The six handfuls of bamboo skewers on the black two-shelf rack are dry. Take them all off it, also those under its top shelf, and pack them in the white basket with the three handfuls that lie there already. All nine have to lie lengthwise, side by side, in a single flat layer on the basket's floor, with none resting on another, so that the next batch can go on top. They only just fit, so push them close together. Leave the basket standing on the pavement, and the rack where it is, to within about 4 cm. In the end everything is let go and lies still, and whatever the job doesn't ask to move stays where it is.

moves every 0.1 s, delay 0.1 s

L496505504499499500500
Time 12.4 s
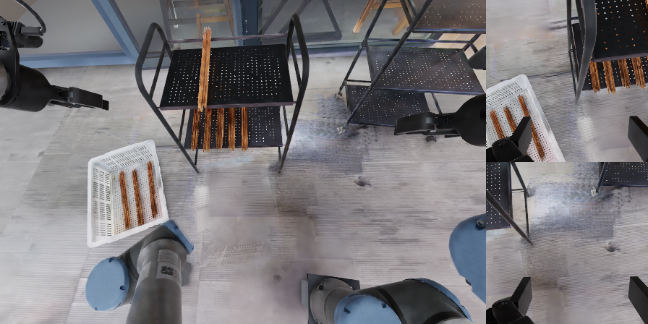C563 R581590309505589546599500489088 L401583332505586551599502488088

L486519513497497499500
L471539526495493498500
L460561536492490498500
L455579540491488498500
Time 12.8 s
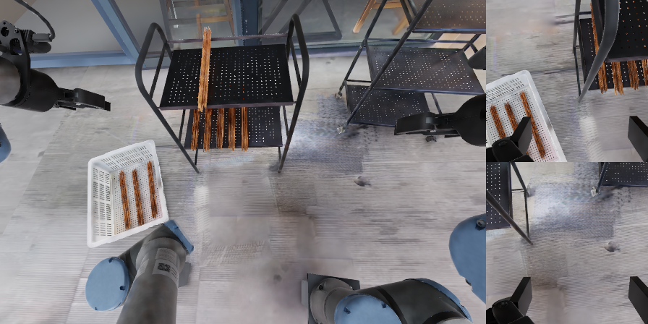C563 R581590309505589546599500489088 L392595340503588547600500495088

L456593538489487498500
L460602532489486498500
L468603523489485499500
L475598514491486500500
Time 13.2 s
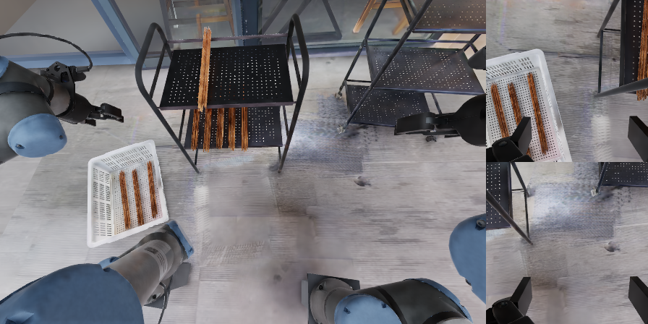C563 R581590309505589546599500489088 L377631352497594534599498513088

L483585506492488500500
L489567501494491500500
L495542499496495500500
L498518499
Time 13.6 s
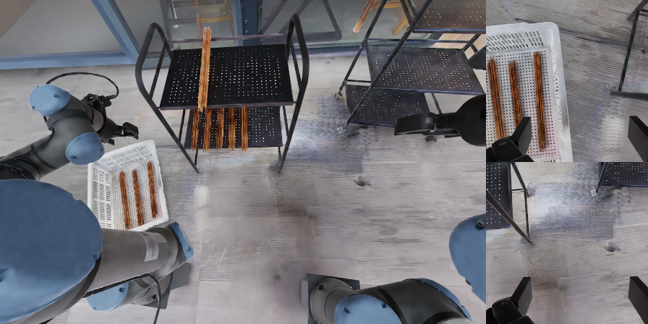C563 R581590309505589546599500489088 L373657353493596526597500526088

L500504500
hold
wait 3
L497505501
L488516504499499500500
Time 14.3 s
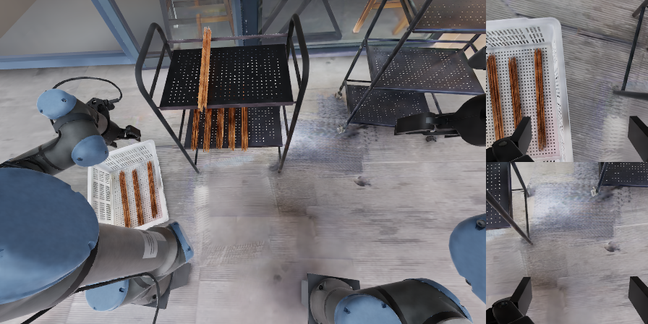C563 R581590309505589546599500489088 L372658353493597525597500526088

L476533508
L463550511499498500500
L455566510
L452579504499498500500
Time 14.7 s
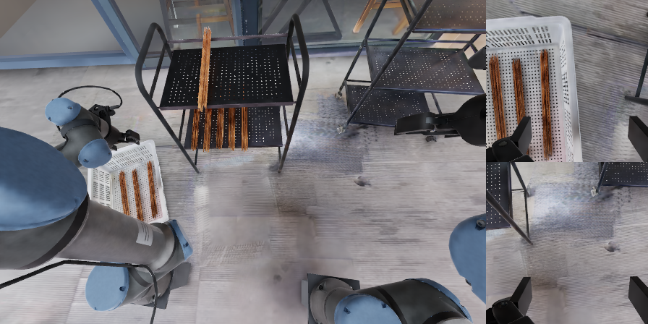C563 R581590309505589546599500489088 L363671356493597524596500527088

L452589496499498499500
L455595488498497499500
L460596480499497499500
L468593473499497500500
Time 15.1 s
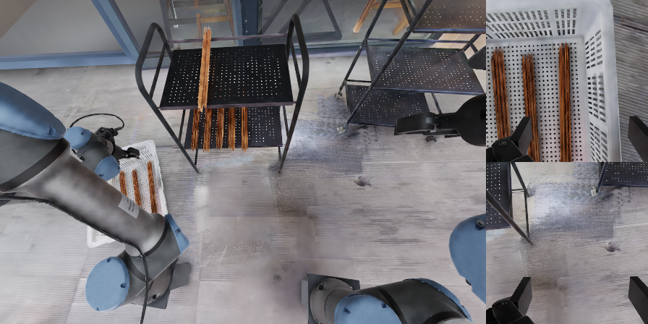C563 R581590309505589546599500489088 L344708354492597522595500530088

L477585468
L485575467499498499500
L492562470
L496547476
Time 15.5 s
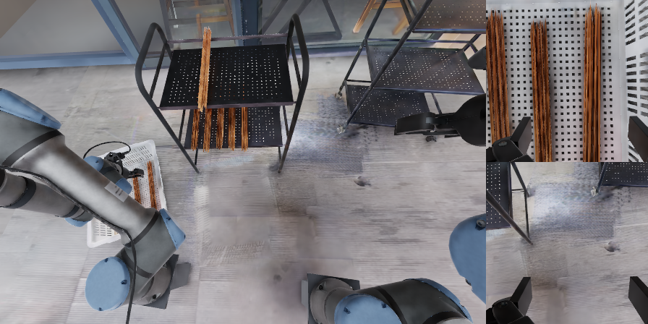C563 R581590309505589546599500489088 L337737342492597521594500533088

L499528485
L499512493
L500502498
hold
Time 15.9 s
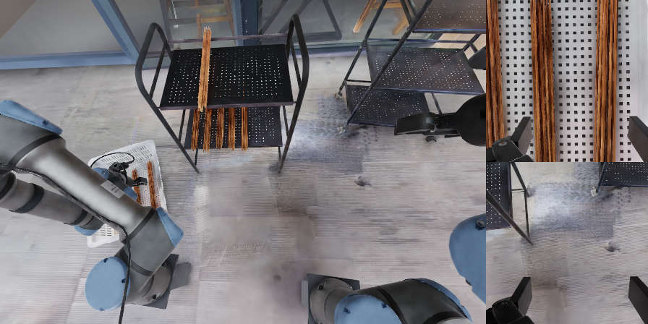C563 R581590309505589546599500489088 L337744338492597521594500533088

hold
hold
hold
L499506500500499500460
L499511501500499500460
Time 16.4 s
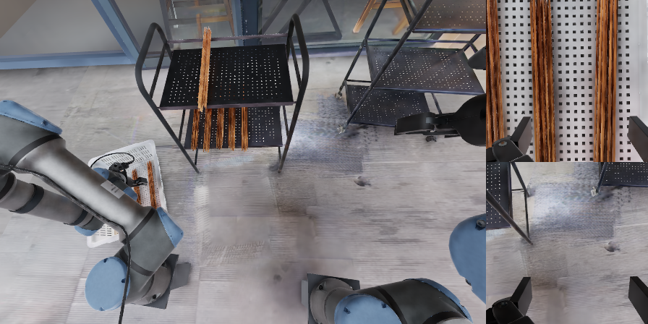C563 R581590309505589546599500489088 L337744338493597521594500533087

L499516500500499500460
L500516500500500500460
L500517500500500500460
L500516501500500500460
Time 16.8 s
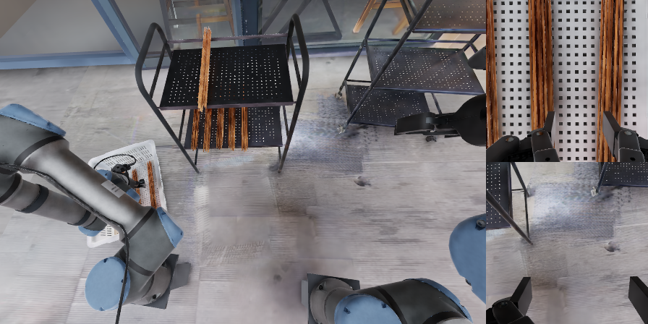C563 R581590309505589546599500489088 L337749338492597522594500534042

L500516501500500500469
L500516500499500500484
L501516500
L501516500
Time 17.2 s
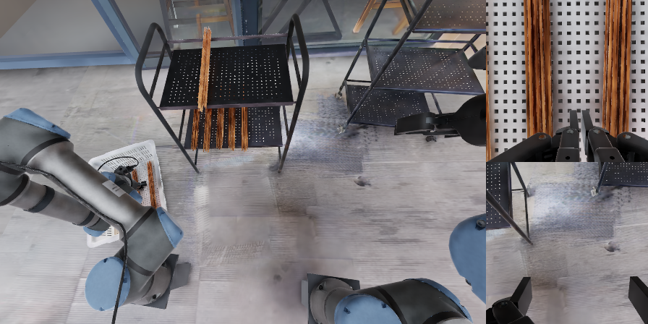C563 R581590309505589546599500489088 L337756339492597521594500534006

L502516500
L502516500
L507510502500500500540
L512505504500500500540
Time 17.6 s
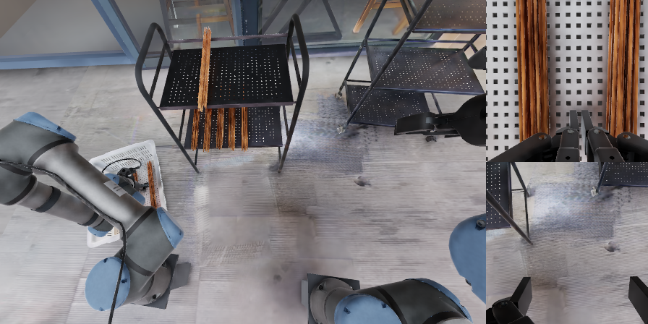C563 R581590309505589546599500489088 L337761339492597521594500534006

L515501505500500500540
L516501505500500500538
L512501504500500500526
L509501502500500500514
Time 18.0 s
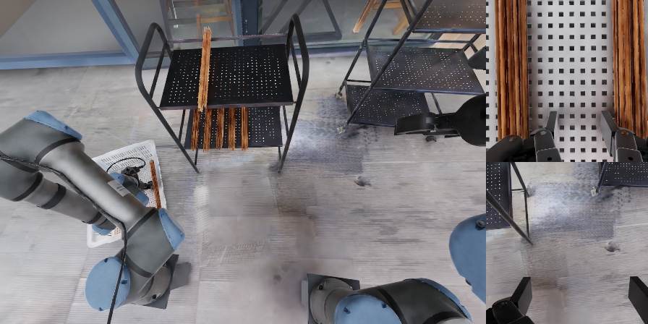C563 R581590309505589546599500489088 L342761341492597521594500534055

L499501498
L492501496
L486501494
L486501495
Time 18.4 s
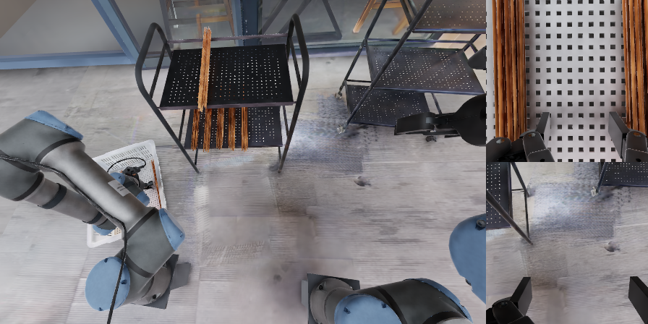C563 R581590309505589546599500489088 L340761340492597521594500534057

L486500495
L485500495
L484499495
L484499496
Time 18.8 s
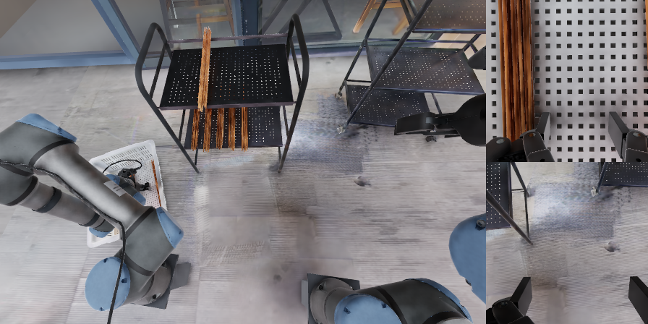C563 R581590309505589546599500489088 L335762338492597521594500534057

L485499496
L485499496
L485499495
L484499495
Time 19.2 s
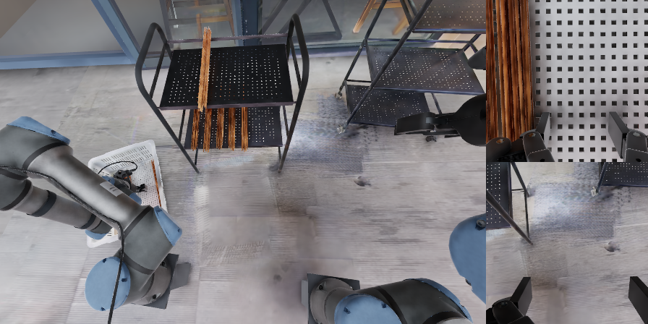C563 R581590309505589546599500489088 L330761336492597521594500534057

L484499495
L484499496
L485499496
L484499495
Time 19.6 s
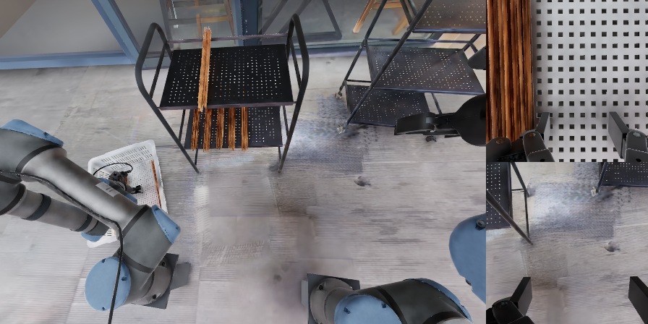C563 R581590309505589546599500489088 L325762334492597521594500534057

L484499495
L484499496
L490499498
L491499498
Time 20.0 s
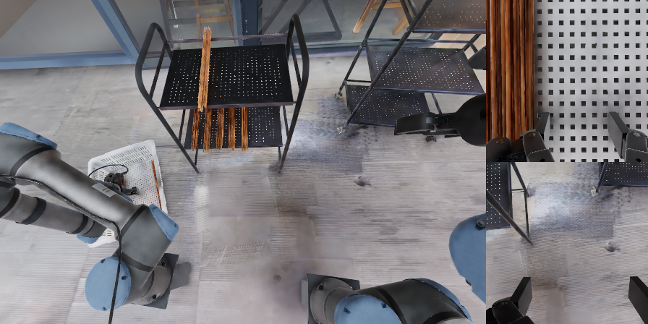C563 R581590309505589546599500489088 L320762333492597521594500534057

L491499497
L489499497
L490499497
L491499498
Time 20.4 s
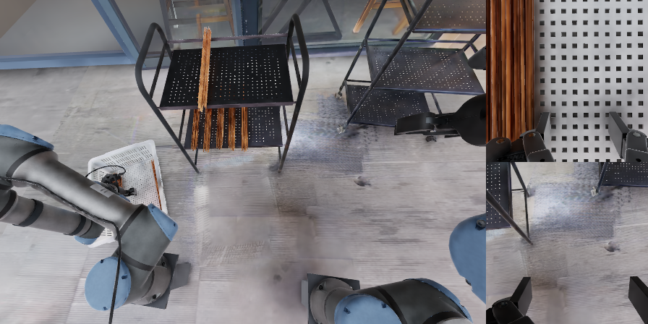C563 R581590309505589546599500489088 L317762331492597521594500534057

L491499497
L492499498
L495499499
L498498501
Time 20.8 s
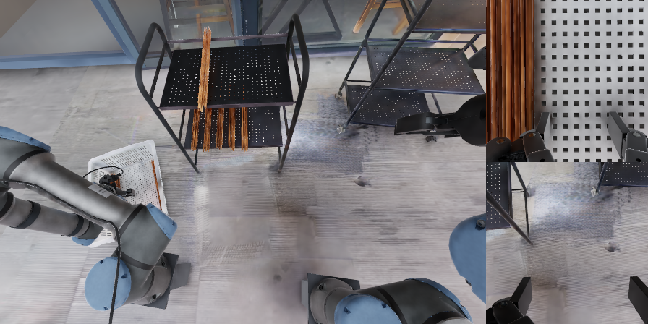C563 R581590309505589546599500489088 L314762330492597521594500534057

L500494501
L500491501
L501488501
L502488502
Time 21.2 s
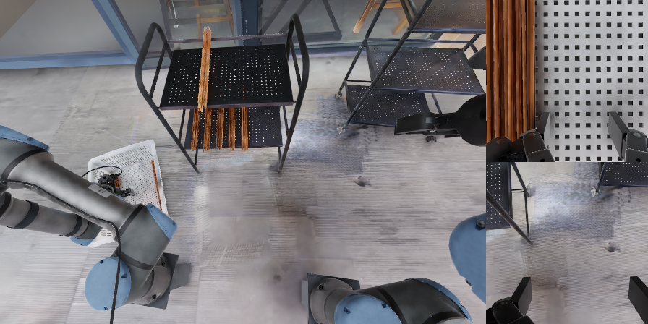C563 R581590309505589546599500489088 L314760330492597521594500534057

L502488502
L502489501
L501492500
L501496500
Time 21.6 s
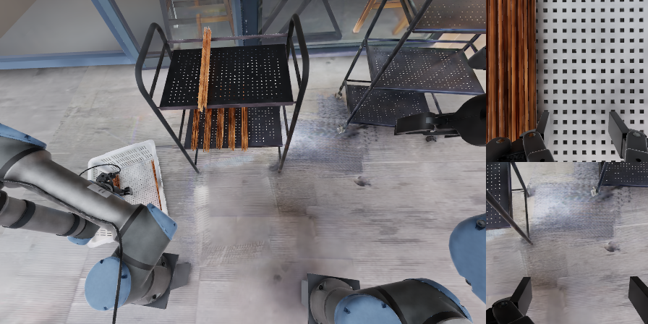C563 R581590309505589546599500489088 L315755331492597521594500534057

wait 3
L500497502
L501489507
L502477514501501500500
L505464522501502501500
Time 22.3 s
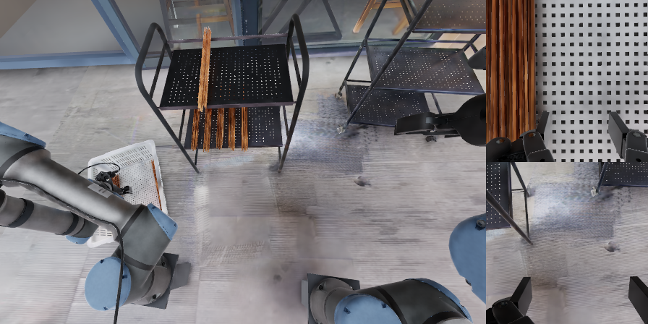C563 R581590309505589546599500489088 L315752333492597521594500534057

L508453528502502502500
L514442533502503503500
L520432535503503503500
L528424537503503502500
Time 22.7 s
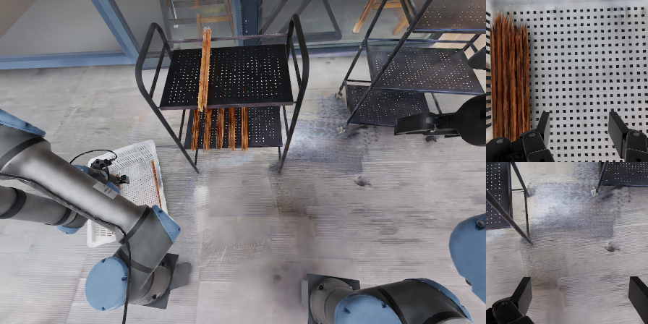C563 R581590309505589546599500489088 L320732344490596524595502530057

L536418536503503502500
L546413534504504502500
L555409529505504503500
L563408523505504502500
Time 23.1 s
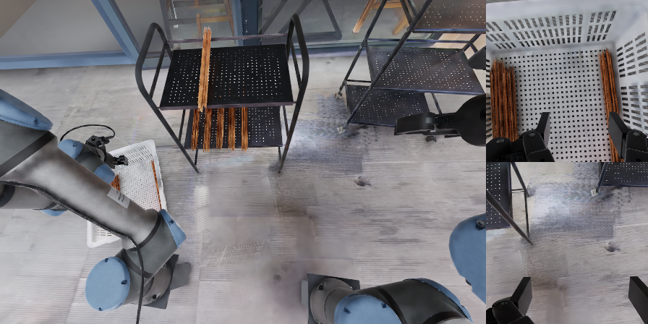C563 R581590309505589546599500489088 L333704355489595529596503527057

L570409515505504502500
L576413505505505502500
L580417495506505501500
L581423487506505501500
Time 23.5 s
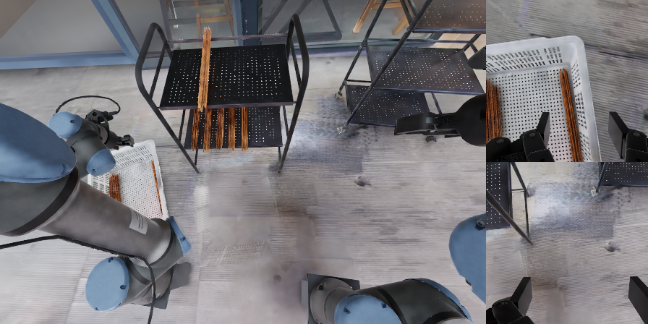C563 R581590309505589546599500489088 L363668360489592536598504520057

L580430479506504500500
L578438471506504500500
L573446464506504499500
L566454461506505499500
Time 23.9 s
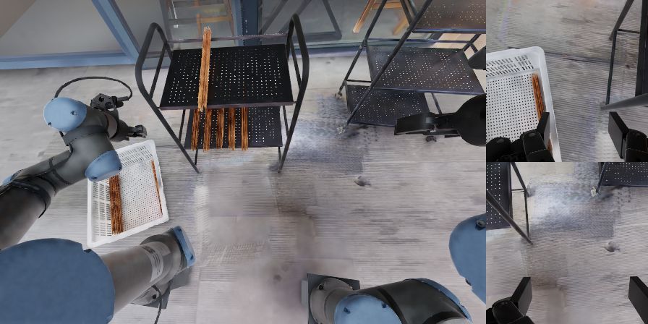C563 R581590309505589546599500489088 L392643350491589544599502515057

L559462460505504499500
L552469460505504499500
L545476462504503499500
L536482466504503499500
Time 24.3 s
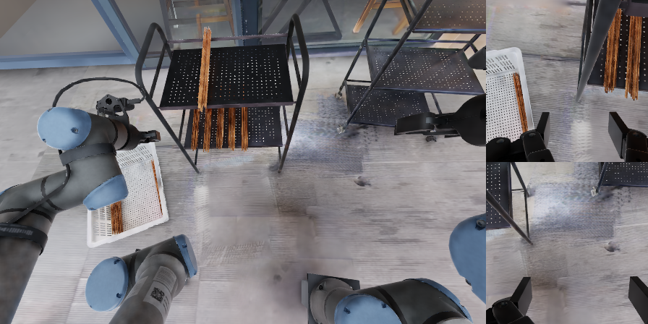C563 R581590309505589546599500489088 L412631335495586550599500510057

L528488472503502499500
L519492478
L511496487
L505498494
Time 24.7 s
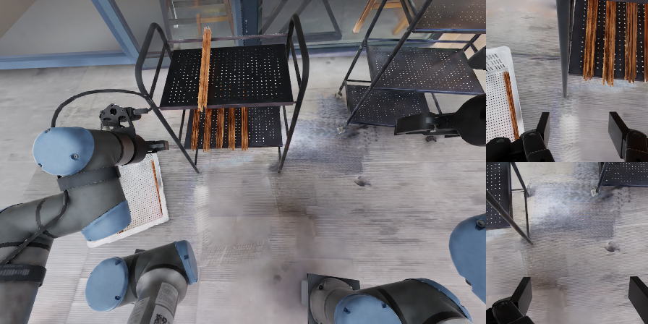C563 R581590309505589546599500489088 L421627327496585553600499509057

hold
hold
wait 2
L500496504500501499500
L503487516
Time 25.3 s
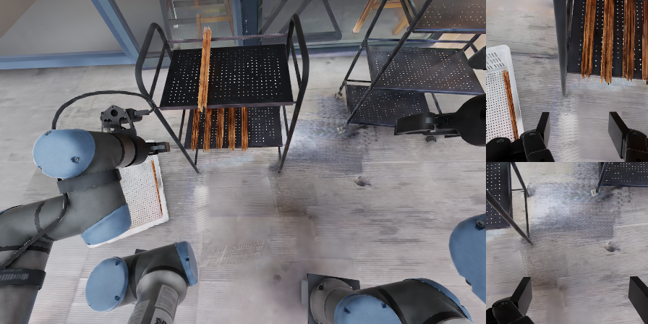C563 R581590309505589546599500489088 L421627327496585553600499508057

L507475534500502500500
L514467552500502501500
L521464567500503501500
L531468580500503500500
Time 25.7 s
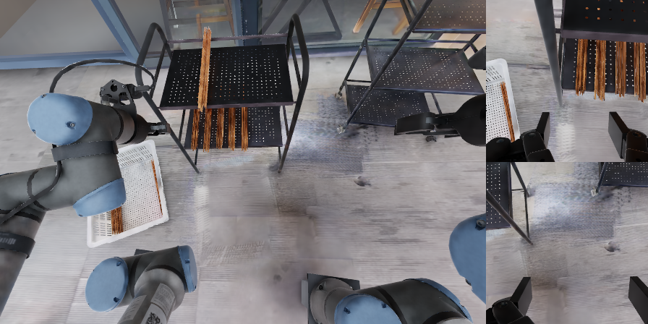C563 R581590309505589546599500489088 L425616343498585553600499506057

L541475587500504500500
L550484588501504501500
L555494582501503501500
L555502571501503500500
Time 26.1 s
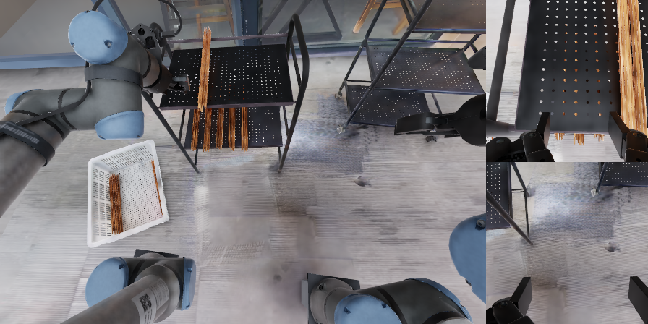C563 R581590309505589546599500489088 L442608375499584554600500501057

L547507554
L531506533
L514504515
L503502504
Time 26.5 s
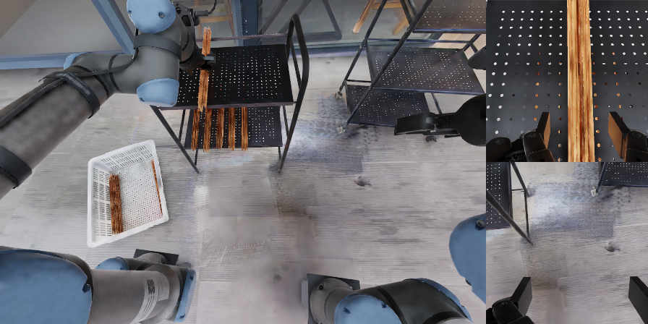C563 R581590309505589546599500489088 L455610390501584554600500499057

hold
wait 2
L500506502
L501511503
L501514504500500501494
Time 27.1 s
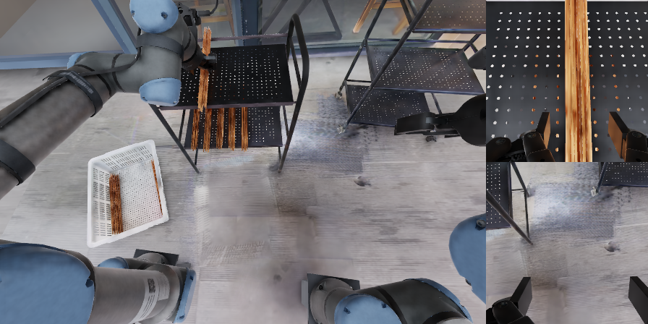C563 R581590309505589546599500489088 L455612390501584554600500499057

L501514504500500501494
L500509503500500500494
L500509503
L500509503
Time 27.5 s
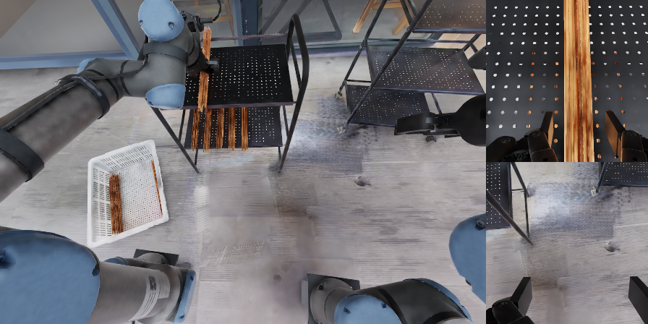C563 R581590309505589546599500489088 L455615392500584554600500499051

L500510503
L499505502500500500464
L499502501500500500464
L499501500500500500465
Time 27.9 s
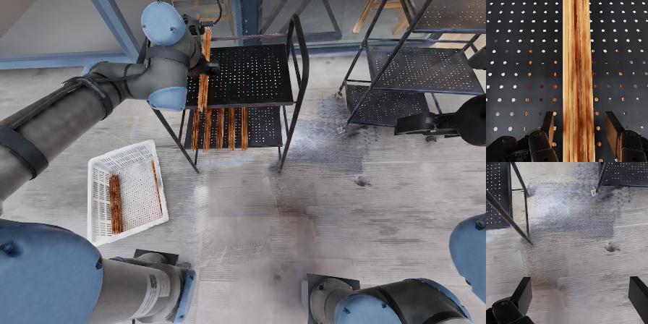C563 R581590309505589546599500489088 L455617392501584554600500499035

L500500500500500500480
L500501500500500500486
L500501500500500500486
L500495500500500500486
L500489500
L500484500
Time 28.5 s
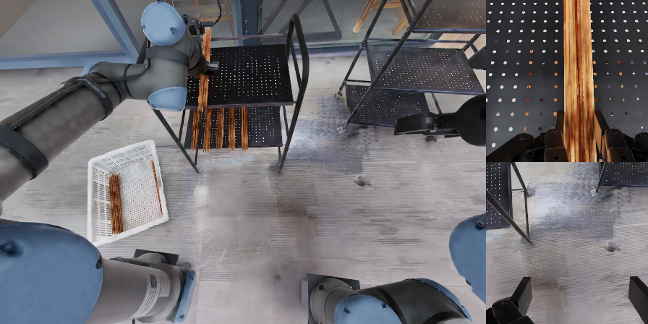C563 R581590309505589546599500489088 L455617392501584554600500499029

L500482500
L500482500
L500482500
L500488500
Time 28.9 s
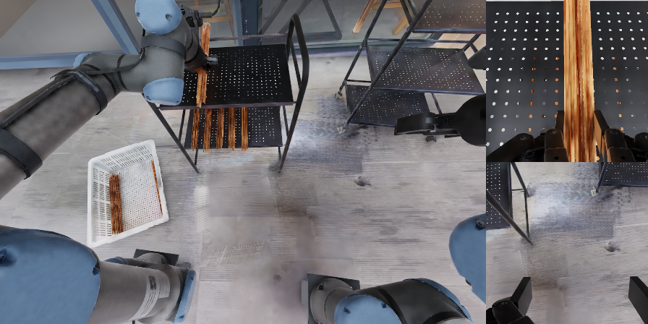C563 R581590309505589546599500489088 L455612392501584554600500499029

L500494500
L500498500
L500498500
L500498500
L500498500
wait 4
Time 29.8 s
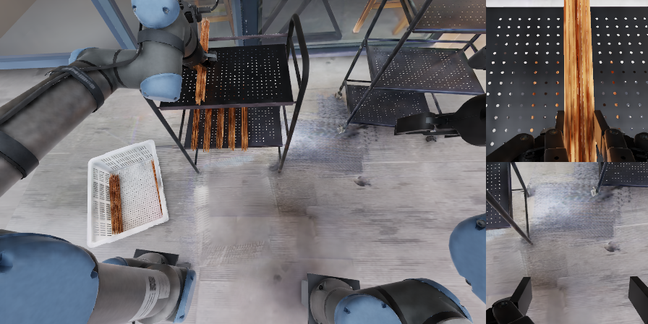C563 R581590309505589546599500489088 L455609392501584554600500499029

L487490498
L454464491501499499490
L416434478503497498490
L395414460505496497490
L399414445506496498490
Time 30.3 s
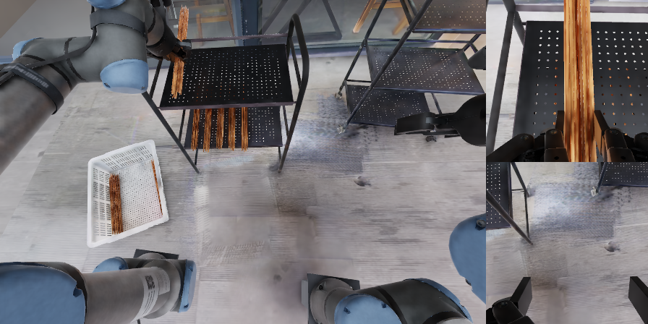C563 R581590309505589546599500489088 L430589385501582557600498502029

L420427442506497499490
L451453457504498500490
L479480479
L495497495
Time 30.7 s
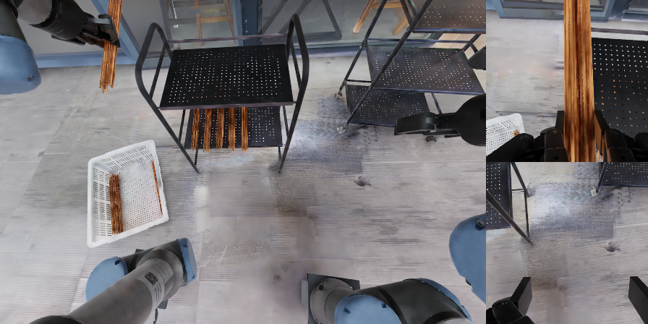C563 R581590309505589546599500489088 L409569369499579562600497505029

hold
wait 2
L498505503
L491515510
L479530519499499501490
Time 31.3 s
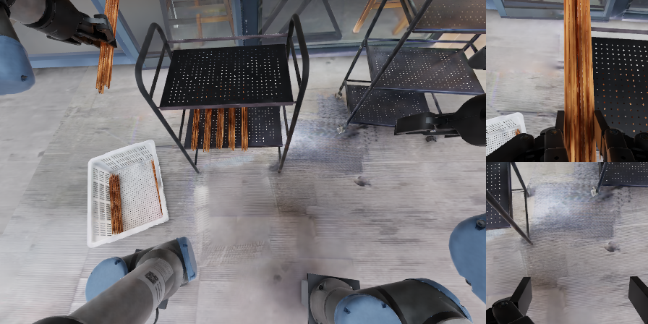C563 R581590309505589546599500489088 L408571370500579562600497505029

L467547527
L457563532497499501490
L448578533497500500490
L440592530496499500490
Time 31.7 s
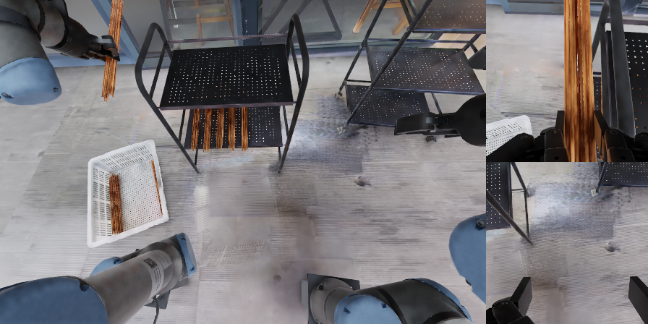C563 R581590309505589546599500489088 L393592381498580559600498506029

L434603522497499500490
L432611511496499500490
L433617498497499500490
L437619485497498499490
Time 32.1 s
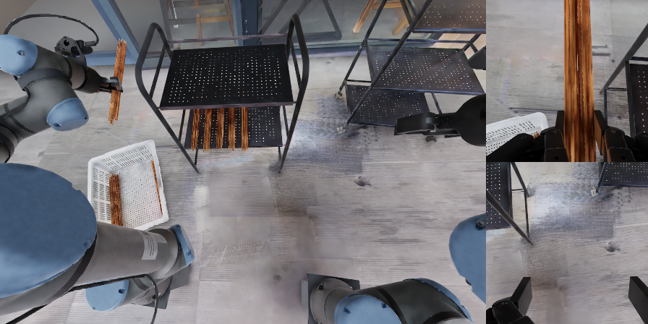C563 R581590309505589546599500489088 L372626386497582556600498507029

L444619473497498499490
L453614461497499499490
L463607452498499499490
L474596445499499498490
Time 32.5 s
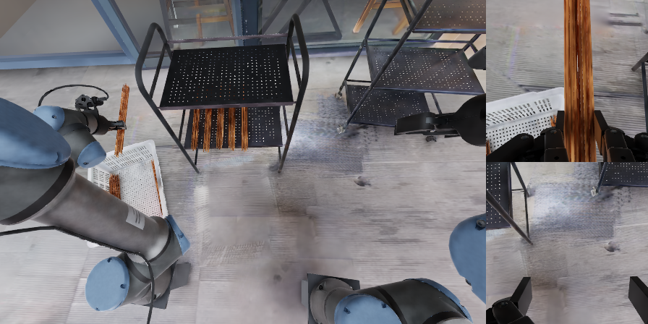C563 R581590309505589546599500489088 L352669376497584554600498509029

L485585443499498498490
L495572442
L502559445500498499490
L507547450500498498490
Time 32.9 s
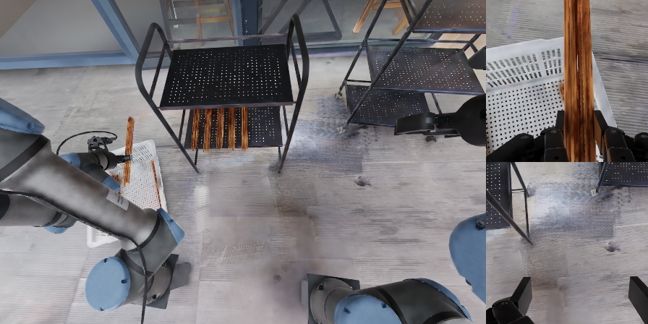C563 R581590309505589546599500489088 L346702352498585553599496511029

L510536457
L512527464
L512518471501499499490
L510512479
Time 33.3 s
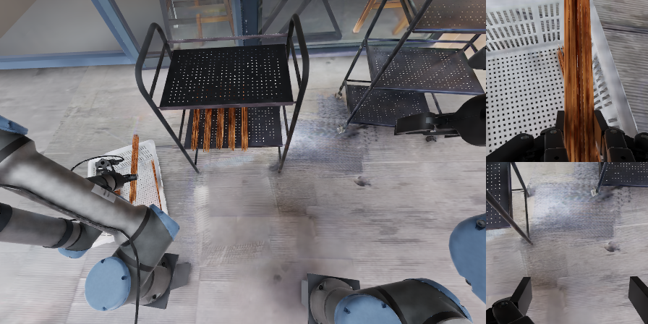C563 R581590309505589546599500489088 L350712339498585553599494513029

L506506488
L502503495
hold
hold
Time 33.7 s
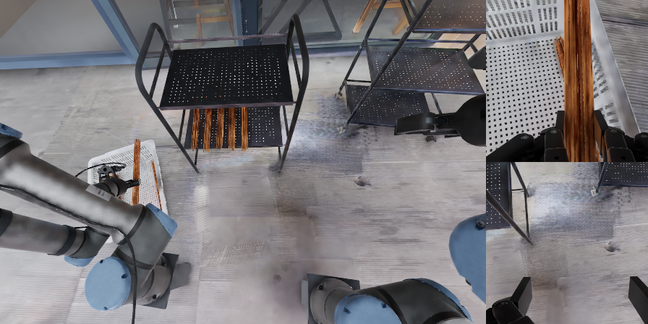C563 R581590309505589546599500489088 L352714335498585553599494513029

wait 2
L499505500
L495519500498497500490
L489538499496494501490
L488555496494491501490
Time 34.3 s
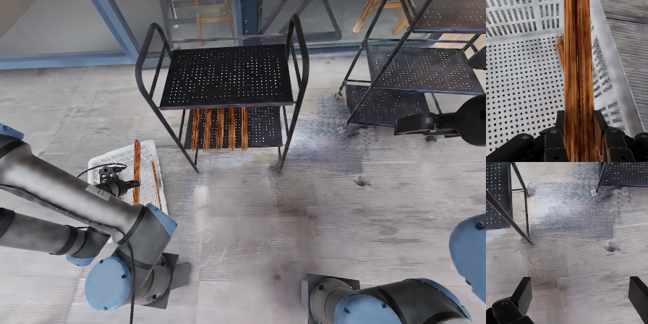C563 R581590309505589546599500489088 L350721335496586551598494517029

L490565493494491502490
L496569490494490502490
L501566488495491502490
L504554488496492502490
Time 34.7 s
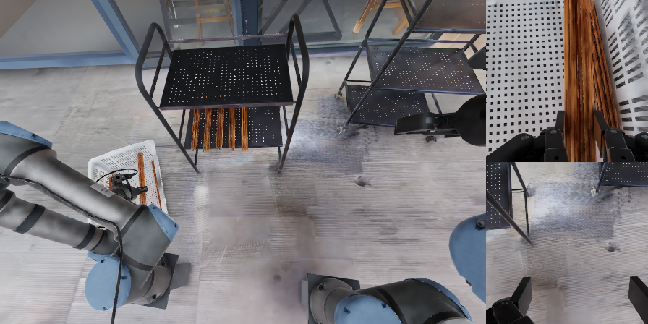C563 R581590309505589546599500489088 L347742332489589545596498528029

L504535491497495501490
L503515495499497501490
L501504499
hold
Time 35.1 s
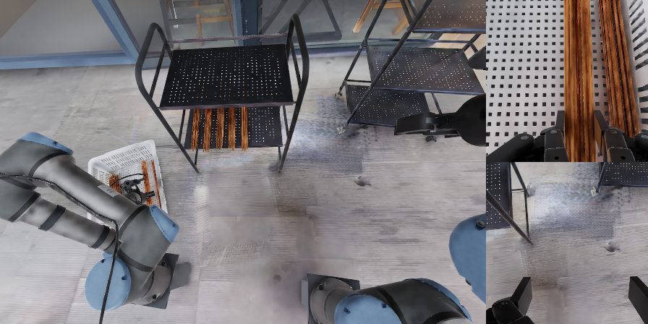C563 R581590309505589546599500489088 L348753329485590542594500534029

hold
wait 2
L500505500
L500509500
L500513500
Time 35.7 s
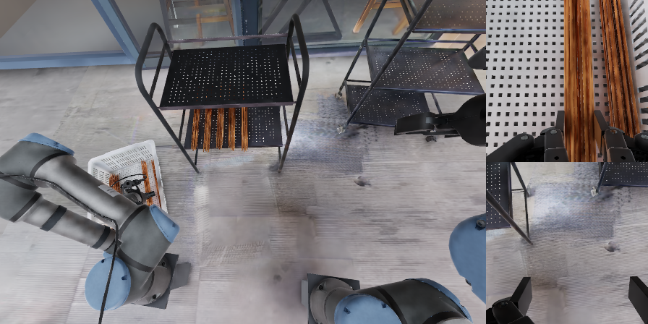C563 R581590309505589546599500489088 L348755329485590542594500534029

L500512500500499500490
L500508500
L499507500
L499507500
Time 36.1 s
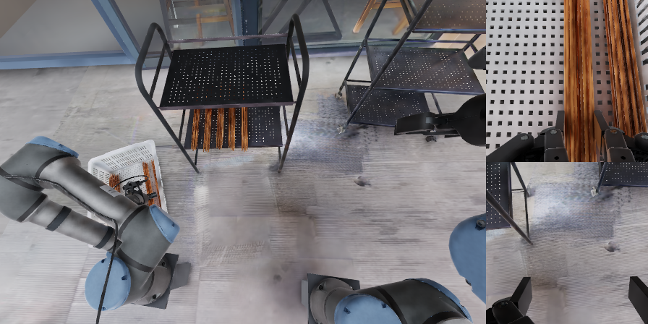C563 R581590309505589546599500489088 L348758329485590542594500535029

L499508500
L499504500500500500514
L499501500500500500511
L500500500500500500511
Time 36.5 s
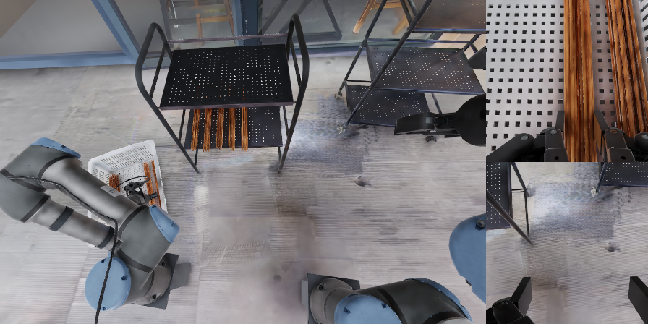C563 R581590309505589546599500489088 L348761329485590541594500535035

L499499500500499500505
L499494500
L499489500
L500485500
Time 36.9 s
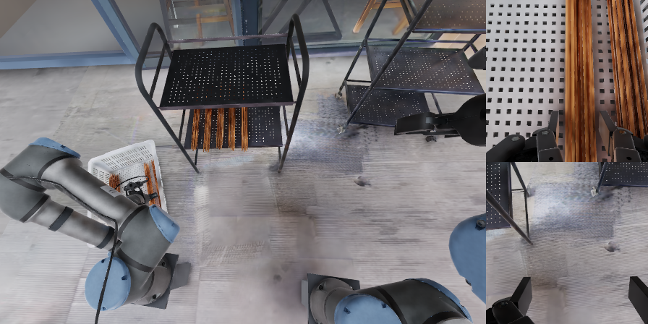C563 R581590309505589546599500489088 L348759329485590541593500535040

L500485500
L500486500500501500517
L499488501500501500517
L499492501500500500516
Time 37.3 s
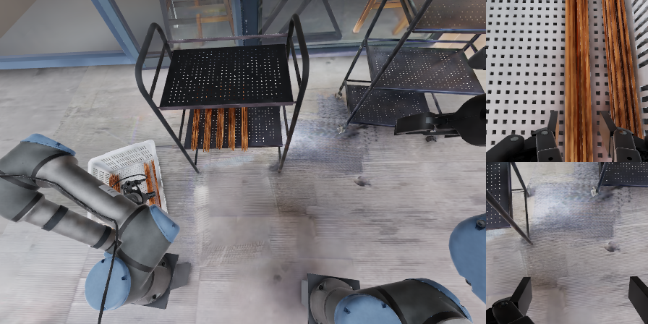C563 R581590309505589546599500489088 L348754329485590541594500535053

L499496501
hold
hold
hold
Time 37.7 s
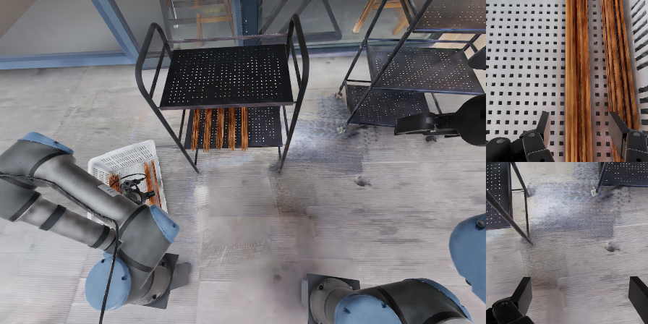C563 R581590309505589546599500489088 L348753329485590541594500535057

L500485504501501501500
L501453510504503503500
L505426515506505505500
L507432513506505505500
L505465506503502503500
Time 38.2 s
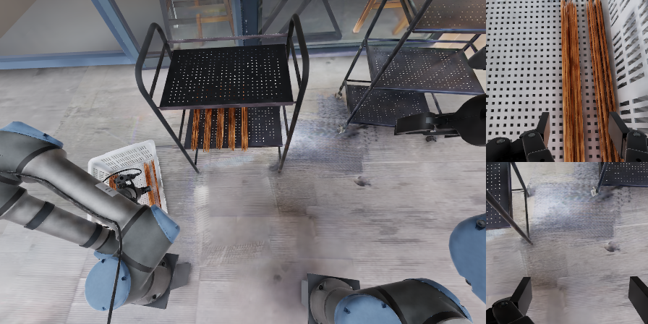C563 R581590309505589546599500489088 L349733333482586547595503531057

L502491501
hold
hold
hold
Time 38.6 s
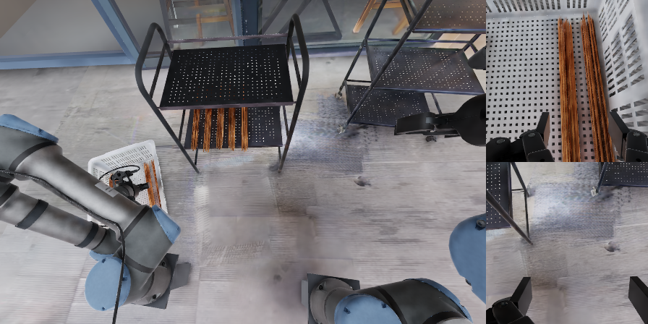C563 R581590309505589546599500489088 L350730334482586548595503531057

hold
L504497504
L515487513500502500500
L531472525501505501500
L549457535502507501500
L567446539504507501500
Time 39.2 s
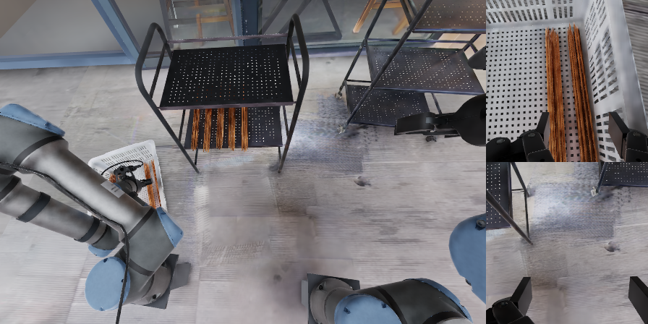C563 R581590309505589546599500489088 L357724340483586549596503527057

L582438537505508501500
L592436528506508501500
L596436518506509500500
L593441506507508499500
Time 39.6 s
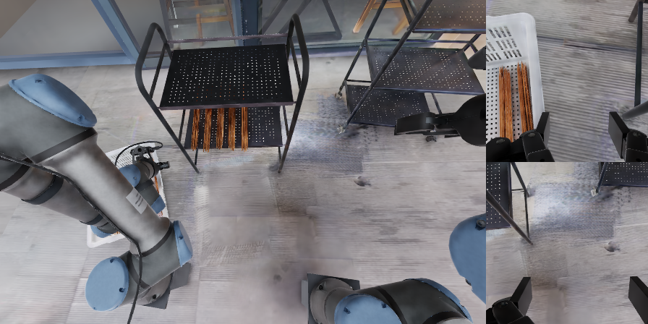C563 R581590309505589546599500489088 L392699353488582557599503516057

L582449498506507498500
L564461493505505498500
L540475494503503498500
L518489496
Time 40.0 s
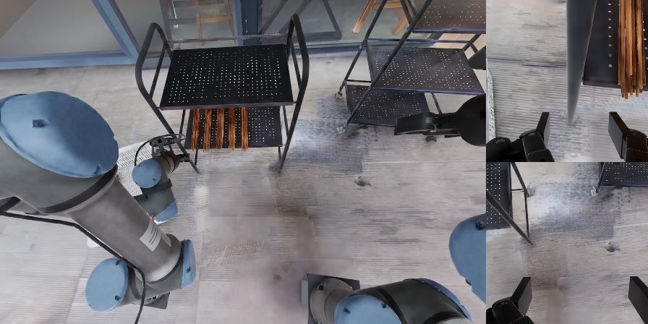C563 R581590309505589546599500489088 L417683351495578563600500509057

L504498499
hold
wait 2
L512500511501502501500
L543499535503506501500
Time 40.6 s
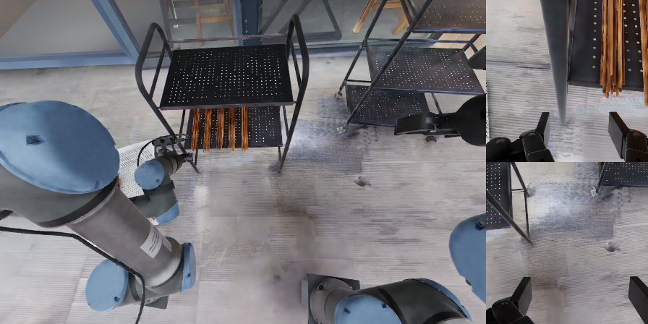C563 R581590309505589546599500489088 L419683352495577563600499508057

L577498553504509501500
L577498546504508500500
L544499522502504500500
L512501505
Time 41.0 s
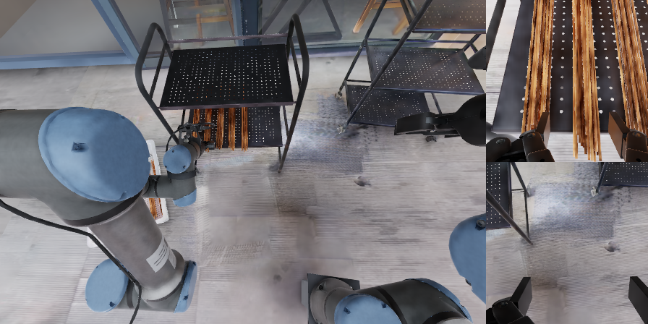C563 R581590309505589546599500489088 L441682367500574567600500500057

hold
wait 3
L500500499500500500490
L500499499500500500490
L500499499500500500490
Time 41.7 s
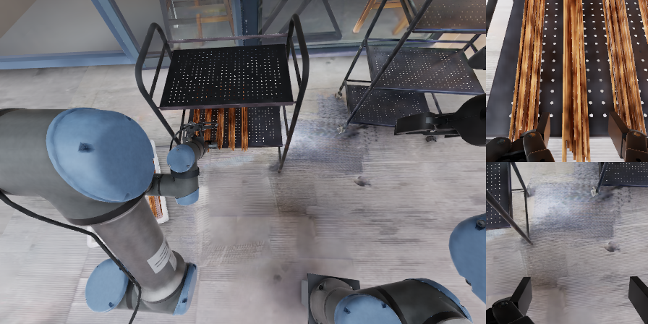C563 R581590309505589546599500489088 L443682367501574567600500499048

hold
L500501505
L500503510498500500500
L500505515
L500505515497500500500
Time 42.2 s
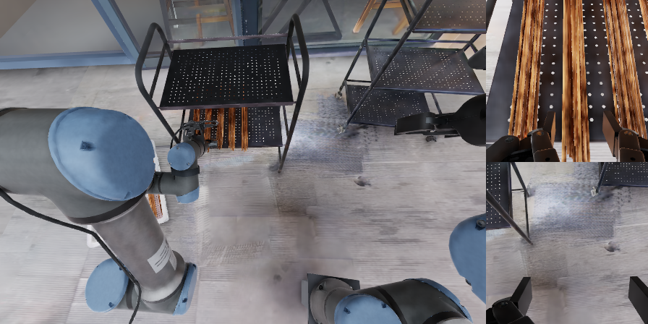C563 R581590309505589546599500489088 L443683370501575566600500499047

L500505515
L500504514497500500500
L500504514497500500500
L500502515496500500500
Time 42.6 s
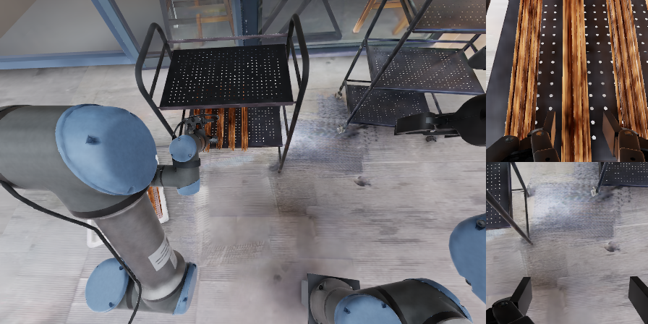C563 R581590309505589546599500489088 L443685375500578563600500499047

L500502516497500500500
L500503515497500500500
L500503515497501500500
L500502515497501500500
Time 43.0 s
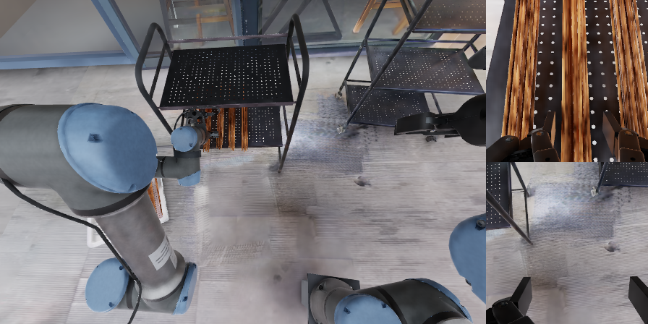C563 R581590309505589546599500489088 L443685381501580560600500499047

L500502510498500500468
L500501504499500500468
L499501499500500500469
L500501500500500500484
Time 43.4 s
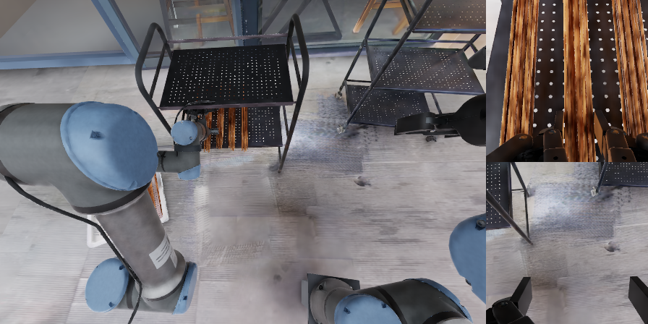C563 R581590309505589546599500489088 L443685383501581559600500499030

L500500500500500500486
L500500500500500500487
L500498494500500500487
L500496489
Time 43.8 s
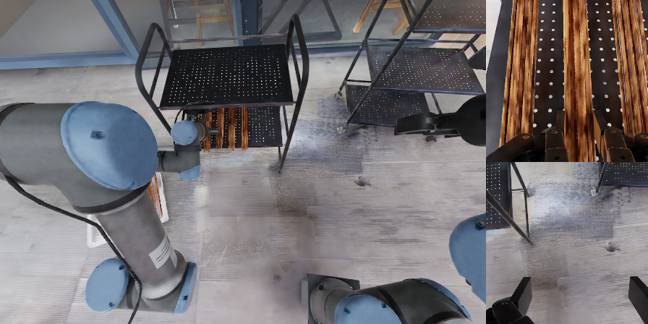C563 R581590309505589546599500489088 L443686383501581559600500499028

L500496486
L500497486
L500498491
L500498492
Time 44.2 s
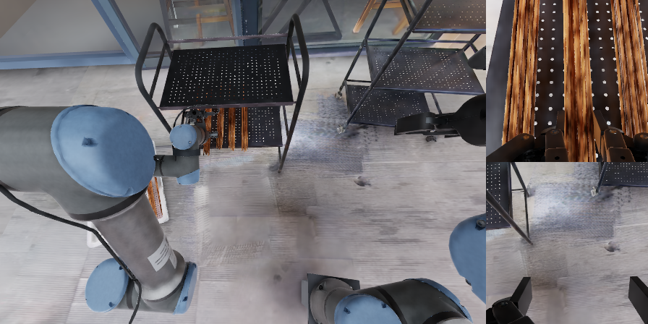C563 R581590309505589546599500489088 L443685378501581559600500499028

L500498492
L500498490
L500498491
L500498492
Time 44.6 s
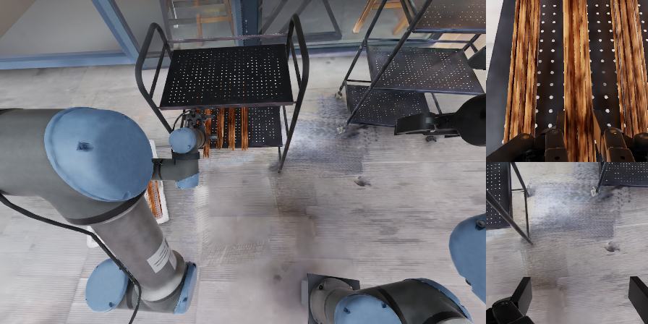C563 R581590309505589546599500489088 L443685374501581559600500499028

L500499492
L500498493
L501498494
L500498495
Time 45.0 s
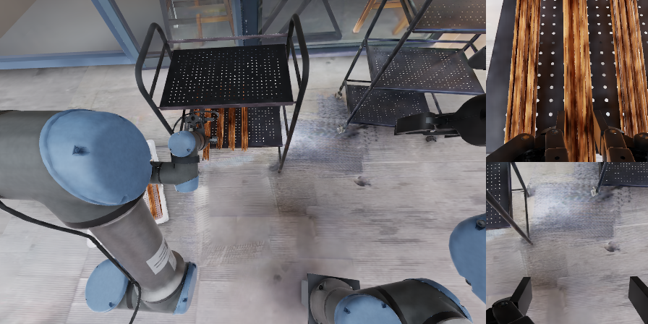C563 R581590309505589546599500489088 L443685372501581559600500499028

L500499495
L500499495
L500498496
L500498497
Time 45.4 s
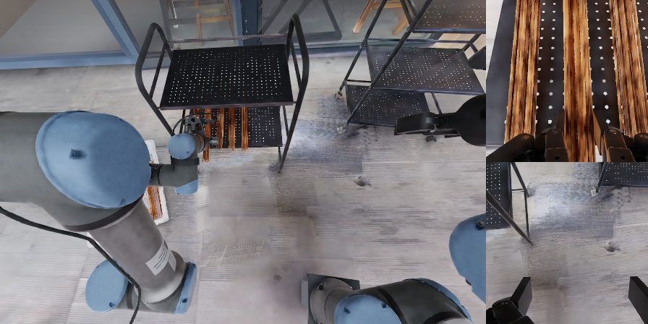C563 R581590309505589546599500489088 L443685370501581559600500499028

L500498498
L500493498
L500488498
L500489498
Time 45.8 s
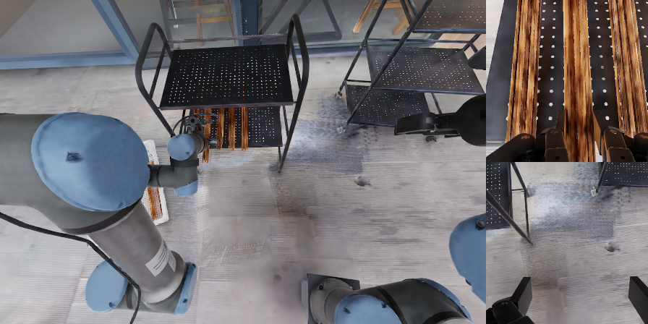C563 R581590309505589546599500489088 L443683369501581559600500499028

L500495499
hold
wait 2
L502498496
L507494484498498499490
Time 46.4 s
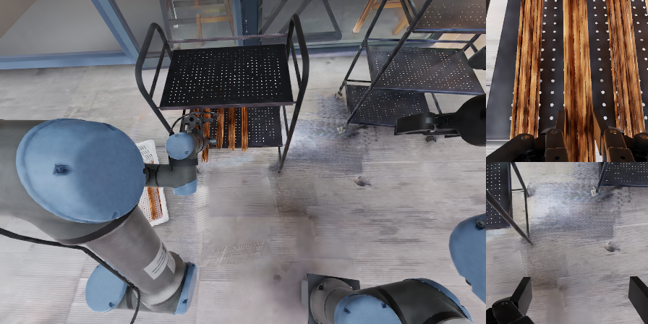C563 R581590309505589546599500489088 L443682368501581559600500499028

L513488467495495498490
L518483450493492497490
L519481434493490497490
L516481420492489498490
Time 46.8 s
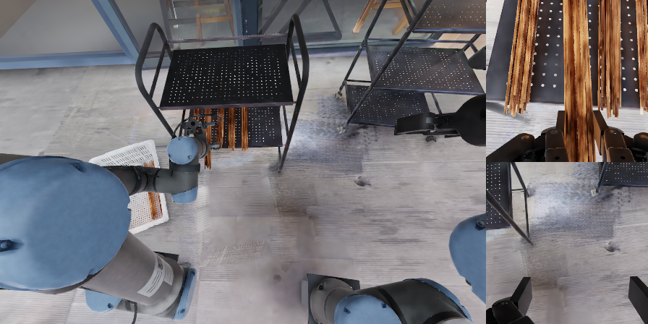C563 R581590309505589546599500489088 L449676352498585552600497508028

L511484410492487499490
L504488405492487500490
L496494404494487501490
L487498408495487502490
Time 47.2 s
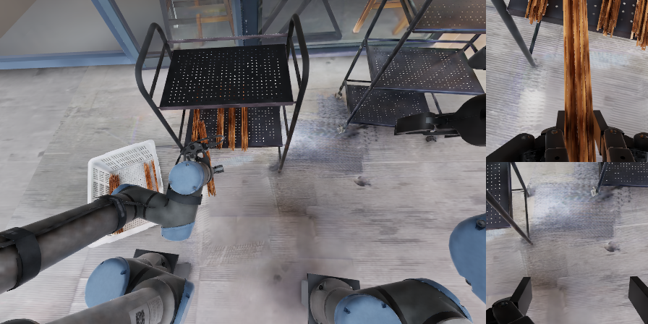C563 R581590309505589546599500489088 L451672317491590543597498524028

L482503416497488503490
L479506427498489503490
L479509441499492503490
L482508457499493502490
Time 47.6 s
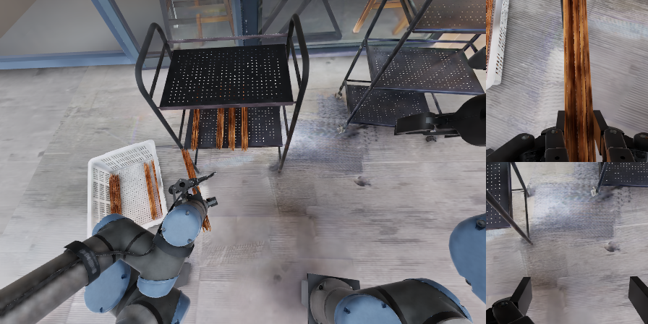C563 R581590309505589546599500489088 L444674289482591538592503538028

L488506474500496501490
L495502489
L499501497
hold
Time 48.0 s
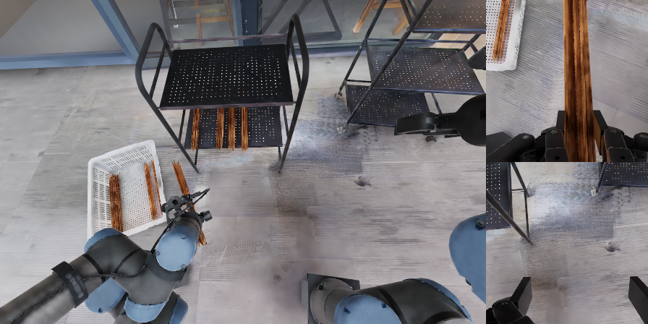C563 R581590309505589546599500489088 L441675282480591537591504541028

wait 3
L499501503
L496503509499499501490
L492508518497499501490
L487513527495498502490
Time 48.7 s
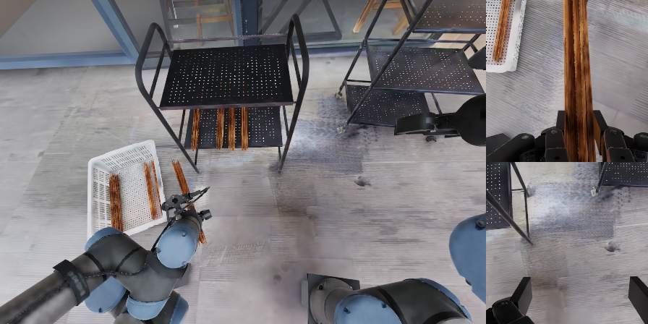C563 R581590309505589546599500489088 L440676285478591536591505542028

L481518535494497501490
L473522539494496502490
L464526541494496501490
L456529541493496501490
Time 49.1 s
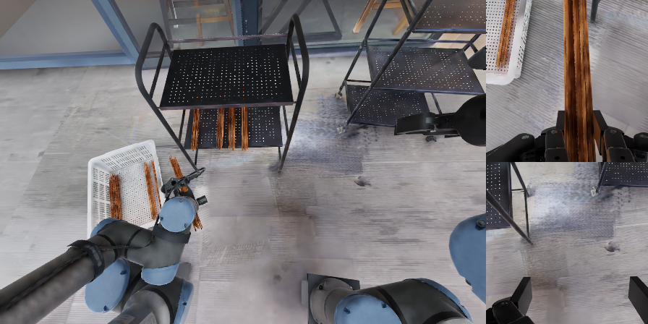C563 R581590309505589546599500489088 L431684299475593528589510545028

L448532538493496499490
L443534533494496499490
L438534526495496498490
L437535518495496499490
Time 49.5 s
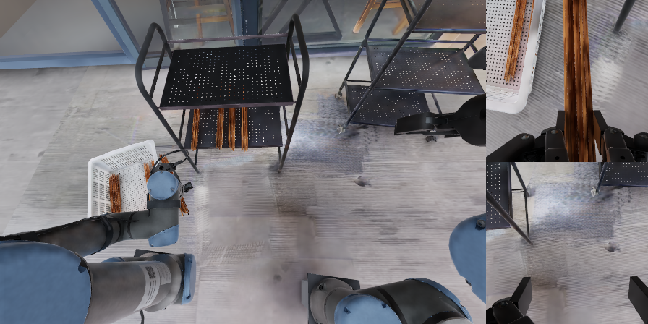C563 R581590309505589546599500489088 L410696312475595520586513549028

L439533510496496498490
L444531504497497498490
L450526499497498498490
L459522496498498499490
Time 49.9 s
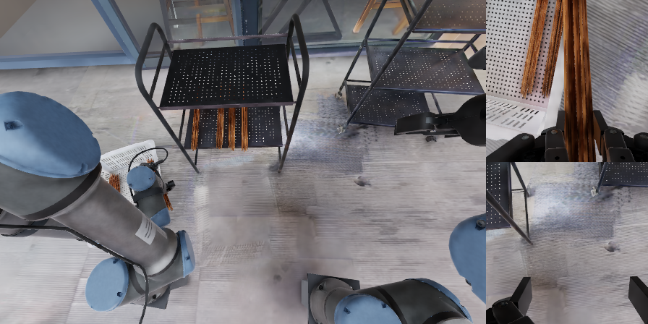C563 R581590309505589546599500489088 L389707315476596514585513552028

L470516495
L482510496
L493505498
L498501499
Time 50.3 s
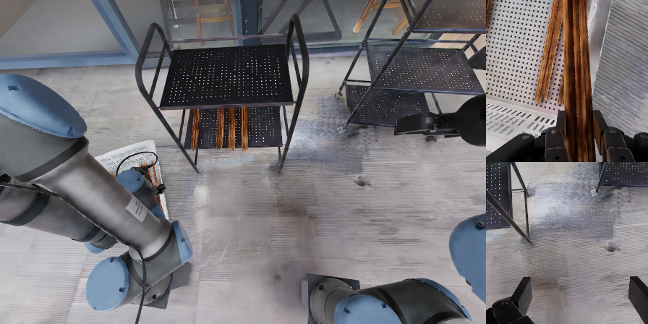C563 R581590309505589546599500489088 L380711313476596513584513553028

L500500500
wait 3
L498503502500500499490
L490510508501501498490
L477521515502503496490
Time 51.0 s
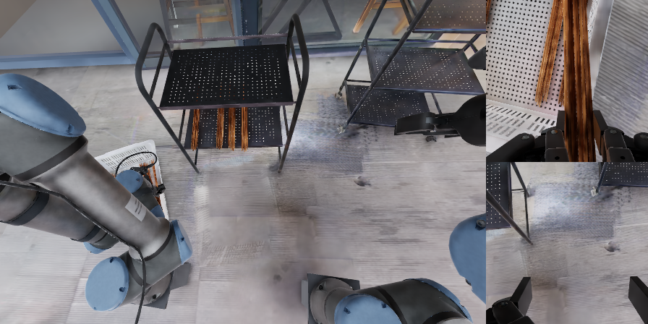C563 R581590309505589546599500489088 L379713314477596514584512552028

L464532520505505495490
L454541519507507495490
L448549515509508496490
L445553509511508497490
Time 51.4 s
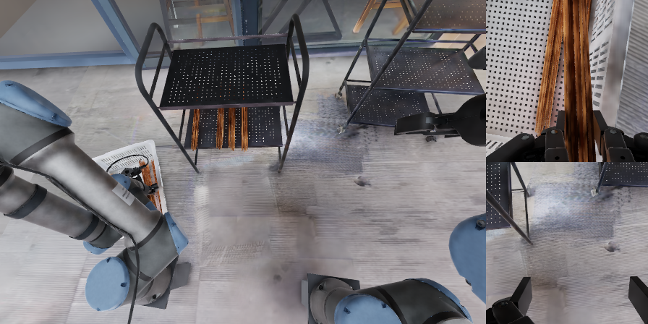C563 R581590309505589546599500489088 L364726321484596523589503546028

L447555502512508499490
L452553495512507502490
L460548490511507504490
L470540487510505505490
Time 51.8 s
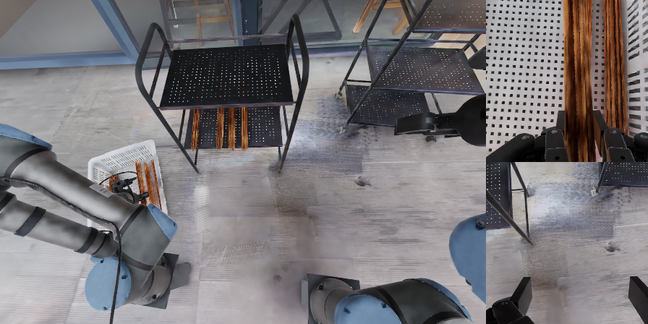C563 R581590309505589546599500489088 L345745321486591539593498537028

L479530488508504505490
L489518492505502504490
L495508496
L500502499
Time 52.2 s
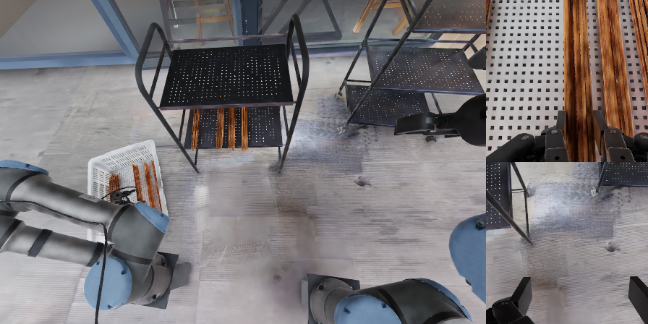C563 R581590309505589546599500489088 L340753318483587546594500534028

hold
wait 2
L501506500
L500510500
L500513500
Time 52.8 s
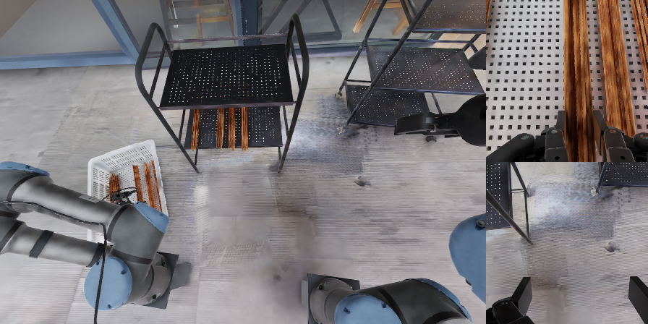C563 R581590309505589546599500489088 L340755318483587546594500534028

L500512499
L500508499
L500508499500501500490
L499508500
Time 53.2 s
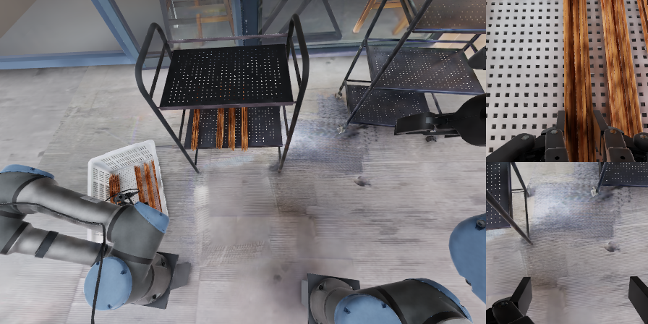C563 R581590309505589546599500489088 L340758317483587546594500533028

L500509500
L500505500500500499514
L500502500500500499512
L500500500500500500512
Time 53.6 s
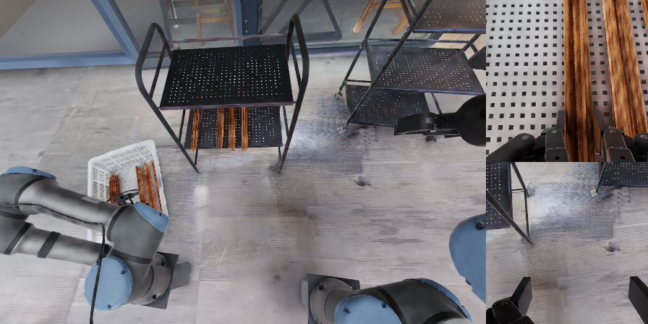C563 R581590309505589546599500489088 L340761317484587546594499533035

L498499500500500501505
L499493500
L500489499
L500485500
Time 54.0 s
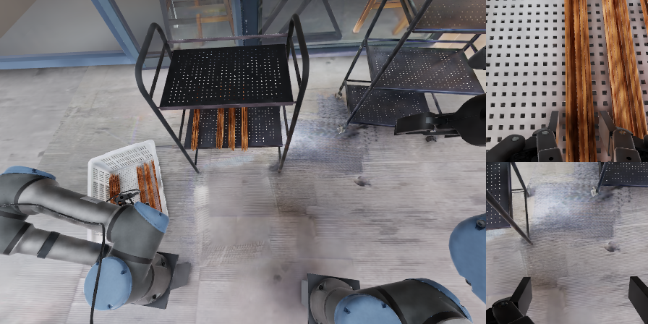C563 R581590309505589546599500489088 L340759317484587547594500533040

L499486500
L499487500500500500517
L499488500500500500517
L499492500500500500517
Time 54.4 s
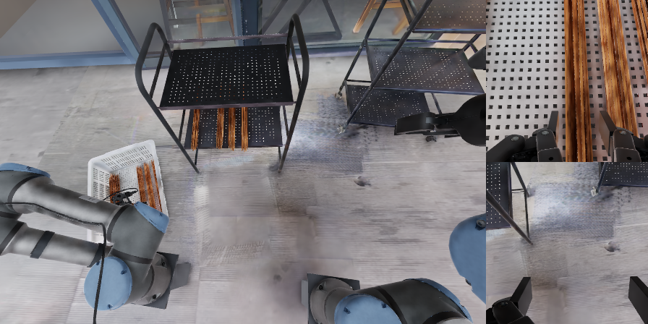C563 R581590309505589546599500489088 L340754317484587546594500533052

L499496500500500500505
hold
hold
hold
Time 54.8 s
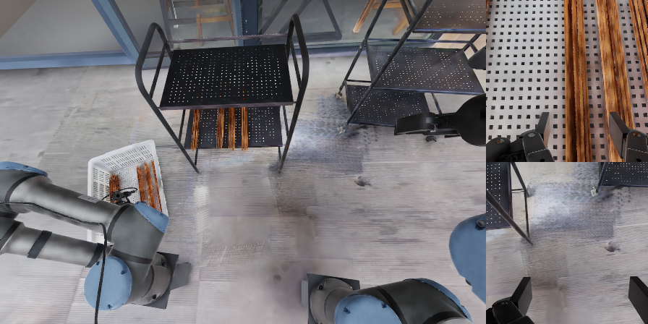C563 R581590309505589546599500489088 L340753317484587546594500533057

hold
L500496502
L502489509500501501500
L506478519500502501500
L511466528500503502500
L518455536501504502500
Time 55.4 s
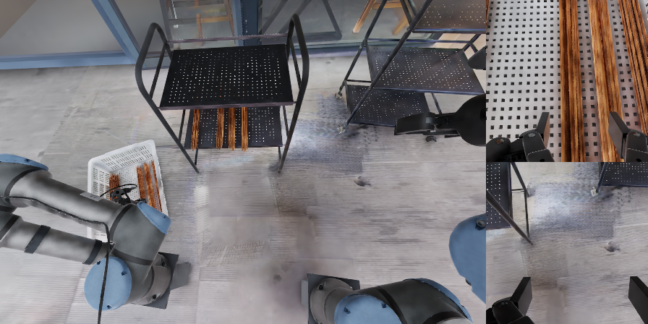C563 R581590309505589546599500489088 L342746323484587547595501531057

L528446541501505502500
L539438545502506502500
L550432544503506502500
L561429541504506502500
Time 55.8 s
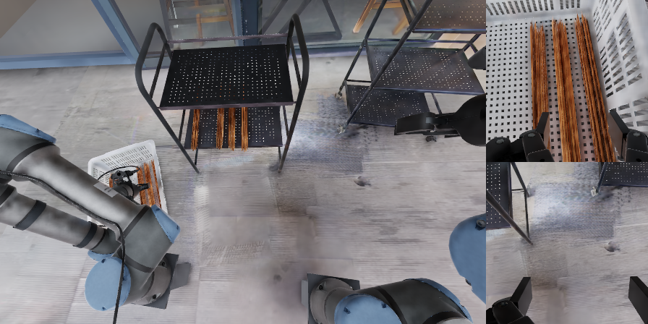C563 R581590309505589546599500489088 L355724339485585550597503524057

L570428534505506502500
L577430526506506501500
L579433516507506500500
L578439507507506499500
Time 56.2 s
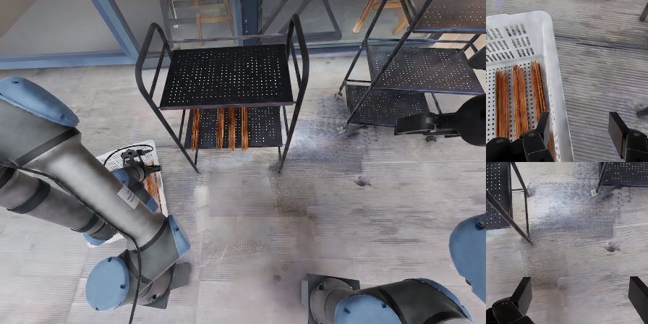C563 R581590309505589546599500489088 L382699349488581557599502517057

L573446498506505499500
L565455492506504499500
L553463490505504499500
L540474490504503499500
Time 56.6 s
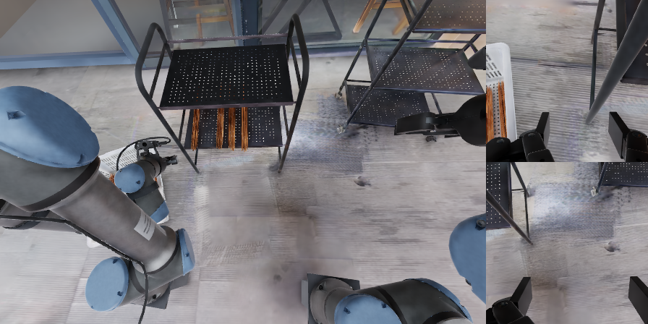C563 R581590309505589546599500489088 L407681348493577564599500511057

L524484493502502499500
L511494496
L502499499
hold
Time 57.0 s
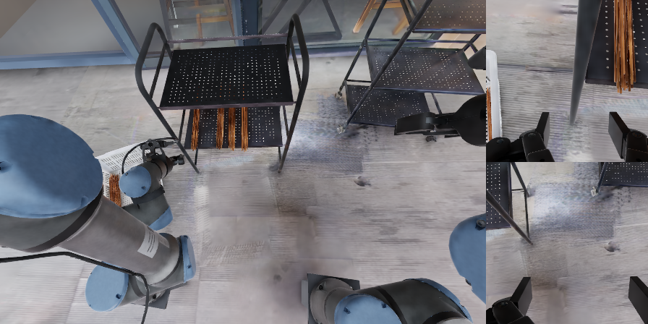C563 R581590309505589546599500489088 L412677346495575565600499509057

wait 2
L508503510500502500500
L528510531500506500500
L550519549500509501500
L551520543500509501500
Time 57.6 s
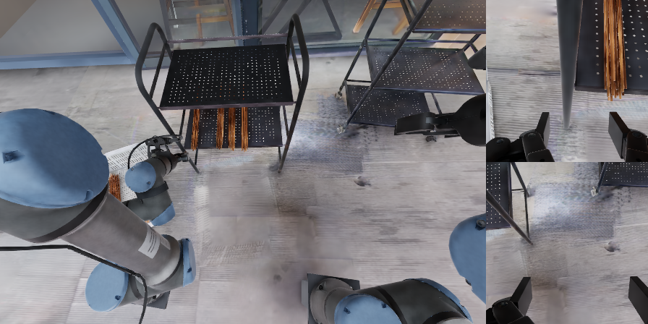C563 R581590309505589546599500489088 L421680355499575566600499503057

L530512522500505501500
L508503505
hold
hold
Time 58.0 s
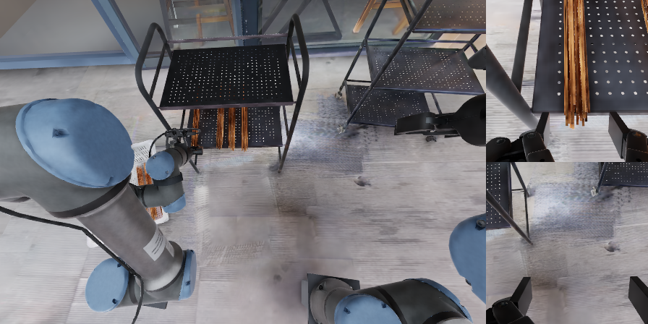C563 R581590309505589546599500489088 L429683361501575566600500499057

hold
L501499503500500500486
L502498505500500500486
L502499504500500500487
L501499502
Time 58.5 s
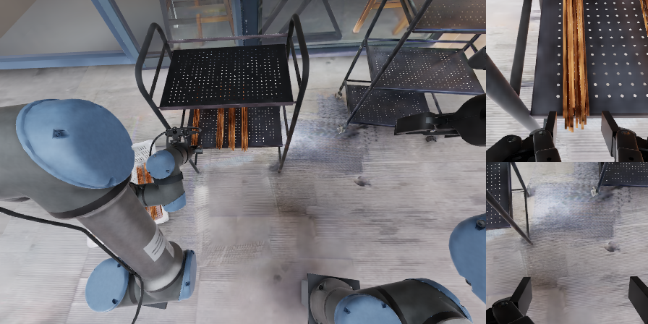C563 R581590309505589546599500489088 L429682362501575566600500499043

L500505503
L500510505
L500514507
L500514507
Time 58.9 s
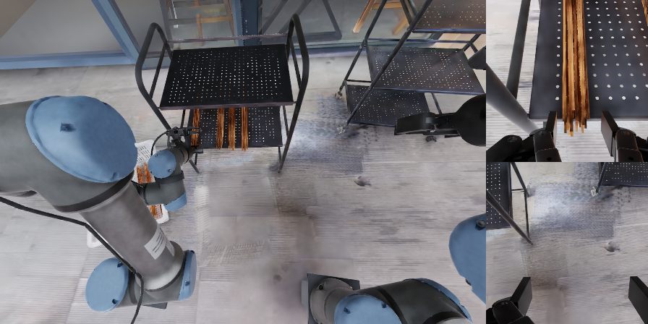C563 R581590309505589546599500489088 L429685363501575566600500499044

L500509505500500500471
L500504502500500500471
L500500500500500500472
L500500500500500500486
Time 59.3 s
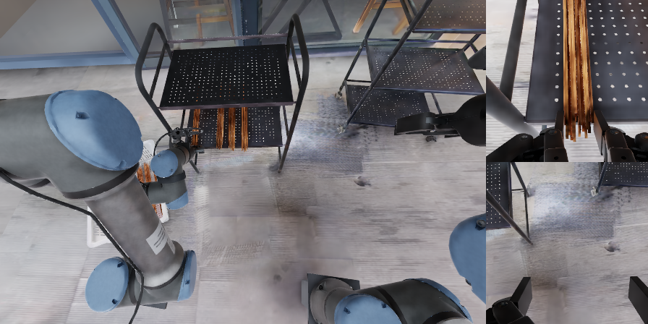C563 R581590309505589546599500489088 L429687364501575566600500499029

L506500500500500500486
L511499500500500500487
L515499500
L514500499
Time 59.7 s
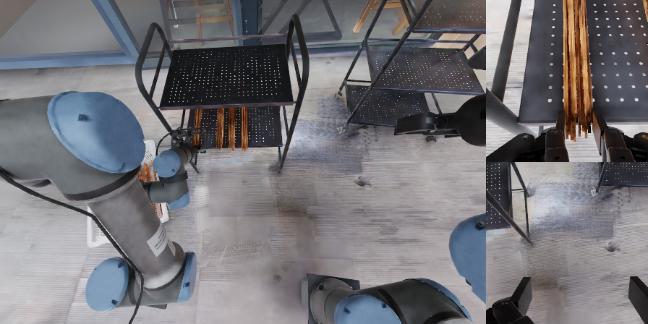C563 R581590309505589546599500489088 L432687364501575566600500499028

L510499500
L509500500
L509500500
L510500500
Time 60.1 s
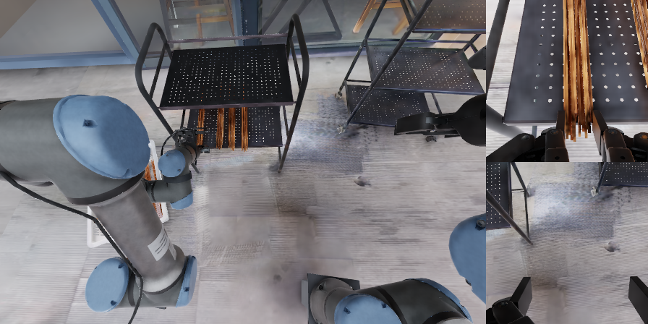C563 R581590309505589546599500489088 L436687364501575566600500499028

L508501499500500500530
L508501500500500500530
L508502499500500500530
L505501500499500500520
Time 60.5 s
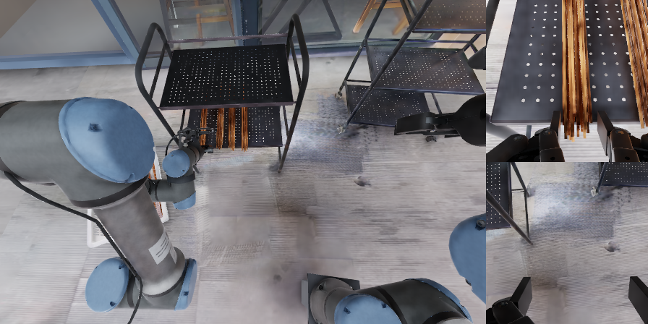C563 R581590309505589546599500489088 L439687364501575566600500499049

L501501499499500500508
L500500500
hold
L500496502
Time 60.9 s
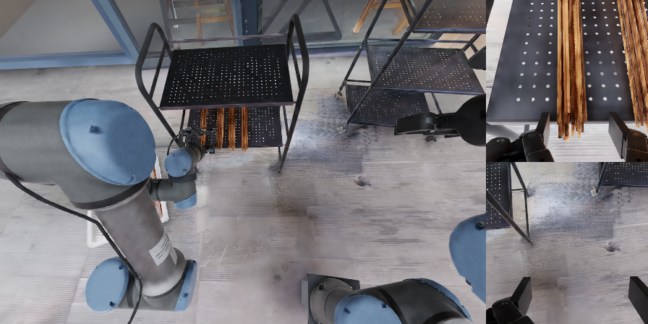C563 R581590309505589546599500489088 L440687364501576565600500499057

L500493504501500500500
L500490505
L500490505
L499489505501500500500
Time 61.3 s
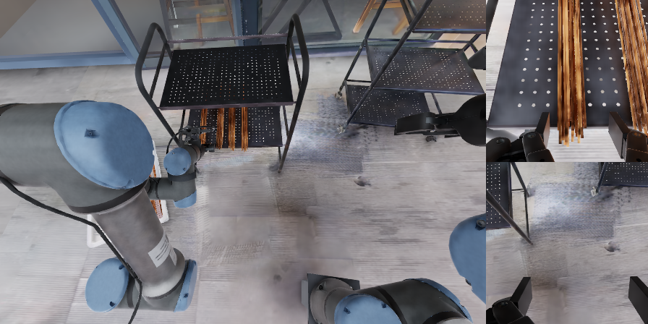C563 R581590309505589546599500489088 L440685366501575566600500499057

L499489505
L500493503
L500497502
hold
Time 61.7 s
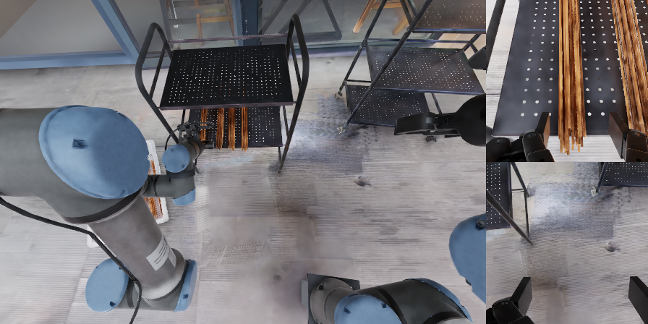C563 R581590309505589546599500489088 L439682367501575567600500499057

hold
L497501503
L494502506500499500500
L494503510499499500500
L497504512
L499505513497500500500
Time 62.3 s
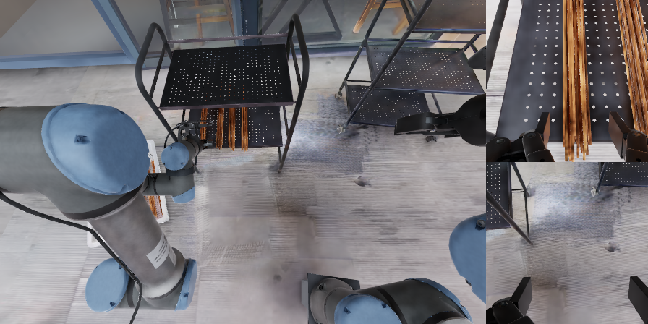C563 R581590309505589546599500489088 L438683370500575566600500499057

L499506513
L500504513497500500500
L500503513497500500500
L500503514497500500495
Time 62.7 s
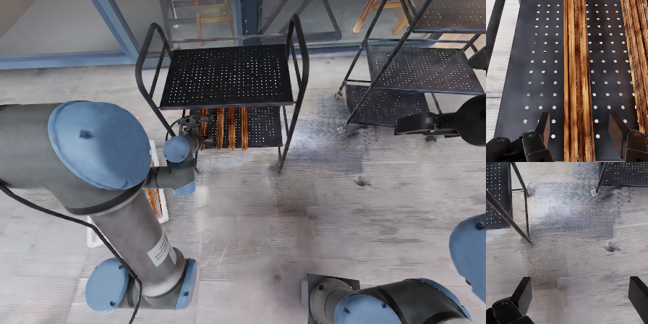C563 R581590309505589546599500489088 L438684374500577564600500499057

L500502514497500500495
L500502514497500500493
L500503513
L500502513498500500500
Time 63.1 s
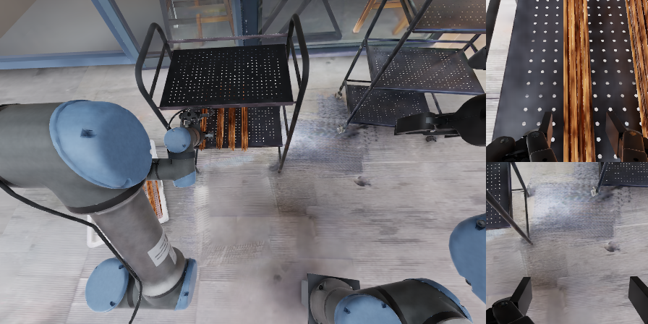C563 R581590309505589546599500489088 L438685380500579561600500499050

L500503513497500500500
L499502508498500500465
L499502503499500500465
L499502499500500500466
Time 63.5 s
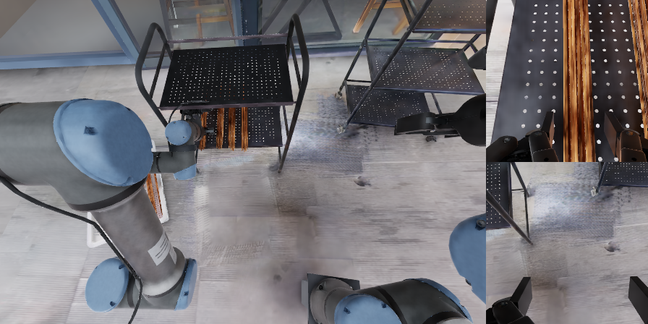C563 R581590309505589546599500489088 L438685383500581559600500499034

L500501500500500500481
L500501500500500500486
L500501500499500500486
L500499494499500500487
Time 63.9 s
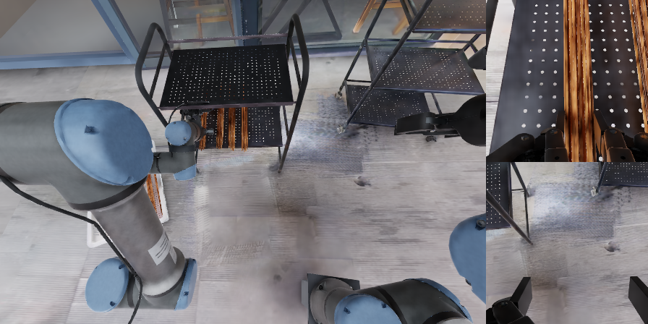C563 R581590309505589546599500489088 L438685383500581559600500499028

L500497489
L500497485
L500497486
L500499490
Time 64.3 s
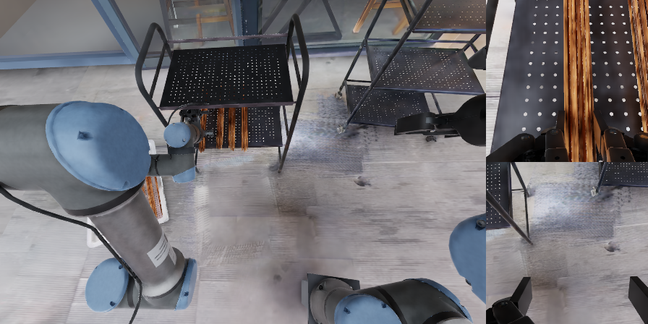C563 R581590309505589546599500489088 L438685380500581558600500499028

L500499491
L500499491
L500499490
L500498491
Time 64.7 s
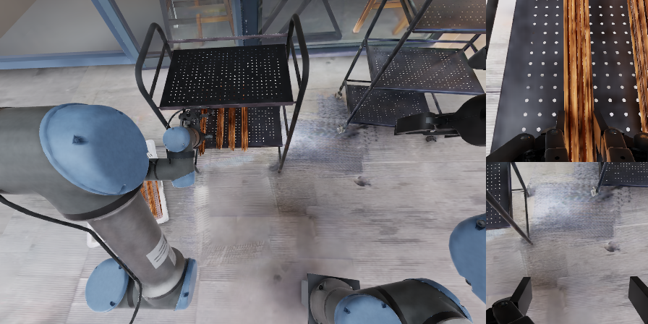C563 R581590309505589546599500489088 L438685375500581558600500499028

L500499492
L500499492
L500499493
L500498493
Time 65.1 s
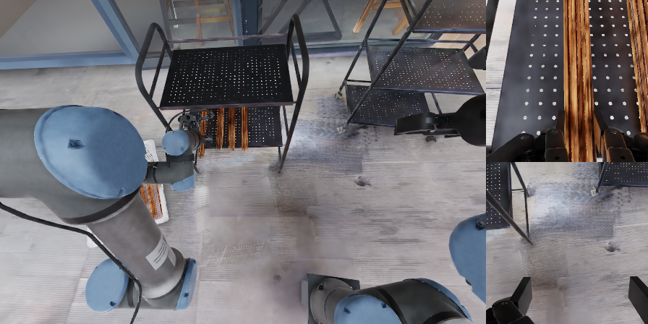C563 R581590309505589546599500489088 L438685373500581558600500499028

L500499494
L500499494
L500499495
L500499496
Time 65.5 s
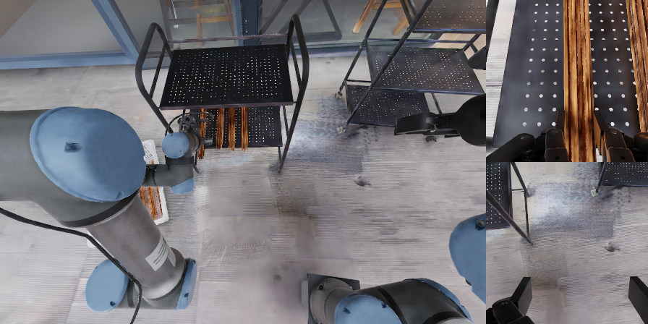C563 R581590309505589546599500489088 L438685370500581558600500499028

L500499496
L500499497
L500493497
L500488498
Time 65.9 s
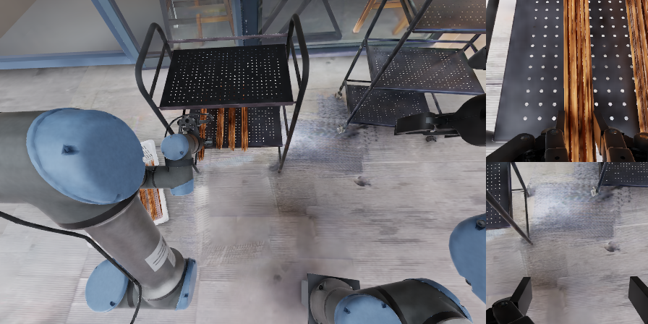C563 R581590309505589546599500489088 L438684369500581559600500499028

L500490498
L500496499
hold
hold
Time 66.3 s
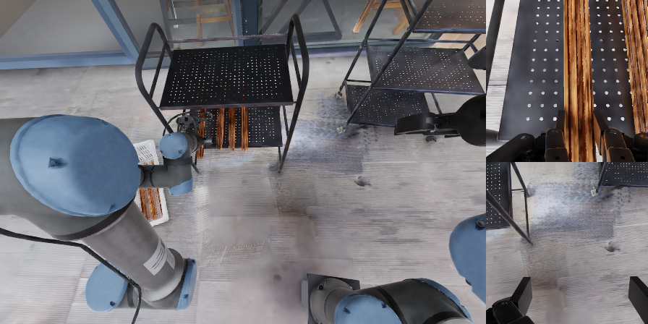C563 R581590309505589546599500489088 L438682369500581559600500499028

L503499495
L509495484498497499490
L518491466495495498490
L524487448492492497490
L527486431491491497490
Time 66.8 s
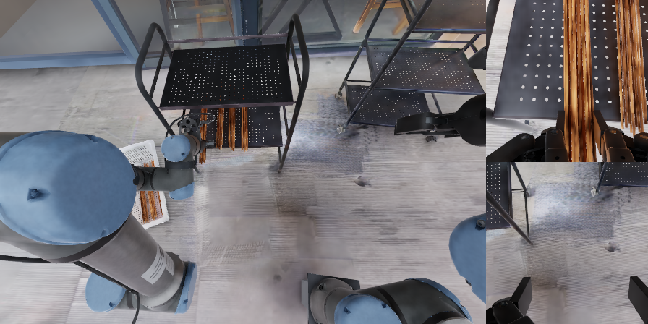C563 R581590309505589546599500489088 L442680361499583555600498504028

L524486418491489498490
L519488407491488499490
L510492401491487501490
L501496399492487502490
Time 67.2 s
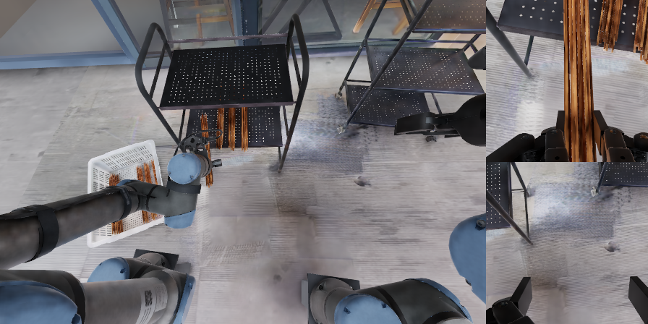C563 R581590309505589546599500489088 L451675325493590543598498520028

L491500404494487504490
L484504413496488504490
L480506425498490505490
L479508439499492504490
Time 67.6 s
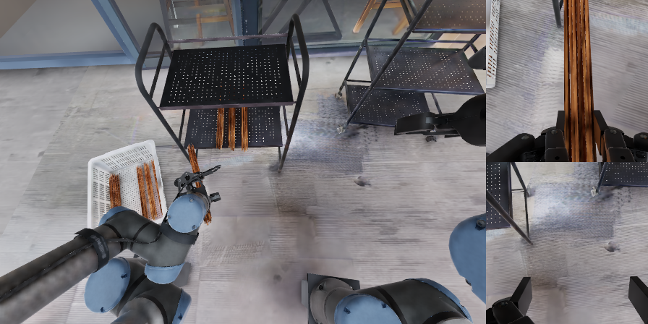C563 R581590309505589546599500489088 L446676292483592535594505535028

L482506455500494504490
L488505473500496502490
L494502489
L498501498
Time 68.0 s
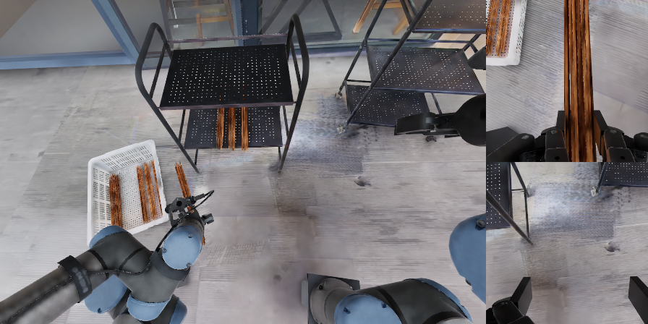C563 R581590309505589546599500489088 L441678280478591534591508540028

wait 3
L499501502
L497503508498500501490
L493507517497499501490
L488511526496498501490
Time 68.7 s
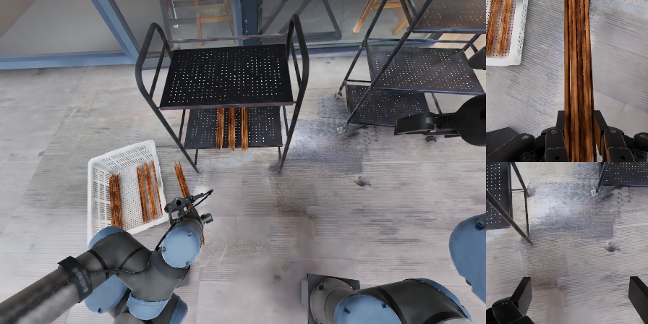C563 R581590309505589546599500489088 L440679282477592532591509540028

L482514534496497501490
L475518538495497501490
L467521541494496501490
L459524542494496500490
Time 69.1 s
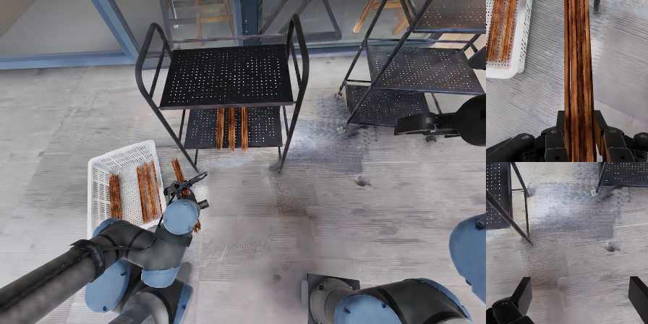C563 R581590309505589546599500489088 L433684294475593526590512543028

L450527541494496500490
L444528537495496499490
L438529530495496499490
L435529523496497498490
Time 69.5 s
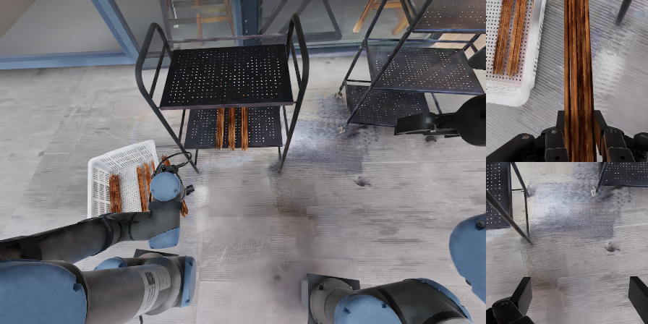C563 R581590309505589546599500489088 L411695310474595517587515547028

L435529515497497499490
L437528508497497499490
L442526501498497499490
L449522497498498499490
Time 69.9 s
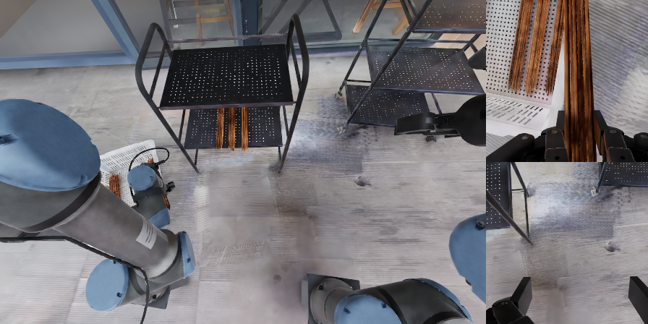C563 R581590309505589546599500489088 L388706314475596513585516550028

L459518495
L470513495499499500490
L482508496
L492503498
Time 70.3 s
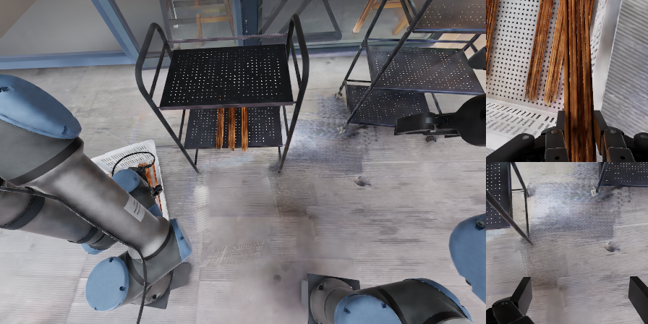C563 R581590309505589546599500489088 L376711312475596511585516551028

L498501500
hold
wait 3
L497503502500500499490
L488510507501501497490
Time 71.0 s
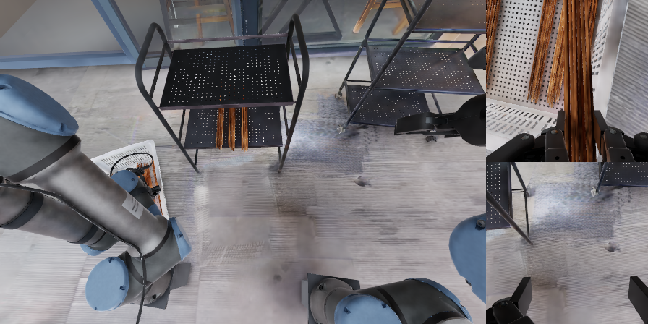C563 R581590309505589546599500489088 L375711312475596511585516551028

L475521512503503495490
L461532516505505494490
L451542515507506494490
L443548511510507495490
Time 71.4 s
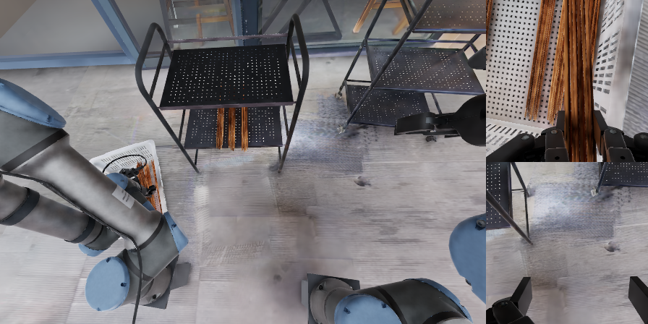C563 R581590309505589546599500489088 L363722317483597518588507547028

L439553504512507497490
L440554496513507499490
L446553489513506502490
L455547484513506504490
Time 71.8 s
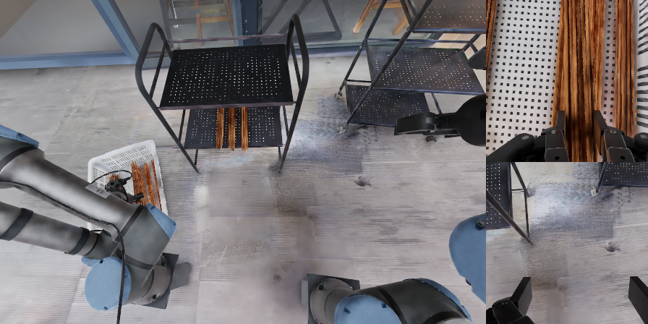C563 R581590309505589546599500489088 L341741317487593534592498539028

L464539483511505505490
L474529485509504505490
L485518490505502504490
L494508495503501502490
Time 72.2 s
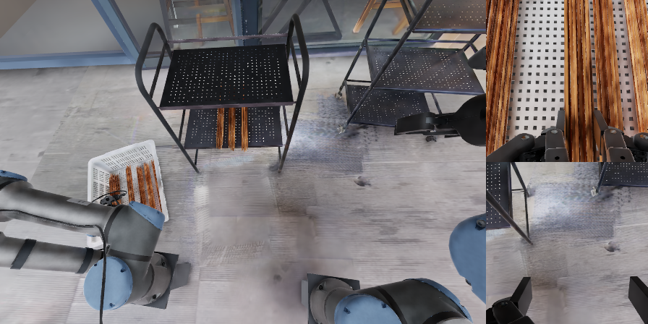C563 R581590309505589546599500489088 L330753311484587546594500534028

L499502499
hold
hold
hold
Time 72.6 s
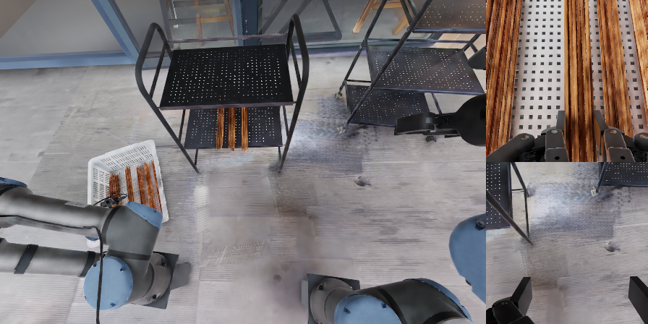C563 R581590309505589546599500489088 L330754311483587547594500534028

hold
L500504500
L500509500
L500513500
L499513500
L499512499
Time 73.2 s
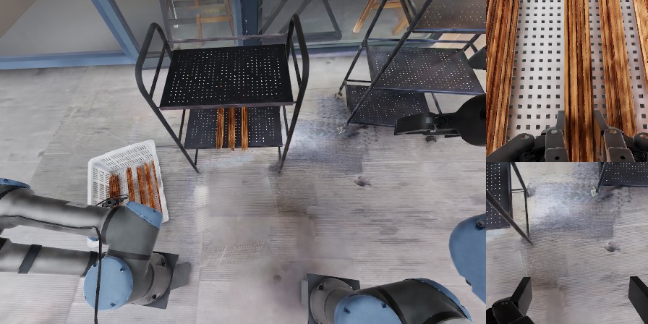C563 R581590309505589546599500489088 L330758311483587547594500534028

L499512499
L500508499500500500514
L500504500500500500512
L500500500500500500512
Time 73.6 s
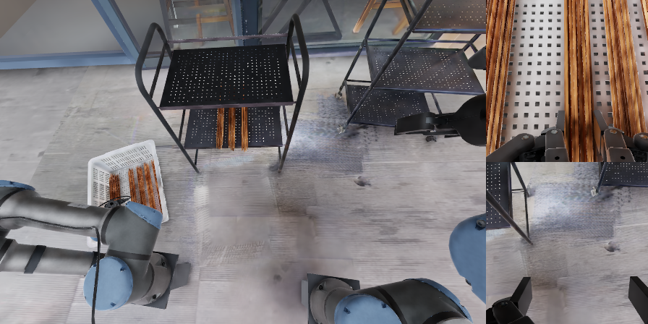C563 R581590309505589546599500489088 L330761311483587547594500534031

L500500500500500500505
L498497505502500493500
L496495509505500485500
L493492513507500480500
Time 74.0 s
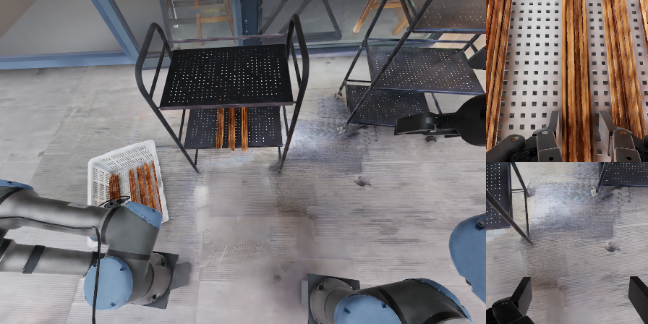C563 R581590309505589546599500489088 L330760312491587549594491534040

L493492512507500480500
L497493511506500485517
L501494509504500490517
L509497507502500496517
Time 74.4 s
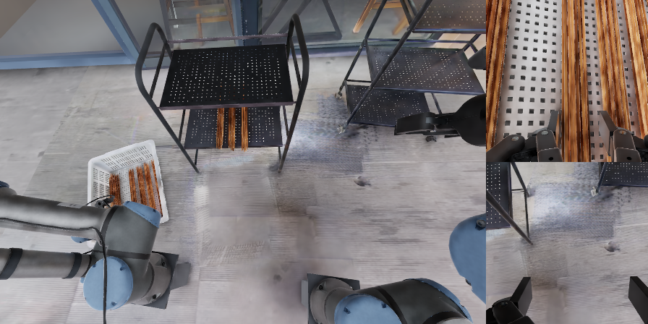C563 R581590309505589546599500489088 L329758316509582556589469532052

L511498506501500498505
L515499506
L516500506
L516500506
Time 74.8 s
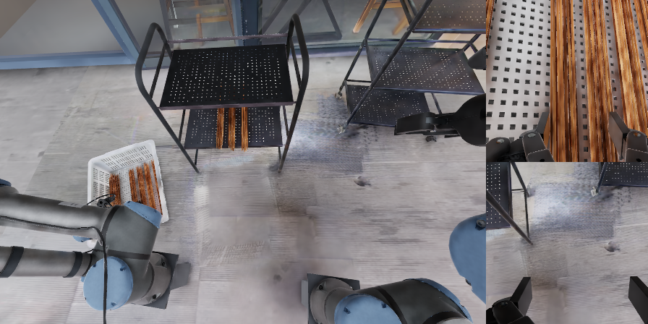C563 R581590309505589546599500489088 L333757318510582557589467532057

L516500506
L516500506
L516500505
L510500503
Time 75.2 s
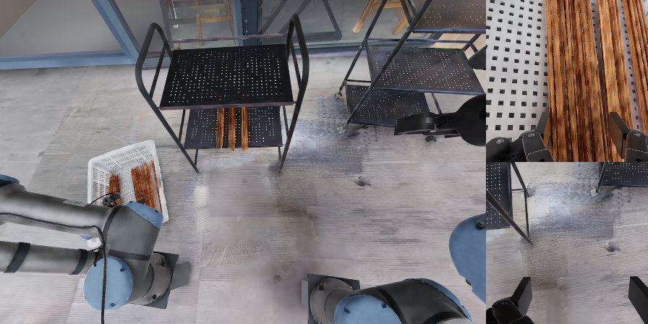C563 R581590309505589546599500489088 L339757320510582557589467532057

L510500503
L510500504
L511500504
L510500503
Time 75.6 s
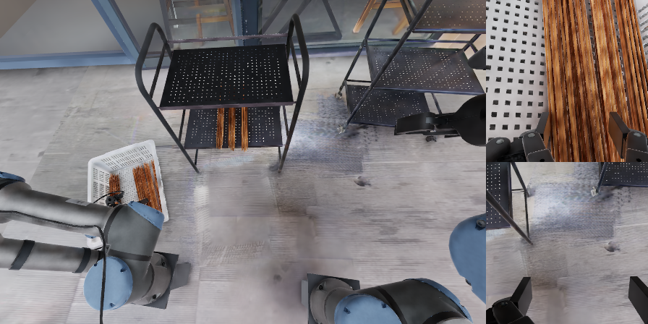C563 R581590309505589546599500489088 L342758321510582557589467532057

L509500503
L510500503
L508500503
L506500502
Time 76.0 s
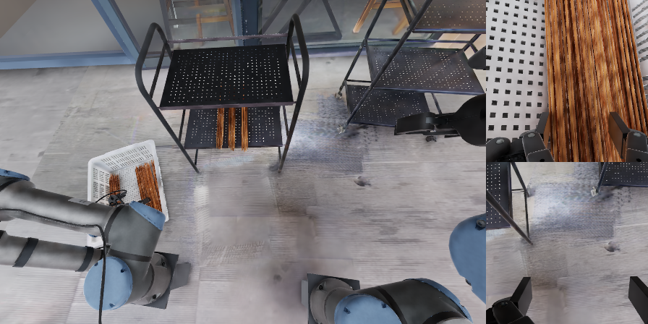C563 R581590309505589546599500489088 L345757322510582557589467532057

L503500501
L501494500
L500489499
L498484499
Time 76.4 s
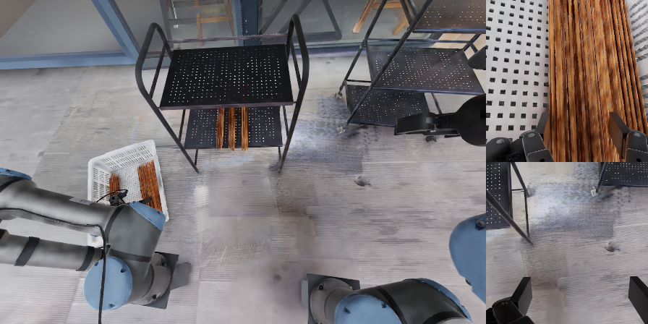C563 R581590309505589546599500489088 L345756323510582557589467532057

L497484499
L497489500
L498495500
hold
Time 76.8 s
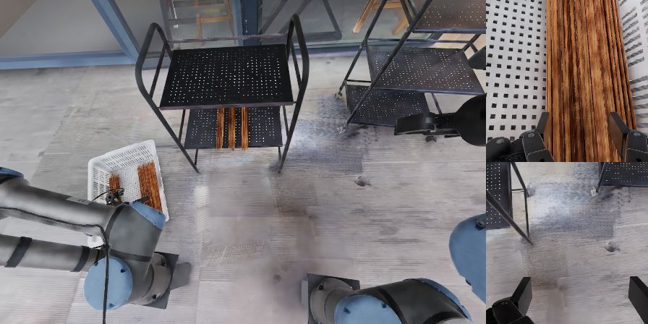C563 R581590309505589546599500489088 L345752322510582556589467532057

hold
L499497502499500501500
L502489506499501501500
L507478514498502502500
L513466521497503502500
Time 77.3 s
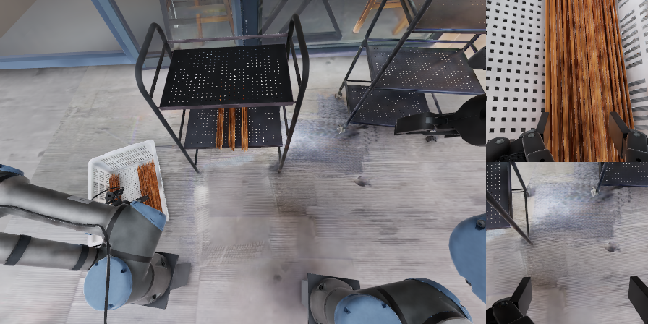C563 R581590309505589546599500489088 L345748324510583556590468531057

L519456527496504504500
L527446530496504504500
L536439533497504505500
L546434532498504505500
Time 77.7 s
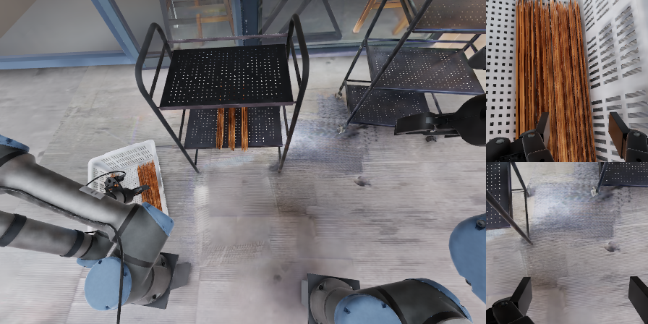C563 R581590309505589546599500489088 L353733334509585552592473529057

L555432529500504506500
L563431524501503506500
L568433517503503506500
L570437509504503505500
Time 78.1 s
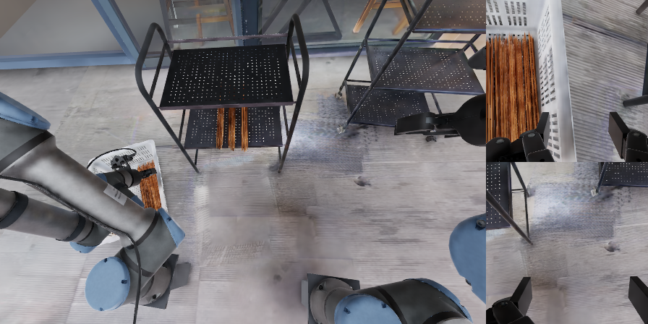C563 R581590309505589546599500489088 L376704345504586552595481524057

L568443501505503504500
L564449496505502503500
L556457492505502502500
L547467489504501501500
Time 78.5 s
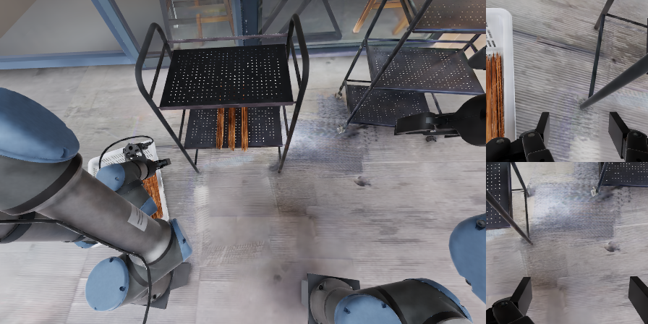C563 R581590309505589546599500489088 L400685344502582557597484520057

L535476490503501501500
L522486493
L509494497
L502499498
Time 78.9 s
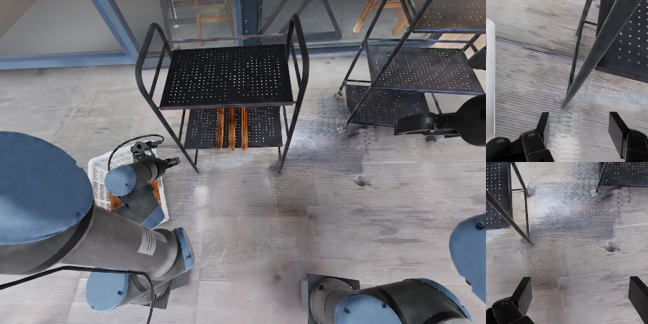C563 R581590309505589546599500489088 L409678342502580559597484518057

hold
hold
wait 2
L503501503501501500500
L511501513501503502500
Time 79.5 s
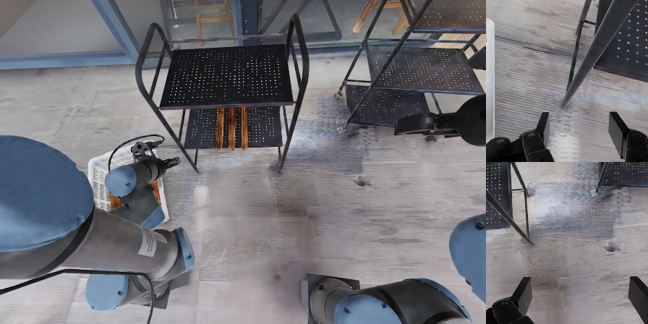C563 R581590309505589546599500489088 L409678341502580559597484518057

L524502526501505505500
L539503538501507507500
L554505543502509508500
L568505544504510508500
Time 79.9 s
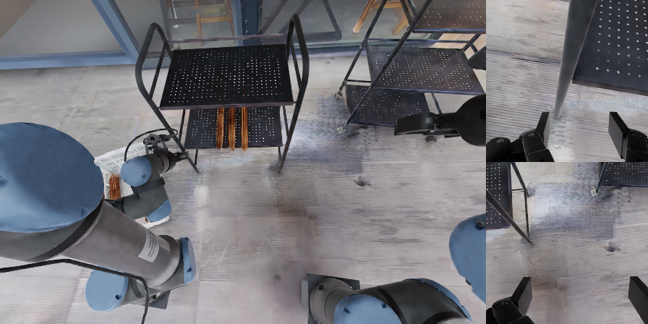C563 R581590309505589546599500489088 L422679354501579561599491510057

L577506539505509507500
L579506530506508506500
L569506520505506504500
L546504510504504502500
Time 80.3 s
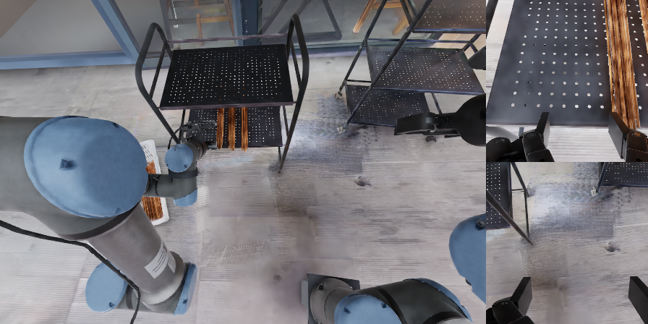C563 R581590309505589546599500489088 L449681366501575566600499499057

L521503504
L505501501
hold
hold
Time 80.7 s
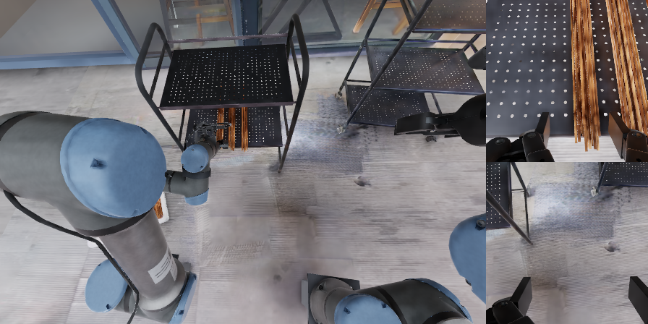C563 R581590309505589546599500489088 L455682367502574567600500497057

hold
L501502505499500501500
L501504511498500501500
L502506514497499500500
L502506514
L501505514497499500500
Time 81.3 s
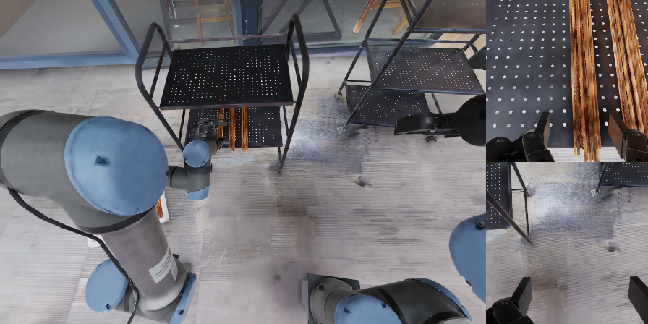C563 R581590309505589546599500489088 L455683370501576565600500498057

L500505515
L500504515497500500500
L500503515497500500500
L500503515496500500500
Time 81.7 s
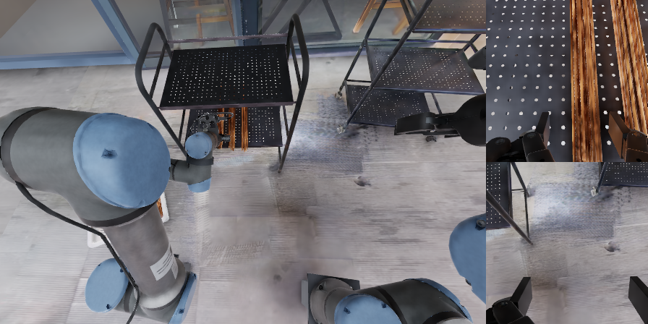C563 R581590309505589546599500489088 L455685377501578562600500498057

L500503515497500500500
L500503515497500500500
L500503515
L500502510498500500460
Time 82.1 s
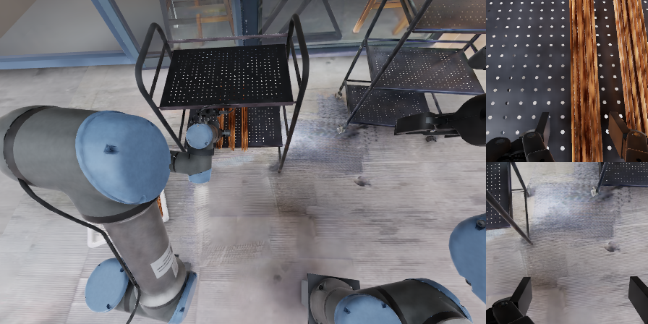C563 R581590309505589546599500489088 L456685381501580560600500498057

L500502504499500500460
L499501500499500500460
L499500500500500500474
L499499500500500500485
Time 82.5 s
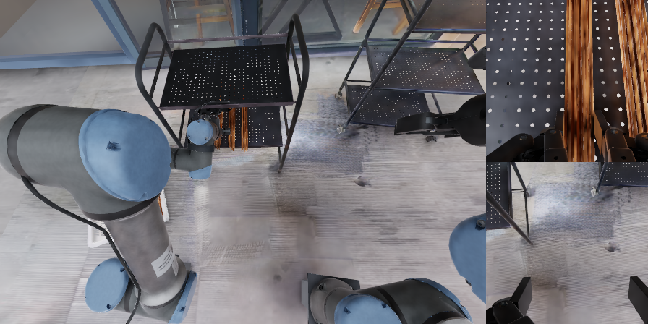C563 R581590309505589546599500489088 L455686383501581559600500498029

L500499500500500500486
L500497495500500500487
L500496490
L500496485
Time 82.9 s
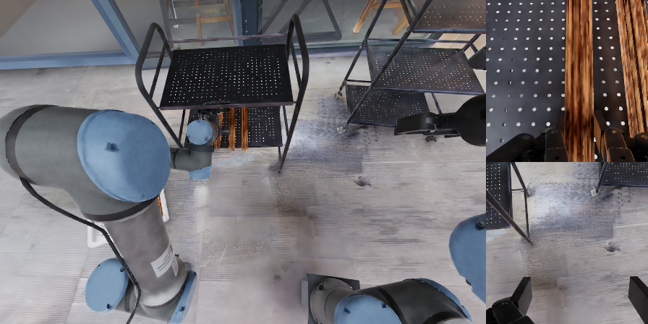C563 R581590309505589546599500489088 L455685382501581559600500498028

L500498485
L500499490
L500499492
L501499491
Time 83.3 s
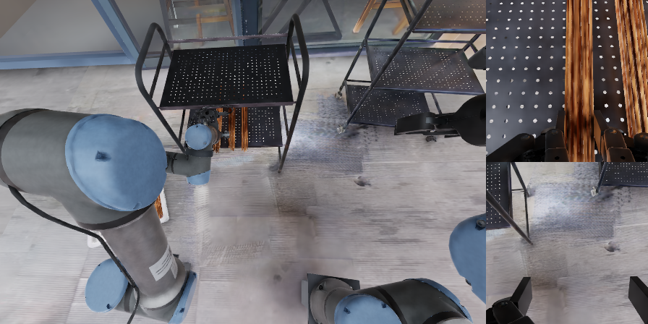C563 R581590309505589546599500489088 L455685377501581558600500498028

L501499490
L501499491
L500499491
L500499491
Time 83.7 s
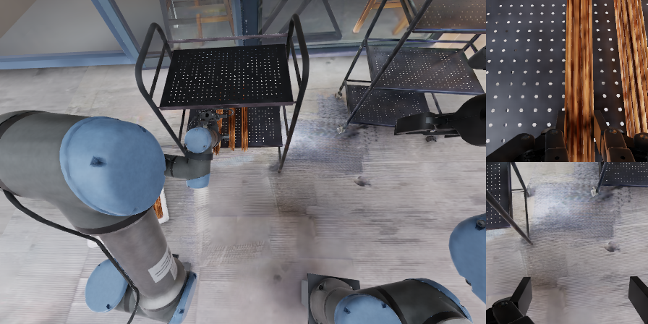C563 R581590309505589546599500489088 L455685374501581558600500498028

L500499493
L501499494
L501500494
L501499494
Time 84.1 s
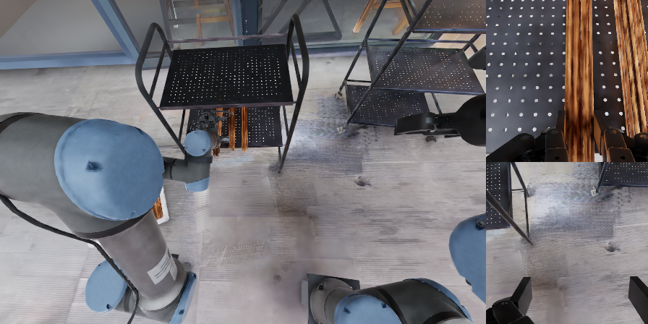C563 R581590309505589546599500489088 L455685371501581558600500498028

L500499495
L500499495
L500500496
L500500496
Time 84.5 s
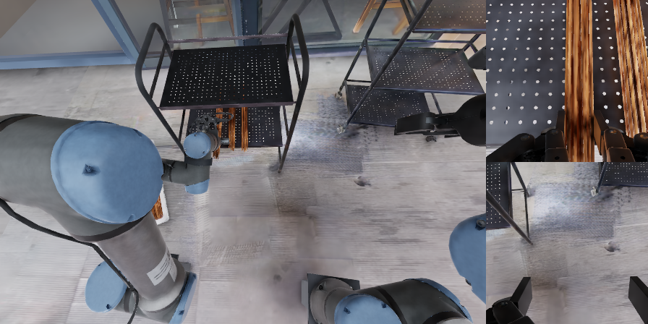C563 R581590309505589546599500489088 L455685370501581558600500498028

L501494497
L501488497
L501490498
L500496499
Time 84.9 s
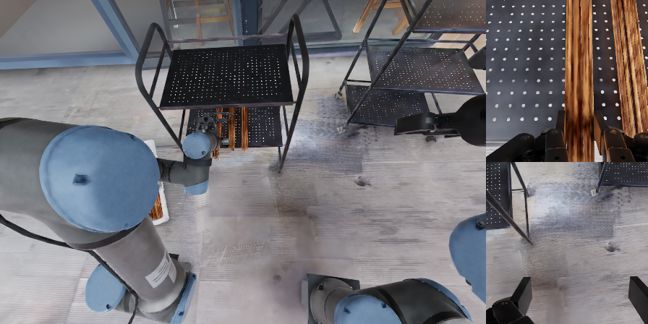C563 R581590309505589546599500489088 L455682369501581559600500498028

hold
hold
L501498494499499500490
L504493478497496499490
L508487455494493497490
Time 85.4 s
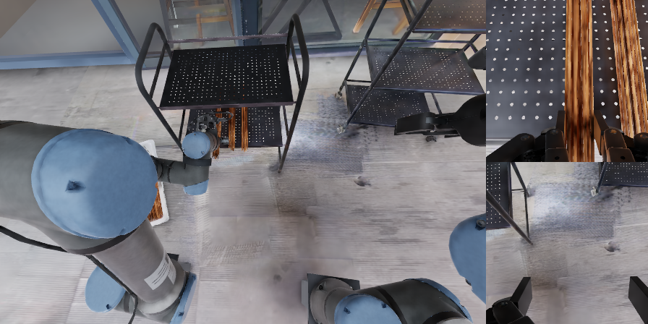C563 R581590309505589546599500489088 L455681367500582558600500499028

L509482431492489496490
L506481411490486496490
L499484397490484498490
L490490389490483499490
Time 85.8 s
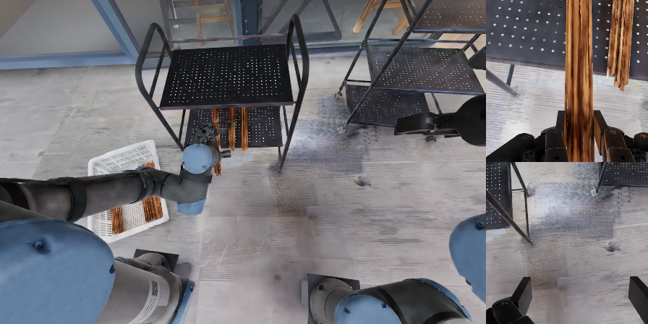C563 R581590309505589546599500489088 L458675336495588547598496517028

L480498388491482501490
L473504393493482502490
L468510404495484503490
L469512421497487503490
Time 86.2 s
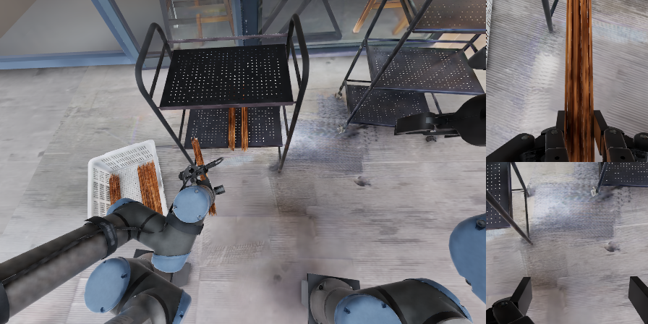C563 R581590309505589546599500489088 L450675300485592536593500536028

L473512442498490503490
L482508465499494503490
L492504485
L498501496
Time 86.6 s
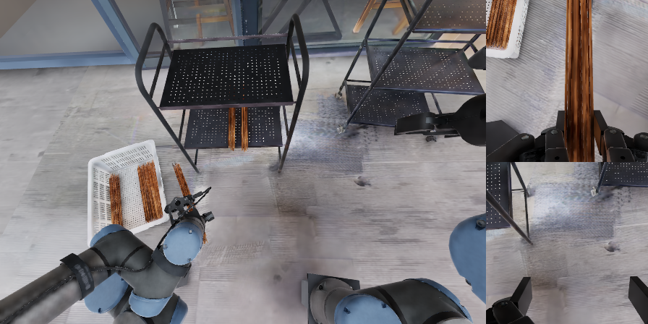C563 R581590309505589546599500489088 L441679280478592532588505547028

hold
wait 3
L499501502
L498503506499500500490
L495505514498499500490
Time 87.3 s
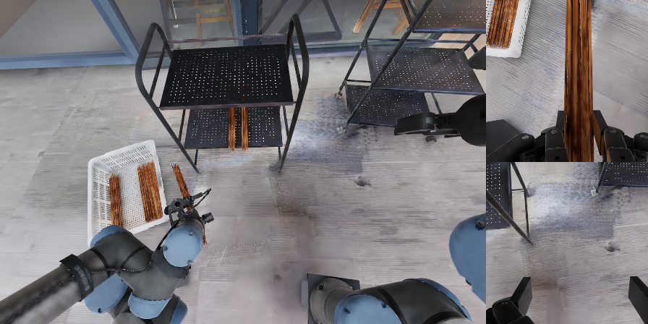C563 R581590309505589546599500489088 L441680281478592532588505547028

L492508521497499500490
L488511528496499500490
L483514533496499500490
L477516537495498500490
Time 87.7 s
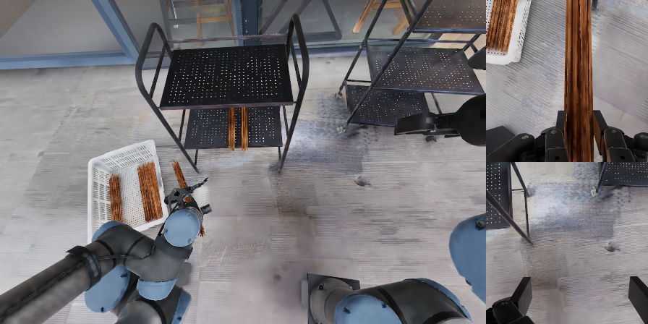C563 R581590309505589546599500489088 L437683290477593527588508548028

L470518540496498499490
L462520541496498499490
L454523540496499499490
L447525537496499499490
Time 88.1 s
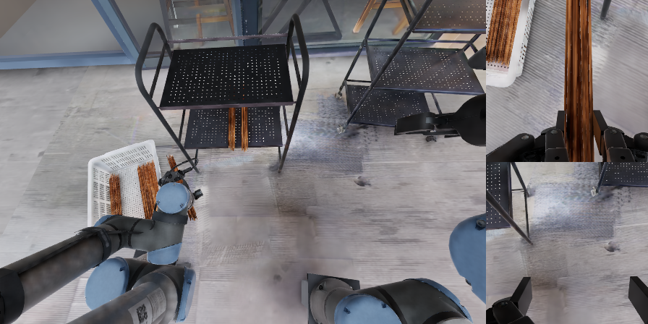C563 R581590309505589546599500489088 L424691305477595522586510549028

L442525533497499499490
L437526527498498499490
L433526520
L431526513
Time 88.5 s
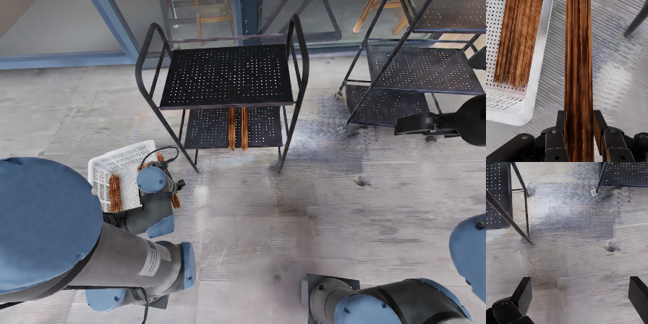C563 R581590309505589546599500489088 L401700315478596518586510550028

L432525506499500499490
L435525499499499500490
L439523494
L445521489
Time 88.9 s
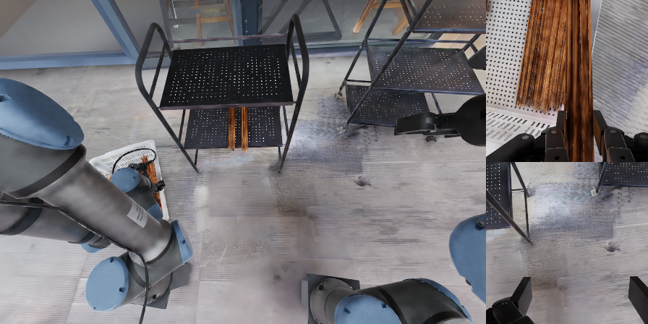C563 R581590309505589546599500489088 L379708316478596517585510551028

L451518487501500501490
L459515486
L468512487
L477508489500499501490
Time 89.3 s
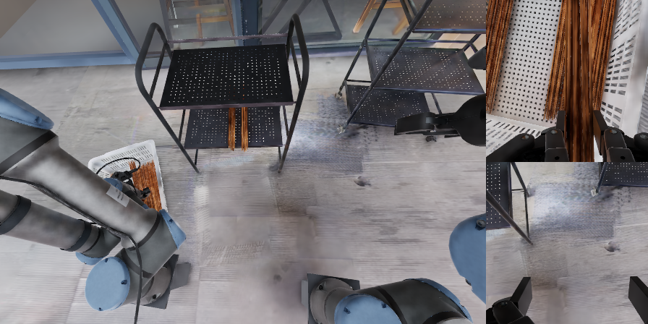C563 R581590309505589546599500489088 L361715311477596518585511551028

L486505494
L494503497
L498501500
hold
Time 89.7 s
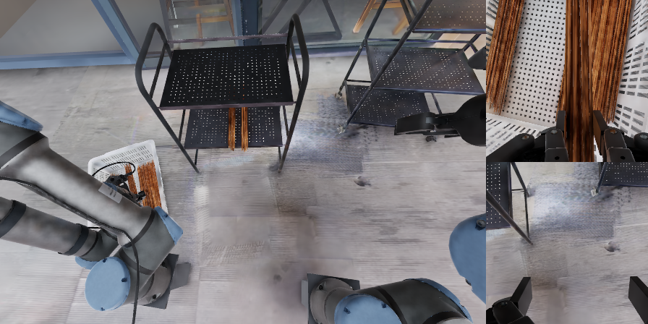C563 R581590309505589546599500489088 L357716309476595518585512552028

hold
hold
hold
L495503502501501499490
L483514506502503498490
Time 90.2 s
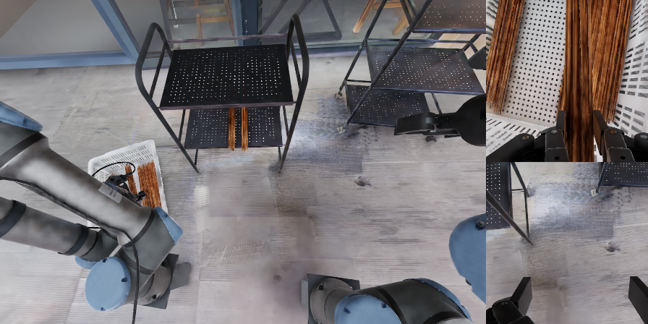C563 R581590309505589546599500489088 L357716309476595518585512552028

L466530509505505496490
L451545510508506496490
L442555505511507497490
L440560498512508499490
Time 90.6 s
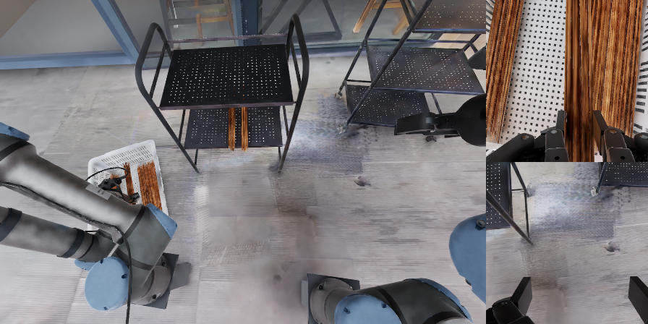C563 R581590309505589546599500489088 L341730313482594528589503546028

L444560491512507501490
L453554487512506503490
L466544486510504504490
L480528489507503503490
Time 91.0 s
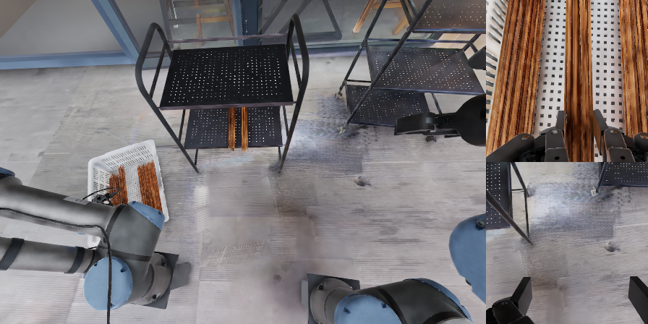C563 R581590309505589546599500489088 L322750309482588544592500539028

L492513495503501501490
L498503498
hold
hold
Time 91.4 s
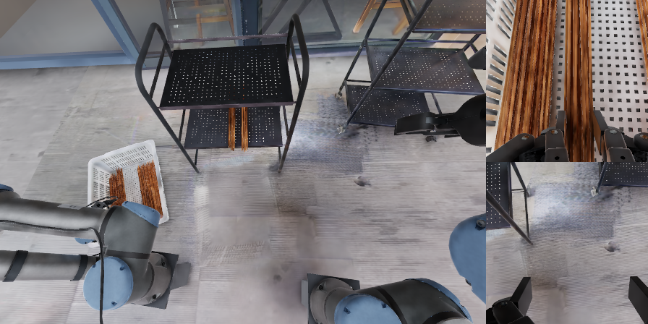C563 R581590309505589546599500489088 L320753307481587546593500538028

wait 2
L501505500
L501510500
L501513500
L501513500
L501513500
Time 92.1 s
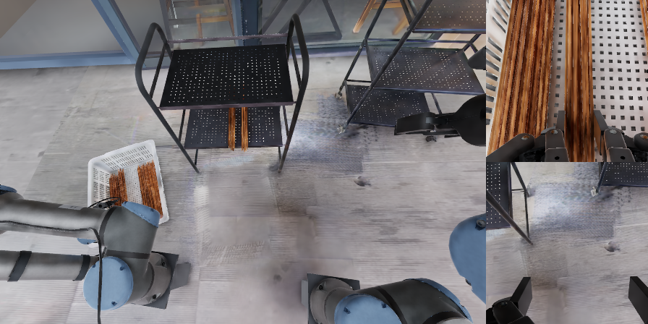C563 R581590309505589546599500489088 L321757307482587546593499538028

L500513500
L500508500500501500514
L500503500500501500512
L500500500500500500512
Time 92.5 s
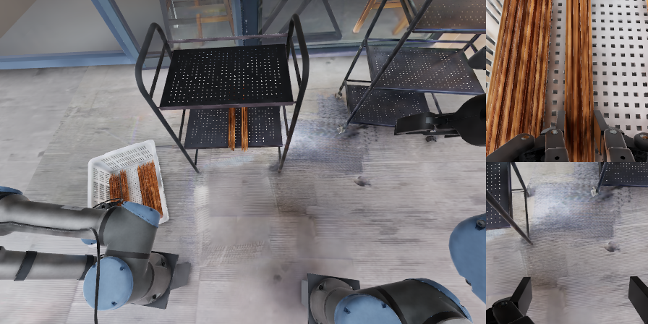C563 R581590309505589546599500489088 L321761307482587546593499537035

L499499500500500501505
L497497504497500507500
L497496508495500513500
L497495512494500517500
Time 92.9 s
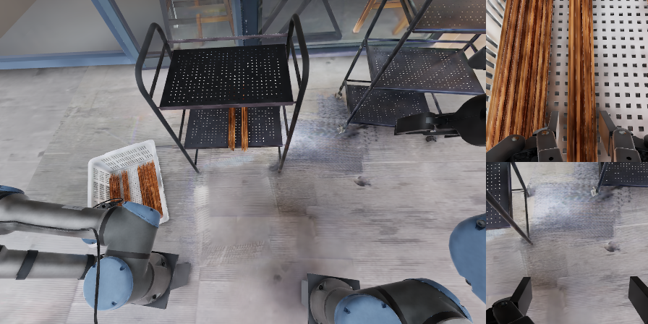C563 R581590309505589546599500489088 L320759309475586544593508537040

L497495512494500517500
L497496510494500516500
L496496509495500514500
L493498503497500508517
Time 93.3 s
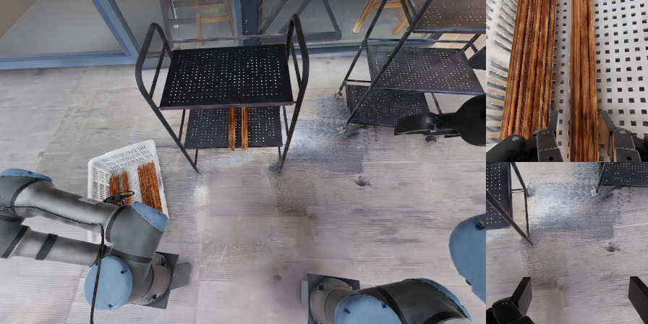C563 R581590309505589546599500489088 L318758312457582537589530536040

L490499499499500503517
L492500497500500500517
L491499498
L491499498
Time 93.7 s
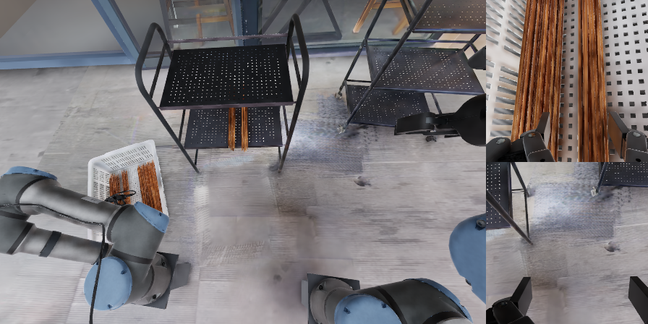C563 R581590309505589546599500489088 L316758312456582537588532535057

L490499497
L491499497
L491499498
L491499498
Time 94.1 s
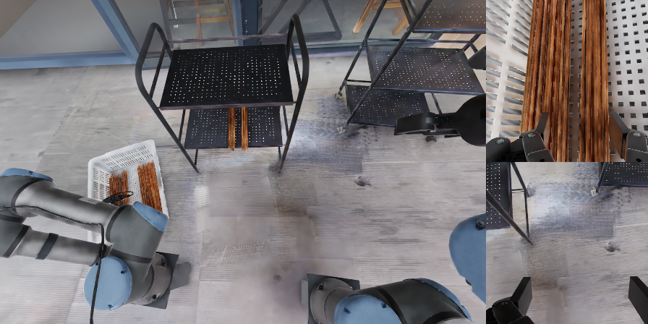C563 R581590309505589546599500489088 L313758311456582537588532535057

L493499499
L496499499
L498499500
L500493500
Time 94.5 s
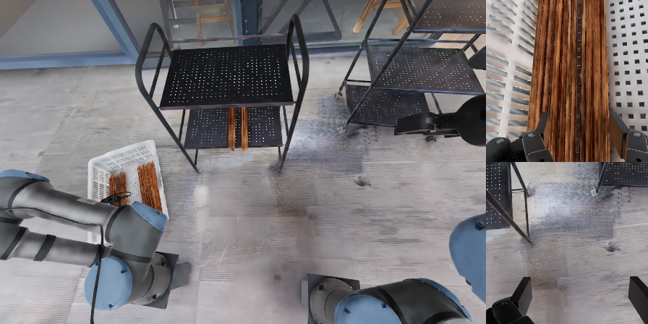C563 R581590309505589546599500489088 L312758310456582537588532535057

L501488501
L502484501
L502484501
L501490501
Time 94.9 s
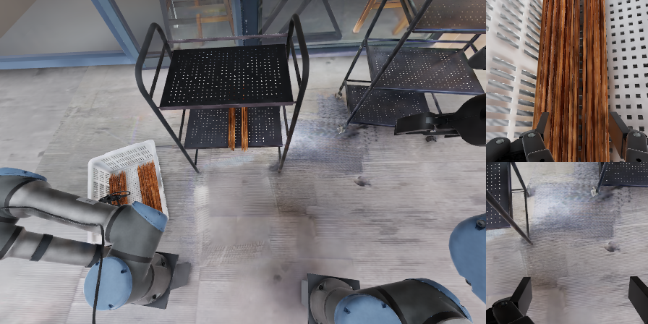C563 R581590309505589546599500489088 L312753310455582537588532535057

L500496501
hold
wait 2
L501497503
L506490513500501500500
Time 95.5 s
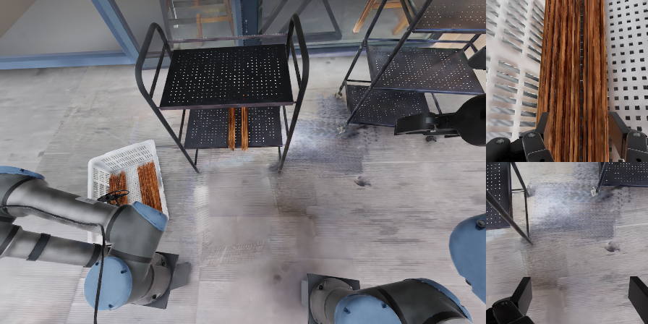C563 R581590309505589546599500489088 L312752311455582537588532535057

L513479527501502499500
L522468542502504498500
L533458553503505497500
L547450560503505497500
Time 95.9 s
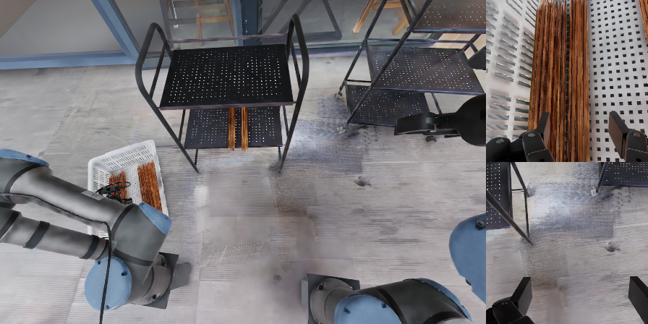C563 R581590309505589546599500489088 L319741324459582540590529532057

L562443563503506497500
L577437562503506496500
L591433556504507496500
L602432546505507496500
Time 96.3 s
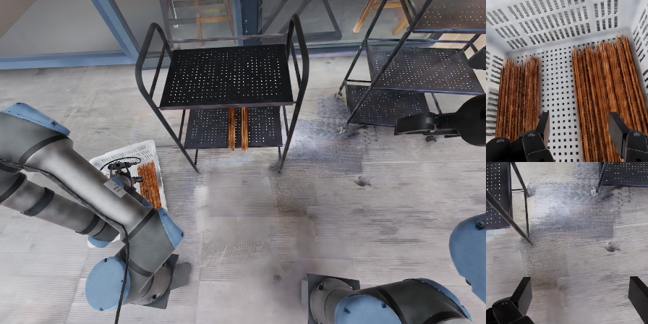C563 R581590309505589546599500489088 L346719347466582546594524526057

L610434532505507496500
L613437518505507495500
L611441503504507495500
L603447490504507495500
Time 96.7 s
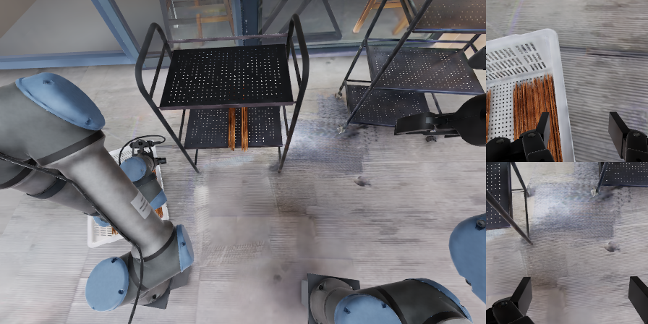C563 R581590309505589546599500489088 L387696355476580554597517519057

L592454481504506496500
L578463475504505496500
L562471475503504496500
L545479478502503497500
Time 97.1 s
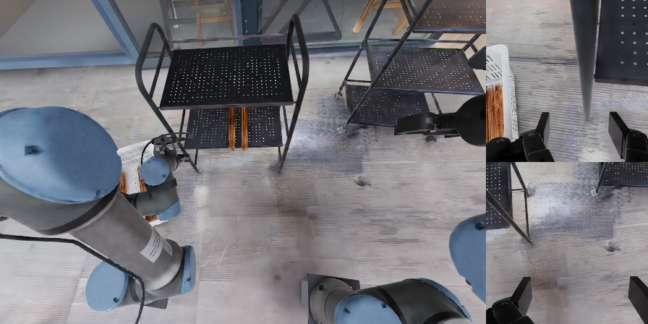C563 R581590309505589546599500489088 L417681348484579559599511513057

L527488486501502498500
L511496493
L502500498
hold
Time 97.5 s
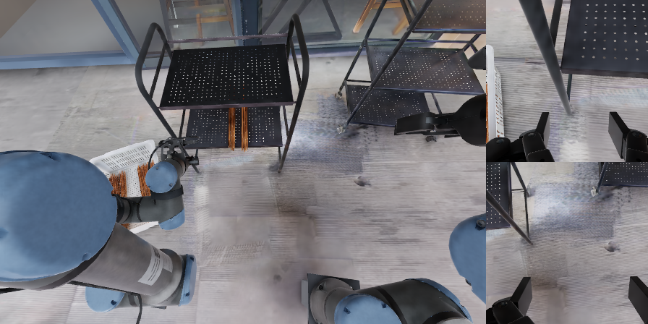C563 R581590309505589546599500489088 L424678344486578560599509511057

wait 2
L510500509501501499500
L538502531502504498500
L577505553504507496500
L608511559505509495500
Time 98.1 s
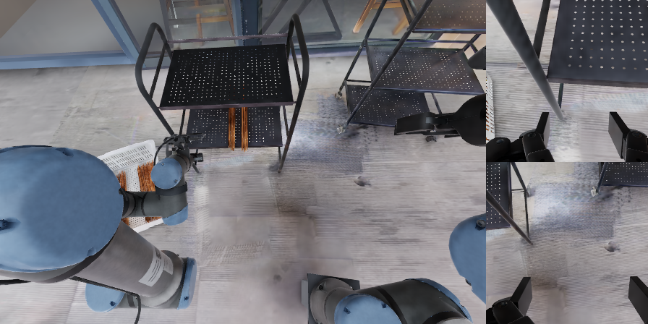C563 R581590309505589546599500489088 L436678354491577563600506507057

L615515547505508494500
L588513527503506495500
L544508510501503497500
L511503501
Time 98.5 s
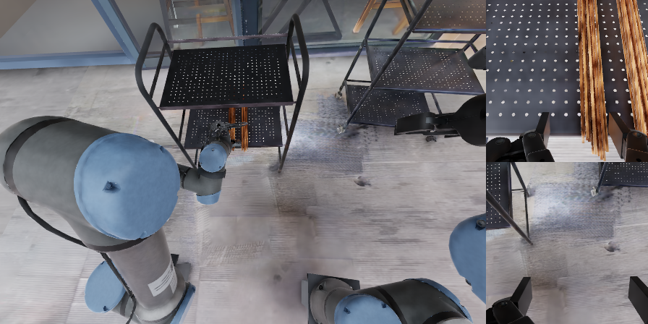C563 R581590309505589546599500489088 L469682367501574567600500499057

L500501500
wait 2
L500502505499500500500
L501504510498500500500
L501505515
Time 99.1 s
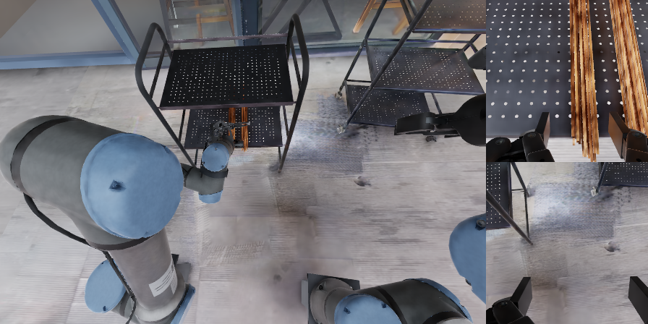C563 R581590309505589546599500489088 L469683368501575566600500499057

L501505515498500501500
L500505515497500501500
L501504515497500500500
L500503515497500500500
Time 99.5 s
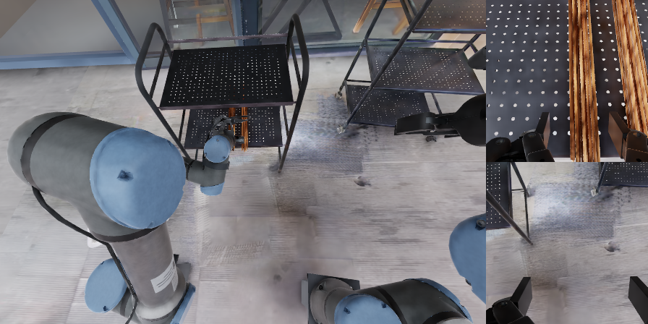C563 R581590309505589546599500489088 L470684373501577564600500499057

L500502515497500500500
L500502515497500500494
L500503515497500500494
L500503515497500500493
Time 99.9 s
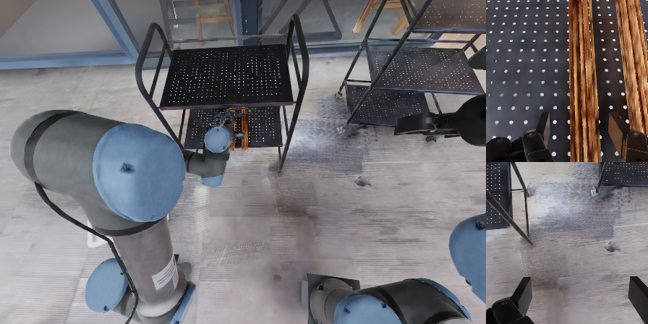C563 R581590309505589546599500489088 L470685379501579561600500499052

L500503515497500500500
L500501510498500500463
L500501504499500500464
L499500501500500500466
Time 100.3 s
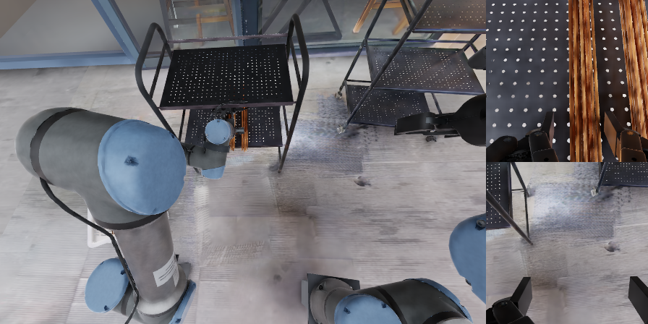C563 R581590309505589546599500489088 L470686383501581559600500499034

L500500501500500500481
L500500501500500500486
L500500500500500500486
L500498495500500500486
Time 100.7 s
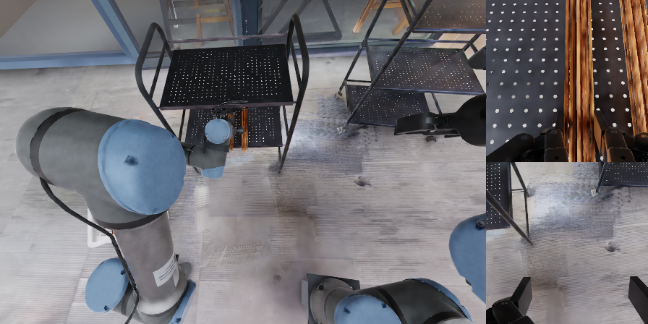C563 R581590309505589546599500489088 L470686383501581559600500499029

L500496490
L500495485
L500496485
L500498490
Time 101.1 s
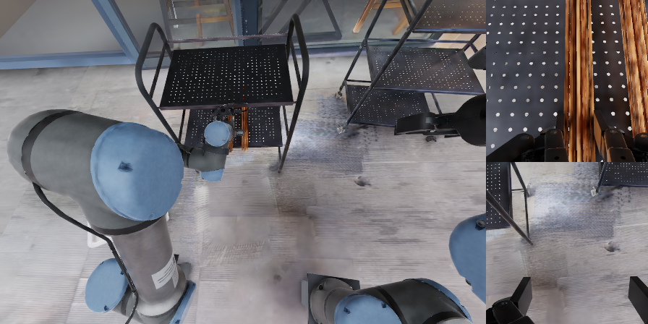C563 R581590309505589546599500489088 L469685378501581558600500499029

L500498492
L500498492
L501498490
L501498491
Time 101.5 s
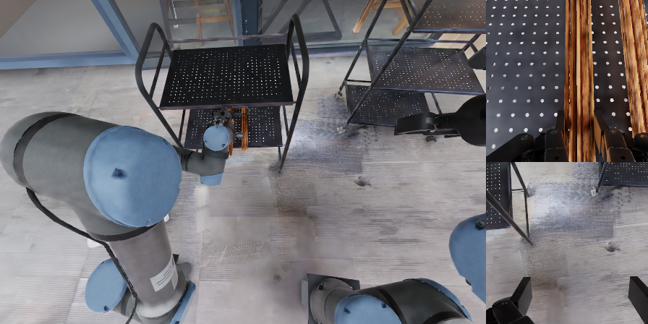C563 R581590309505589546599500489088 L469685375501581558600500499028

L501498492
L500497492
L500498493
L500498494
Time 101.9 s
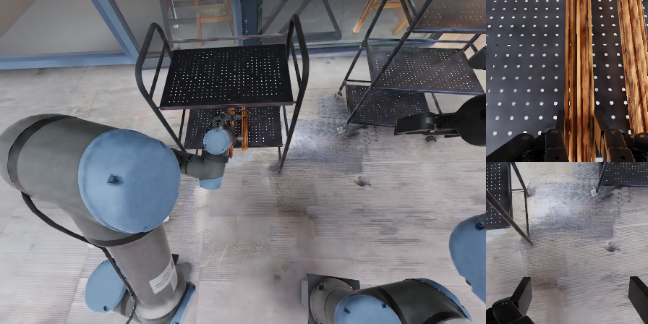C563 R581590309505589546599500489088 L469685372501581558600500499028

L500498495
L501498495
L501498495
L501498495
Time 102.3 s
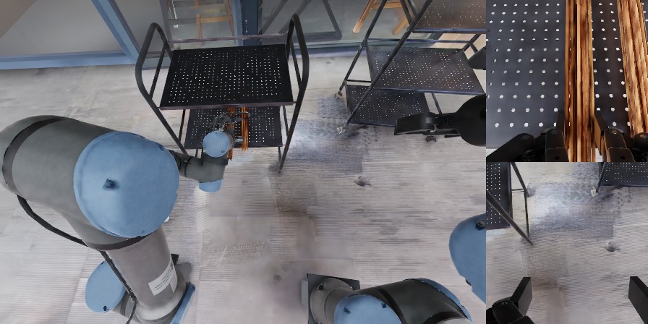C563 R581590309505589546599500489088 L470685370501581558600500499028

L500498496
L500498497
L500492498
L500487498
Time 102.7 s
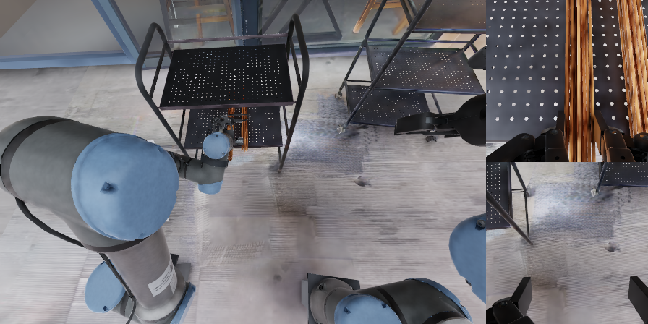C563 R581590309505589546599500489088 L469685369501581558600500499028

L500489498
L501495499
hold
hold
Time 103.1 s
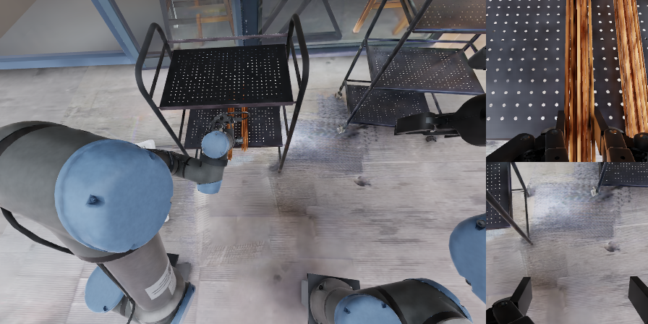C563 R581590309505589546599500489088 L470682368501581558600500499028

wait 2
L499497495500499500490
L498493479498496499490
L494488455495493499490
L490485432492489499490
L483485414491487499490
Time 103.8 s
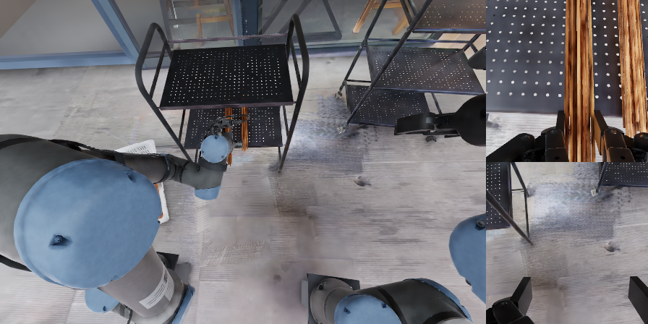C563 R581590309505589546599500489088 L468678355497584554600499507028

L476488402490484500490
L468493394491483501490
L461500392492483503490
L457507397493484503490
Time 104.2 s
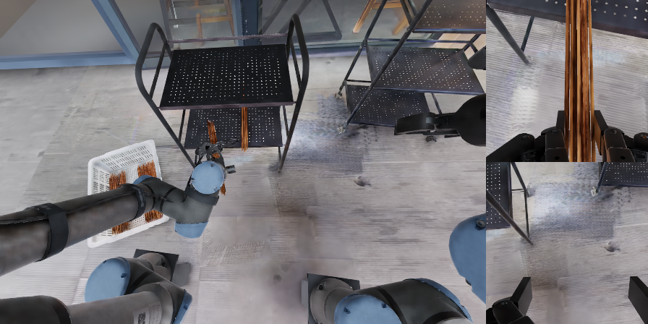C563 R581590309505589546599500489088 L457676317486590542596502527028

L457512408494485504490
L460514423496487504490
L467513442498490504490
L478509464499494503490
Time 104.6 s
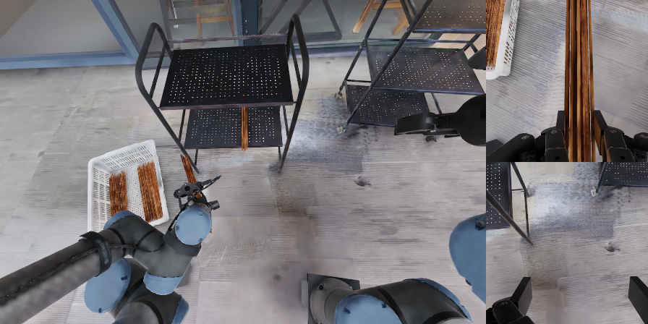C563 R581590309505589546599500489088 L444680289476591534591508542028

L491505485
L498502496
hold
hold
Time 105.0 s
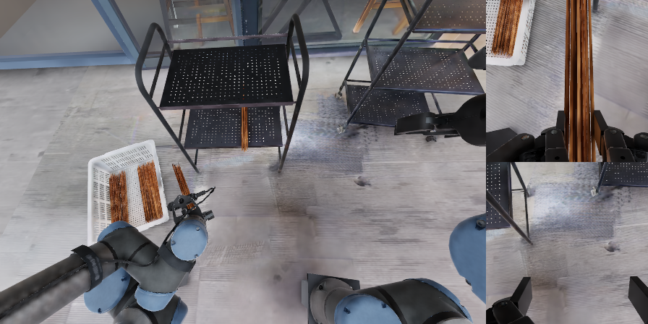C563 R581590309505589546599500489088 L440681283473591532589510545028

hold
L499501502
L497504508499500500490
L493508516497499500490
L488512524496499499490
L482515532495498499490
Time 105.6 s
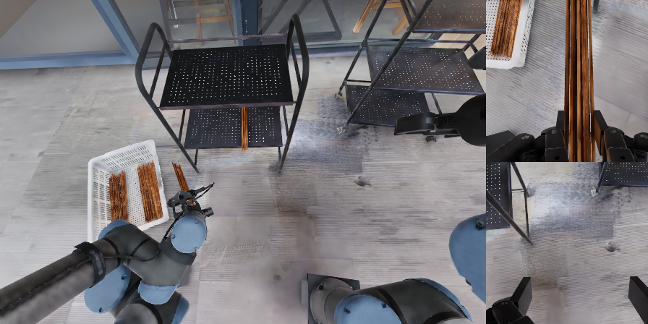C563 R581590309505589546599500489088 L438684288473592529588511545028

L475518538495498499490
L468522541494498499490
L460524542495498499490
L452526541496498498490
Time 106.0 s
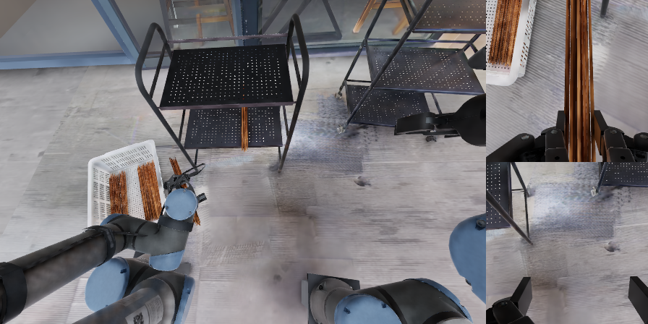C563 R581590309505589546599500489088 L427691302474594523588513547028

L444526537497498498490
L439527531497499498490
L436527523497499498490
L435526517
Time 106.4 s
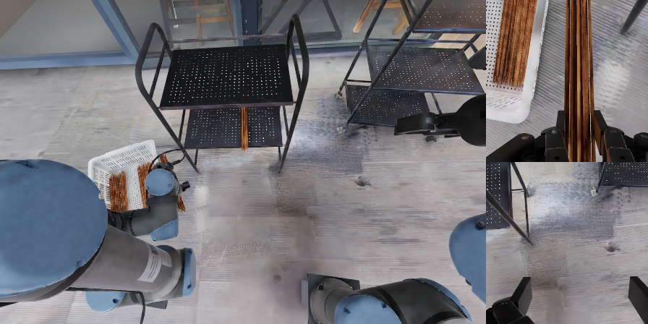C563 R581590309505589546599500489088 L405701314476595519587513548028

L437524511
L442522504
L449519500
L458515497
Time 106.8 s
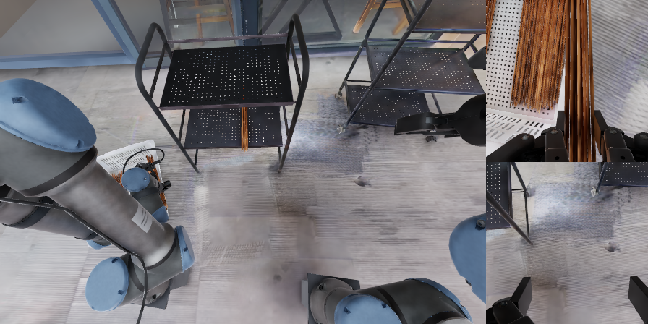C563 R581590309505589546599500489088 L385708317476595518587513548028

L469511496501499500490
L481507497
L492503498
L498501499
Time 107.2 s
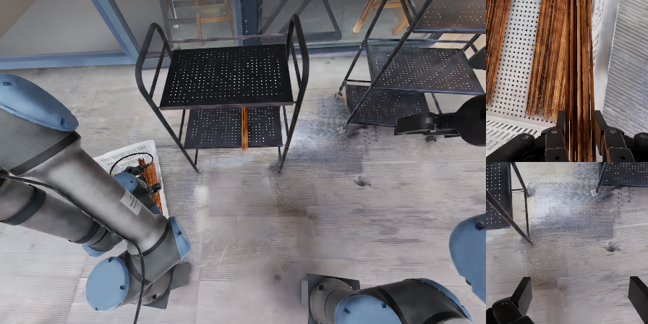C563 R581590309505589546599500489088 L375712316476595519586512549028

hold
hold
hold
hold
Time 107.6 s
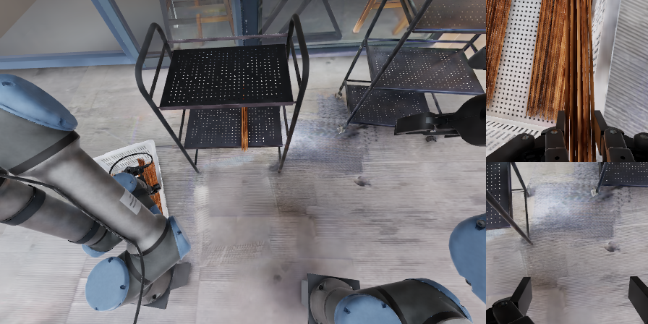C563 R581590309505589546599500489088 L375712316476595519586512549028

L496503502
L485512507501501498490
L470524512502503496490
L454536513504505495490
L442545511506505495490
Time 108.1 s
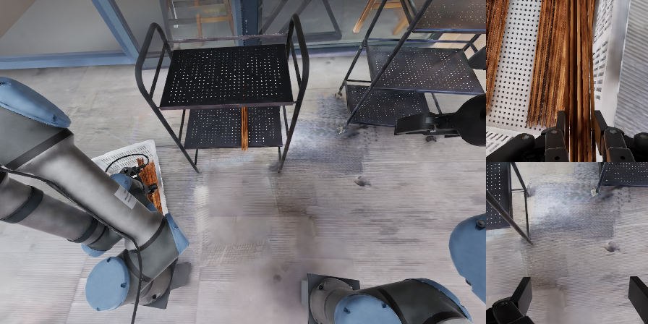C563 R581590309505589546599500489088 L365719319480596522588508546028

L435553504509505496490
L433557496511505498490
L437557487512506501490
L445553482511505503490
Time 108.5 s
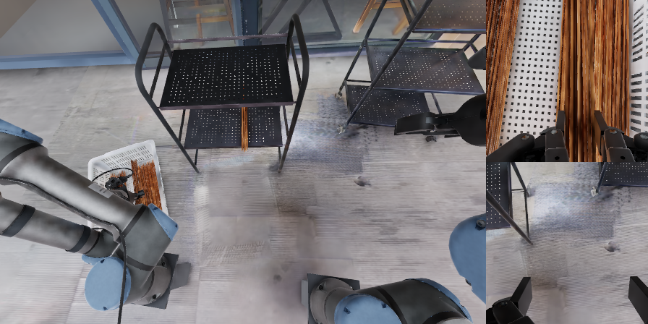C563 R581590309505589546599500489088 L341739319485592535591500540028

L457546479510504504490
L469536481508502504490
L482522487505501503490
L492509495
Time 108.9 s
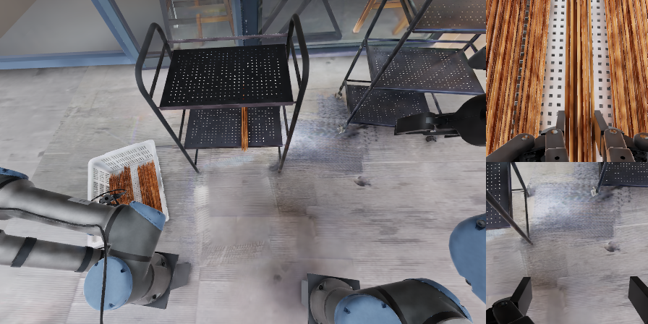C563 R581590309505589546599500489088 L329752312482588545593500537028

L498502499
hold
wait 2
L500505500
L500510500
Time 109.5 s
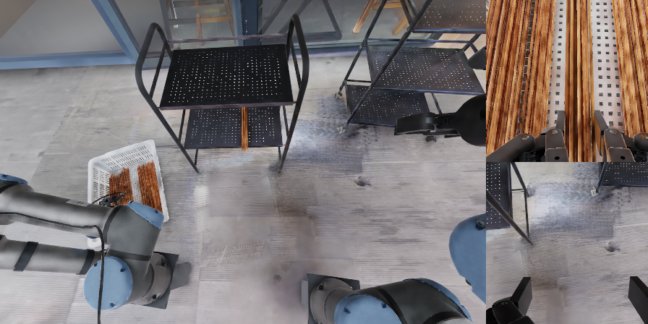C563 R581590309505589546599500489088 L328754312482587546593500537028

L500513500
L500512500
L500512500
L499512500
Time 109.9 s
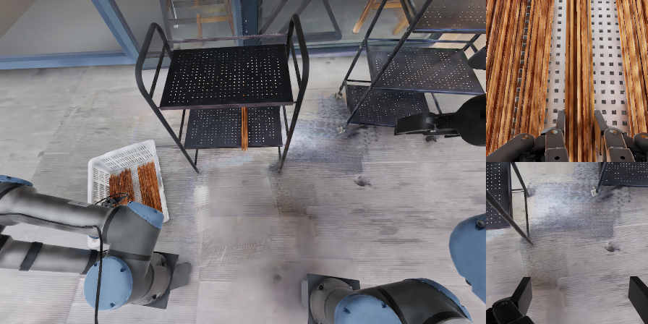C563 R581590309505589546599500489088 L328759312482587546593500537028

L499508500500500500514
L500503500500500500512
L500500500500500500512
L500500500500500500505
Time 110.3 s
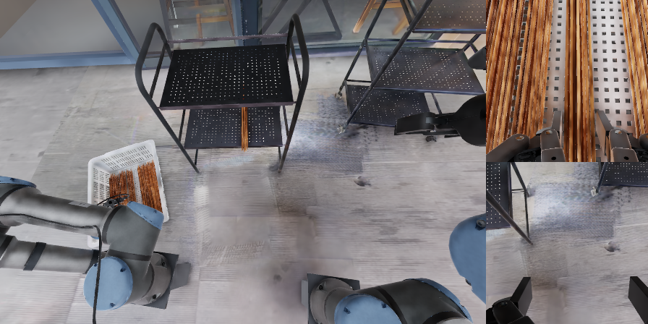C563 R581590309505589546599500489088 L327760312482587546593500537040

L499498504498500507500
L498496508495500513500
L497495512494501518500
L496494512493500518500
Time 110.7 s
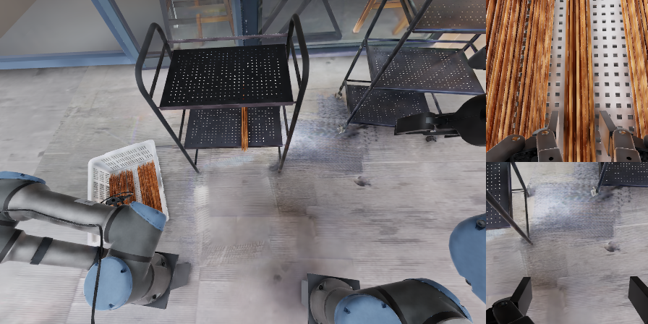C563 R581590309505589546599500489088 L327759314470586542592514536040

L496495510494500516500
L495495508495500513500
L491498502498500507517
L489499498499500503517
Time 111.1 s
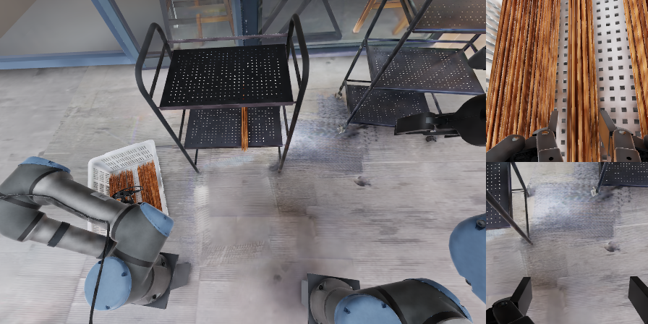C563 R581590309505589546599500489088 L325758317456582537588532535040

L492500497500500500517
L492499498500500500505
L491498498
L490498497
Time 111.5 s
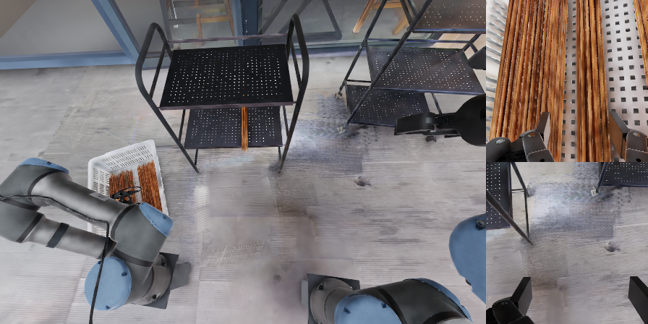C563 R581590309505589546599500489088 L322758316456582536588532535057

L491499498
L491499498
L491499498
L493499498
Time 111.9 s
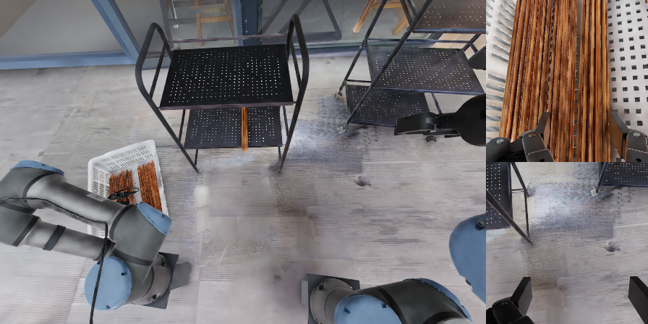C563 R581590309505589546599500489088 L319758315456582536588532535057

L495499499
L497498500
L499493501
L501488501
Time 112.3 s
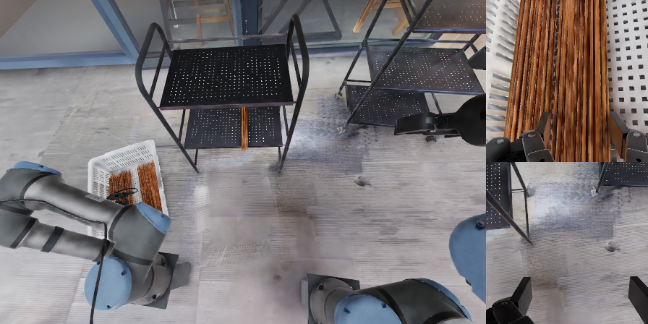C563 R581590309505589546599500489088 L318757314456582536588532535057

L502484501
L502483501
L501489501
L500495501
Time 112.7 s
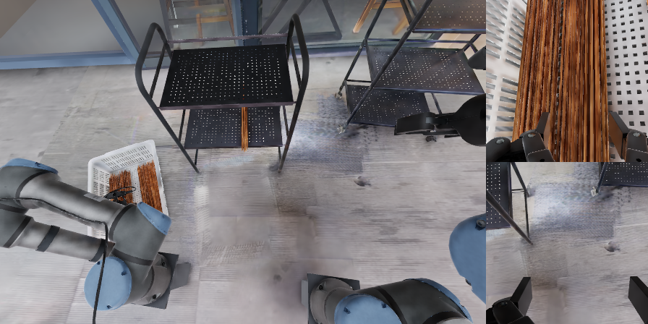C563 R581590309505589546599500489088 L319752315456582536588532535057

hold
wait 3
L501497503
L505491511500501500500
L511482523501502499500
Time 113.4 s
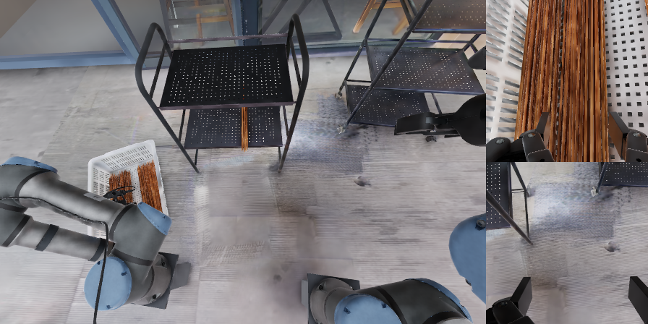C563 R581590309505589546599500489088 L319751316456582537588532535057

L519472535502504498500
L528463544502505498500
L539455551502505498500
L552448555503506498500
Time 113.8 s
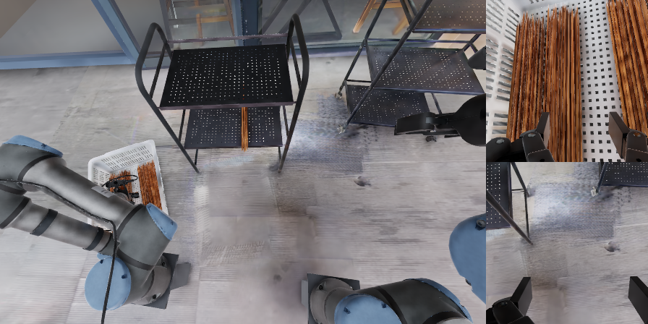C563 R581590309505589546599500489088 L328739331460582541591529531057

L566442555504506497500
L580438551504507496500
L592434544504507496500
L601433533504508496500
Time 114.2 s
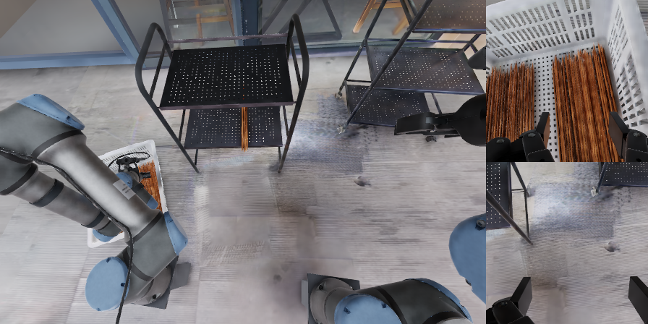C563 R581590309505589546599500489088 L356716350467582548594524524057

L607435520504508496500
L610438505505508496500
L609441491505507495500
L603446479505507495500
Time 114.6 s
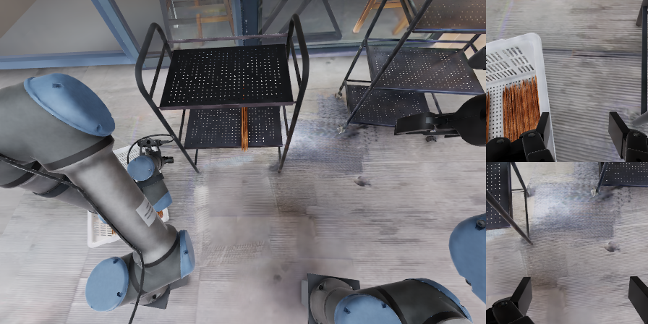C563 R581590309505589546599500489088 L396693354477580555597517515057

L593452470504507495500
L582459463504507495500
L569466460503506495500
L556473460503505496500
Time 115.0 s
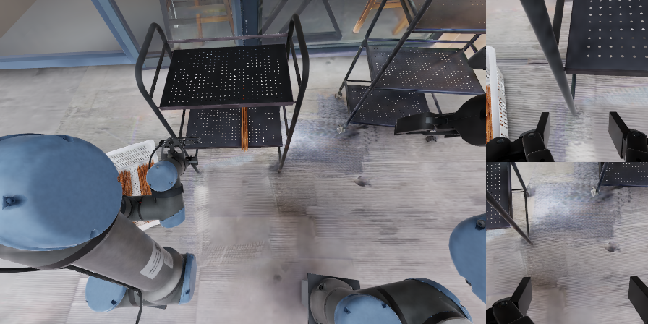C563 R581590309505589546599500489088 L428677342487578561599510508057

L543479465502504497500
L530485472502503497500
L517491483
L507498492
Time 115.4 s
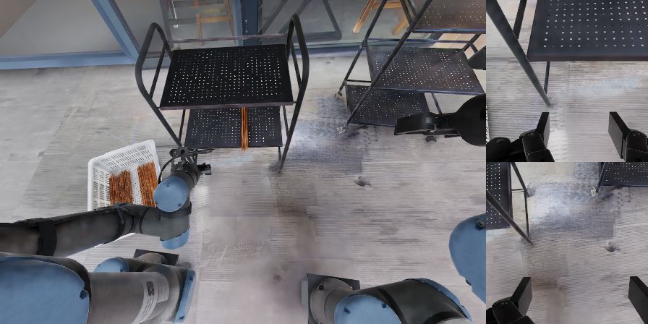C563 R581590309505589546599500489088 L441670331493577564600506504057

L502500498
hold
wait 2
L504500506
L517500523500501499500
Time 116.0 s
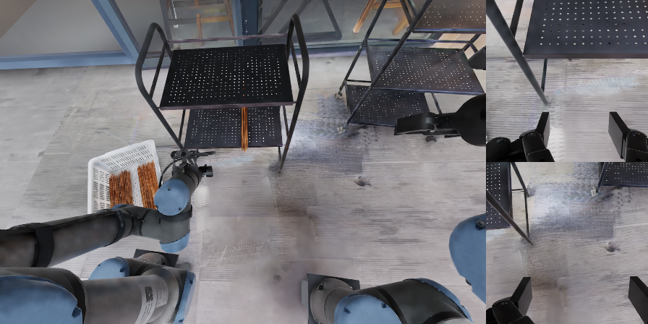C563 R581590309505589546599500489088 L441670331493577563600506504057

L535503544501502499500
L555508560502503498500
L570516565502503497500
L579523562502503497500
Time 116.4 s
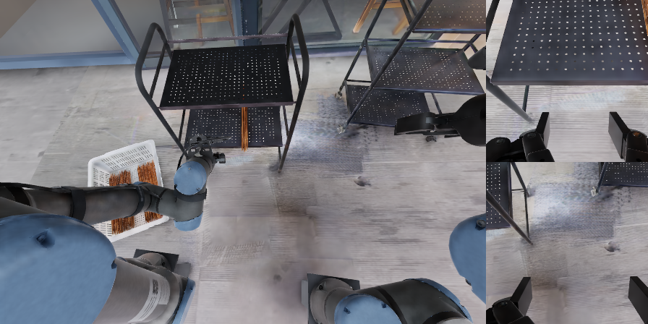C563 R581590309505589546599500489088 L459672351497576565600504501057

L579529551501503497500
L569529536501502498500
L546521521
L521511508
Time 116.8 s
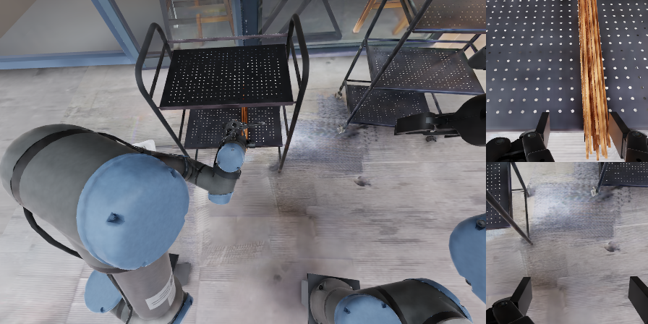C563 R581590309505589546599500489088 L483681365501575567600500498057

L504504502
hold
hold
hold
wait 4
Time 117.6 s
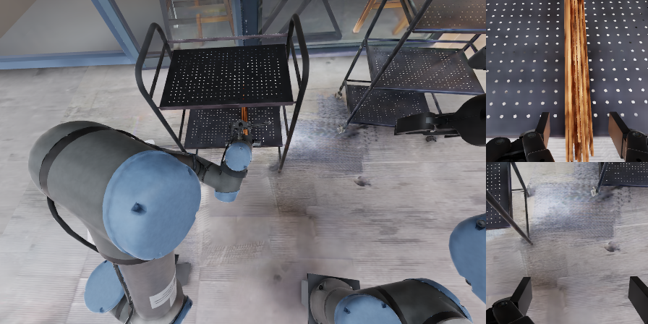C563 R581590309505589546599500489088 L486682367501575567600501498057

L500502505
L500503510499500499500
L501505514498500499500
L501505514497500500500
L501504515497500500500
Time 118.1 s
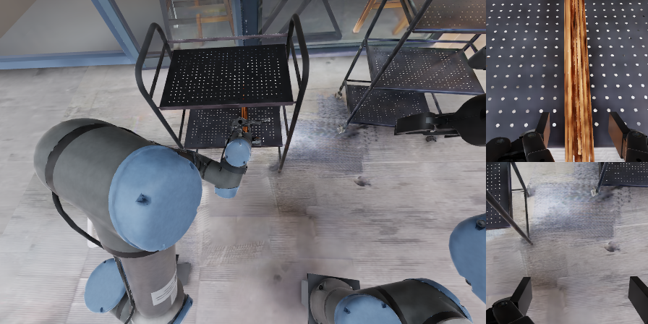C563 R581590309505589546599500489088 L486684370501576565600500498057

L500503515497499500500
L500503515497499500495
L500503514497500500495
L500503514497500500493
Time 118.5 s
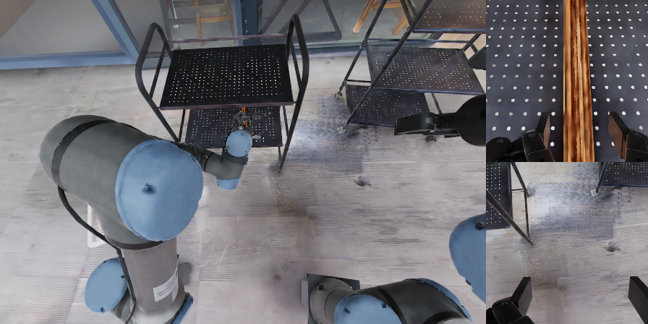C563 R581590309505589546599500489088 L486685376501578562600500499053

L500503514
L500502515497500500500
L499502515497500500500
L500501509498500500465
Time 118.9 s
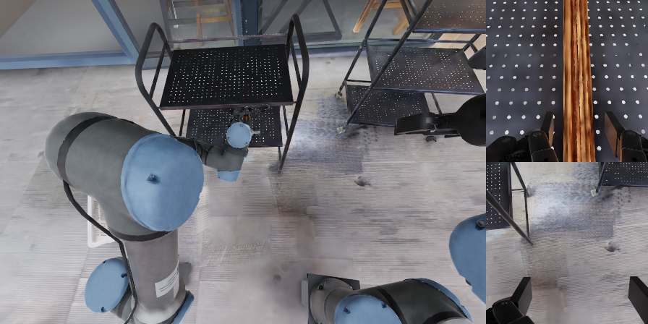C563 R581590309505589546599500489088 L486686382501581559600500499050

L500501503499500500465
L500501499500500500466
L500501499500500500481
L500500500500500500486
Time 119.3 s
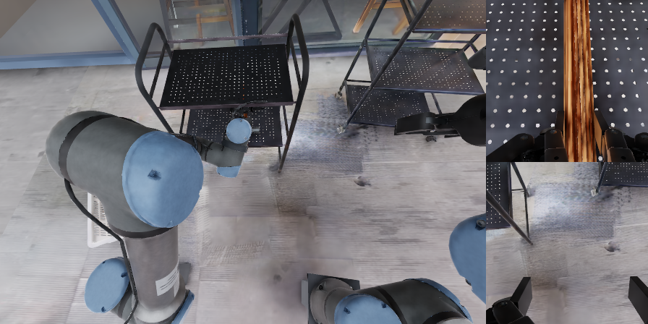C563 R581590309505589546599500489088 L486686383501581559600500499029

L500500500500500500486
L500498494500500500487
L500496489
L500496485
L500496486
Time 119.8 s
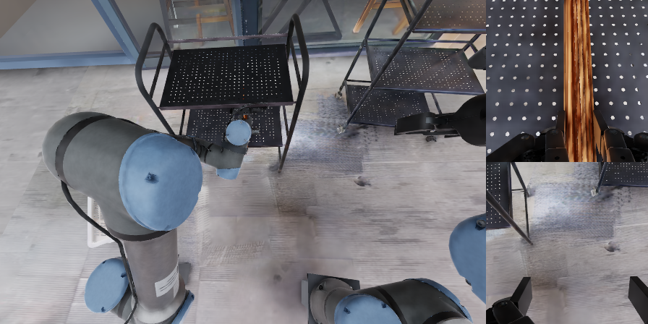C563 R581590309505589546599500489088 L486686380501581559600500499028

L500497491
L501497491
L501497491
L501497490
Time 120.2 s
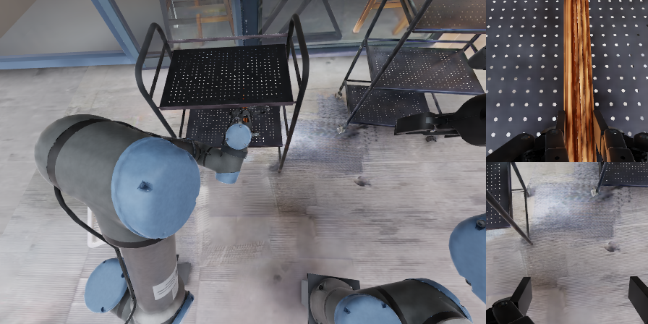C563 R581590309505589546599500489088 L486685376501581559600500499028

L500497492
L500498492
L500498492
L501498493
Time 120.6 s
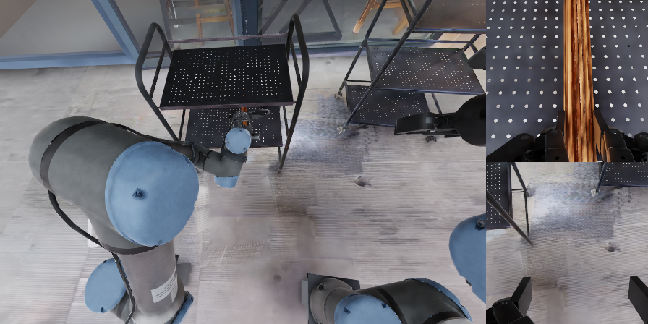C563 R581590309505589546599500489088 L486686373501581559600500499028

L501497494
L501497494
L501497495
L501497495
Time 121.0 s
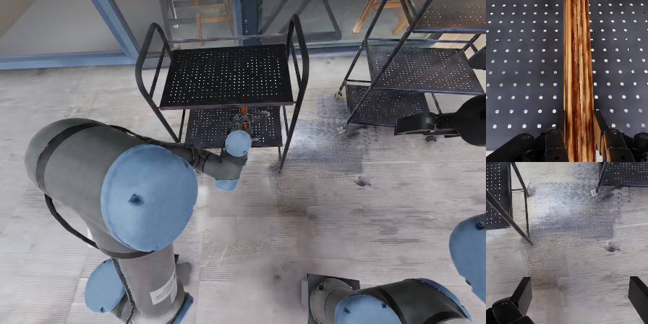C563 R581590309505589546599500489088 L486685370501581559600500499028

L500497496
L500498496
L501498497
L501492497
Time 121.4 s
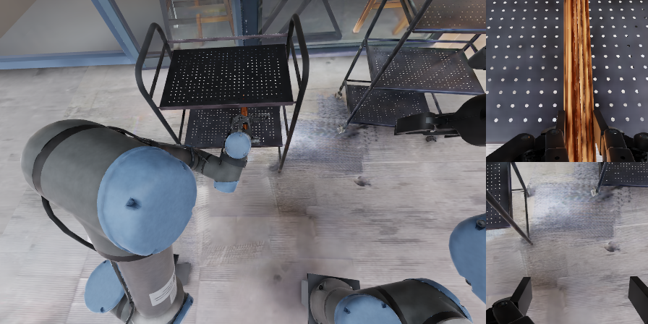C563 R581590309505589546599500489088 L486685369501581559600500499028

L501486497
L500488498
L500494499
L500499500
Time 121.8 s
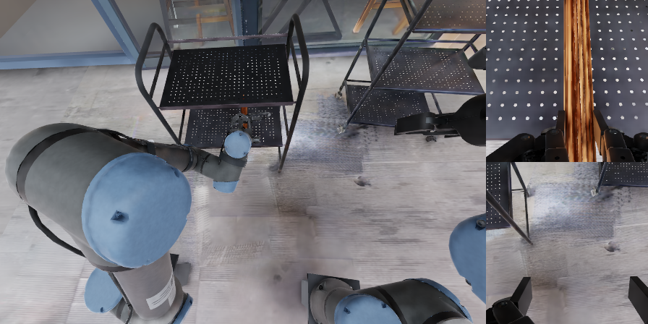C563 R581590309505589546599500489088 L486682368501581559600500499028

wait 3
L498497494499499500490
L490492478497496500490
L479487453494492499490
L466483429493487499490
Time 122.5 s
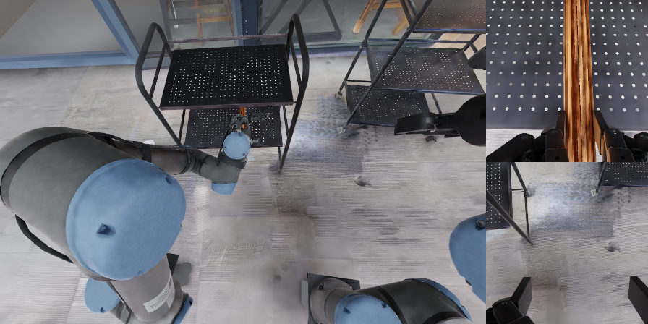C563 R581590309505589546599500489088 L482680361498583556600500503028

L456485410491484499490
L447490397491482500490
L442498390491481501490
L439506391492481502490
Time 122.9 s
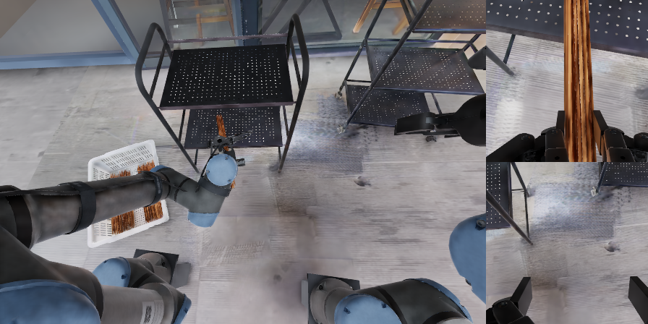C563 R581590309505589546599500489088 L467676330489588546597500522028

L441513398493482502490
L447517412495485502490
L458517432497488502490
L473513458498493502490
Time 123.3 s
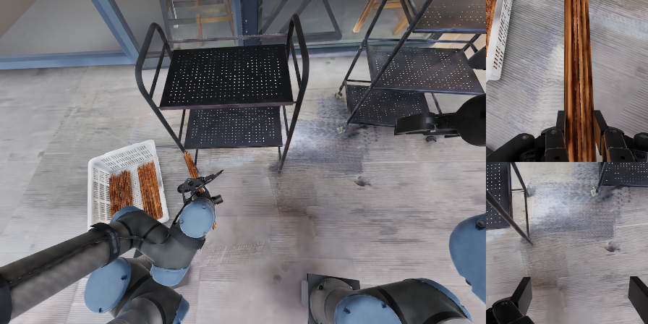C563 R581590309505589546599500489088 L444681291477591535590506544028

L489507482499497501490
L498502495
hold
hold
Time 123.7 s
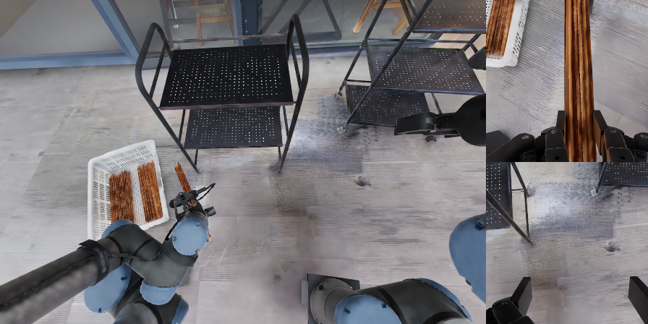C563 R581590309505589546599500489088 L441683286475591533588507546028

hold
hold
L499502502
L496504508498499500490
L491508517497499500490
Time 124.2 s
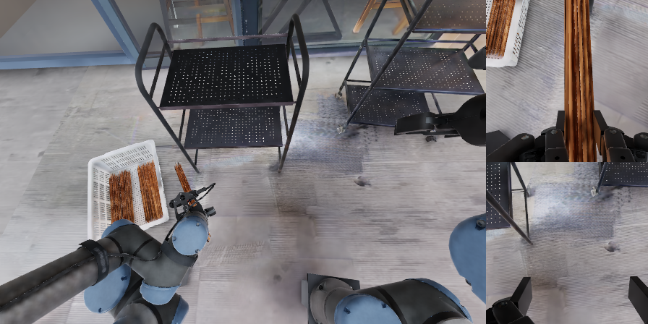C563 R581590309505589546599500489088 L441684287475591533588507547028

L486512526496498500490
L480516533496499500490
L472520537495498499490
L464522540495498498490
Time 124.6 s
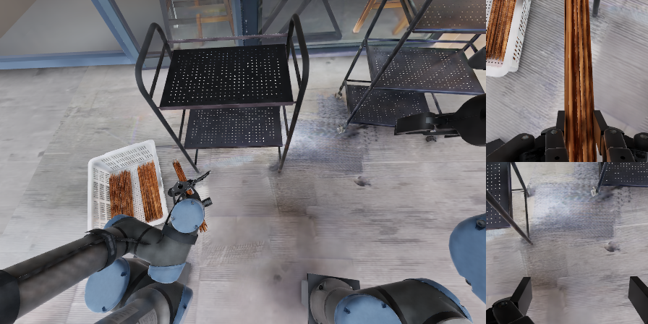C563 R581590309505589546599500489088 L434689298475593527587510548028

L456525540495498498490
L450526538496499498490
L443527534497499498490
L439526528
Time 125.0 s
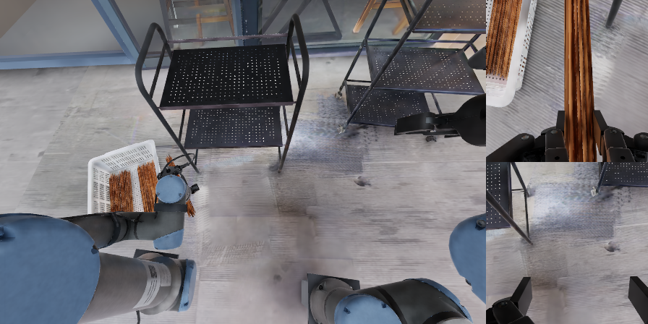C563 R581590309505589546599500489088 L416698312477595522587510549028

L437526521498499499490
L439524514
L443522508
L449519503
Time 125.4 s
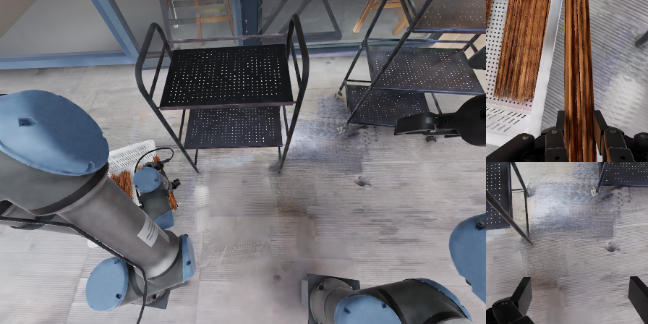C563 R581590309505589546599500489088 L394707318477595520586510550028

L457516500
L468511499501499500490
L480507499
L491503499
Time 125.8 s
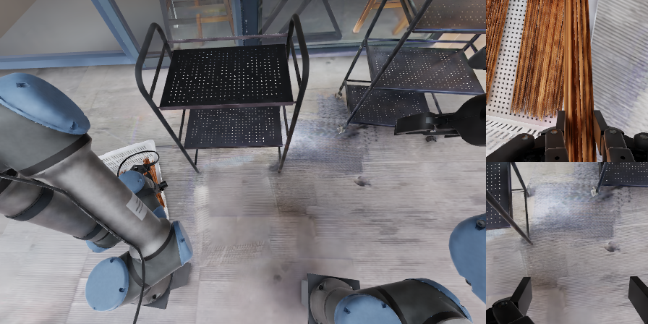C563 R581590309505589546599500489088 L381712318477595521586510550028

L498501500
hold
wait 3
L496502502
L487509506501502498490
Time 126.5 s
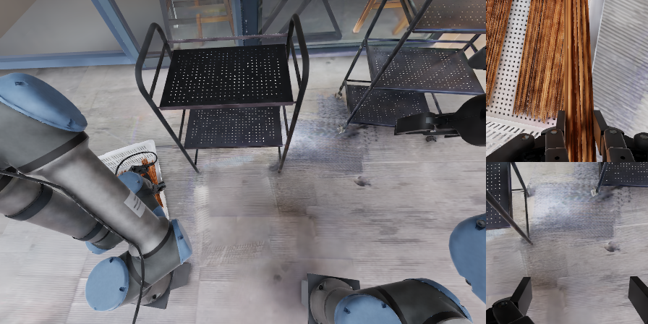C563 R581590309505589546599500489088 L380712318477595521586510550028

L473520511502503497490
L460532514503505496490
L449541513504505496490
L441548508506506496490
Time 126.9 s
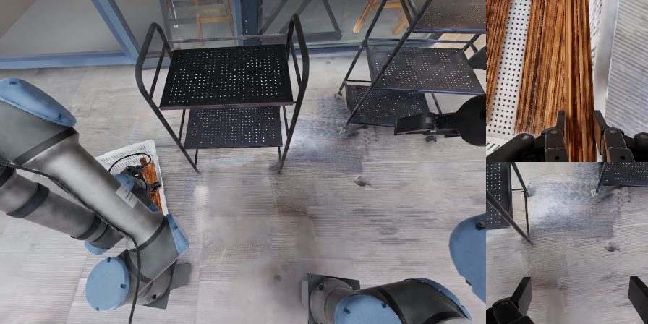C563 R581590309505589546599500489088 L367722323482595525589504546028

L437552501508506498490
L439554493509507500490
L444552486510506502490
L452547482510505503490
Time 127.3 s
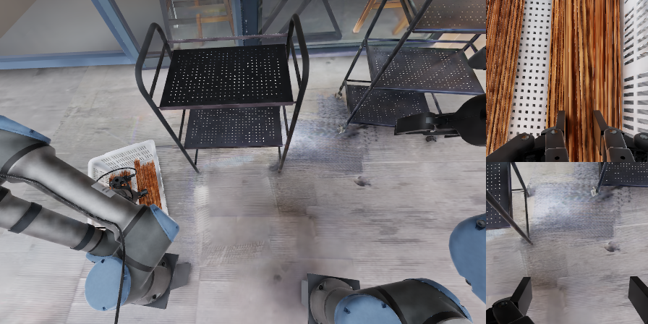C563 R581590309505589546599500489088 L347738322486592535592499539028

L462541481509504504490
L473531483506503504490
L485520488504502503490
L494508495
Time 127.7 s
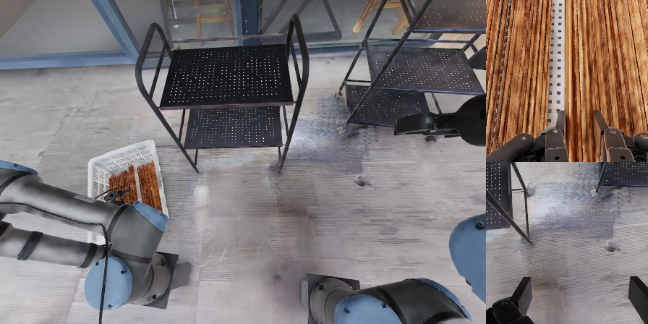C563 R581590309505589546599500489088 L333753316483587546594500534028

L499503499
hold
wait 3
L501505500497500498490
L501509500494499498490
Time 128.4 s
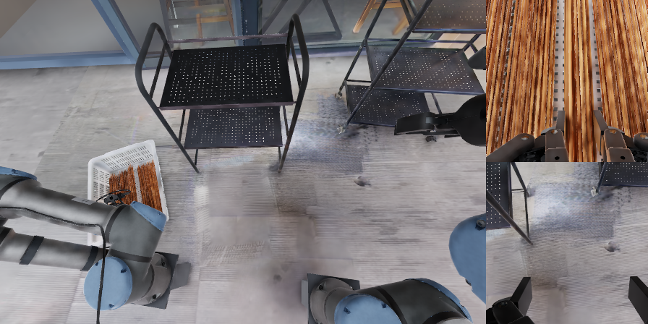C563 R581590309505589546599500489088 L333754315484587546594500534028

L500509500493499498490
L499505500496500499490
hold
L499499500500500500517
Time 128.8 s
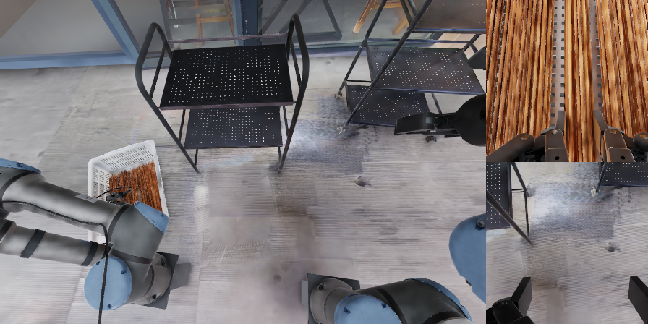C563 R581590309505589546599500489088 L333757315485590540594500535028

L499498500501500501517
L498498500501500501517
L499500500500500500509
L501495500
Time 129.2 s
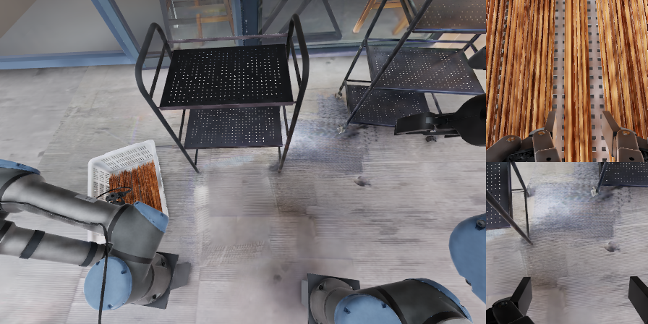C563 R581590309505589546599500489088 L333756315485590541594500535045

L500489500
L500484500
L500485500
L499484500
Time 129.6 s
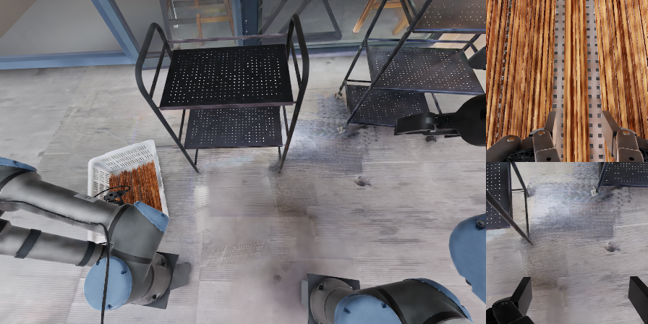C563 R581590309505589546599500489088 L333752315485590540594500535045

L500485500
L499490500
L500496500
hold
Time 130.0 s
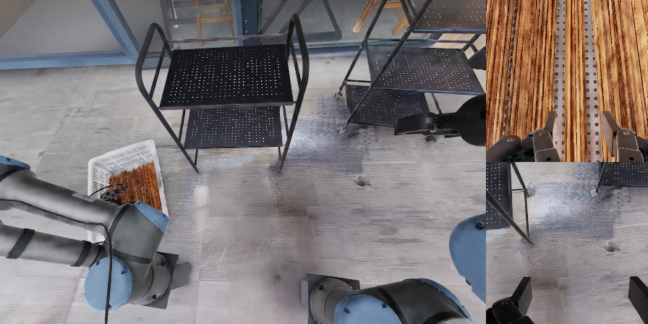C563 R581590309505589546599500489088 L333748315485590540594500535045

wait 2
L498496501
L494487503
L489474506499500500500
L487461509
L487451511498501499500
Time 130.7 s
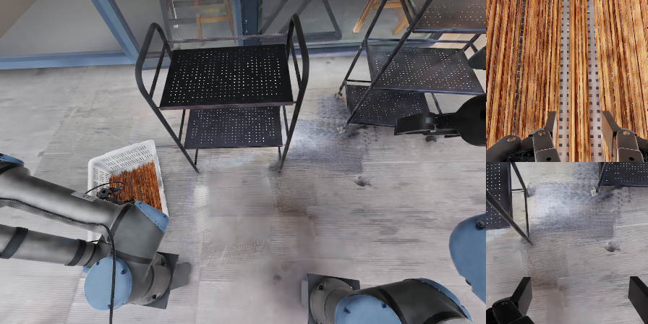C563 R581590309505589546599500489088 L329740317485591539594500535045

L491443510
L495439509498501499500
L502440507498500499500
L506444505497500500500
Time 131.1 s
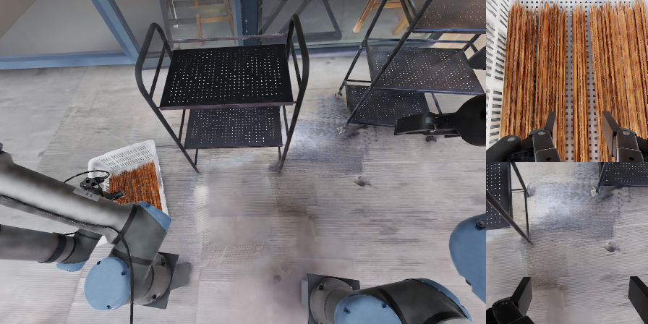C563 R581590309505589546599500489088 L327722320487592538594499534045

L510452503
L510463501498500500500
L508477500
L503490500
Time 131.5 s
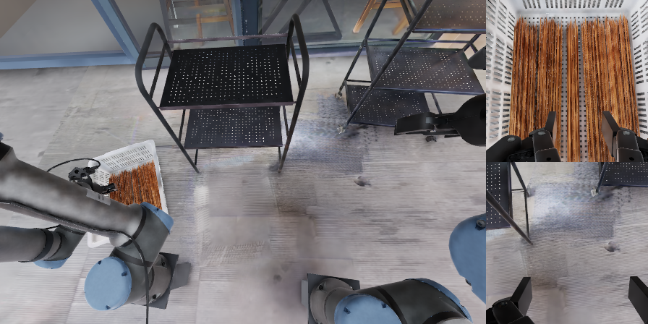C563 R581590309505589546599500489088 L330705321487593535594500534045

L501498500
hold
hold
hold
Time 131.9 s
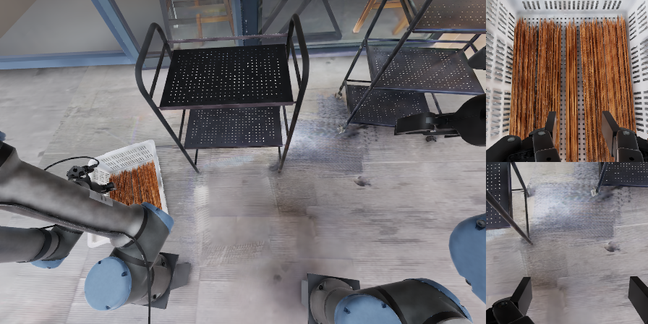C563 R581590309505589546599500489088 L331704321487593535594500534045

hold
hold
hold
hold
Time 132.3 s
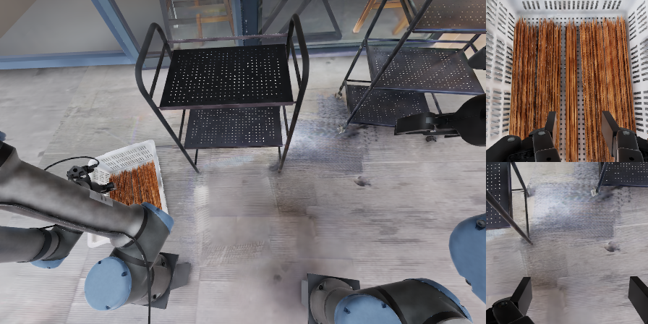C563 R581590309505589546599500489088 L331704321487593535594500534045

hold
hold
hold
hold
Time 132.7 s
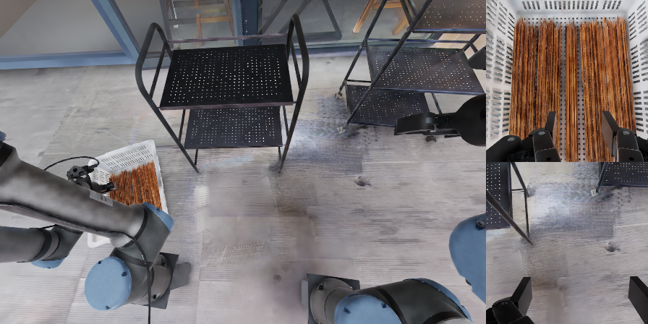C563 R581590309505589546599500489088 L331704321487593535594500534045

hold
hold
hold
hold
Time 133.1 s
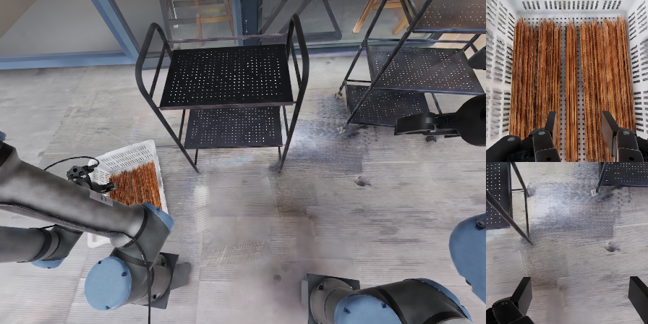C563 R581590309505589546599500489088 L331704321487593535594500534045

done
